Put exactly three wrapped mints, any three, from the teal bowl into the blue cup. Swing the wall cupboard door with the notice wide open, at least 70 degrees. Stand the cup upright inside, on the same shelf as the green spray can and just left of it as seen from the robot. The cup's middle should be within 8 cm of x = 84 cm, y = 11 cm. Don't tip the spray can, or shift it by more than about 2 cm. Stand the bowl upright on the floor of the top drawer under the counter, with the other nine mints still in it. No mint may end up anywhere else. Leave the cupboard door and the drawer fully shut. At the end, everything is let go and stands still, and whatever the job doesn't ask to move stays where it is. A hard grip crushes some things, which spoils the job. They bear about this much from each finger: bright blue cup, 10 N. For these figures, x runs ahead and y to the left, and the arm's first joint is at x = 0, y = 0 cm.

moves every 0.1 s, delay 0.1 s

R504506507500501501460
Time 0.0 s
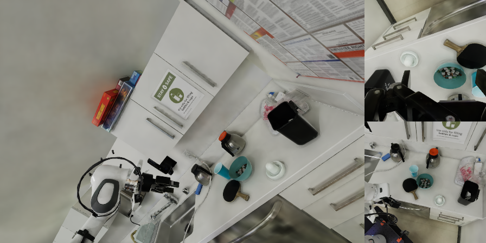C506 R413557397532594513423517561088e320519296

R507512514500501502460
R516525530500503505460
R523535543500505507464
R529546557500506510474
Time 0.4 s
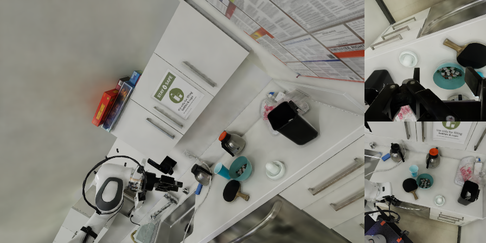C506 R416562402530595513423516562054e324514301

R534553565500507511484
R537555570499508512495
R539554572499508512500
R540552574499508513500
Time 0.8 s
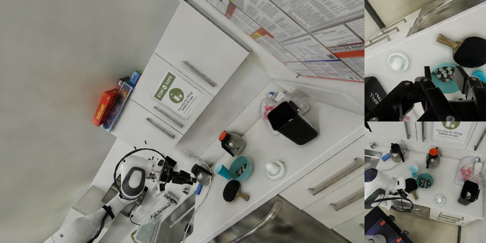C506 R424579419521597512425509566039e337502317

R542551575499509512500
R543551575499509512500
R543551576500509512500
R543552576500508512500
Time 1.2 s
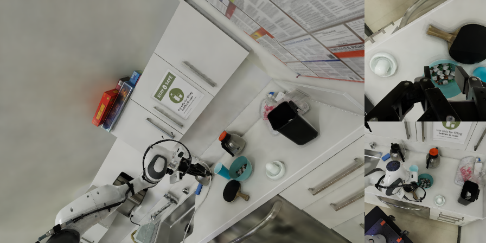C506 R434595438511599509429501570039e357497340

R543553576500508512500
R542555574500508511500
R542558574500508511500
R538558568501508509500
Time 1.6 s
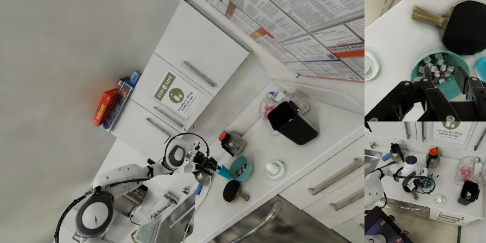C506 R444612457501600508434495575039e375502362

R536558564501507508500
R529547552501506507500
R523535542502505505500
R516518529502504504500
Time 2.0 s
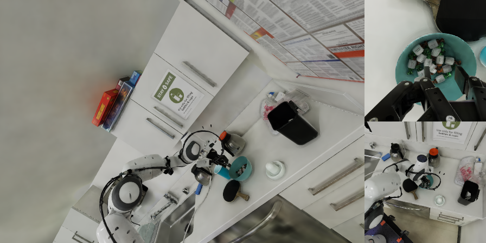C506 R451629471495600507437492577039e388512378

R510504519502503502500
R506495512502503502500
R503492507501502501500
R501492505501502502500
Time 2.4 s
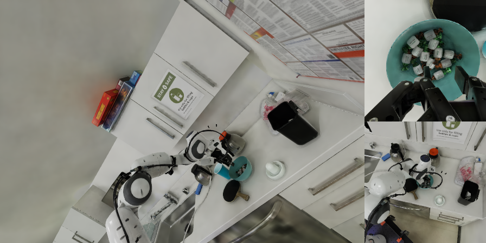C506 R453632475495600508438491578039e392517382

R500494503501502502500
R500496502
R500497500
hold
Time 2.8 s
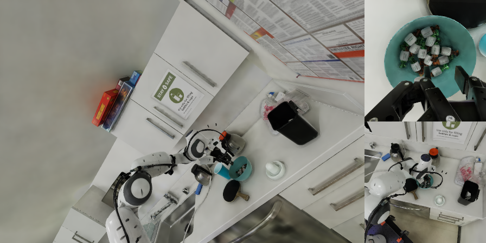C506 R454630476494599509439489579039e392517382

hold
hold
hold
hold
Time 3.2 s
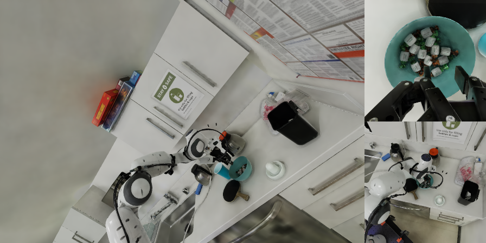C506 R454630476493599509439489579039e392517381

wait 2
R502503502501505499487
R503504504501509499487
R507509508504518498490
R510513513506525497500
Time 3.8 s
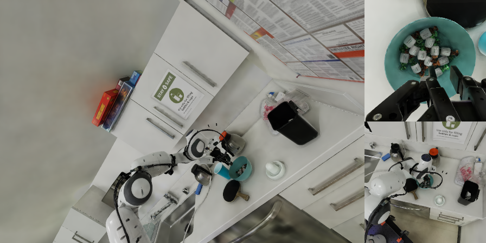C506 R454630476493599510446488583026e392517382

R513517516507533495500
R513521515508537495500
R512522515508540495500
R512521514508541495500
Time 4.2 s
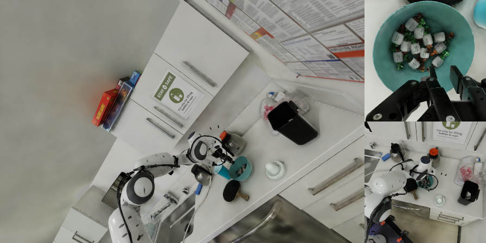C506 R458635482501598518478483596026e392520385

R512519513508539494500
R512517512508537494500
R510521509507531495500
R509526506506525496500
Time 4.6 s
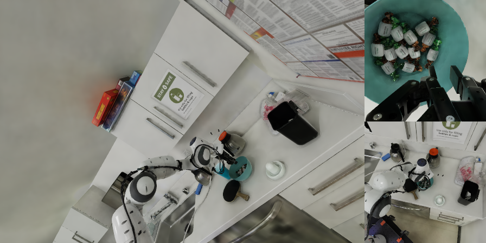C506 R461641487512597522515476596026e391523390

R507533502504516497500
R506537500503509497500
R505531499502504497500
R505523499501502497500
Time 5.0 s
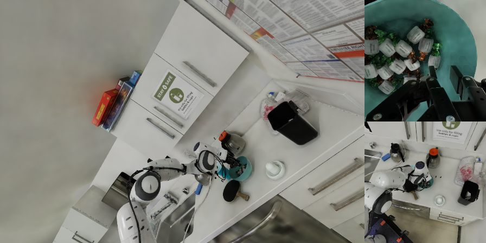C506 R461652487515596523527474593026e390528395

R504515500501501497500
R503510500501500497500
R503504501502500497500
R503501502502500497500
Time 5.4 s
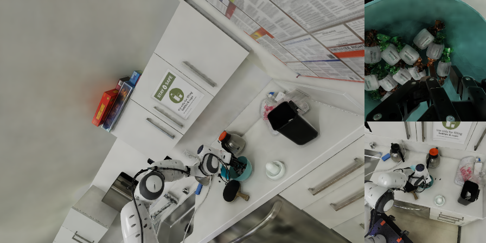C506 R461657486516596522528474592026e391530397

R503499502501500497500
R502499501501499497500
R502499501501499497500
R502499501501499497500
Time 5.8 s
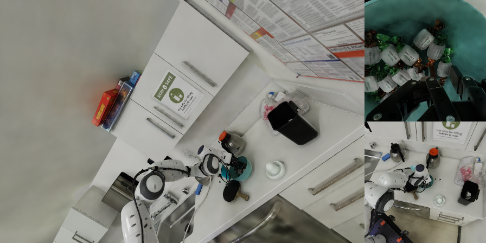C506 R462657487516596523528474592026e391531397

R502499500
hold
R500500498
R500500497
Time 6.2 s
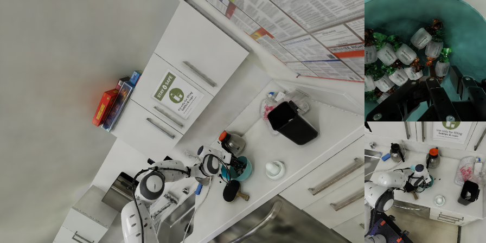C506 R462657488518596524527472592026e391531397

R499500497
R499500497
R499499498
R499499499
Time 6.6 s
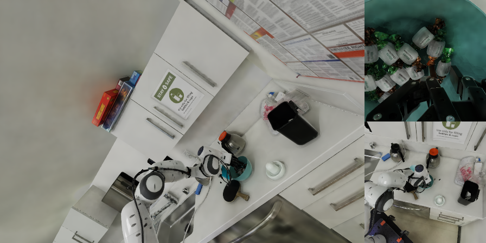C506 R462657487518595523527472592026e391531397

R499498500
R499498500
R499498500
R499498500
R499498500
R499498500
R499498500
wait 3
R499501499
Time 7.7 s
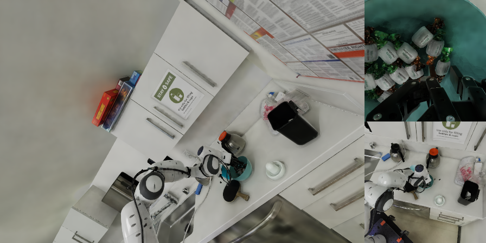C506 R462657487518595524527472592026e391531397

R498501499
R498502498497500502500
R498502497494500503500
R498502496491500503500
R501502497489500503500
R503503499491501502500
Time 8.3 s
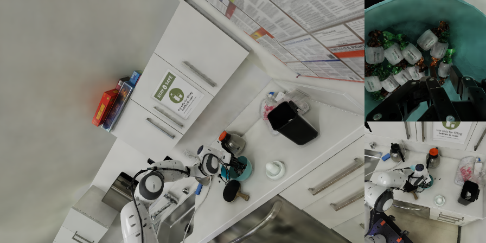C506 R461657486515597520527477593026e390530397

R505503501494501500500
R508504502496501499475
R509505502497501498475
R509505502497502498478
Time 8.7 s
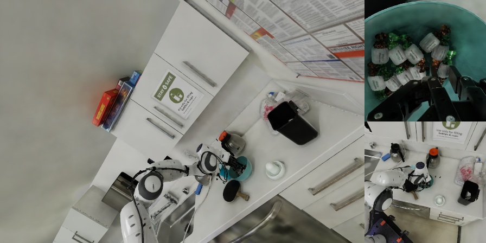C506 R460656485513598516527481594012e389530398

R509507500497502498488
R507509500497502499500
R506508501
R505507501
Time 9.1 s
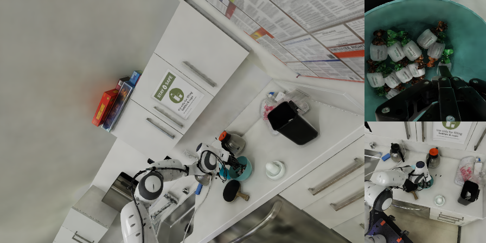C506 R461656485514598514528483594000e389531398

R504507501
R503507500
R502507500
R502507500
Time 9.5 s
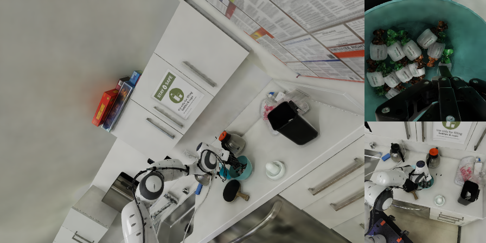C506 R461656486514598513528483594000e390531399

R501507500
R501507499
R501507499
R501498499
R500489498
R498470498500499499500
R495450498
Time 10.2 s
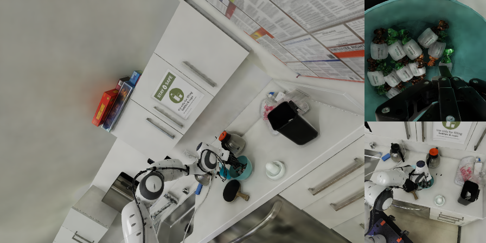C506 R462656485515598513528484595000e389531398

R483432506499491497500
R471421511498483495500
R457421519496474492500
R448427523494467490500
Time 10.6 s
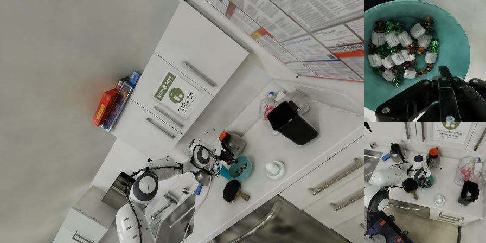C506 R458638490519597512515485598000e384525395

R442445525493463489500
R440460525493462489500
R443479523493463490500
R446492522493464491500
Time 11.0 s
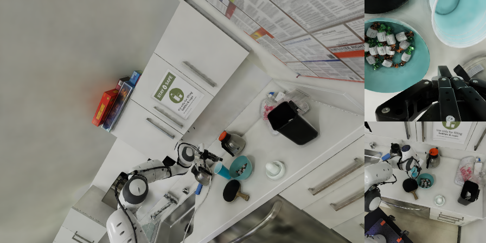C506 R442624501527595513479492598000e377519393

R456498517495471493500
R466499513496476495500
R479498507499484497500
R489497503500489499500
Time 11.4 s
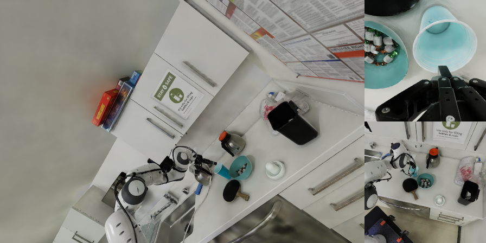C506 R431625506531594514458501591000e373519394

R494496501501493500500
R495496500502494500500
R495496500502495500500
R495496500502495501500
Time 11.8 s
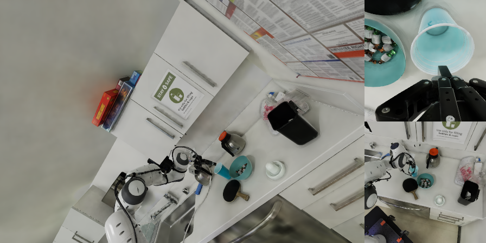C506 R431625506531594514455502590000e372519394

R495496499502496501500
R495496498502497501500
R496496497
R496496497
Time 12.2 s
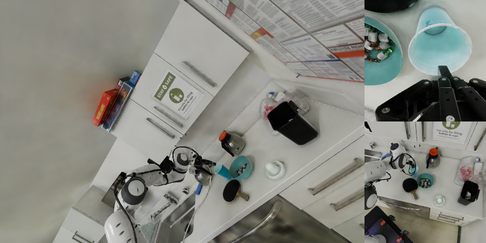C506 R430625506530594517452500588000e372518393

R498497498
R499499499
hold
hold
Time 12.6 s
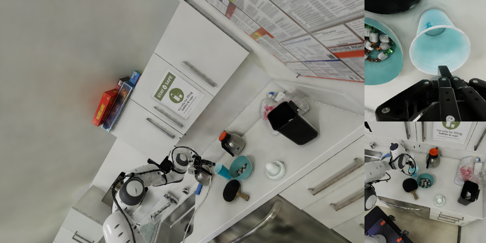C506 R430623506530594517451500587000e372517392

R500502501
R500501502
R501501502
R501501502
R501501502
R501501502
R500501502
R500501502
R500501502
R500501502
R500501502
R506501498501505502538
R512501494502508504538
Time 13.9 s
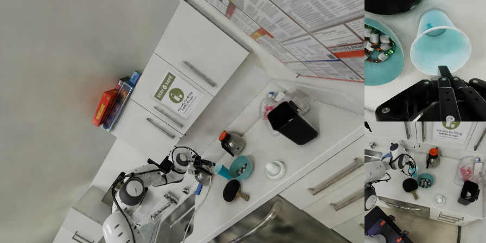C506 R430624505530594517452499588004e373517392

R526500485504517508535
R538500477505524511525
R548499470506530514515
R553498465507534516506
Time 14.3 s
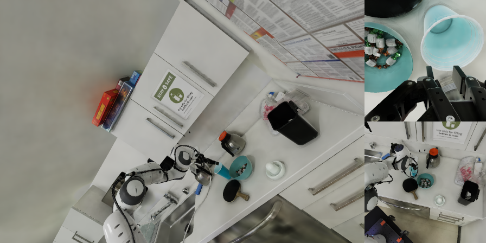C506 R437624501524596517466492594036e376517391

R553498463507536518500
R550497463507537519500
R542501469506533517500
R534505475505529516500
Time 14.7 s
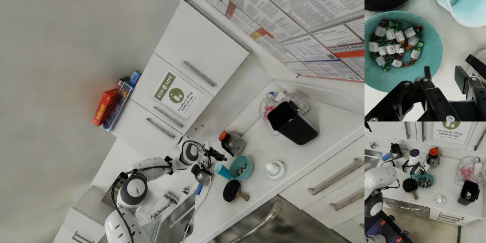C506 R458624489513597519507480598039e384517388

R520514485503521512500
R510521493501514509500
R501518500500508506500
R497511504500505504500
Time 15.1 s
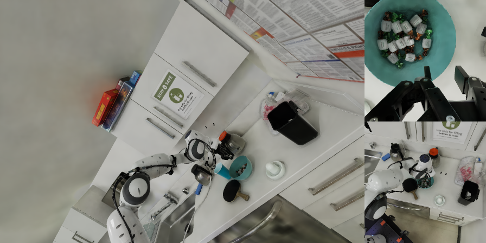C506 R464629483507598521524478595039e388518387

R497504505500504502500
R499499504500503501500
R500497503
R500497503
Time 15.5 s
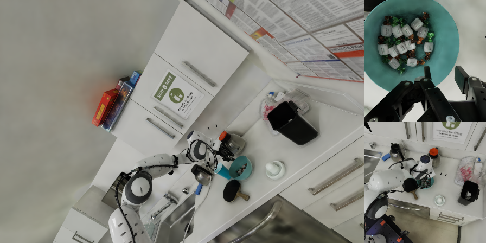C506 R463630484506598521526478594039e389520388

R499498502
hold
hold
hold
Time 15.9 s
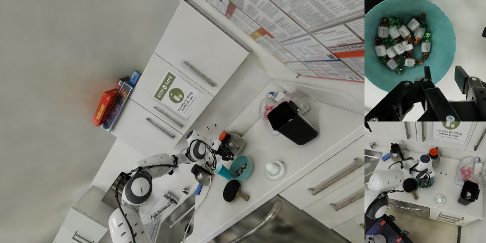C506 R463630485507597521528478593039e389520388

hold
hold
hold
hold
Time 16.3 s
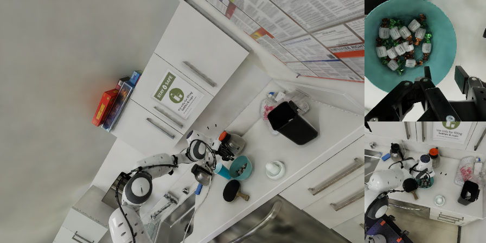C506 R463630485506598521528479594039e389520388

hold
R501509500499500500489
R501517501500500500489
R501533503500500500492
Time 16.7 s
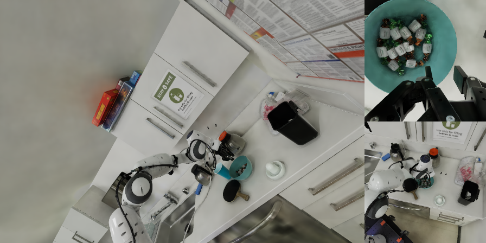C506 R463631484505598520528479594027e389521389

R501546505
R502553507
R503555508
R504546507
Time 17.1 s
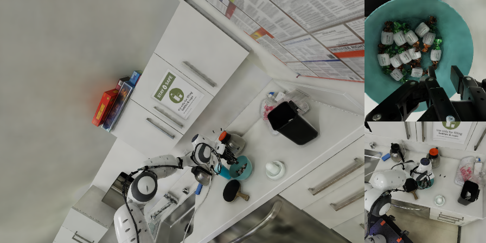C506 R462643484505598518528482594027e391525392

R506535507503500499500
R506522506503500499500
R505514506503499499500
R504510506504499499500
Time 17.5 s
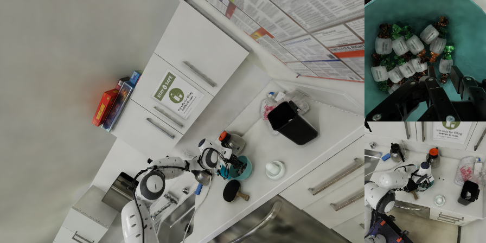C506 R462655484505598517528482594027e393531396

R503509505504499499500
R503507504504499499500
R503505503503499499500
R502503502503499500500
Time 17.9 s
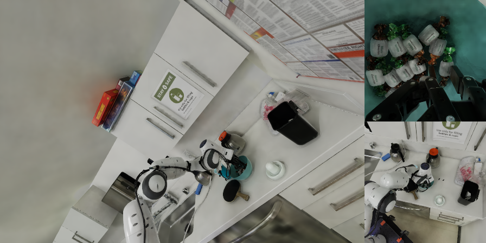C506 R462657485506598518529481594027e394532397

R502503502
R502503502
R502503502
R502502502
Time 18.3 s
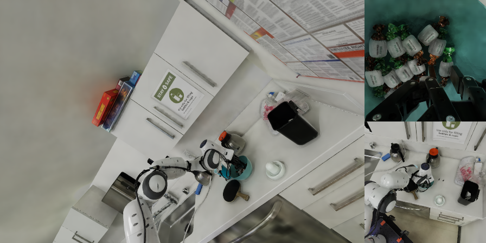C506 R463657486505598519529480594027e394533397

R501502501
hold
hold
hold
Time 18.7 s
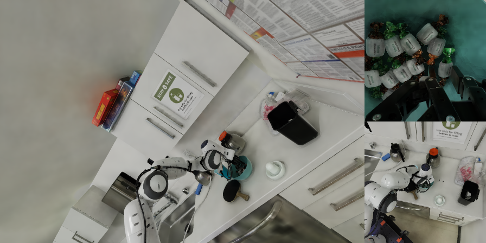C506 R463658486505598520528479594028e395533397

hold
R499500498497500500500
R498501496494500501500
R498501494491500502500
R498502493489500503500
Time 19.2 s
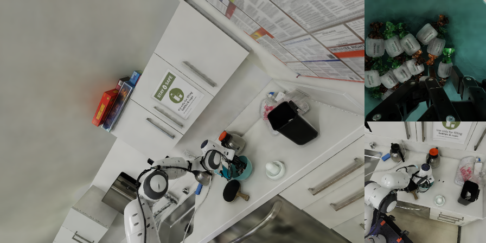C506 R463658486504598519528480594028e395533397

R499502493490500502500
R501501494492501500500
R502501494493502499473
R502501494494502499473
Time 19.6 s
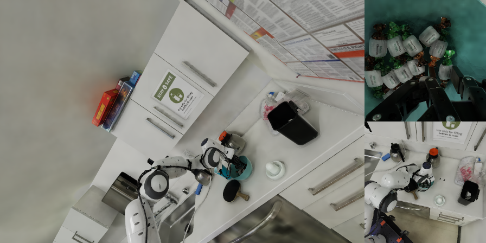C506 R462658485502599516527485595026e395534398

R502501495494502499477
R502501495494502499483
R502501496495502499483
R501501497497501499483
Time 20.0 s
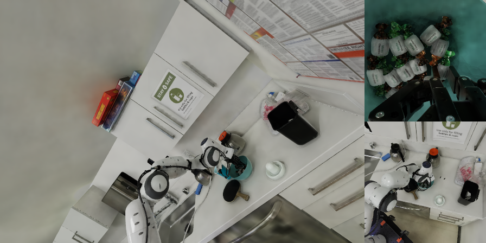C506 R462658485502599512528488595018e394535398

R501501497
R501501497
R501501497
R501501498
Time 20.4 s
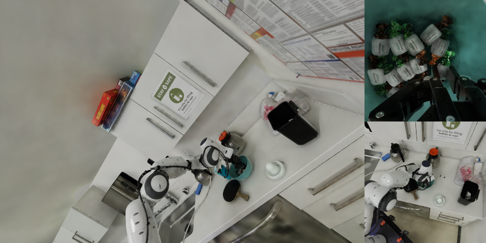C506 R462658484503599510528489595018e394535399

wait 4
R499491499
R499482498
R498462498
R496442499500499500490
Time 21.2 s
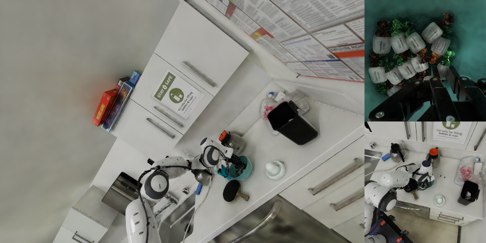C506 R463657484503600509528490596018e393534398

R484425508500491496490
R472417516500483492490
R455419525499474488490
R443426528498468486490
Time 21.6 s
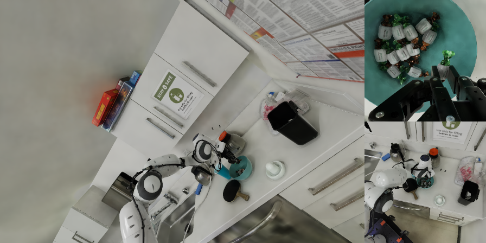C506 R461638488510599509515490598018e388527395

R436444529497464485490
R435458529497462484490
R438476528497463485490
R443488528498464485490
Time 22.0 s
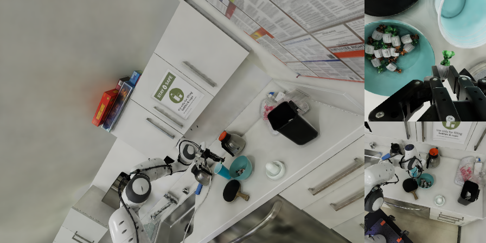C506 R443625499523597509480495598018e379520394

R455495523500471489490
R465496517501476491490
R479494509501484495490
R489491504502490497490
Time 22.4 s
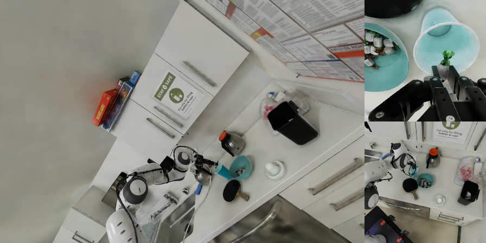C506 R431627506530595513457501590018e374520395

R493490502502493499490
R495490501503495500490
R494490501503495500490
R493490502503495500490
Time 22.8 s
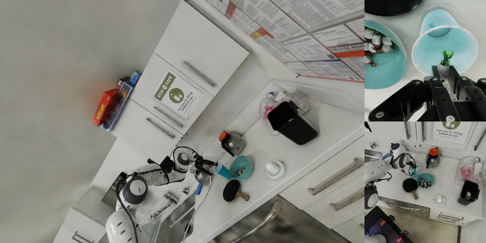C506 R432626506531594514455502589018e373519394

R492491500502496501490
R493492498
R494495498
R496498499
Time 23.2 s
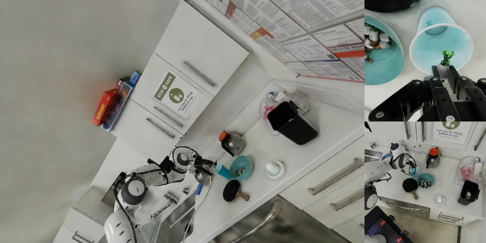C506 R431624506531594516452501587018e373518393

R497501500
R498503501
R499503502
R500502502
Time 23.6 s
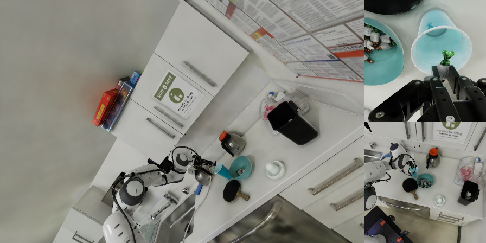C506 R430624505530594516452500588018e372517392

R500501503
R501501502
R501501502
R501501502
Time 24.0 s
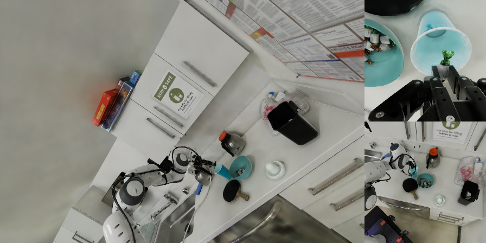C506 R429624505529594516452500588018e372517392

R501501502
R501501502
R501501502
R501501502
R501501502
R501501502
R502500502
R502500502
R502499502
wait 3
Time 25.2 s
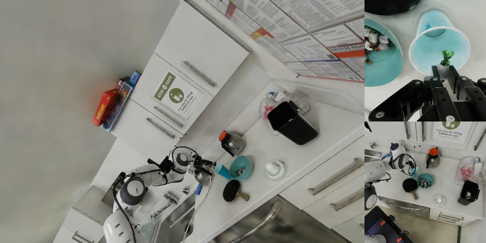C506 R430624506529594516452500588018e373518393

R500508499
R499516499
R499528499
R499538498
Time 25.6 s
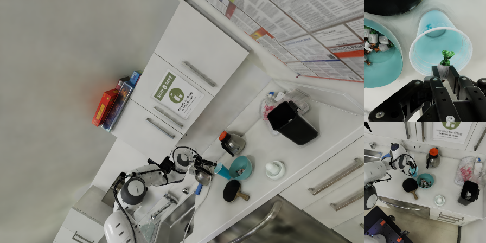C506 R430627506529594516451500587018e373519394

R499537498
R499532497
R499519497501502499514
R499507497501502499508
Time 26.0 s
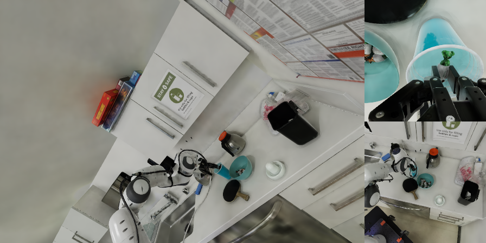C506 R430638506529594516450500587018e374523397

R499499497501502499508
R500496496
R500496496
R500496496
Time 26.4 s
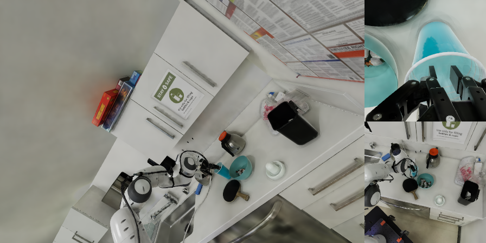C506 R430639506529594516451500587026e374523398

R500497496
R500497495
R499497495
R499498495
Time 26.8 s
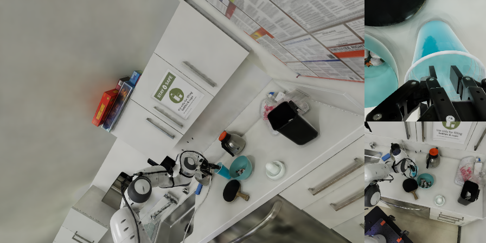C506 R430638506529594517452499588026e374523398

R498498496
R498499497
R498500498
hold
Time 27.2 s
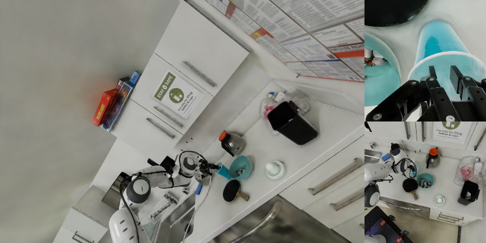C506 R430638505530594516452500588026e374522397

hold
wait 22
R501491501
R501481501
R502464500
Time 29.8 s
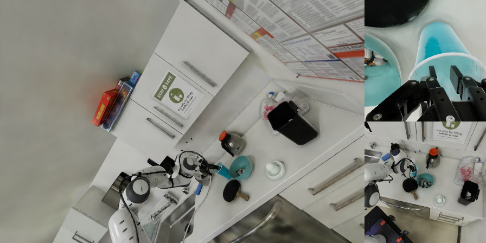C506 R430637506530594517452500588026e373522397

R502449496
R509450486497497501500
R516457478496495502500
R532478464494490503500
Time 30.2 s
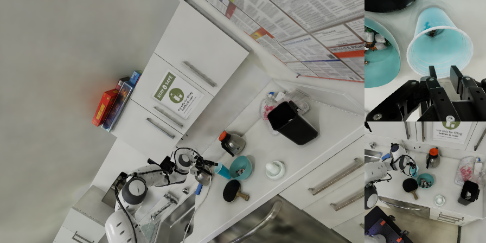C506 R432625507531593518452499588026e373519393

R543496453492487504500
R551513444491485505513
R554521440492485506513
R550523443494486506509
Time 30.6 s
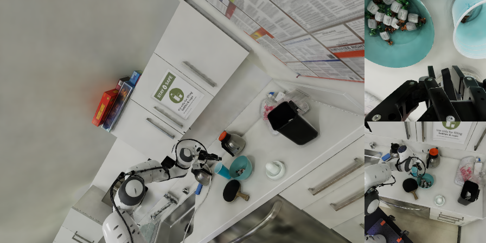C506 R448622495530594515443506582034e378516388

R546522449496487505500
R533518462498489505500
R522515473499491504500
R507511488500494504500
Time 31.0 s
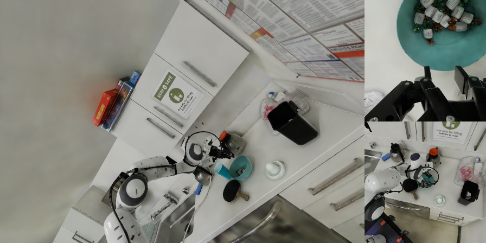C506 R467628479526596512434509575038e386516385

R498508497501496503500
R492505502501497503500
R492504503502497503500
R493504501501498503500
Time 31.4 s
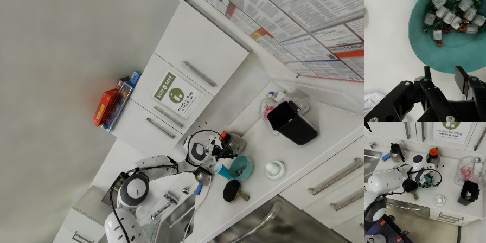C506 R468629478526596512433509573038e388516384

R495504500501498503500
R496503499501499502500
R497502499
hold
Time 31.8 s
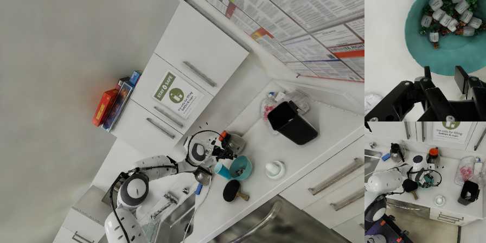C506 R466630478524596513431507572038e388516384

hold
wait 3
R502509500499502500500
R504520499499505499500
R506540500498508499500
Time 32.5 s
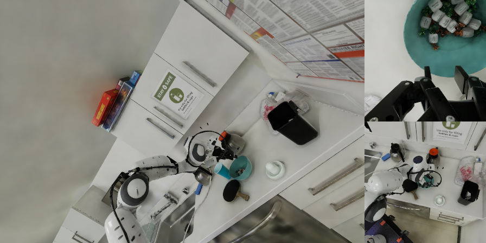C506 R466631478523596513431507572038e388517385

R509556500498511498500
R509561502498509497500
R509560504498507496500
R508545506498504496500
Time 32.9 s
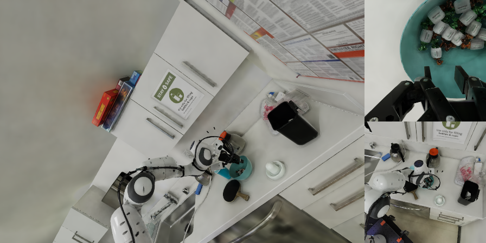C506 R466647476523597510437507577038e390522390

R509530507498503496500
R510518507498502496500
R511512507498502496500
R510507506498502496500
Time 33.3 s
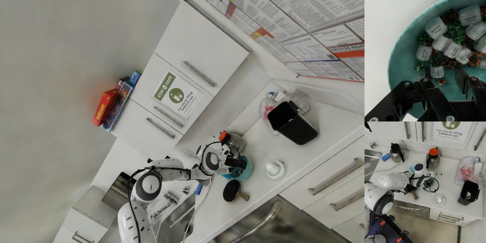C506 R466656476523597510438507578038e392527393

R510505506499502496500
R509503505499502496500
R508502505499502496500
R508501504498502496500
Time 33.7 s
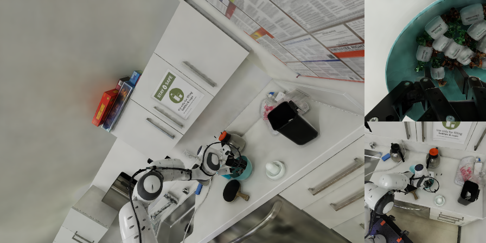C506 R466657476523597510438507578038e392528394

R508501504498501496500
R506502504498501497500
R504502503
R503502501
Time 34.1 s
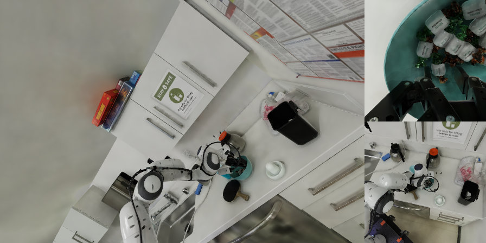C506 R468657477526596509439509579038e392529395

hold
hold
R500499498
R499499498
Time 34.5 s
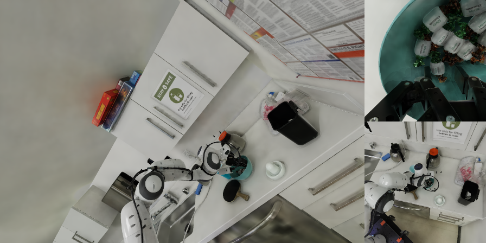C506 R469657478527596508439510579038e392530396

R499499498
R499499498
R499499499
hold
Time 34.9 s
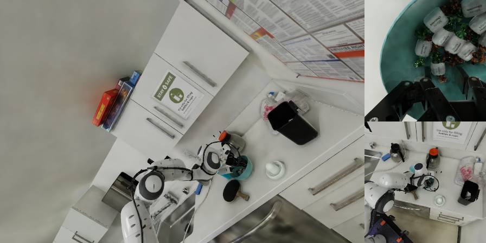C506 R468657478527596508439510579038e393530396

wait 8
R498500500503500502500
R497501502505500504500
R496502503508500506500
R496502504509499507500
R496501504508499505500
R497501502506499503500
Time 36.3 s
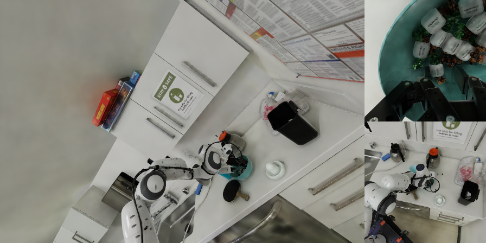C506 R468658478522597511440505580038e395530394

R496501502505499501462
R494501502504499501462
R494501502504499501466
R495501500503499501476
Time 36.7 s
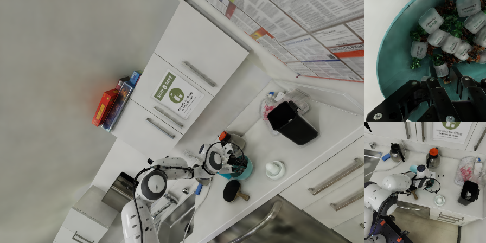C506 R468658479521597514439501580021e396530393

R497500498501500501483
R498500498500500500483
R499500498500500500483
R499500499
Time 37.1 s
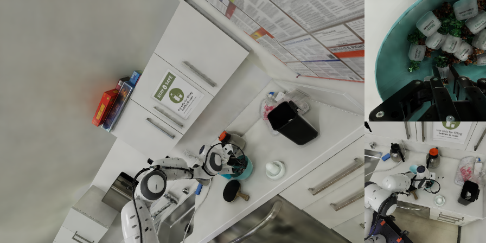C506 R467658479520597516439500579017e396530393

hold
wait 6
R500491500
R499482500
R496463499
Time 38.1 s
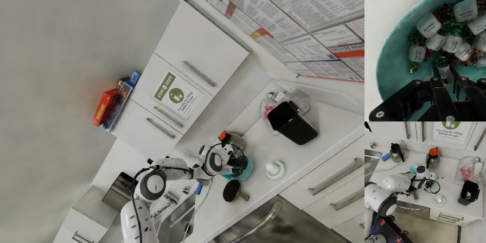C506 R467657479520597516439499579017e396529392

R492446497
R480436504
R469432511499500500490
R456434522500500499490
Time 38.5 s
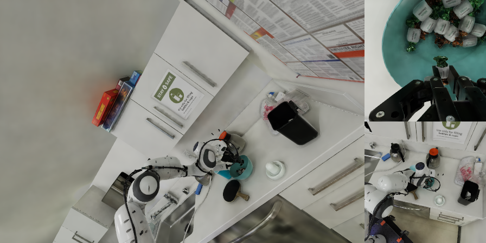C506 R465641482521596518438499578017e391522388

R447439529500501498490
R441454535500502497490
R439466539500503496490
R444484539499504495490
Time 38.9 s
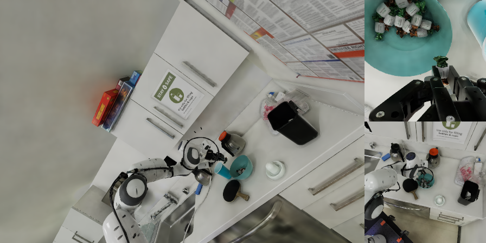C506 R449625492521595522437497577017e383515385

R449497539499504495490
R465503531499504495490
R479505526499504495490
R497504517498504496490
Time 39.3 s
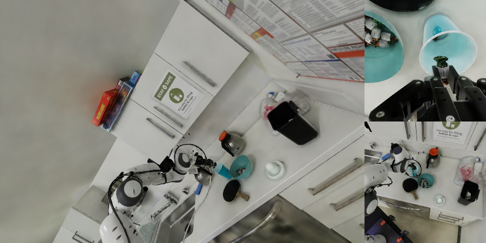C506 R428623503523595523437496577017e376514387

R508503512498503496490
R513502508498503496490
R514501507498503496490
R512501506498503496490
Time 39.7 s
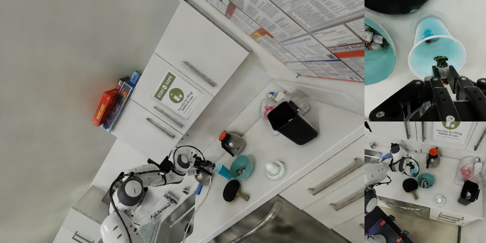C506 R427623504523594523437497578017e375515389

R511501507498503497490
R508501507499502497490
R505501506
R503501504
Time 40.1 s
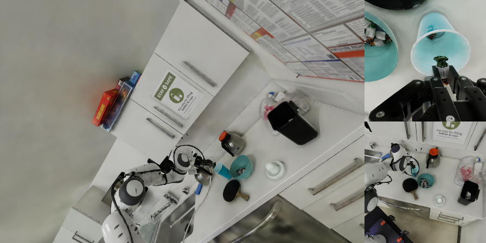C506 R430624506527594521438499579017e375516390

hold
hold
R500498499
R499499498
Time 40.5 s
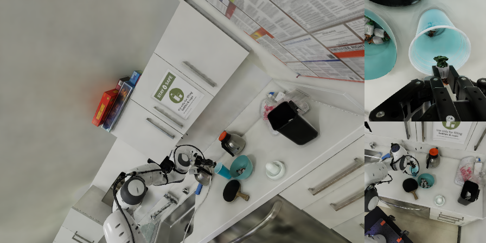C506 R430624507527594521439500579017e375517391

R499499498
R499499498
R499499498
R499499498
R499499498
R499499498
R499499498
R499499498
R499499498
R499499498
R499499498
R499500498
R499500498
R499500498
R499500498
hold
R499508499
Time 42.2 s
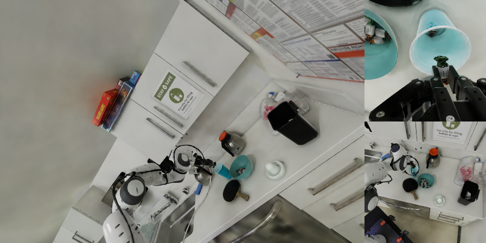C506 R430624506527594521439500579017e375516391

R500516500
R500529501
R501539503
R503540507
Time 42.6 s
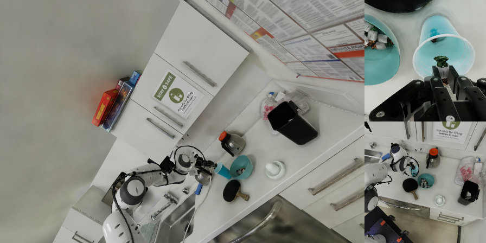C506 R429628504526595519439501579017e375517391

R504537509
R506525510502501499514
R506514510503501499509
R506506511503501499509
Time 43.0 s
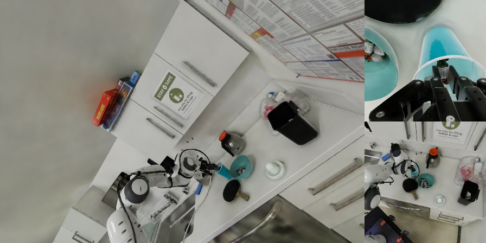C506 R429637503526595519438501578026e376520394

R506503511503501499500
R506503510503502499500
R506503510503502499500
R505503509
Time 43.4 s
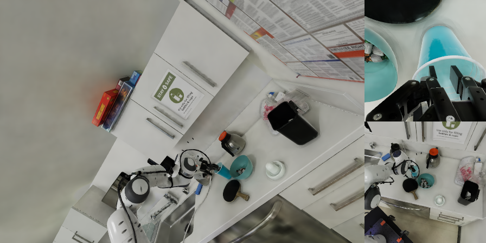C506 R429637504526594520439500579026e376520394

R504504508
R503503507
R502502505
R501500503
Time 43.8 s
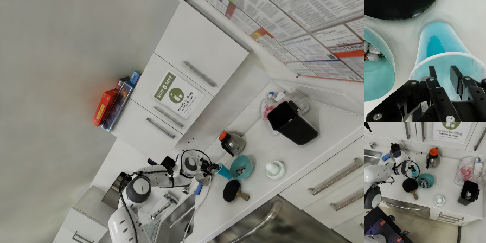C506 R430638506527594521439499579026e376521395

hold
hold
R499499498
R499499498
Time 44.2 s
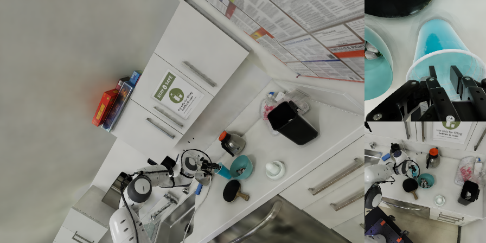C506 R430638506527594521439499579026e377522396

R499500498
R499500498
R499500498
R499500498
R499500498
R499500498
R499500498
R499500497
R499500497
R499500497
R499500498
R499499498
R499499498
R499499498
R499499498
R499498499
R499498499
R499498499
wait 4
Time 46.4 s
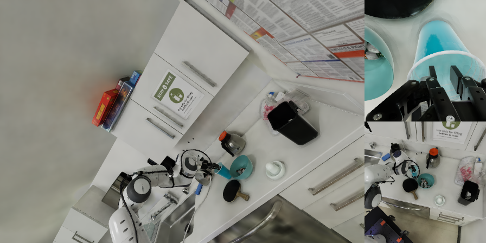C506 R430638506527594521439499579026e376521395

hold
R500491500
R500480500
R501462499
R502448498
R510451490497502500500
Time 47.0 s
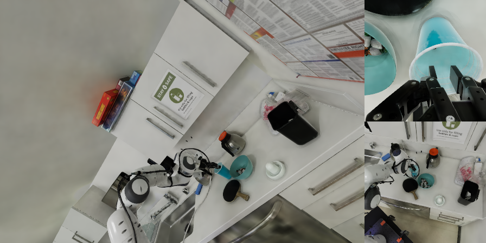C506 R431630505528594521440500580026e376518393

R517461481494503501500
R532482467490506501500
R545499457487508501500
R556513449485509501513
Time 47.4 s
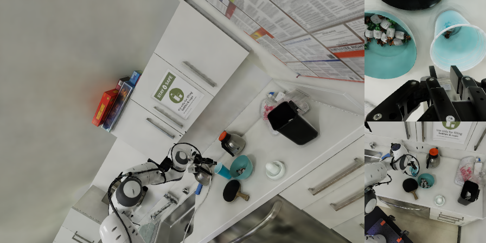C506 R437620495529595510447507584026e375514387

R562520446485509501513
R562523450488507500510
R560525454490505500500
R548523467492503500500
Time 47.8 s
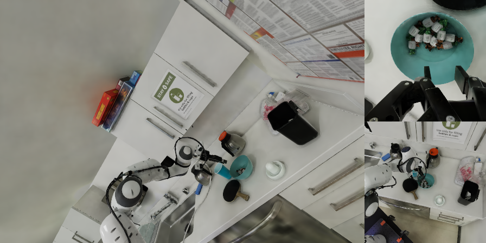C506 R455625476529595493457519588039e379514386

R536520477494501501500
R521514492496499501500
R512509503498498500500
R507505509499497500500
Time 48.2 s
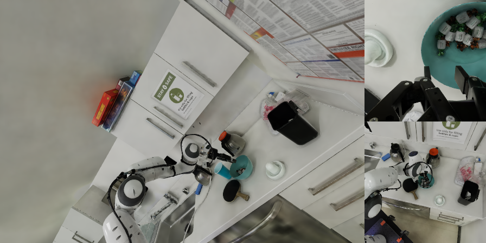C506 R463629468528595488461523589039e382516387

R506504511499497500500
R506504511499497500500
R506504511499497500500
R505504510500497500500
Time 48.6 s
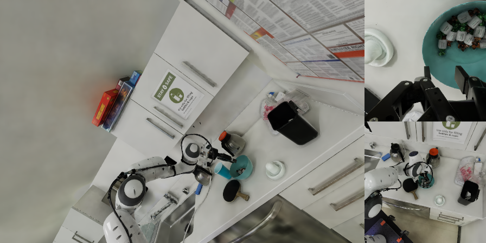C506 R463629468529595488460524588039e383516387

R504504507
R502503504
R501501502
hold
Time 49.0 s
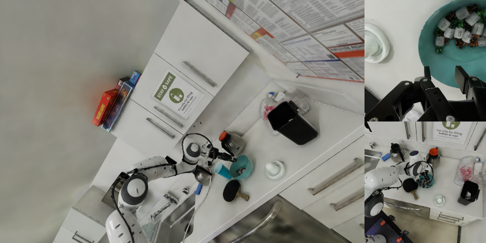C506 R464630470529595488458524587039e383518389

hold
hold
hold
hold
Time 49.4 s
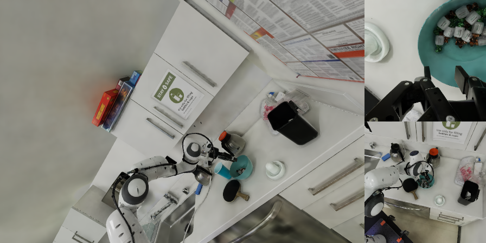C506 R465630470529595488458524588039e384518389

R498499499
R498499499
R498499499
hold
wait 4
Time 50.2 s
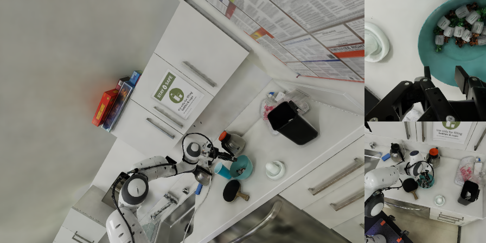C506 R465630471529595488458524588039e384518389

R498501499
R498501499
hold
hold
hold
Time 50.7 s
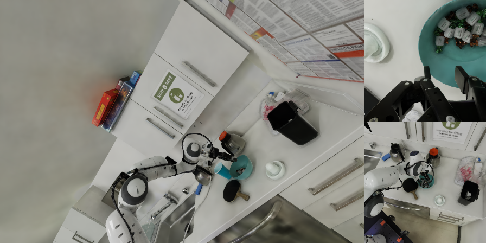C506 R464630470529595488458524588039e383518388

hold
hold
hold
R503506503501498503462
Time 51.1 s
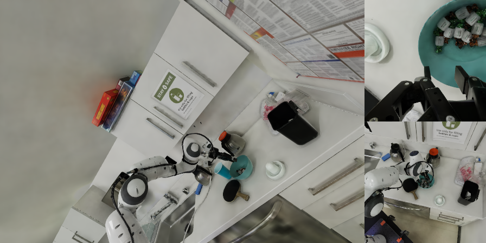C506 R464630470529595488458524588039e384518388

R505512505502495506462
R510523510504491512465
R516534515506487517476
R519546517506487517486
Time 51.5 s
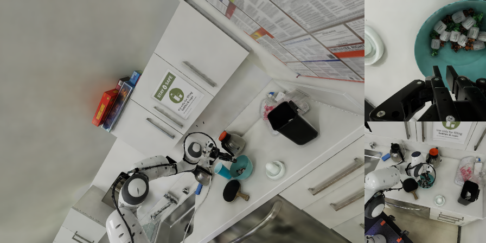C506 R463633471520598493450516585005e387519388

R522554520506488515500
R518558519504491510500
R513558518503494506500
R509548516501497502500
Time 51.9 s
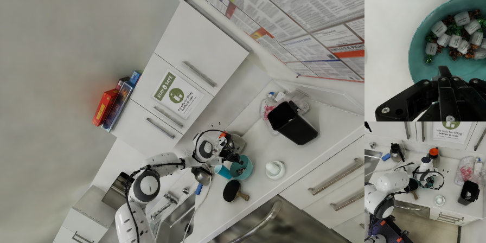C506 R467647472507600500440505580001e395526390

R506538514
R505527513
R506520511
R504513511
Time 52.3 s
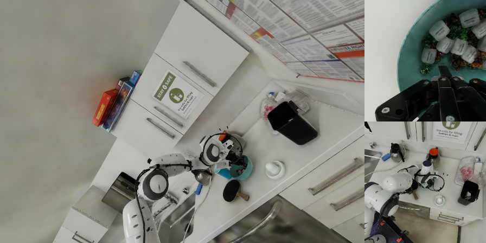C506 R467656474506600500439504579001e398531393

R502510511500500501500
R500508513500500503500
R500507514500500504500
R500508513500500506514
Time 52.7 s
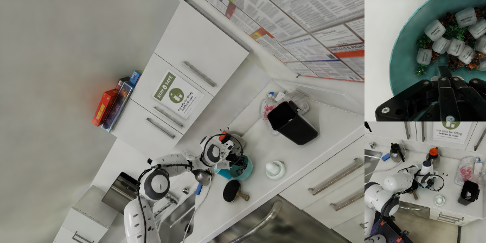C506 R466656476506600501439503579001e399532393

R500508512499500507510
R502508509498500506518
R503508507498500504508
R503508505498500503507
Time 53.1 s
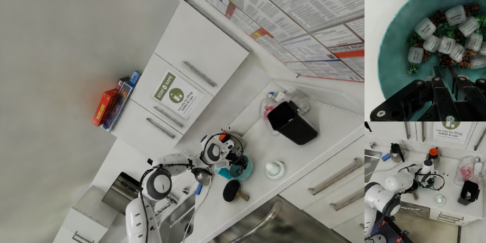C506 R465656478501600502439499579022e400534394

R503508504
R503508503
R503507503
R504506504
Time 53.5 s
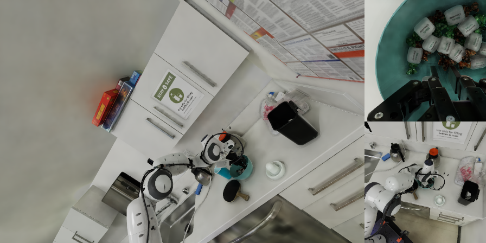C506 R465657478500600500439500579022e401535394

R504503504
R503501503
R502499502
R500498501
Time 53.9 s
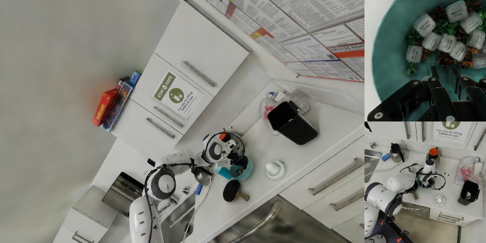C506 R466659479499600500439499579022e401538395

hold
hold
hold
hold
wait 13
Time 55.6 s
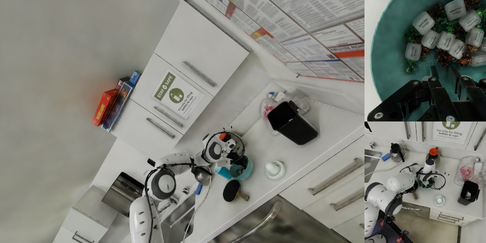C506 R466658479499600500439499579022e401538395

hold
hold
hold
hold
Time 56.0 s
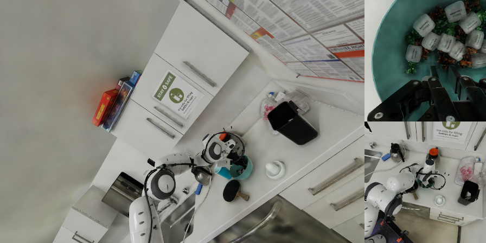C506 R466658479499600500439499579022e401537395

hold
R501501501500508499500
R501502500500516499500
R501502501500519499500
R501502501500518499500
R500502504500513499500
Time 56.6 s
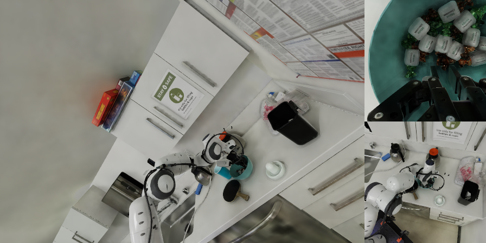C506 R465658479498600500451499587022e401537395

R500502506500508498500
R499502507500505498493
R499502507500503498493
R499502505500503498495
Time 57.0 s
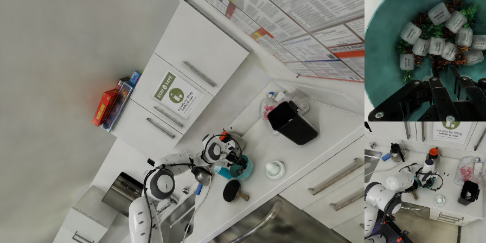C506 R464658480498600500455499589014e400537396

R499502503
R500502502
R501502501
R502501501
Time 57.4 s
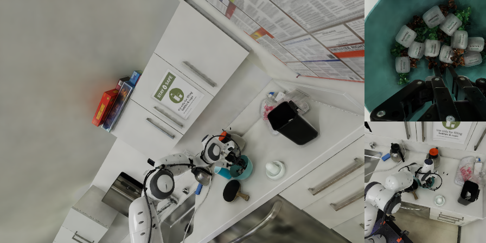C506 R463659480499600500455499590014e400537396

R503501501
R503500501
R503500501
R502501501
hold
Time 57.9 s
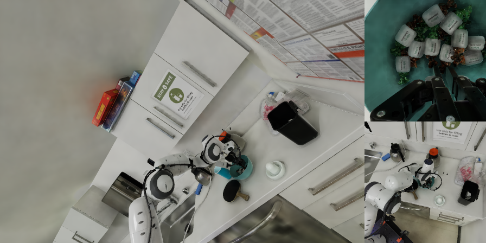C506 R464659480500600500457500590014e399537397

hold
hold
hold
hold
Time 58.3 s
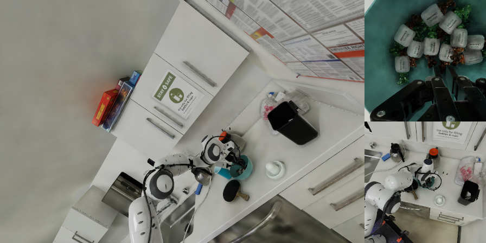C506 R464659481500600500457500590014e399537397

R500501500
R500502500
R500502500
R500502500
R500502500500500501486
R500502500500500501486
R500502500500500501490
R500502500500500501492
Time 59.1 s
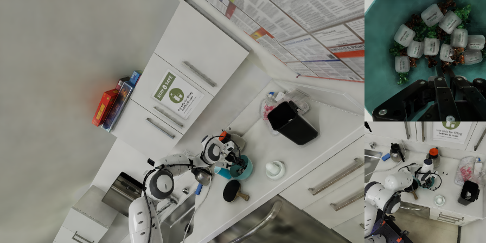C506 R464659481500600500457500590009e399537397

R500502500500500501492
R500502500500500501492
R500502500
R500502500
R500502500
R500502500
R500502500
R500502500
R500502500
R500502500
R500502500
R500502500
R500502500
R500502500
R501499500
R503496501
R509496503
R515495505
R518489507
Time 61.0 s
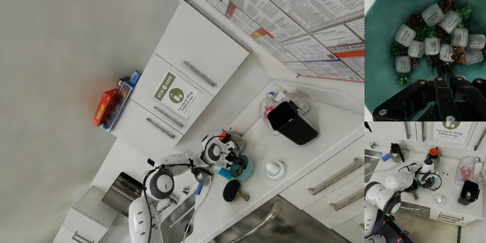C506 R464659480500600500458499591008e399537397

R519484509
R513466510
R507449510501498499492
R493433515502497495492
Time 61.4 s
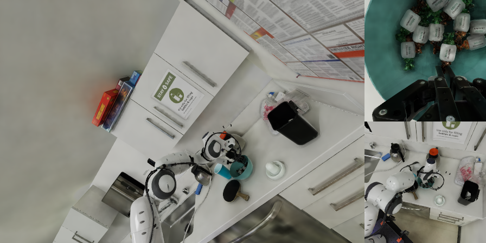C506 R469655481499600500459499591008e400538396

R479422519504497490492
R464416523505498485492
R452416523506499481492
R442429526507500477492
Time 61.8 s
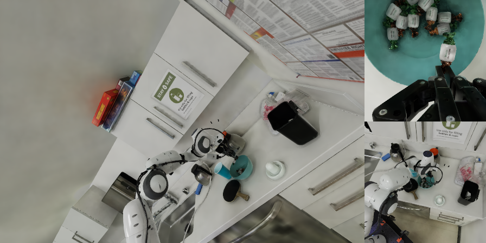C506 R463633491509599507457497590008e392528394

R435442528509501474492
R433465528510501474492
R434482529510501475492
R447493522509500480492
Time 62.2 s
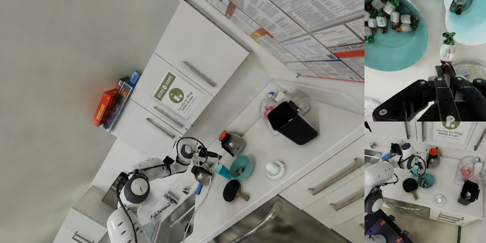C506 R446621502530594515457500590008e379519392

R462496517508500485492
R481494508506500490492
R496490502504500494492
R503488499503500496492
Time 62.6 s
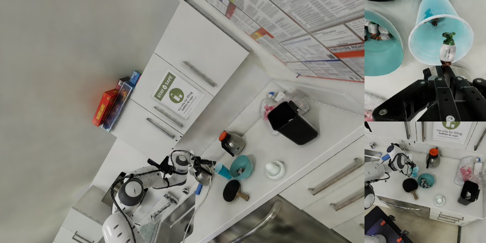C506 R433623507543588520457500590008e370517393

R504488499502499497492
R502489500502499497492
R499489501502499497492
R498490500502499498492
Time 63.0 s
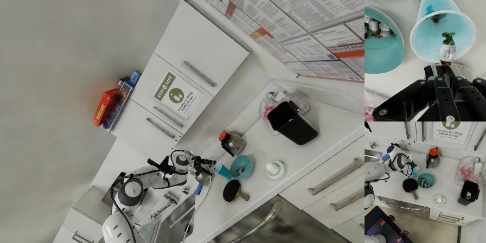C506 R434622507544588520457500590008e370517393

R497493499
R498496498
R499498498
hold
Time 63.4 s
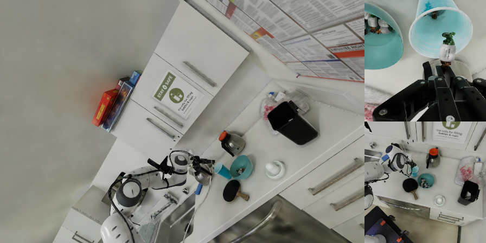C506 R434619507545587522457500590008e369516392

hold
hold
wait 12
R500502501502500495493
R500503502504500491493
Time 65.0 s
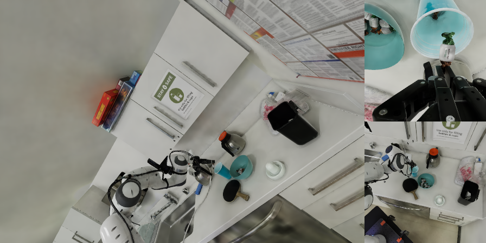C506 R434619507545586522457499590008e368516392

R499509501505500488493
R497515499505500488493
R497530497504500492493
R498541496502500496493
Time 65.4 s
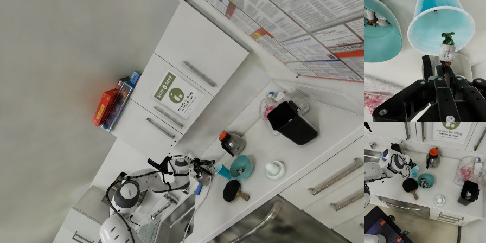C506 R433622508556579527456500590008e365517394

R500541497
R502537498
R503523500500501499518
R502510501501500499518
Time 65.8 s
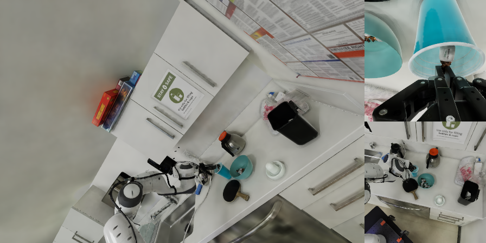C506 R433633506556578527456500590008e364521397

R502501503501500499517
R502497503501500499507
R502497503
R502498502
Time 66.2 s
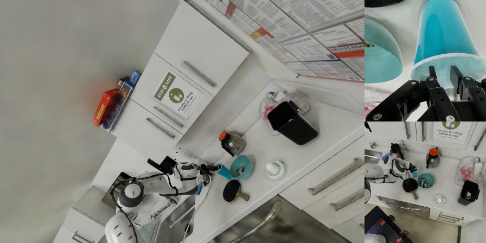C506 R433635506556578527457500590026e363522399

R502498502
R501499502
hold
hold
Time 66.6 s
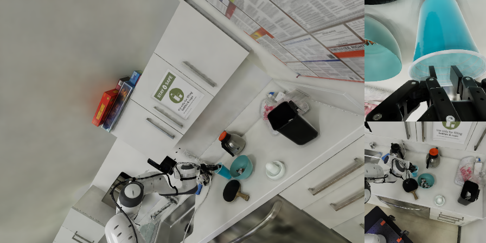C506 R433634507557578528457499590026e363522399

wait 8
R500490499498500504500
R500480499496500508500
R501465494493500515500
R502450488491500520500
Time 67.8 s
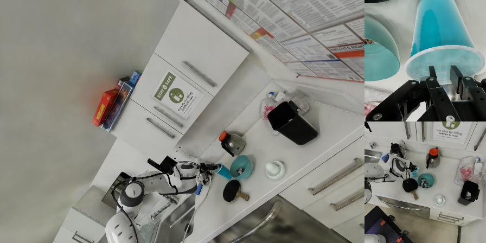C506 R433633508555580526457499590026e365521398

R509452472494500520500
R513461459497500519500
R521481438500501516500
R524499422502502514500
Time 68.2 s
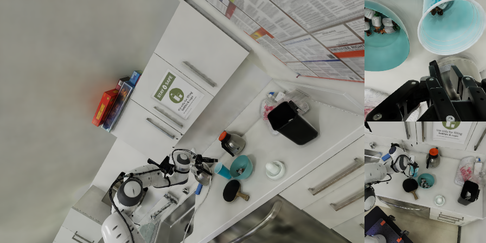C506 R441619502540589522461495592026e373515389

R526508412505503513510
R526510409507503512510
R525508408509504512508
R525505409509504511500
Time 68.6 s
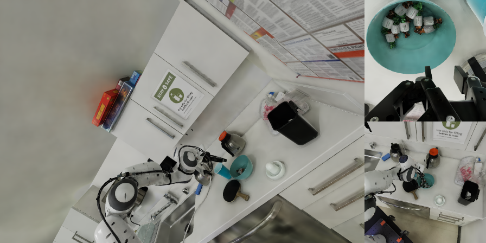C506 R454623481533592523467489594037e378510379

R525503410510504511500
R526502411510504510500
R527502412510504509500
R528502413509504507500
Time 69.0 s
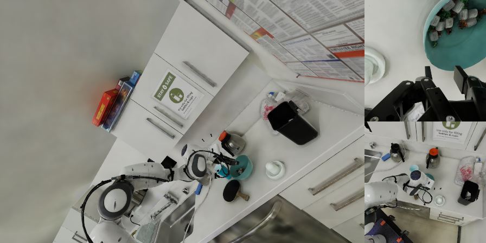C506 R468627453523593529478476594037e383505368

R529502414509504507500
R530502416509504507500
R530504417509504507500
R530504419510504508500
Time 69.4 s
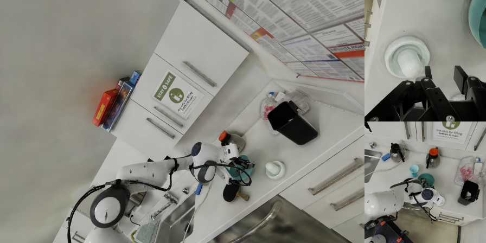C506 R482629427519592535487467594037e388504359

R530509423513504508500
R533514428515504507500
R536525434519505506500
R539537438522505505500
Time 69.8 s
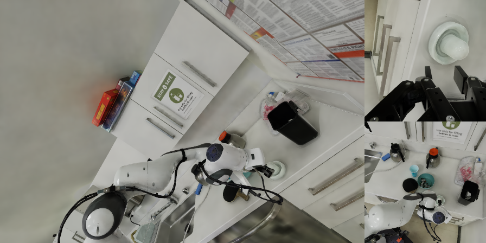C506 R492633402514588545497455589037e395506352

R540551444525506504500
R542560449528507502500
R541569457531507500500
R541575462533508499500
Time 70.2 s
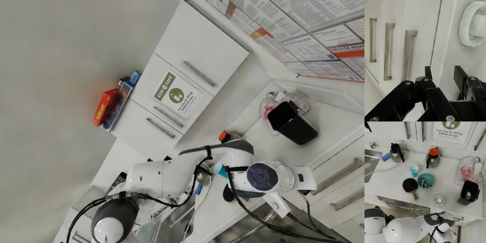C506 R501649384512576564507435576037e410517344

R540577479530508498500
R540578494528507497500
R538570520520506496500
R537563540514504495500
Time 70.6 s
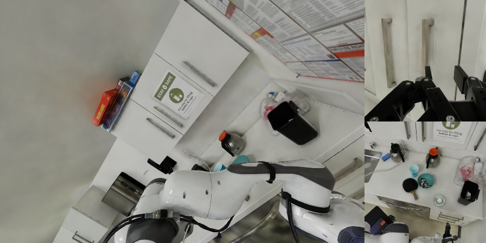C506 R508673377516557581514418555037e428537335

R532545545509503495500
R527530542505502496500
R522515525502502496500
R518505511501503496500
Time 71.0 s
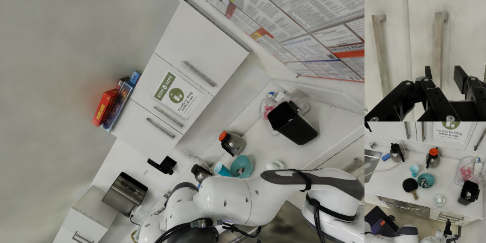C506 R512686390516550585513414549037e435553335

R515499502500504496500
R512497498500504497500
R509497497500504497500
R508498498500503498500
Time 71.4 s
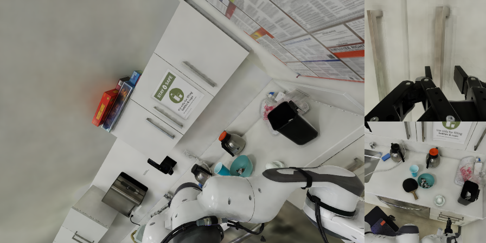C506 R515686391517550585512413549037e436555337

R505498498500503498500
R503498499
hold
hold
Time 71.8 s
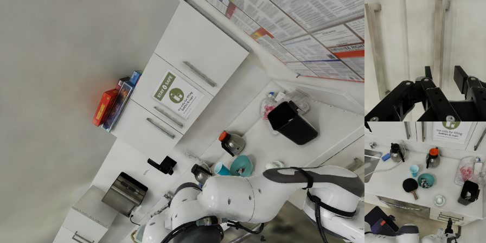C506 R516686390520550584512413548037e436555337

R498499500
R498499500
R498499500
R497500500
R497500500
R497500500
R498499500
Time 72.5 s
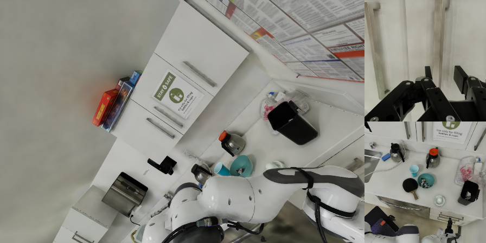C506 R516686391520550584512413548037e436555336

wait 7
R501502505
R502506511
R503512519
R505518525
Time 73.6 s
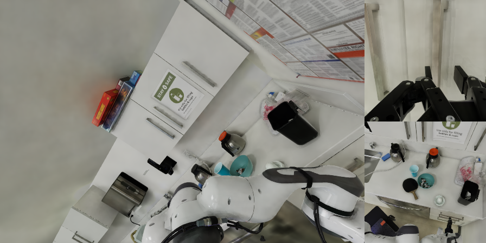C506 R516685392521549585512413548037e436555337

R506522526
R508525525
R510522518
R510517510
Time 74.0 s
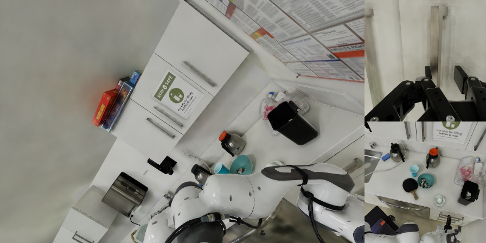C506 R515689399520550584512413548037e437557339

R510513504500500499464
R510511502500500499464
R510510501500500499467
R510507503501500499477
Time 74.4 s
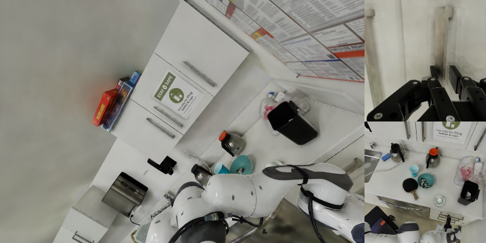C506 R515690399520551584513414549020e437558340

R510505504501500499484
R510505504501500499484
R510505503501500499484
R510505502
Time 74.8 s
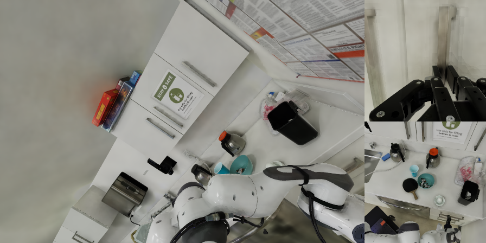C506 R515691400520550584512413549016e437559340

R510505502
R509505501
R509505501
R509505501
R509505501
R508505495
R506505489
R502505472
R498505455
R491505432
R486505411
R482505396
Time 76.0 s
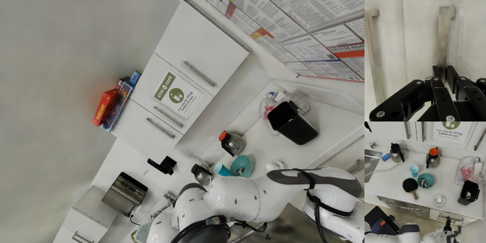C506 R514691394519548586511412546016e437559337

R480505388497501500490
R480505387496502500490
R481505390495502500490
R482505397495502500490
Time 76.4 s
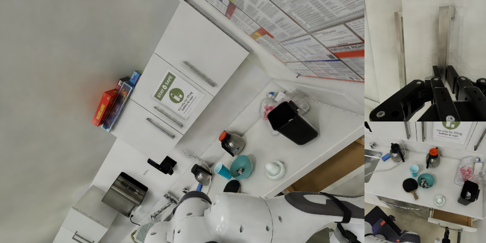C506 R508691369519546587511411544016e436558325

R484505404495502500490
R489505421495502500490
R492505436495501500490
R498505457495500501490
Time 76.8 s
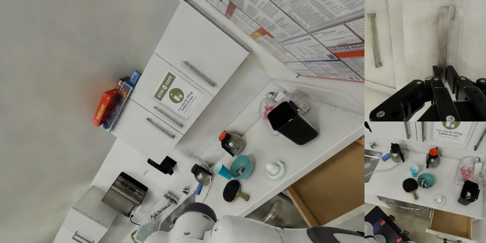C506 R502691343521546586511411545016e433557315

R502505474495500501490
R505505484496499501490
R506505488496499501490
R506505489496499501490
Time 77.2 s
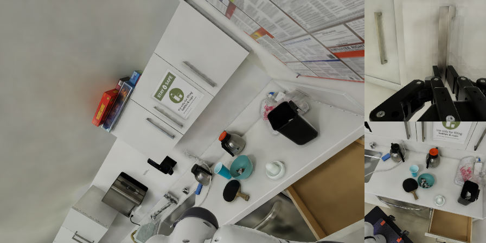C506 R501691339521546586511411545016e432557313

R506505489496499501490
R506505489496499501490
R506505489496499501490
R506505489496499501521
R506505489496499501521
R506505489496499501521
R502504492497499502511
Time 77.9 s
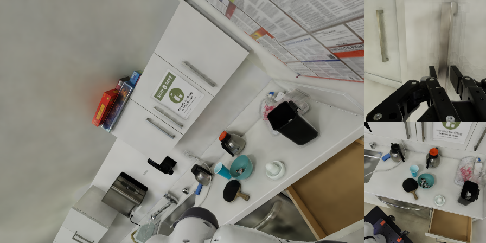C506 R502691338522548585510412546030e432557313

R497505496499499503500
R495505500499499503500
R495504502
R497502502
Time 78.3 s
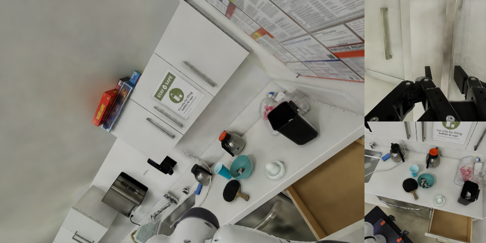C506 R503692336521549584511413548037e432558313

hold
hold
R500498499
hold
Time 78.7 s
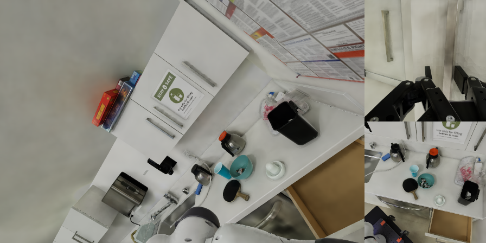C506 R502692336520550584512413548037e433558313

R497494491
R496489484
R492477475500498499500
R489465470500497498500
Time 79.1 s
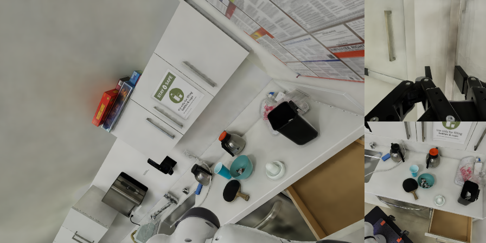C506 R502693334520551584512414550037e432558313

R485446481497491495500
R482432494493486492500
R476419515489479488508
R469410531485474485508
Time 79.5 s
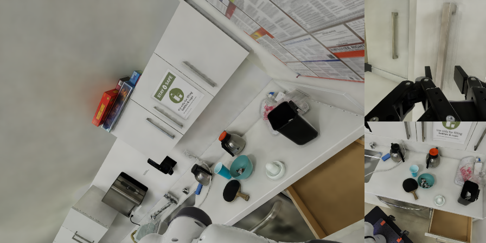C506 R500680326513557581501418557039e428547314

R462410546482471483506
R457415554480470482500
R452425564480470482500
R449435569481470482500
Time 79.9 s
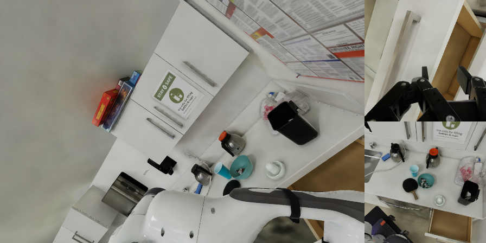C506 R495656339499570571471432567045e418525326

R447449574482471483500
R447460577483473483500
R448471580485474484500
R449478580486475485500
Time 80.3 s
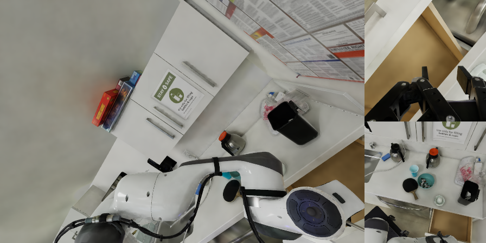C506 R486644359494581558447448567045e404510338

R451482579486476486500
R454484576486477487500
R456484575486478488500
R458483574486479488500
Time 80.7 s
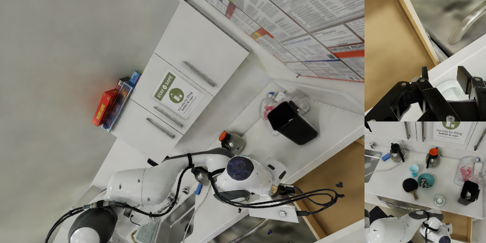C506 R474638389493590542423468555045e390503348

R459484574486479488500
R460484573486479488500
R462485572486479488500
R463486572486480488500
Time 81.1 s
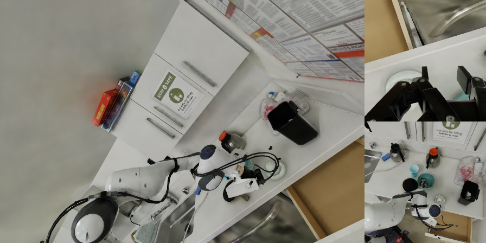C506 R464634414497596527409486539045e383501353

R466486572486480488500
R469486574486480489500
R472487576486480489500
R474491577486480491500
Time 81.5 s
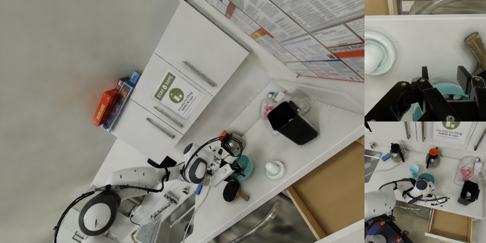C506 R454629435506599515402502522045e379501358

R474502577487482493500
R475511578488485495500
R478524573490489497500
R480533568492493499500
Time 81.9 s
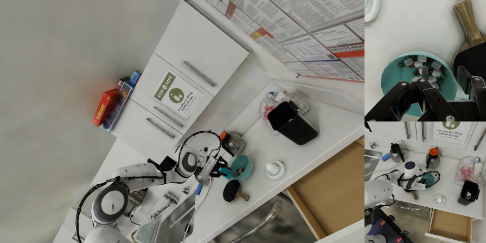C506 R443627462515599505401515502045e382505369

R486534552494496500500
R491531538495498501500
R498521520496499501500
R501512507496500501500
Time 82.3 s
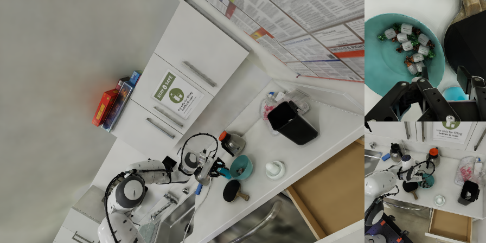C506 R438636477516599504401516498045e386512379

R503505499496500501500
R501501496496500501500
R500500495497500501500
R499501494497500501500
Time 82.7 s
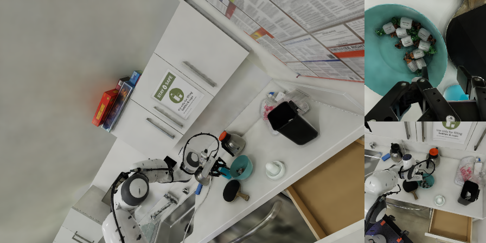C506 R439636478516599503401516498045e387514381

R498502495
R498502497
R499501499
hold
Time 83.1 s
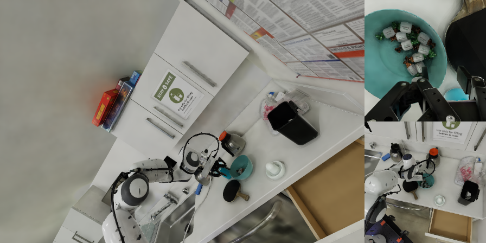C506 R439637477515599501401515498045e387514381

hold
hold
R499508501
R499515500
R499525500
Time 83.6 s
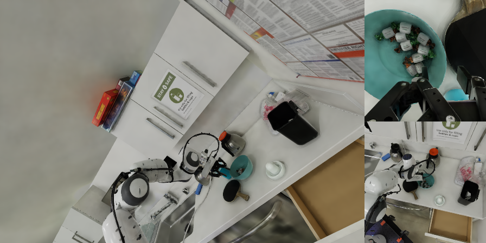C506 R439638477515599500401515498045e388515382

R500532501
R502532503
R502530503
R503520504
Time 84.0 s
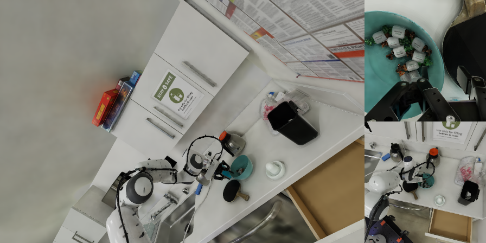C506 R438647476514599498401514496045e390518384

R503510504
R503502505502501498460
R503498505503501498460
R503498504502501498460
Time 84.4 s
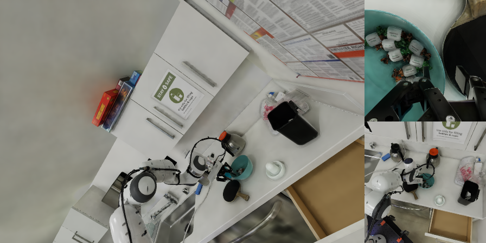C506 R438650476514599499401514496031e391519386

R502499503502501498470
R502500501502501499480
R501500501502501499490
hold
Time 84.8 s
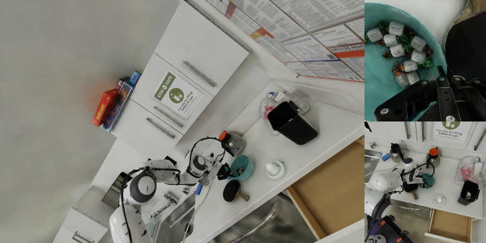C506 R439649477515599500401515497004e391519386

hold
R498500498
R498500497
R498500497
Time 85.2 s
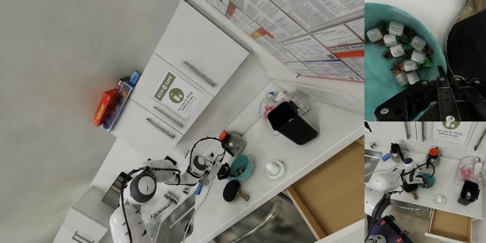C506 R439649477516599501401516498004e391519386

R498500497
R498500497
R498500497
R498500497
R498500497
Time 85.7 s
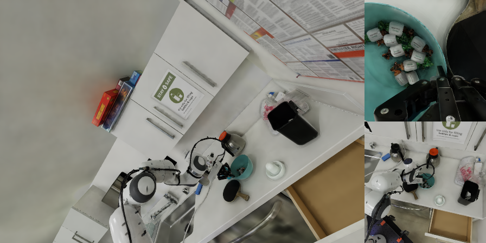C506 R439649477516599501401516498004e390519386

R498500498
R499500498
hold
hold
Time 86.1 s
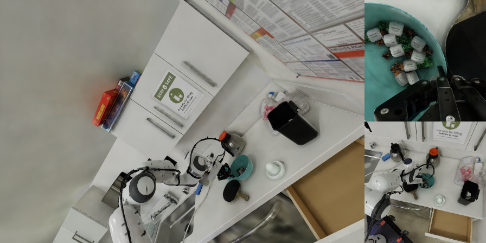C506 R439649477516599501401516498004e390518385

hold
R502494494
R505488488
R509477475
R513466465
R508464451500501501497
R500467441
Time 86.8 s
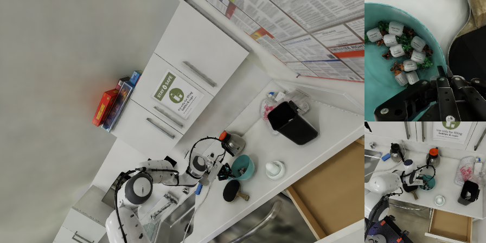C506 R442645469516599500401516500004e389514380

R489474429500502501497
R482480422501503501497
R478483417502504501497
R478483414503504500497
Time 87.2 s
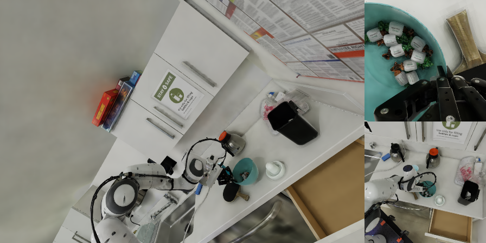C506 R440642447515599496401515504004e382506369

R481482413503504500497
R484481413504504499497
R495481415504505499497
R506481417504505498497
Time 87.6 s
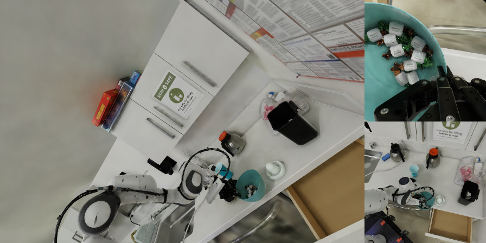C506 R435641420514599495402514511004e372499355

R526482425504506498497
R542483433503506498497
R561485448503506498497
R575488461503505498497
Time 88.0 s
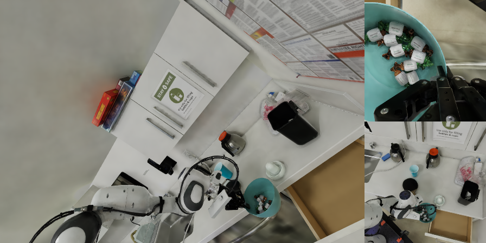C506 R443638396514599495403514520004e367496346

R587491474503504498497
R595494483502504499497
R601497488501504500497
R603501490501504500497
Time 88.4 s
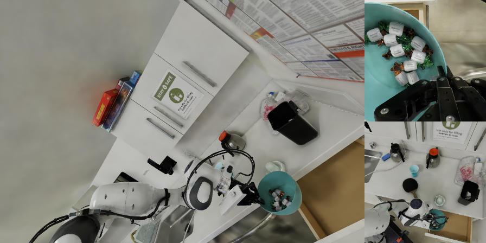C506 R464635386515599496405516527004e374498347

R594509491500503501497
R585516493500503501497
R566530497
R552541500
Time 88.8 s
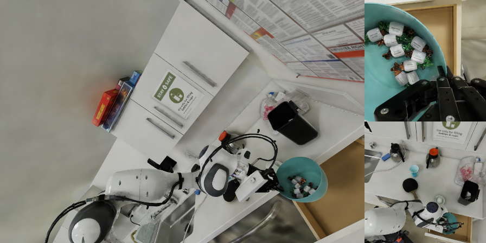C506 R485639382515599495407516532004e388503352

R537541504
R529538506
R524523507
R522510507
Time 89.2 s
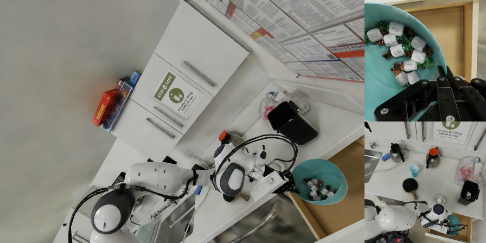C506 R489650381513599494407514533004e398508357

R521500507
R520495507
R518495507
R517496506
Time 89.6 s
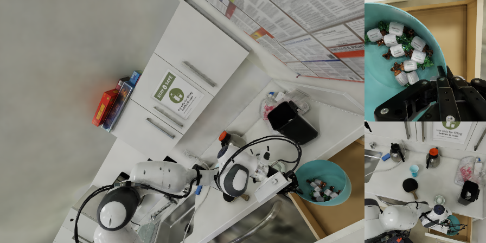C506 R491652381514599494407515532004e400510358

R514498505
R510500504
R505502503
R501502502
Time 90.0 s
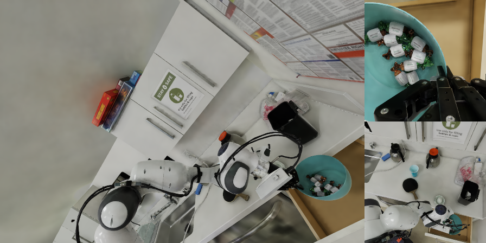C506 R494651382515599496406515531004e401511358

hold
hold
hold
hold
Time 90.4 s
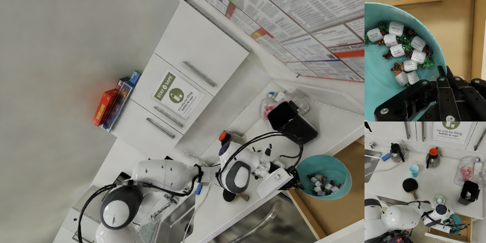C506 R495652383515599496406515531004e402511358

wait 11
R498500499
R498501499
R498501499
R498509499
R499517500
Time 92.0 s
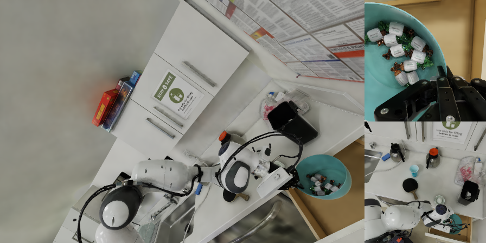C506 R494652383514599496406515531004e402512358

R500534501
R503549502
R505563503
R506570504
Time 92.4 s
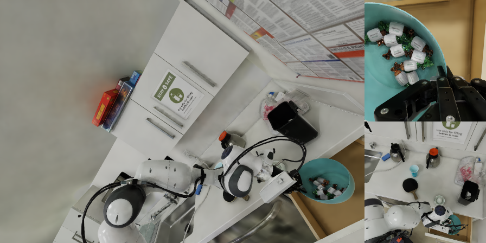C506 R493660382514599496406515530004e406515360

R509573506
R512572508
R514567509
R514562509
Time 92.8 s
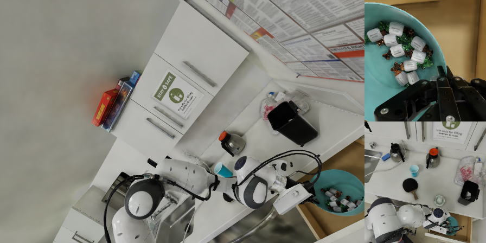C506 R492676382514599495406515530004e414524364

R513548508
R512537507
R511527507
R510521506
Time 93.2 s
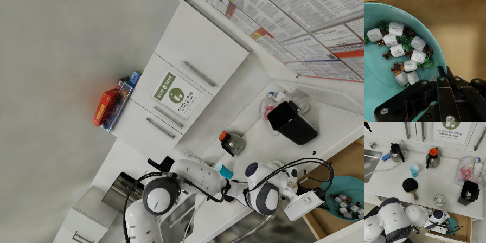C506 R493688382514599495406515530004e420533367

R509516506
R507513506
R507511506501502500527
R506510505501502500527
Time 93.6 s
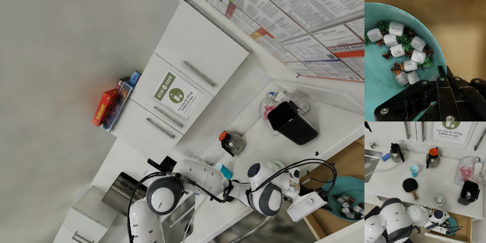C506 R493690383514599495406515530005e422535367

R506510505500502500524
R504511504500502500514
R502511504500501500505
R501509503
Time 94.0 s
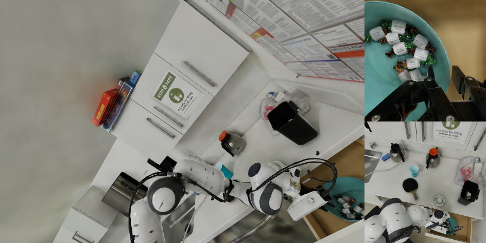C506 R495691383515599495406515531031e422536368

R501506502
R502502501
hold
R500497500
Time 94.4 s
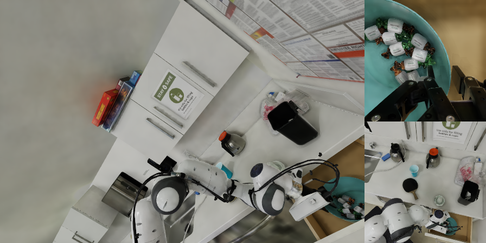C506 R495694384514599495406515532031e423538368

R499497499
R499497499
R498498499
R498498499
R498498499
R498498499
R498498499
R498498499
R498498498
R498498498
R498498498
R498498499
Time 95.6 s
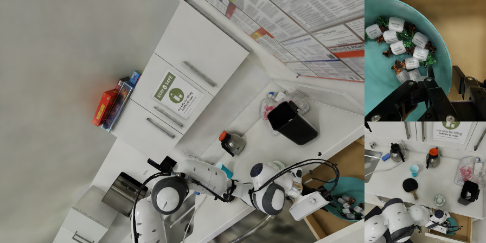C506 R495693384515599495406515531031e423538368

R499498499
hold
hold
hold
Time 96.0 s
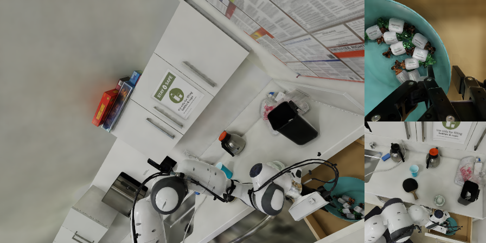C506 R495693384515599495406515531031e422537368

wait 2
R500492500
R500483500
R500462500
R499444500
R496428495501501502500
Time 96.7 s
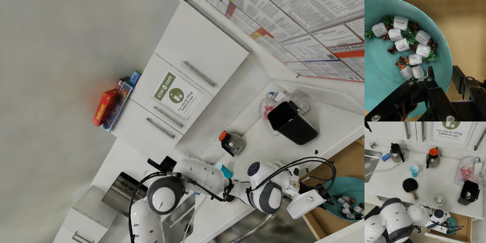C506 R496686385516599496407517532031e419532366

R494419491501502503500
R492427476506505504500
R490439464510507505500
R490462444518511507500
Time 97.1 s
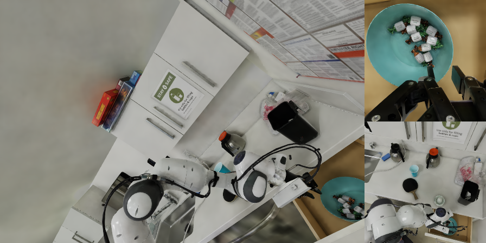C506 R497665381516599499408515537031e412520357

R491480430523514508500
R493493421527517508470
R496500419529518507470
R499502422530519506474
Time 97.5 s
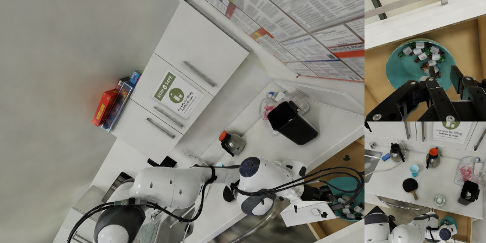C506 R495660356510598519417498555017e409514337

R503502427531519505484
R508508437531518504494
R515514444530517503500
R520530461526513501500
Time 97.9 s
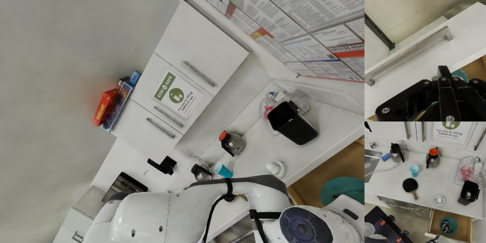C506 R491661333508592538429478568000e408516320

R523543475521510500500
R524562494516506498500
R525576508511503497500
R525575516508501497500
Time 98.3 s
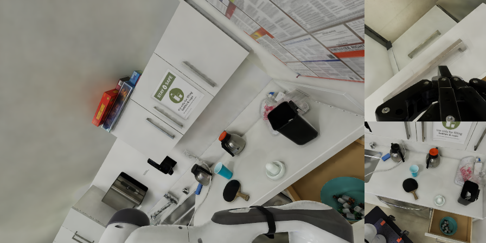C506 R491675323510585552438464570000e413528306

R526571517506501496500
R528551520504501496500
R529533522503502495500
R527516516503502495500
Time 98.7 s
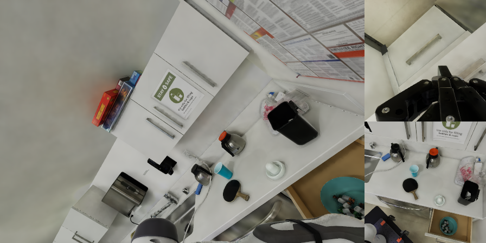C506 R492693328509583554438462569000e421541302

R523506510503502495500
R520502504503502495500
R517501500502502496500
R515502500502502496500
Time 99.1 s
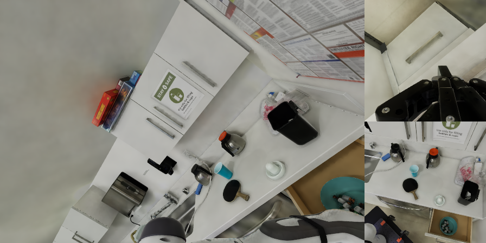C506 R495694330509583555438462569000e423544303

R514502501502501496500
R512503501502501497500
R509504502502501498500
R505503501
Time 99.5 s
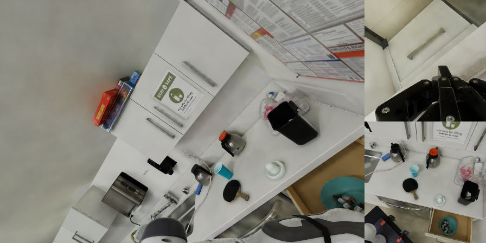C506 R498694330512582556438463569000e423545302

R502502501
hold
hold
R499497499
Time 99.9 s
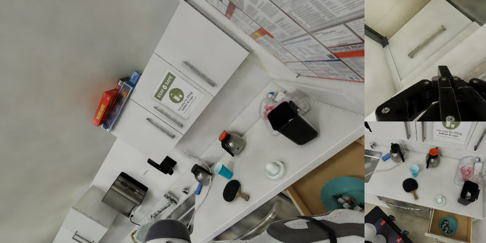C506 R499695331513582556438462569000e423547302

R499498499
R498498500
R498498500
R498498501
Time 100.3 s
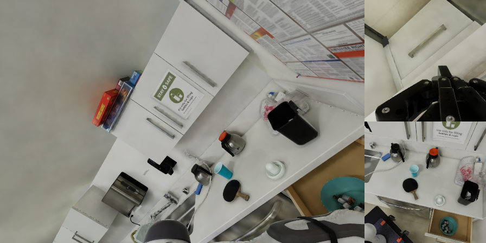C506 R499695330513581556438462569000e423547302

R498498500
R498498500
R498499500
R498499500
R498499500
R498499500
R498499500
R498499500
R499499504
R500498507
R501498511
R502499513
R502500515
R503500516
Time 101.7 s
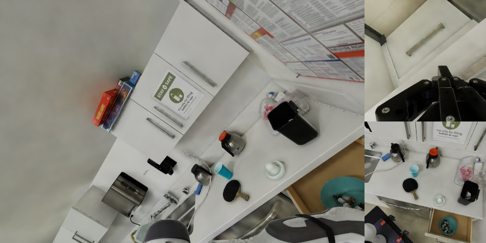C506 R499694334513581557437462568000e424547302

R507501527
R510501538
R515501558
R520500576
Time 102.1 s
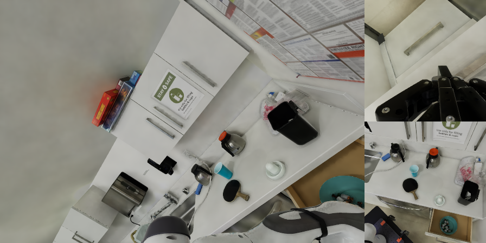C506 R500694339513582556436464568000e425547306

R523500589
R525500595
R525501596
R527502593502502501500
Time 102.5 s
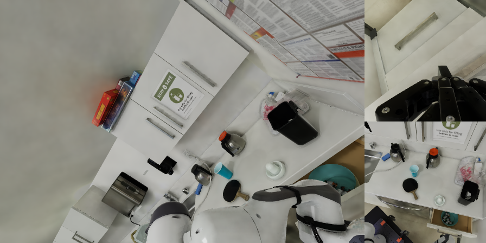C506 R504694359513583555436464568000e429547314

R528503589502503501500
R529504586502503501500
R527506575502504501500
R525507565502504501500
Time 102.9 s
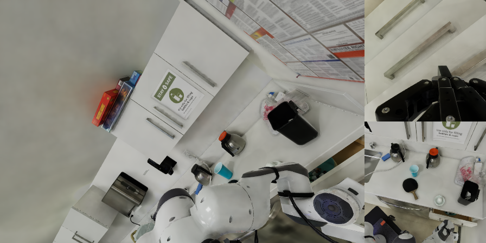C506 R509692386511583555435464567000e433550327

R521509548502504500500
R518510534502504500500
R516511524501504501500
R515512519501504501500
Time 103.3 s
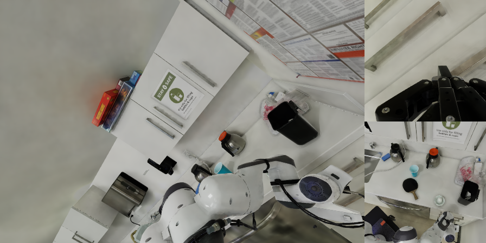C506 R512692397511582556435464567000e435553334

R514512519501504501500
R514513520501504501500
R512512518500504501500
R511511515500503500500
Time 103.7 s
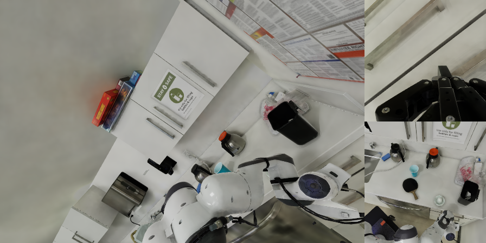C506 R513693399512582556436463567000e436554336

R511510516
R510509516
R510509516
R510509516
R510509516
R510509516
R508504508
R505499501
R498487483
R491475466501503500500
R482458455500507503500
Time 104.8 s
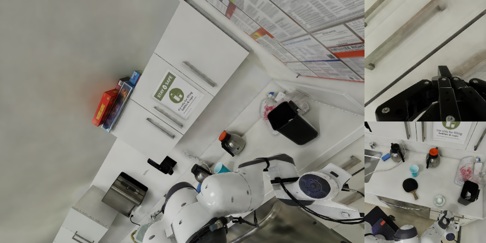C506 R514692397513582556437463568000e434551334

R473444450500511505500
R467433467499518510500
R462426487499525514500
R461423507499531518540
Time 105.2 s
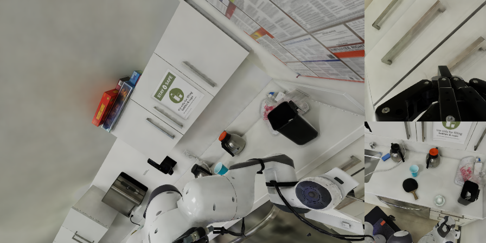C506 R510676384517582555450459577000e427537330

R461422519498535520540
R463423523497537521540
R465424521496539521531
R467424520497540521521
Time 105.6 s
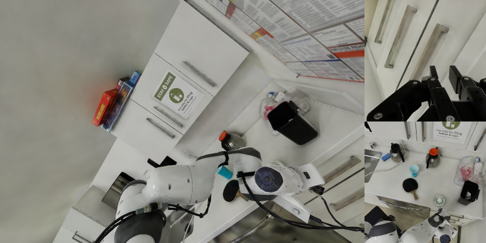C506 R501655391519586547487454588033e413519339

R468427517498538520512
R474445510498529516500
R474447509499529516500
R480465504499521512500
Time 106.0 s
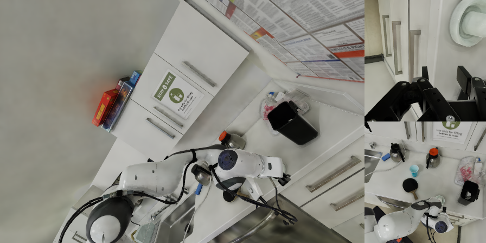C506 R495637397519589541519456588045e398507348

R479458509500525514500
R475447517501529517500
R471433524502534520500
R468422530504535520500
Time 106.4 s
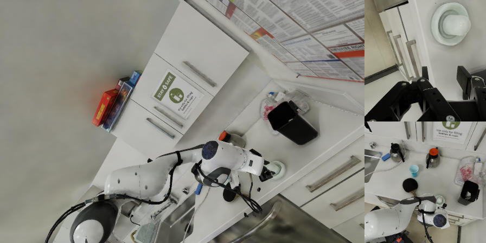C506 R489622402515592537551461576045e384501348

R467417533506534519500
R468418534508533518500
R470420534509531518500
R471423536511529517500
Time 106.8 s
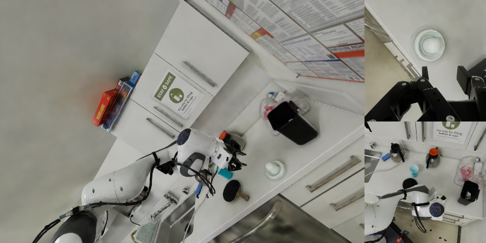C506 R480601411511591540576466556045e370497347

R472424540513527516500
R471425545516525515500
R470425548518524514500
R470426550519522513500
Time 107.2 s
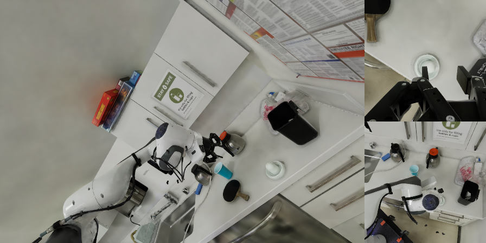C506 R469576423510586551593473526045e355496343

R469426551520521512500
R469426552522519511500
R469426552522519511500
R470426551523519510500
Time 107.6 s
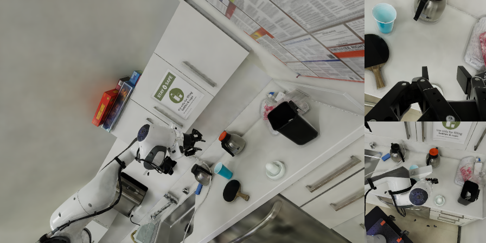C506 R459555437513575565598479504045e345497340

R472426551523519509500
R474427554523519509500
R475428555523519509500
R483435564521517509500
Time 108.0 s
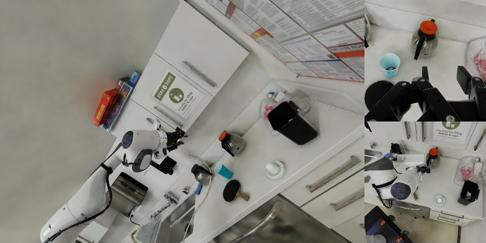C506 R449534452521560577598487483045e337498338

R491442572519516508500
R505458578514512507500
R517471582511508507500
R525484571508505507500
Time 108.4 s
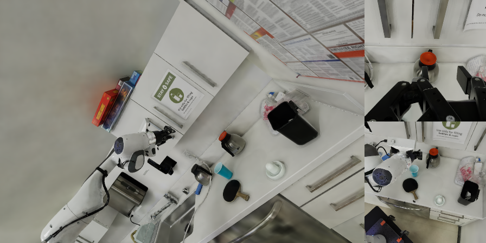C506 R443521468529550582595493471045e336498340

R532491558505503506500
R530493539504502505500
R524492525503502504500
R517490516503502503500
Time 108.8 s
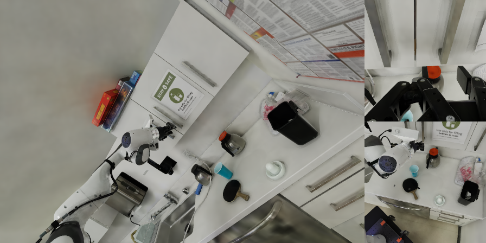C506 R447520482528548583595497470045e346497347

R511490511502502502500
R508490510502502502500
R508492509502502502500
R508494508502502502500
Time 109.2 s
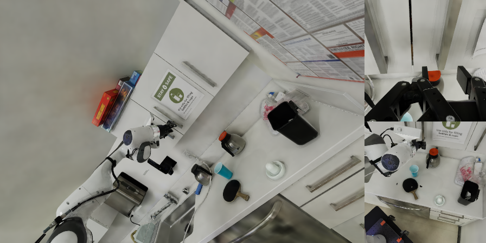C506 R449518484528547583595498469045e350496348

R507497506
R505499503
R502500501
hold
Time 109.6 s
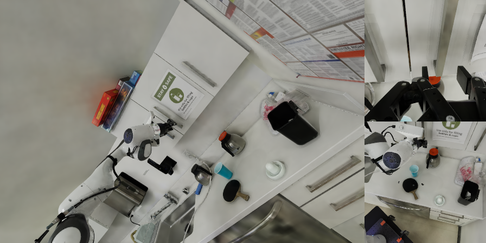C506 R451518485529547584595500468045e352496349

R498500499
R498500499
R498500499
R498500498
R498500498
R498500498
R498500498
R498501498
R499501498
R499502498
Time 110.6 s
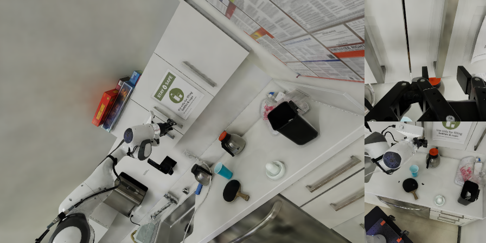C506 R451517486529546584595500468045e352496349

R499502498
R499502498
R502506504
R505508510
R510512520
R514514528
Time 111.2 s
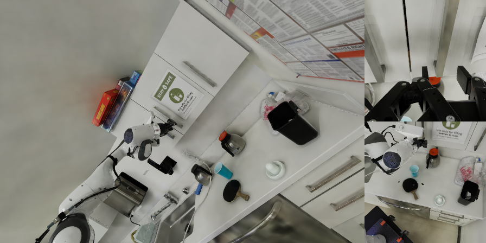C506 R451519486529547583595499467045e353496350

R517514532
R518510533
R516504526
R513499519
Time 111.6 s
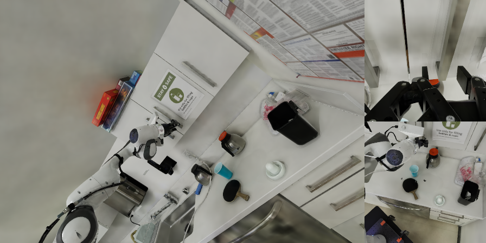C506 R453524493530548582594498467045e358497352

R509495513502499501460
R507493510502499501460
R505493508502499501460
R504496507501499500470
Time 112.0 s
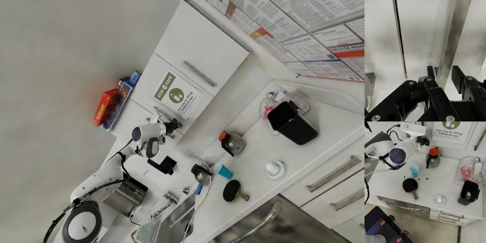C506 R455523495529547583594499467021e361497354

R504499505500500500480
R502500504500500500487
R502500504500500500487
R502500504501499500487
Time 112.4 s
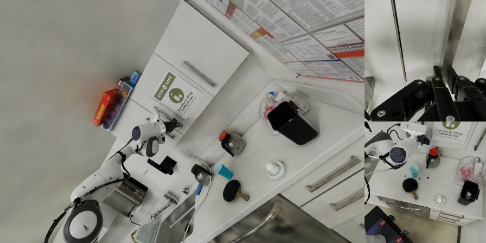C506 R455523495529547583594499467014e362497354

R502500504
R502500504
R502500504
R502500504
R502500504
R502500504
R502500494501498500490
R501500484501497500490
R500500466501494500490
R500501447500492500490
R503501432500492500490
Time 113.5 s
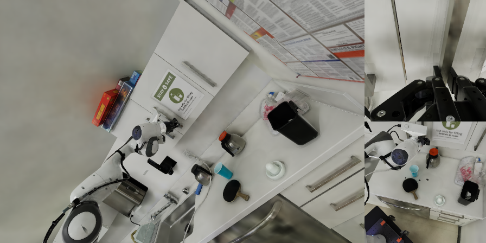C506 R455523492524547585596501473014e360497352

R506501423500493499490
R512501419500494499490
R517501418501495498490
R523501420501495498490
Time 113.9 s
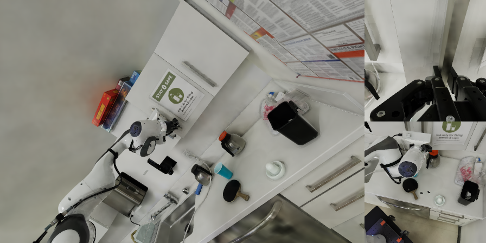C506 R455523477515549586598501482015e354496347

R528501422502496498490
R533501426502496498490
R537501430503495498490
R542501435503495498490
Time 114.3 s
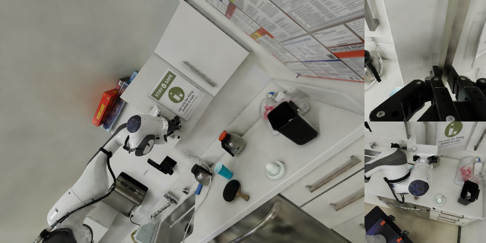C506 R460523457508550586600501490016e352496343

R545501440503494498490
R547500447503493499490
R548500453502491499490
R550500459502490499490
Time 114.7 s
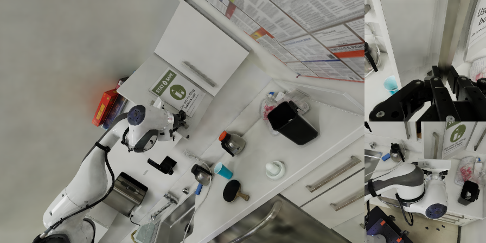C506 R473523437503548588600501496017e358496341

R553500462501490499490
R556500466501489499490
R559500468501489498490
R553500475500490498490
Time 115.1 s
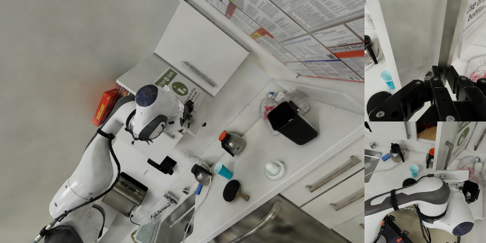C506 R485523427497547588600501503017e371497342

R547500481500491498490
R531500491500493498490
R518500498500495498490
R508500502500496498490
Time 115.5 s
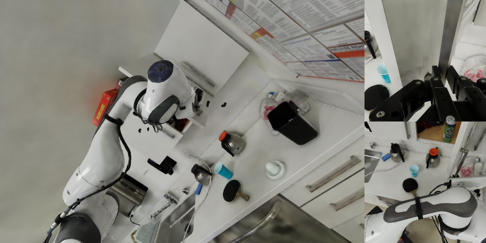C506 R499523420492547588600501509017e385501344

R502500505500496498490
R499500506500497498490
R499500506500497498490
R498500506501497498490
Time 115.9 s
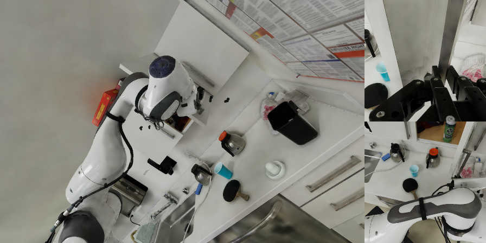C506 R500523420491547588600501509017e388501344

R498500506501497499490
R498500506501497499518
R498500506501497499518
R498500506501497499518
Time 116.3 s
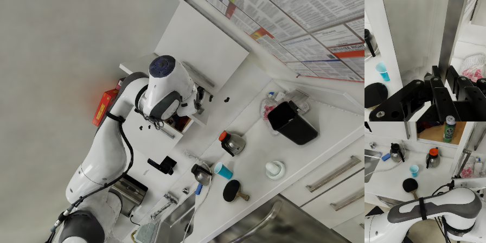C506 R500523420491548588600501509025e388502344

R498499505501497498510
R497497503501498498500
R497496500
R497496498
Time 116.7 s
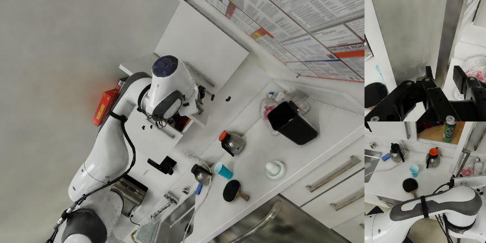C506 R500524422490548587599500511035e389502344

R497496497
R497497498
R497497499
R497498500
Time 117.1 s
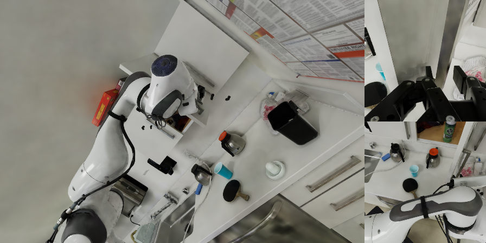C506 R500524421490548587599499512035e389502344

R498500491
R500502481
R503506458
R505509440
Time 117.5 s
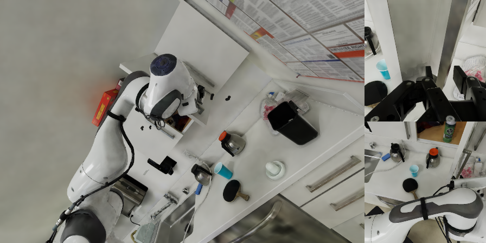C506 R500523418490548587599499512035e389502344

R504514433
R503518435
R495526459
R488532482
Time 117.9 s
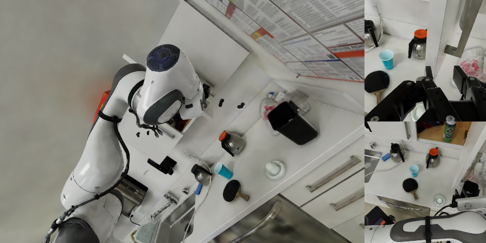C506 R501526399490548587599499512035e389502340

R474541513501501501500
R463547534
R454552549501503500540
R447556557501505499540
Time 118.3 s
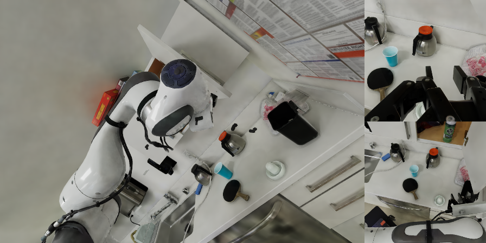C506 R496537401488546588599500513037e385500340

R444558558501506499540
R442559556501506499540
R442560553501506499531
R444561551501506499522
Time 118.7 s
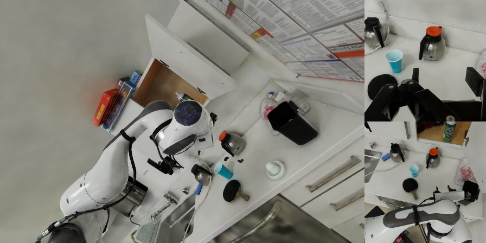C506 R481552420489544589599501513072e373497342

R445561550500506499512
R447561549499506499500
R448561549499506499500
R449560549499506498500
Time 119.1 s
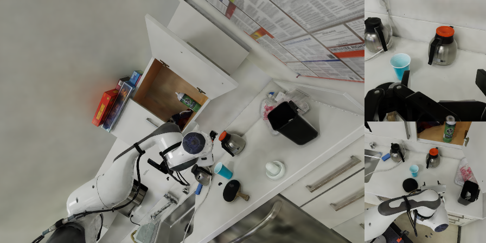C506 R465568438490542590599501510089e366496343

R450560548499506498500
R450560548498505498500
R452562547498505499500
R456565548498504499500
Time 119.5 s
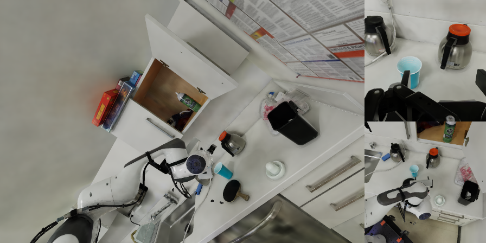C506 R446585457494539592600501506089e365496347

R462571548497504499500
R467576548497503499500
R474583546497503499500
R481587547497503499500
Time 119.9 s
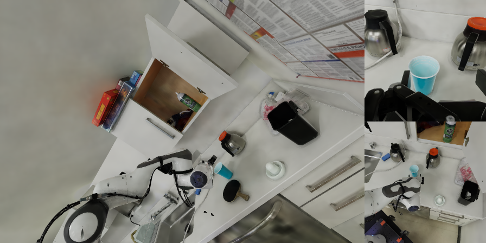C506 R432603472496538592600500504089e372499356

R491588544497502499500
R498589541496502499500
R504576533496502500500
R506563526496502500500
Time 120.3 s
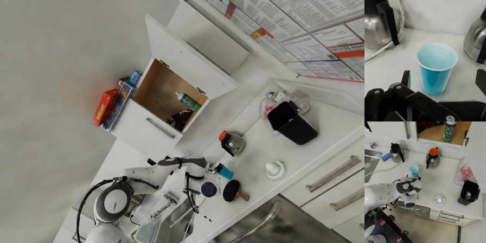C506 R428622482497537593600500503089e384505367

R506542516496501500500
R505524509496501499500
R504512504497501499500
R502507501497501499500
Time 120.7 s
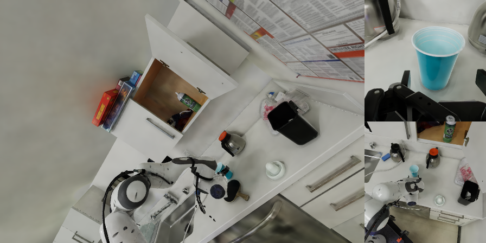C506 R429634487497538592600501503089e393513374

R501506499496501499500
R500507498496501499500
R499507498497501499500
R498505499
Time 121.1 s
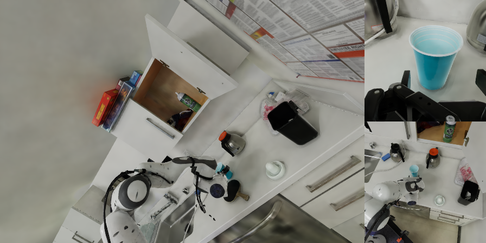C506 R429634487498539592600500503089e393513375

R499503500
R499502500
hold
hold
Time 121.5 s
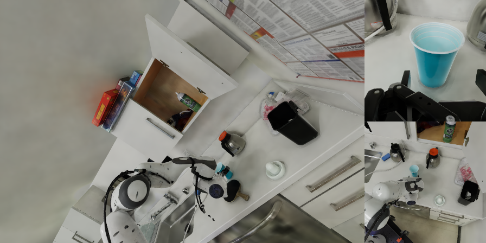C506 R429635487498541591600499502089e393513375

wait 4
R501507506
R501515513
R500529525
R499542535
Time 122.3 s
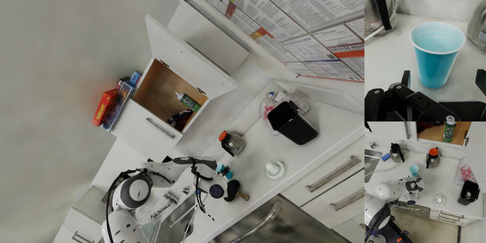C506 R429637490499540592600499502089e395516378

R498544544
R499542549
R501530546
R503518542
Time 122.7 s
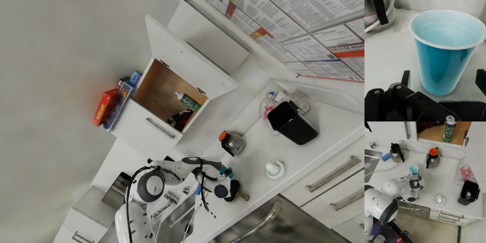C506 R427648501498540592600500502089e400525385

R504509528
R504503516
R504501507
R503500502
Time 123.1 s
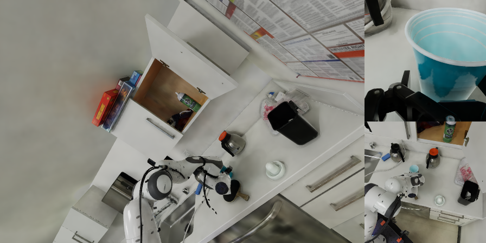C506 R428650508498540592600500502089e401530390

R502500501
hold
hold
hold
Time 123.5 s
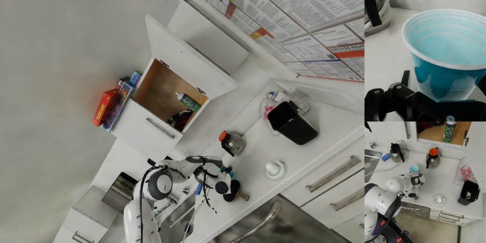C506 R428650508498540592600499502089e401531390

hold
hold
hold
hold
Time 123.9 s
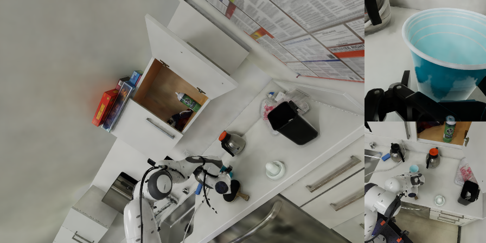C506 R428650509498541591600499503089e400531391

R500500499500501501492
R500500499500500501492
R500500499500500501494
hold
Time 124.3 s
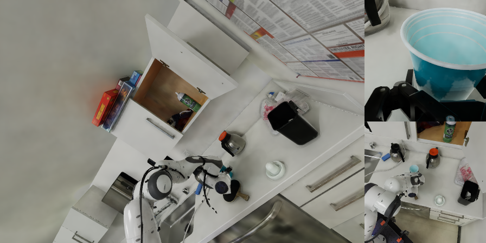C506 R428650509499541591600500502081e400531391

hold
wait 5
R499492500
R499483500
R499471500
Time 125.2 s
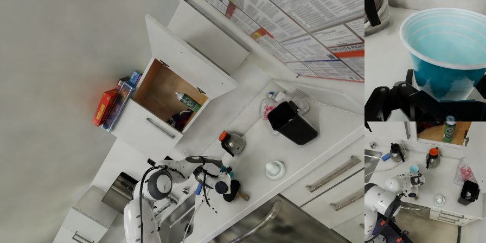C506 R428650509499540591600500501081e400530390

R499460499
R499442496
R498429492
R503419479499500500500
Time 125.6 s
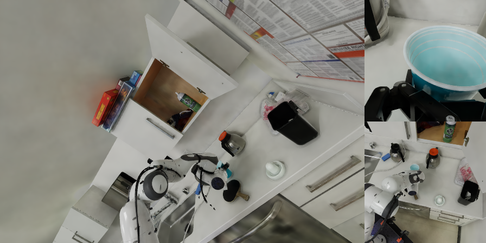C506 R430638511499540592600500501081e397524387

R508415467
R514416456499502499500
R517419449
R516421448500502500500
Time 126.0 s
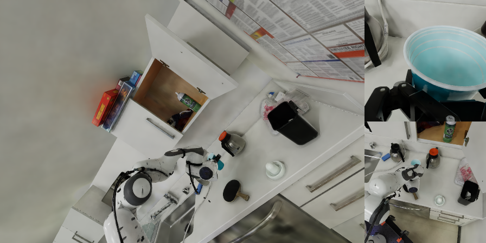C506 R437614504501540592600500499081e389512376

R515422450499502500500
R513422455
R512421460499501501500
R512420465500501501500
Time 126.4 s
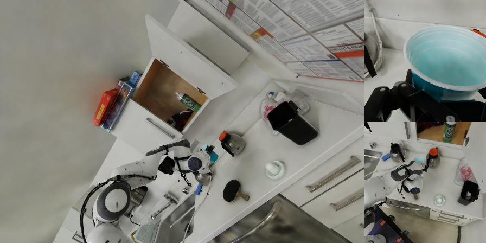C506 R446590493504541591600499496081e379503364

R513420469500501501500
R512420474
R512420478500500501500
R513419484
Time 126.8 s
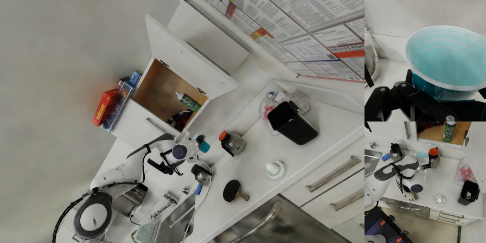C506 R453565486508541591600498492081e370498355

R515418489501500502500
R517418492
R518419493501499502500
R518425494
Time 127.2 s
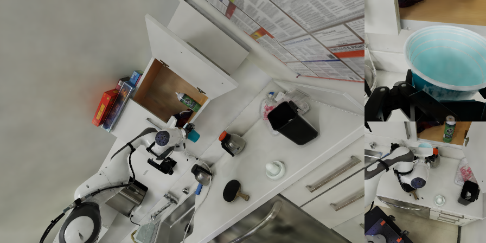C506 R459539483510540591599499490081e365497350

R518430495500499501500
R514447497
R510460499
R504480501499497502500
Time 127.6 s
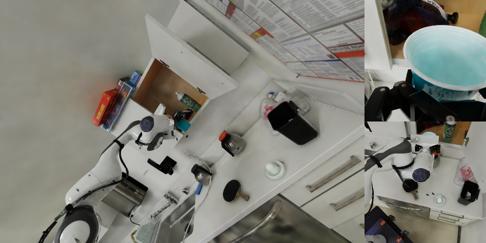C506 R464519481512539591599498487081e365497349

R502493502498497502500
R500502503498497502500
R500504503498496502500
R500504503499496502500
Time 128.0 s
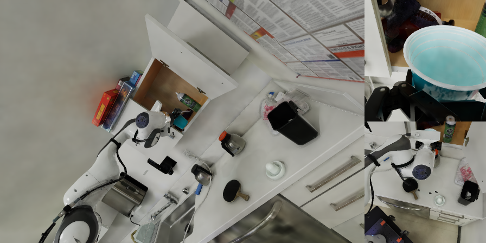C506 R465516481512540591599499487081e365497349

R499504503499496501500
R501503502
hold
hold
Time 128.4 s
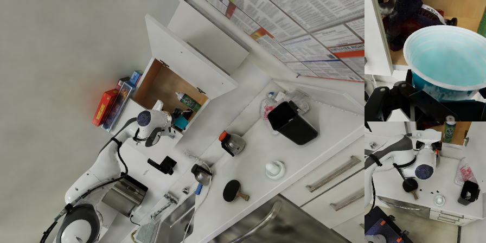C506 R465518482509541591599500490081e366497350

hold
hold
hold
hold
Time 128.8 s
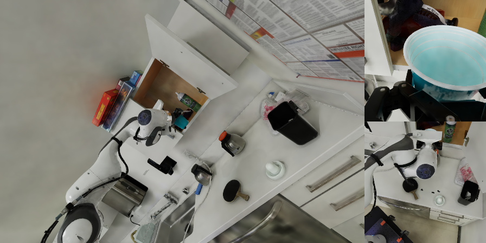C506 R465517482509541591600500490081e367497350

hold
hold
hold
R500500508
R501500517
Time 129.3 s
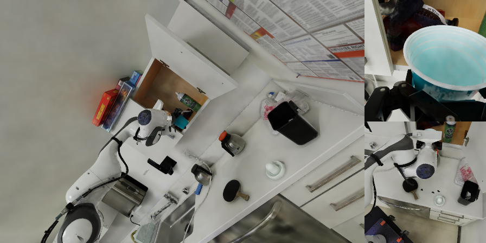C506 R465517482508541591600500491081e367497351

R504500532
R508500545
R512500554
R513500559501503502500
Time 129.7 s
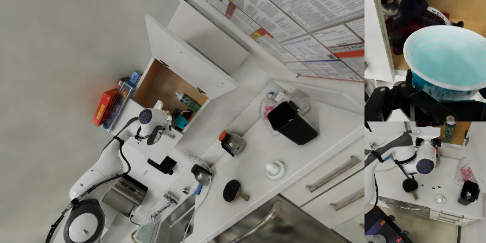C506 R464518491507542591600498493081e371498354

R514500562501503502500
R514499562502503502500
R513498558502503502500
R513498553502503502500
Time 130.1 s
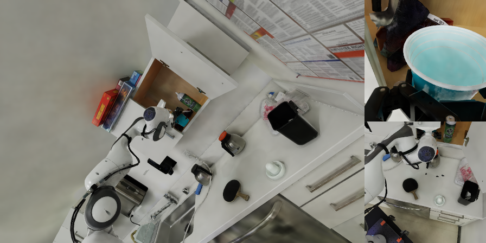C506 R466519506508542590600498493081e380503363

R511497546502503502500
R510496542503503502500
R508499535503502502500
R506503531502502502500
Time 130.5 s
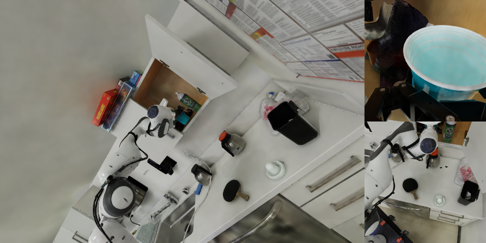C506 R468520516507542590600499492081e386507370

R505508522502503501500
R503511516502503501500
R501513512502503501500
R499513509
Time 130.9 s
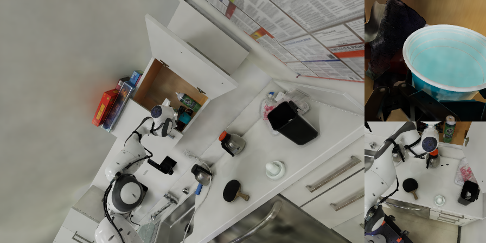C506 R469523520508542590600499492081e389510373

R498509508
R497506506
R496503505502501500508
R496501505502501500508
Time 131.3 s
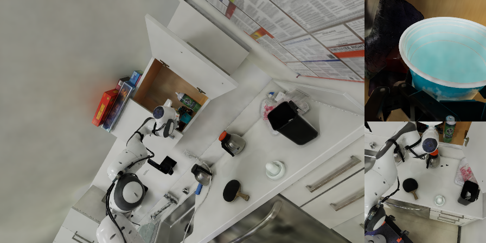C506 R470525521508542590600500491082e389511374

R496501505502501500506
R496501505
R496502504
R496502503
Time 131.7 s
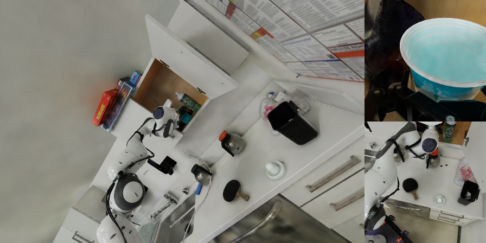C506 R469525522509541591600500491089e389511374

R498502501
hold
R501500498
R501500498
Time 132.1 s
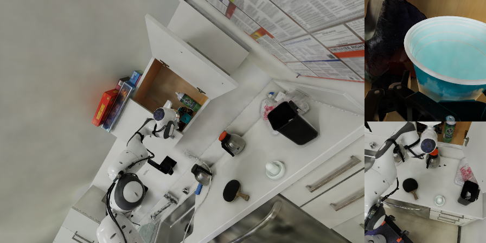C506 R469525523509540591600500490089e389511375

R500500498
hold
hold
hold
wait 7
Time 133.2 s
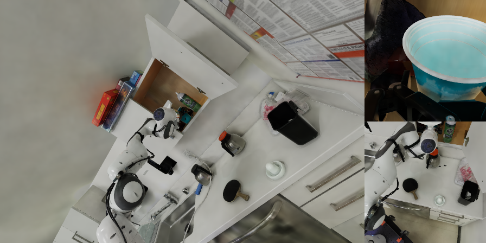C506 R469525522509540591600500490089e389511374

hold
hold
R499500491
R498500483
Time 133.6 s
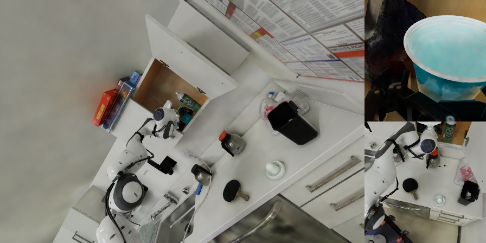C506 R469525522509540591600500490089e388510374

R497500473
R496500465
R495500459
R492501455
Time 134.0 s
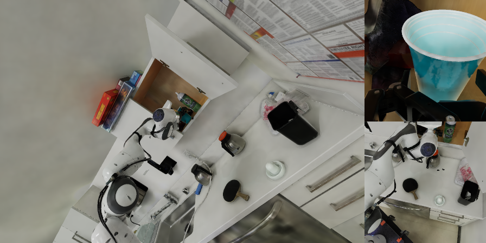C506 R469525515510539591599500489089e385506369

R488500443
R486499431
R487499417
R488499407498500500500
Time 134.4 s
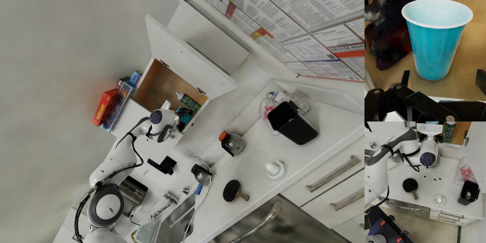C506 R469524501510539591599500489089e378502361

R497503404498502500500
R504507406498504500500
R516512412498505500500
R526516418499507500500
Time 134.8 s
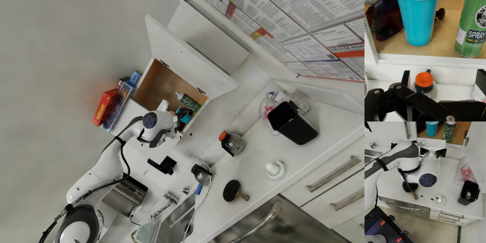C506 R472524472514540591599500485089e366497348

R534518423499507501500
R538518427499508501500
R540517429499508500500
R541515430499508500500
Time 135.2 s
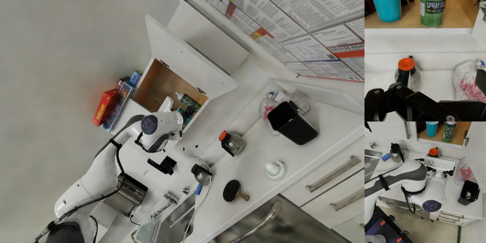C506 R486529444525540588596500473089e361496342

R543514432499507500460
R545513433500507500460
R551512436500506500460
R557513440499506500460
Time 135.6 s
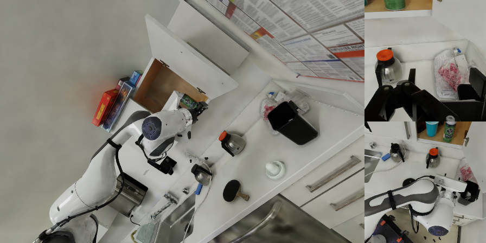C506 R499533420534540585593500463065e363496340

R567513447499505500460
R577511453499503500460
R587510461499502500460
R594510466499501500466
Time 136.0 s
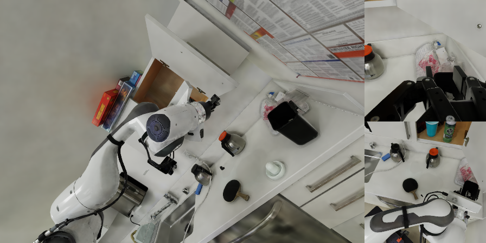C506 R513536404540540583590501456029e370497340

R596510474499499500476
R596510481499498500486
R582508489498497499500
R569507495498497500500
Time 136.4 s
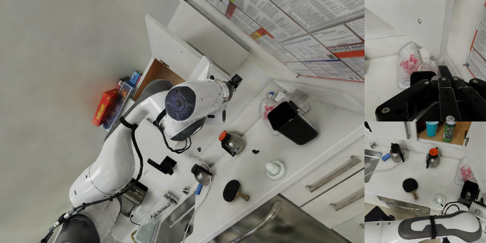C506 R538539392542540582589500454000e390503343

R547505502499497501500
R531502505
R519500506
R513499506
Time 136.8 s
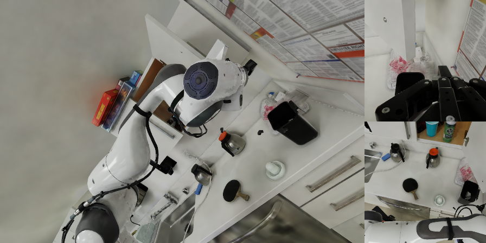C506 R548540391542540582589498455000e401508344

R510500505
R509501504
R509502503
R507501502
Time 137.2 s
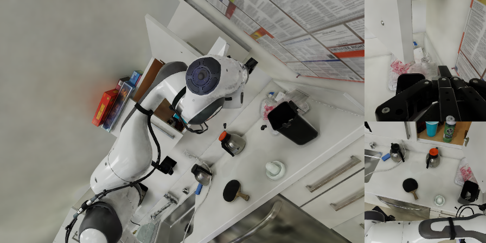C506 R549540392540540582590501456000e403510344

R505498502
R501496502
R499496501
R497498500
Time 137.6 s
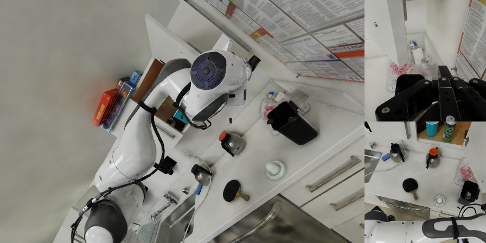C506 R551540393540540583590501456000e405511344

R497500499
R497501499
R497501499
R497501500
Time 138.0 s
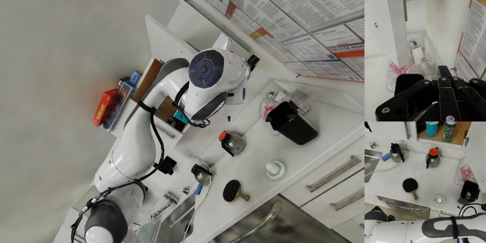C506 R551540392540541582590500457000e405511344

R497500500
R497500500
R497500500
R497500500
R497500500
R497501500
R497501499
R498501499
hold
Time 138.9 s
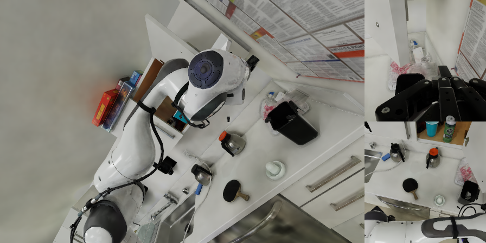C506 R550540392539541582590501457000e405511344

hold
hold
hold
hold
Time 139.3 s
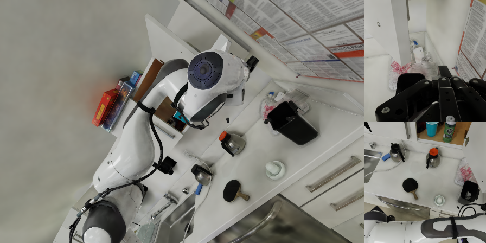C506 R550540393539541582590501457000e405511345

R504500509
R506500519
R510500532
R515500541
R512500543
R509501540
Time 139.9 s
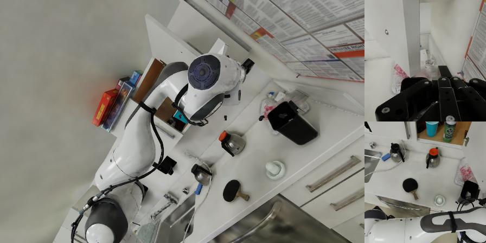C506 R549540403538540583591501458000e404511346

R496501528499501499500
R484501516
R463501505500498500500
R443501503500495500500
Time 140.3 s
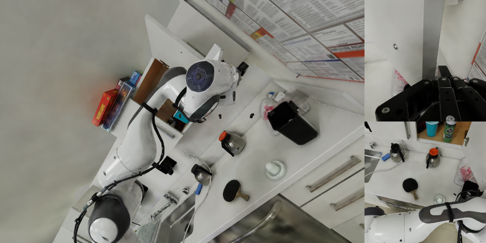C506 R547540408539541583591500458000e401509348

R424501504500492500500
R412500504500490499500
R404500508500488499500
R402500511500488499500
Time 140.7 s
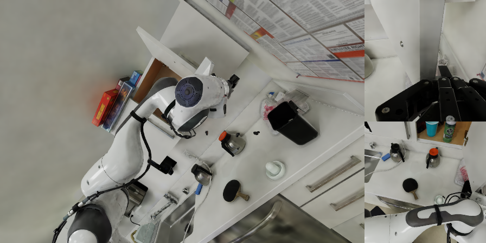C506 R528540408533541585593500464000e388502345

R403501516500488499500
R406501520501489499500
R410501526501490499500
R414500530501490499500
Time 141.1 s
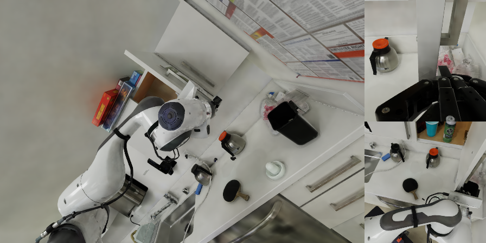C506 R505540412524541588596501473000e372497341

R419500535500491499500
R424500538500492498500
R431500542500494498500
R436499545500497498500
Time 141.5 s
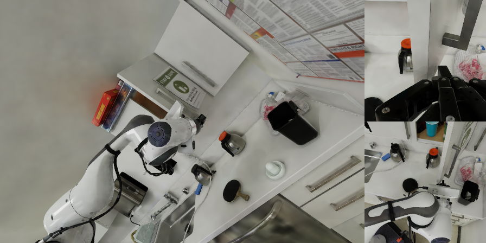C506 R478540425513542590599501485000e355496337

R443497551
R449495556
R455493561503502500500
R461493564504503501500
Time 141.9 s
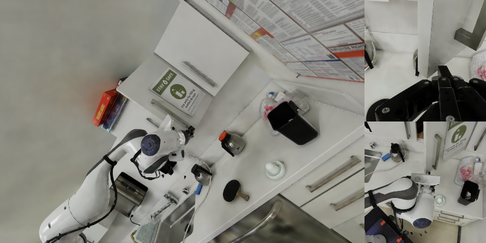C506 R460541441511544589599498489000e346496335

R468492568504503501500
R475492571504504502500
R483492575504505502500
R491492579504506502500
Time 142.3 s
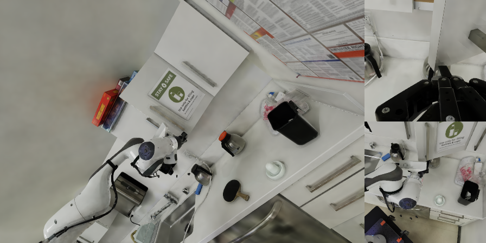C506 R448542458512544589599497488000e344497336

R501490578504507503500
R508490575505507503500
R514490567505506504500
R518491561505506504500
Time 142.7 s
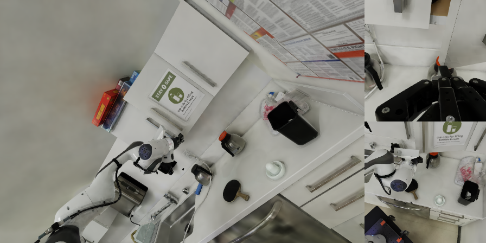C506 R441542479516544588599496484000e350496343

R520491555505505504500
R520491552505505503500
R519492544504504503500
R518492537503504502500
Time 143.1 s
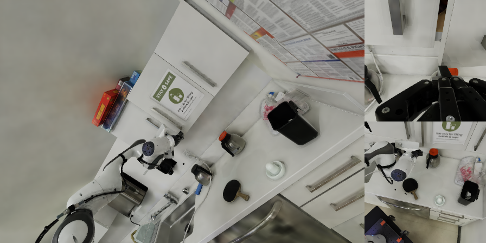C506 R442542491518543589598497481000e357496349

R517492531503504502500
R516492527503504502500
R515492521503503502500
R514493516503503502500
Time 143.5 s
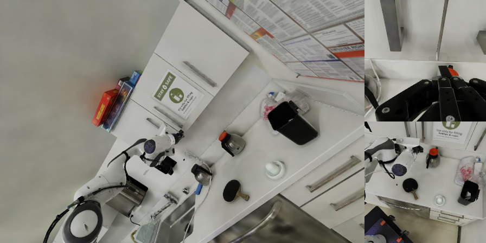C506 R443541497519543588598497480000e361497353

R513494512503503502500
R513494510503503502500
R511494510503503502500
R511494510503503502500
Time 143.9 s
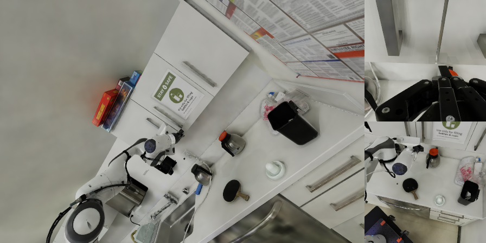C506 R444541498520542589598498479000e363497354

R510495509502502502500
R508497507
R505499504
R503500501
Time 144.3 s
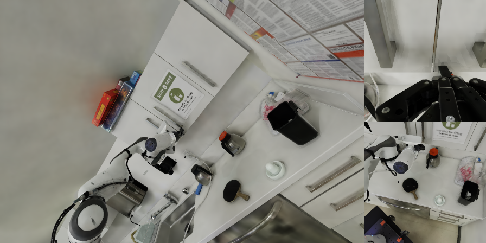C506 R446540500521541589597500478000e365498356

hold
R500500500
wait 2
R500500499
R499500498
R499500497
R498500496
R498500496
R497500495
R497500494
R496500493
R496500492
R496500492
R494500485
R492500477
R487500460
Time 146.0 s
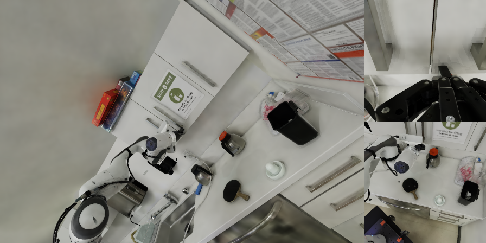C506 R447540500521541589597500477000e364497355

R481501445
R473504427
R467506415
R465507412500498499540
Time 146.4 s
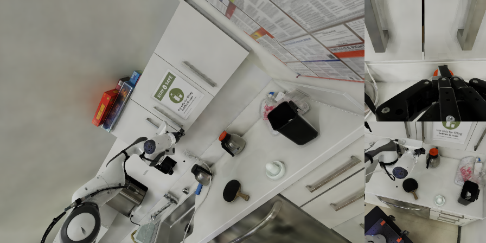C506 R447540490522541589597501475000e359497350

R465508415500498499540
R467509429500497499540
R471509443500497499540
R476508461501497499540
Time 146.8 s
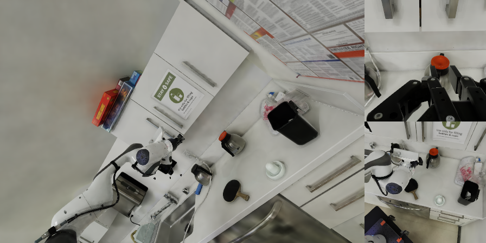C506 R441540469523541588597501475033e345497337

R481508475501497499540
R485507484501497499540
R488506489501497499537
R489505491501497499527
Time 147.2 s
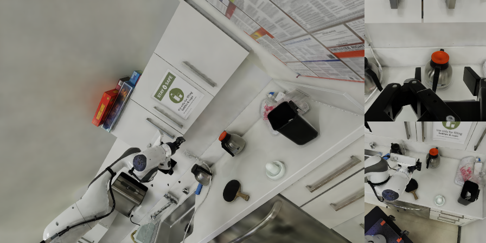C506 R439541464523541588597500475066e340498333

R489504491501497499518
R491503491501498499508
R494501493
R496499495
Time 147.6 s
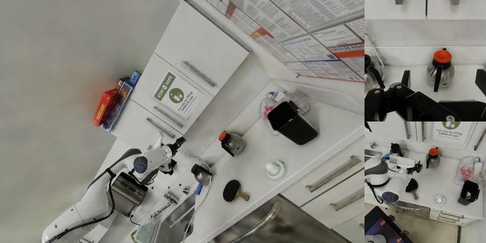C506 R437542463521540589597500477088e338498332

R499499498
hold
R503501501
R503501502
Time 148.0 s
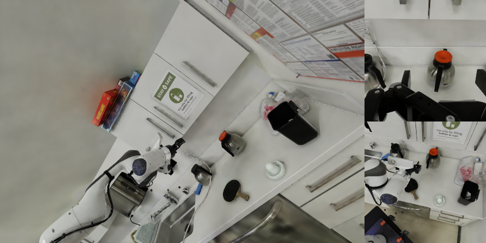C506 R436542462521540589597500477088e337499331

R503501502
R503501502
R502501502
R502501502
R502501503
R501500503
R501499502
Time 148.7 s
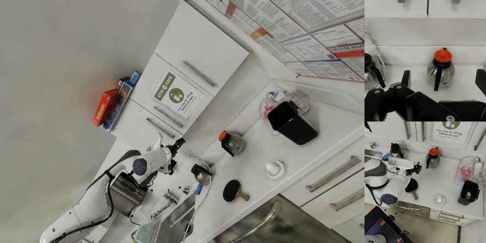C506 R437543462521540589597500477088e337499331

R501498502
R501497502
R501497502
R501499501
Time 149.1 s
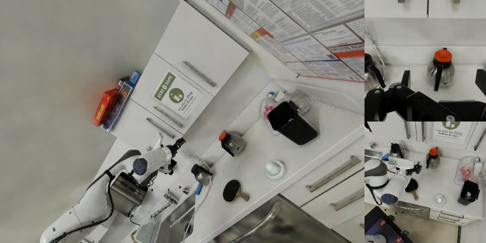C506 R437542462521540589597500477088e337498331

R501500501
hold
hold
hold
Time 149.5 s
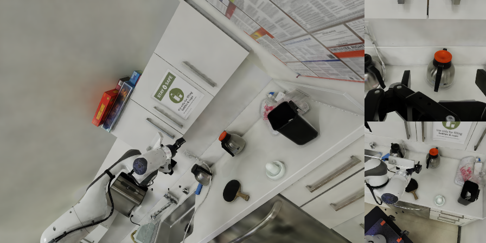C506 R437542462521540589597500477088e337498331

hold
hold
hold
hold
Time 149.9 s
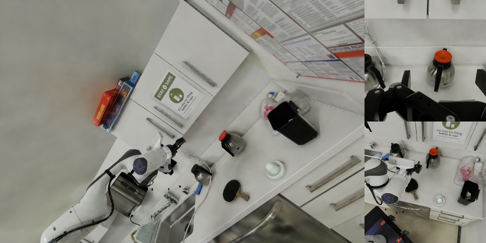C506 R437542462521540589597500477088e337498331

hold
hold
hold
hold
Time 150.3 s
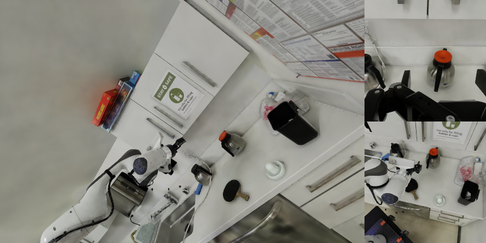C506 R437542462521540589597500477088e337498331

done
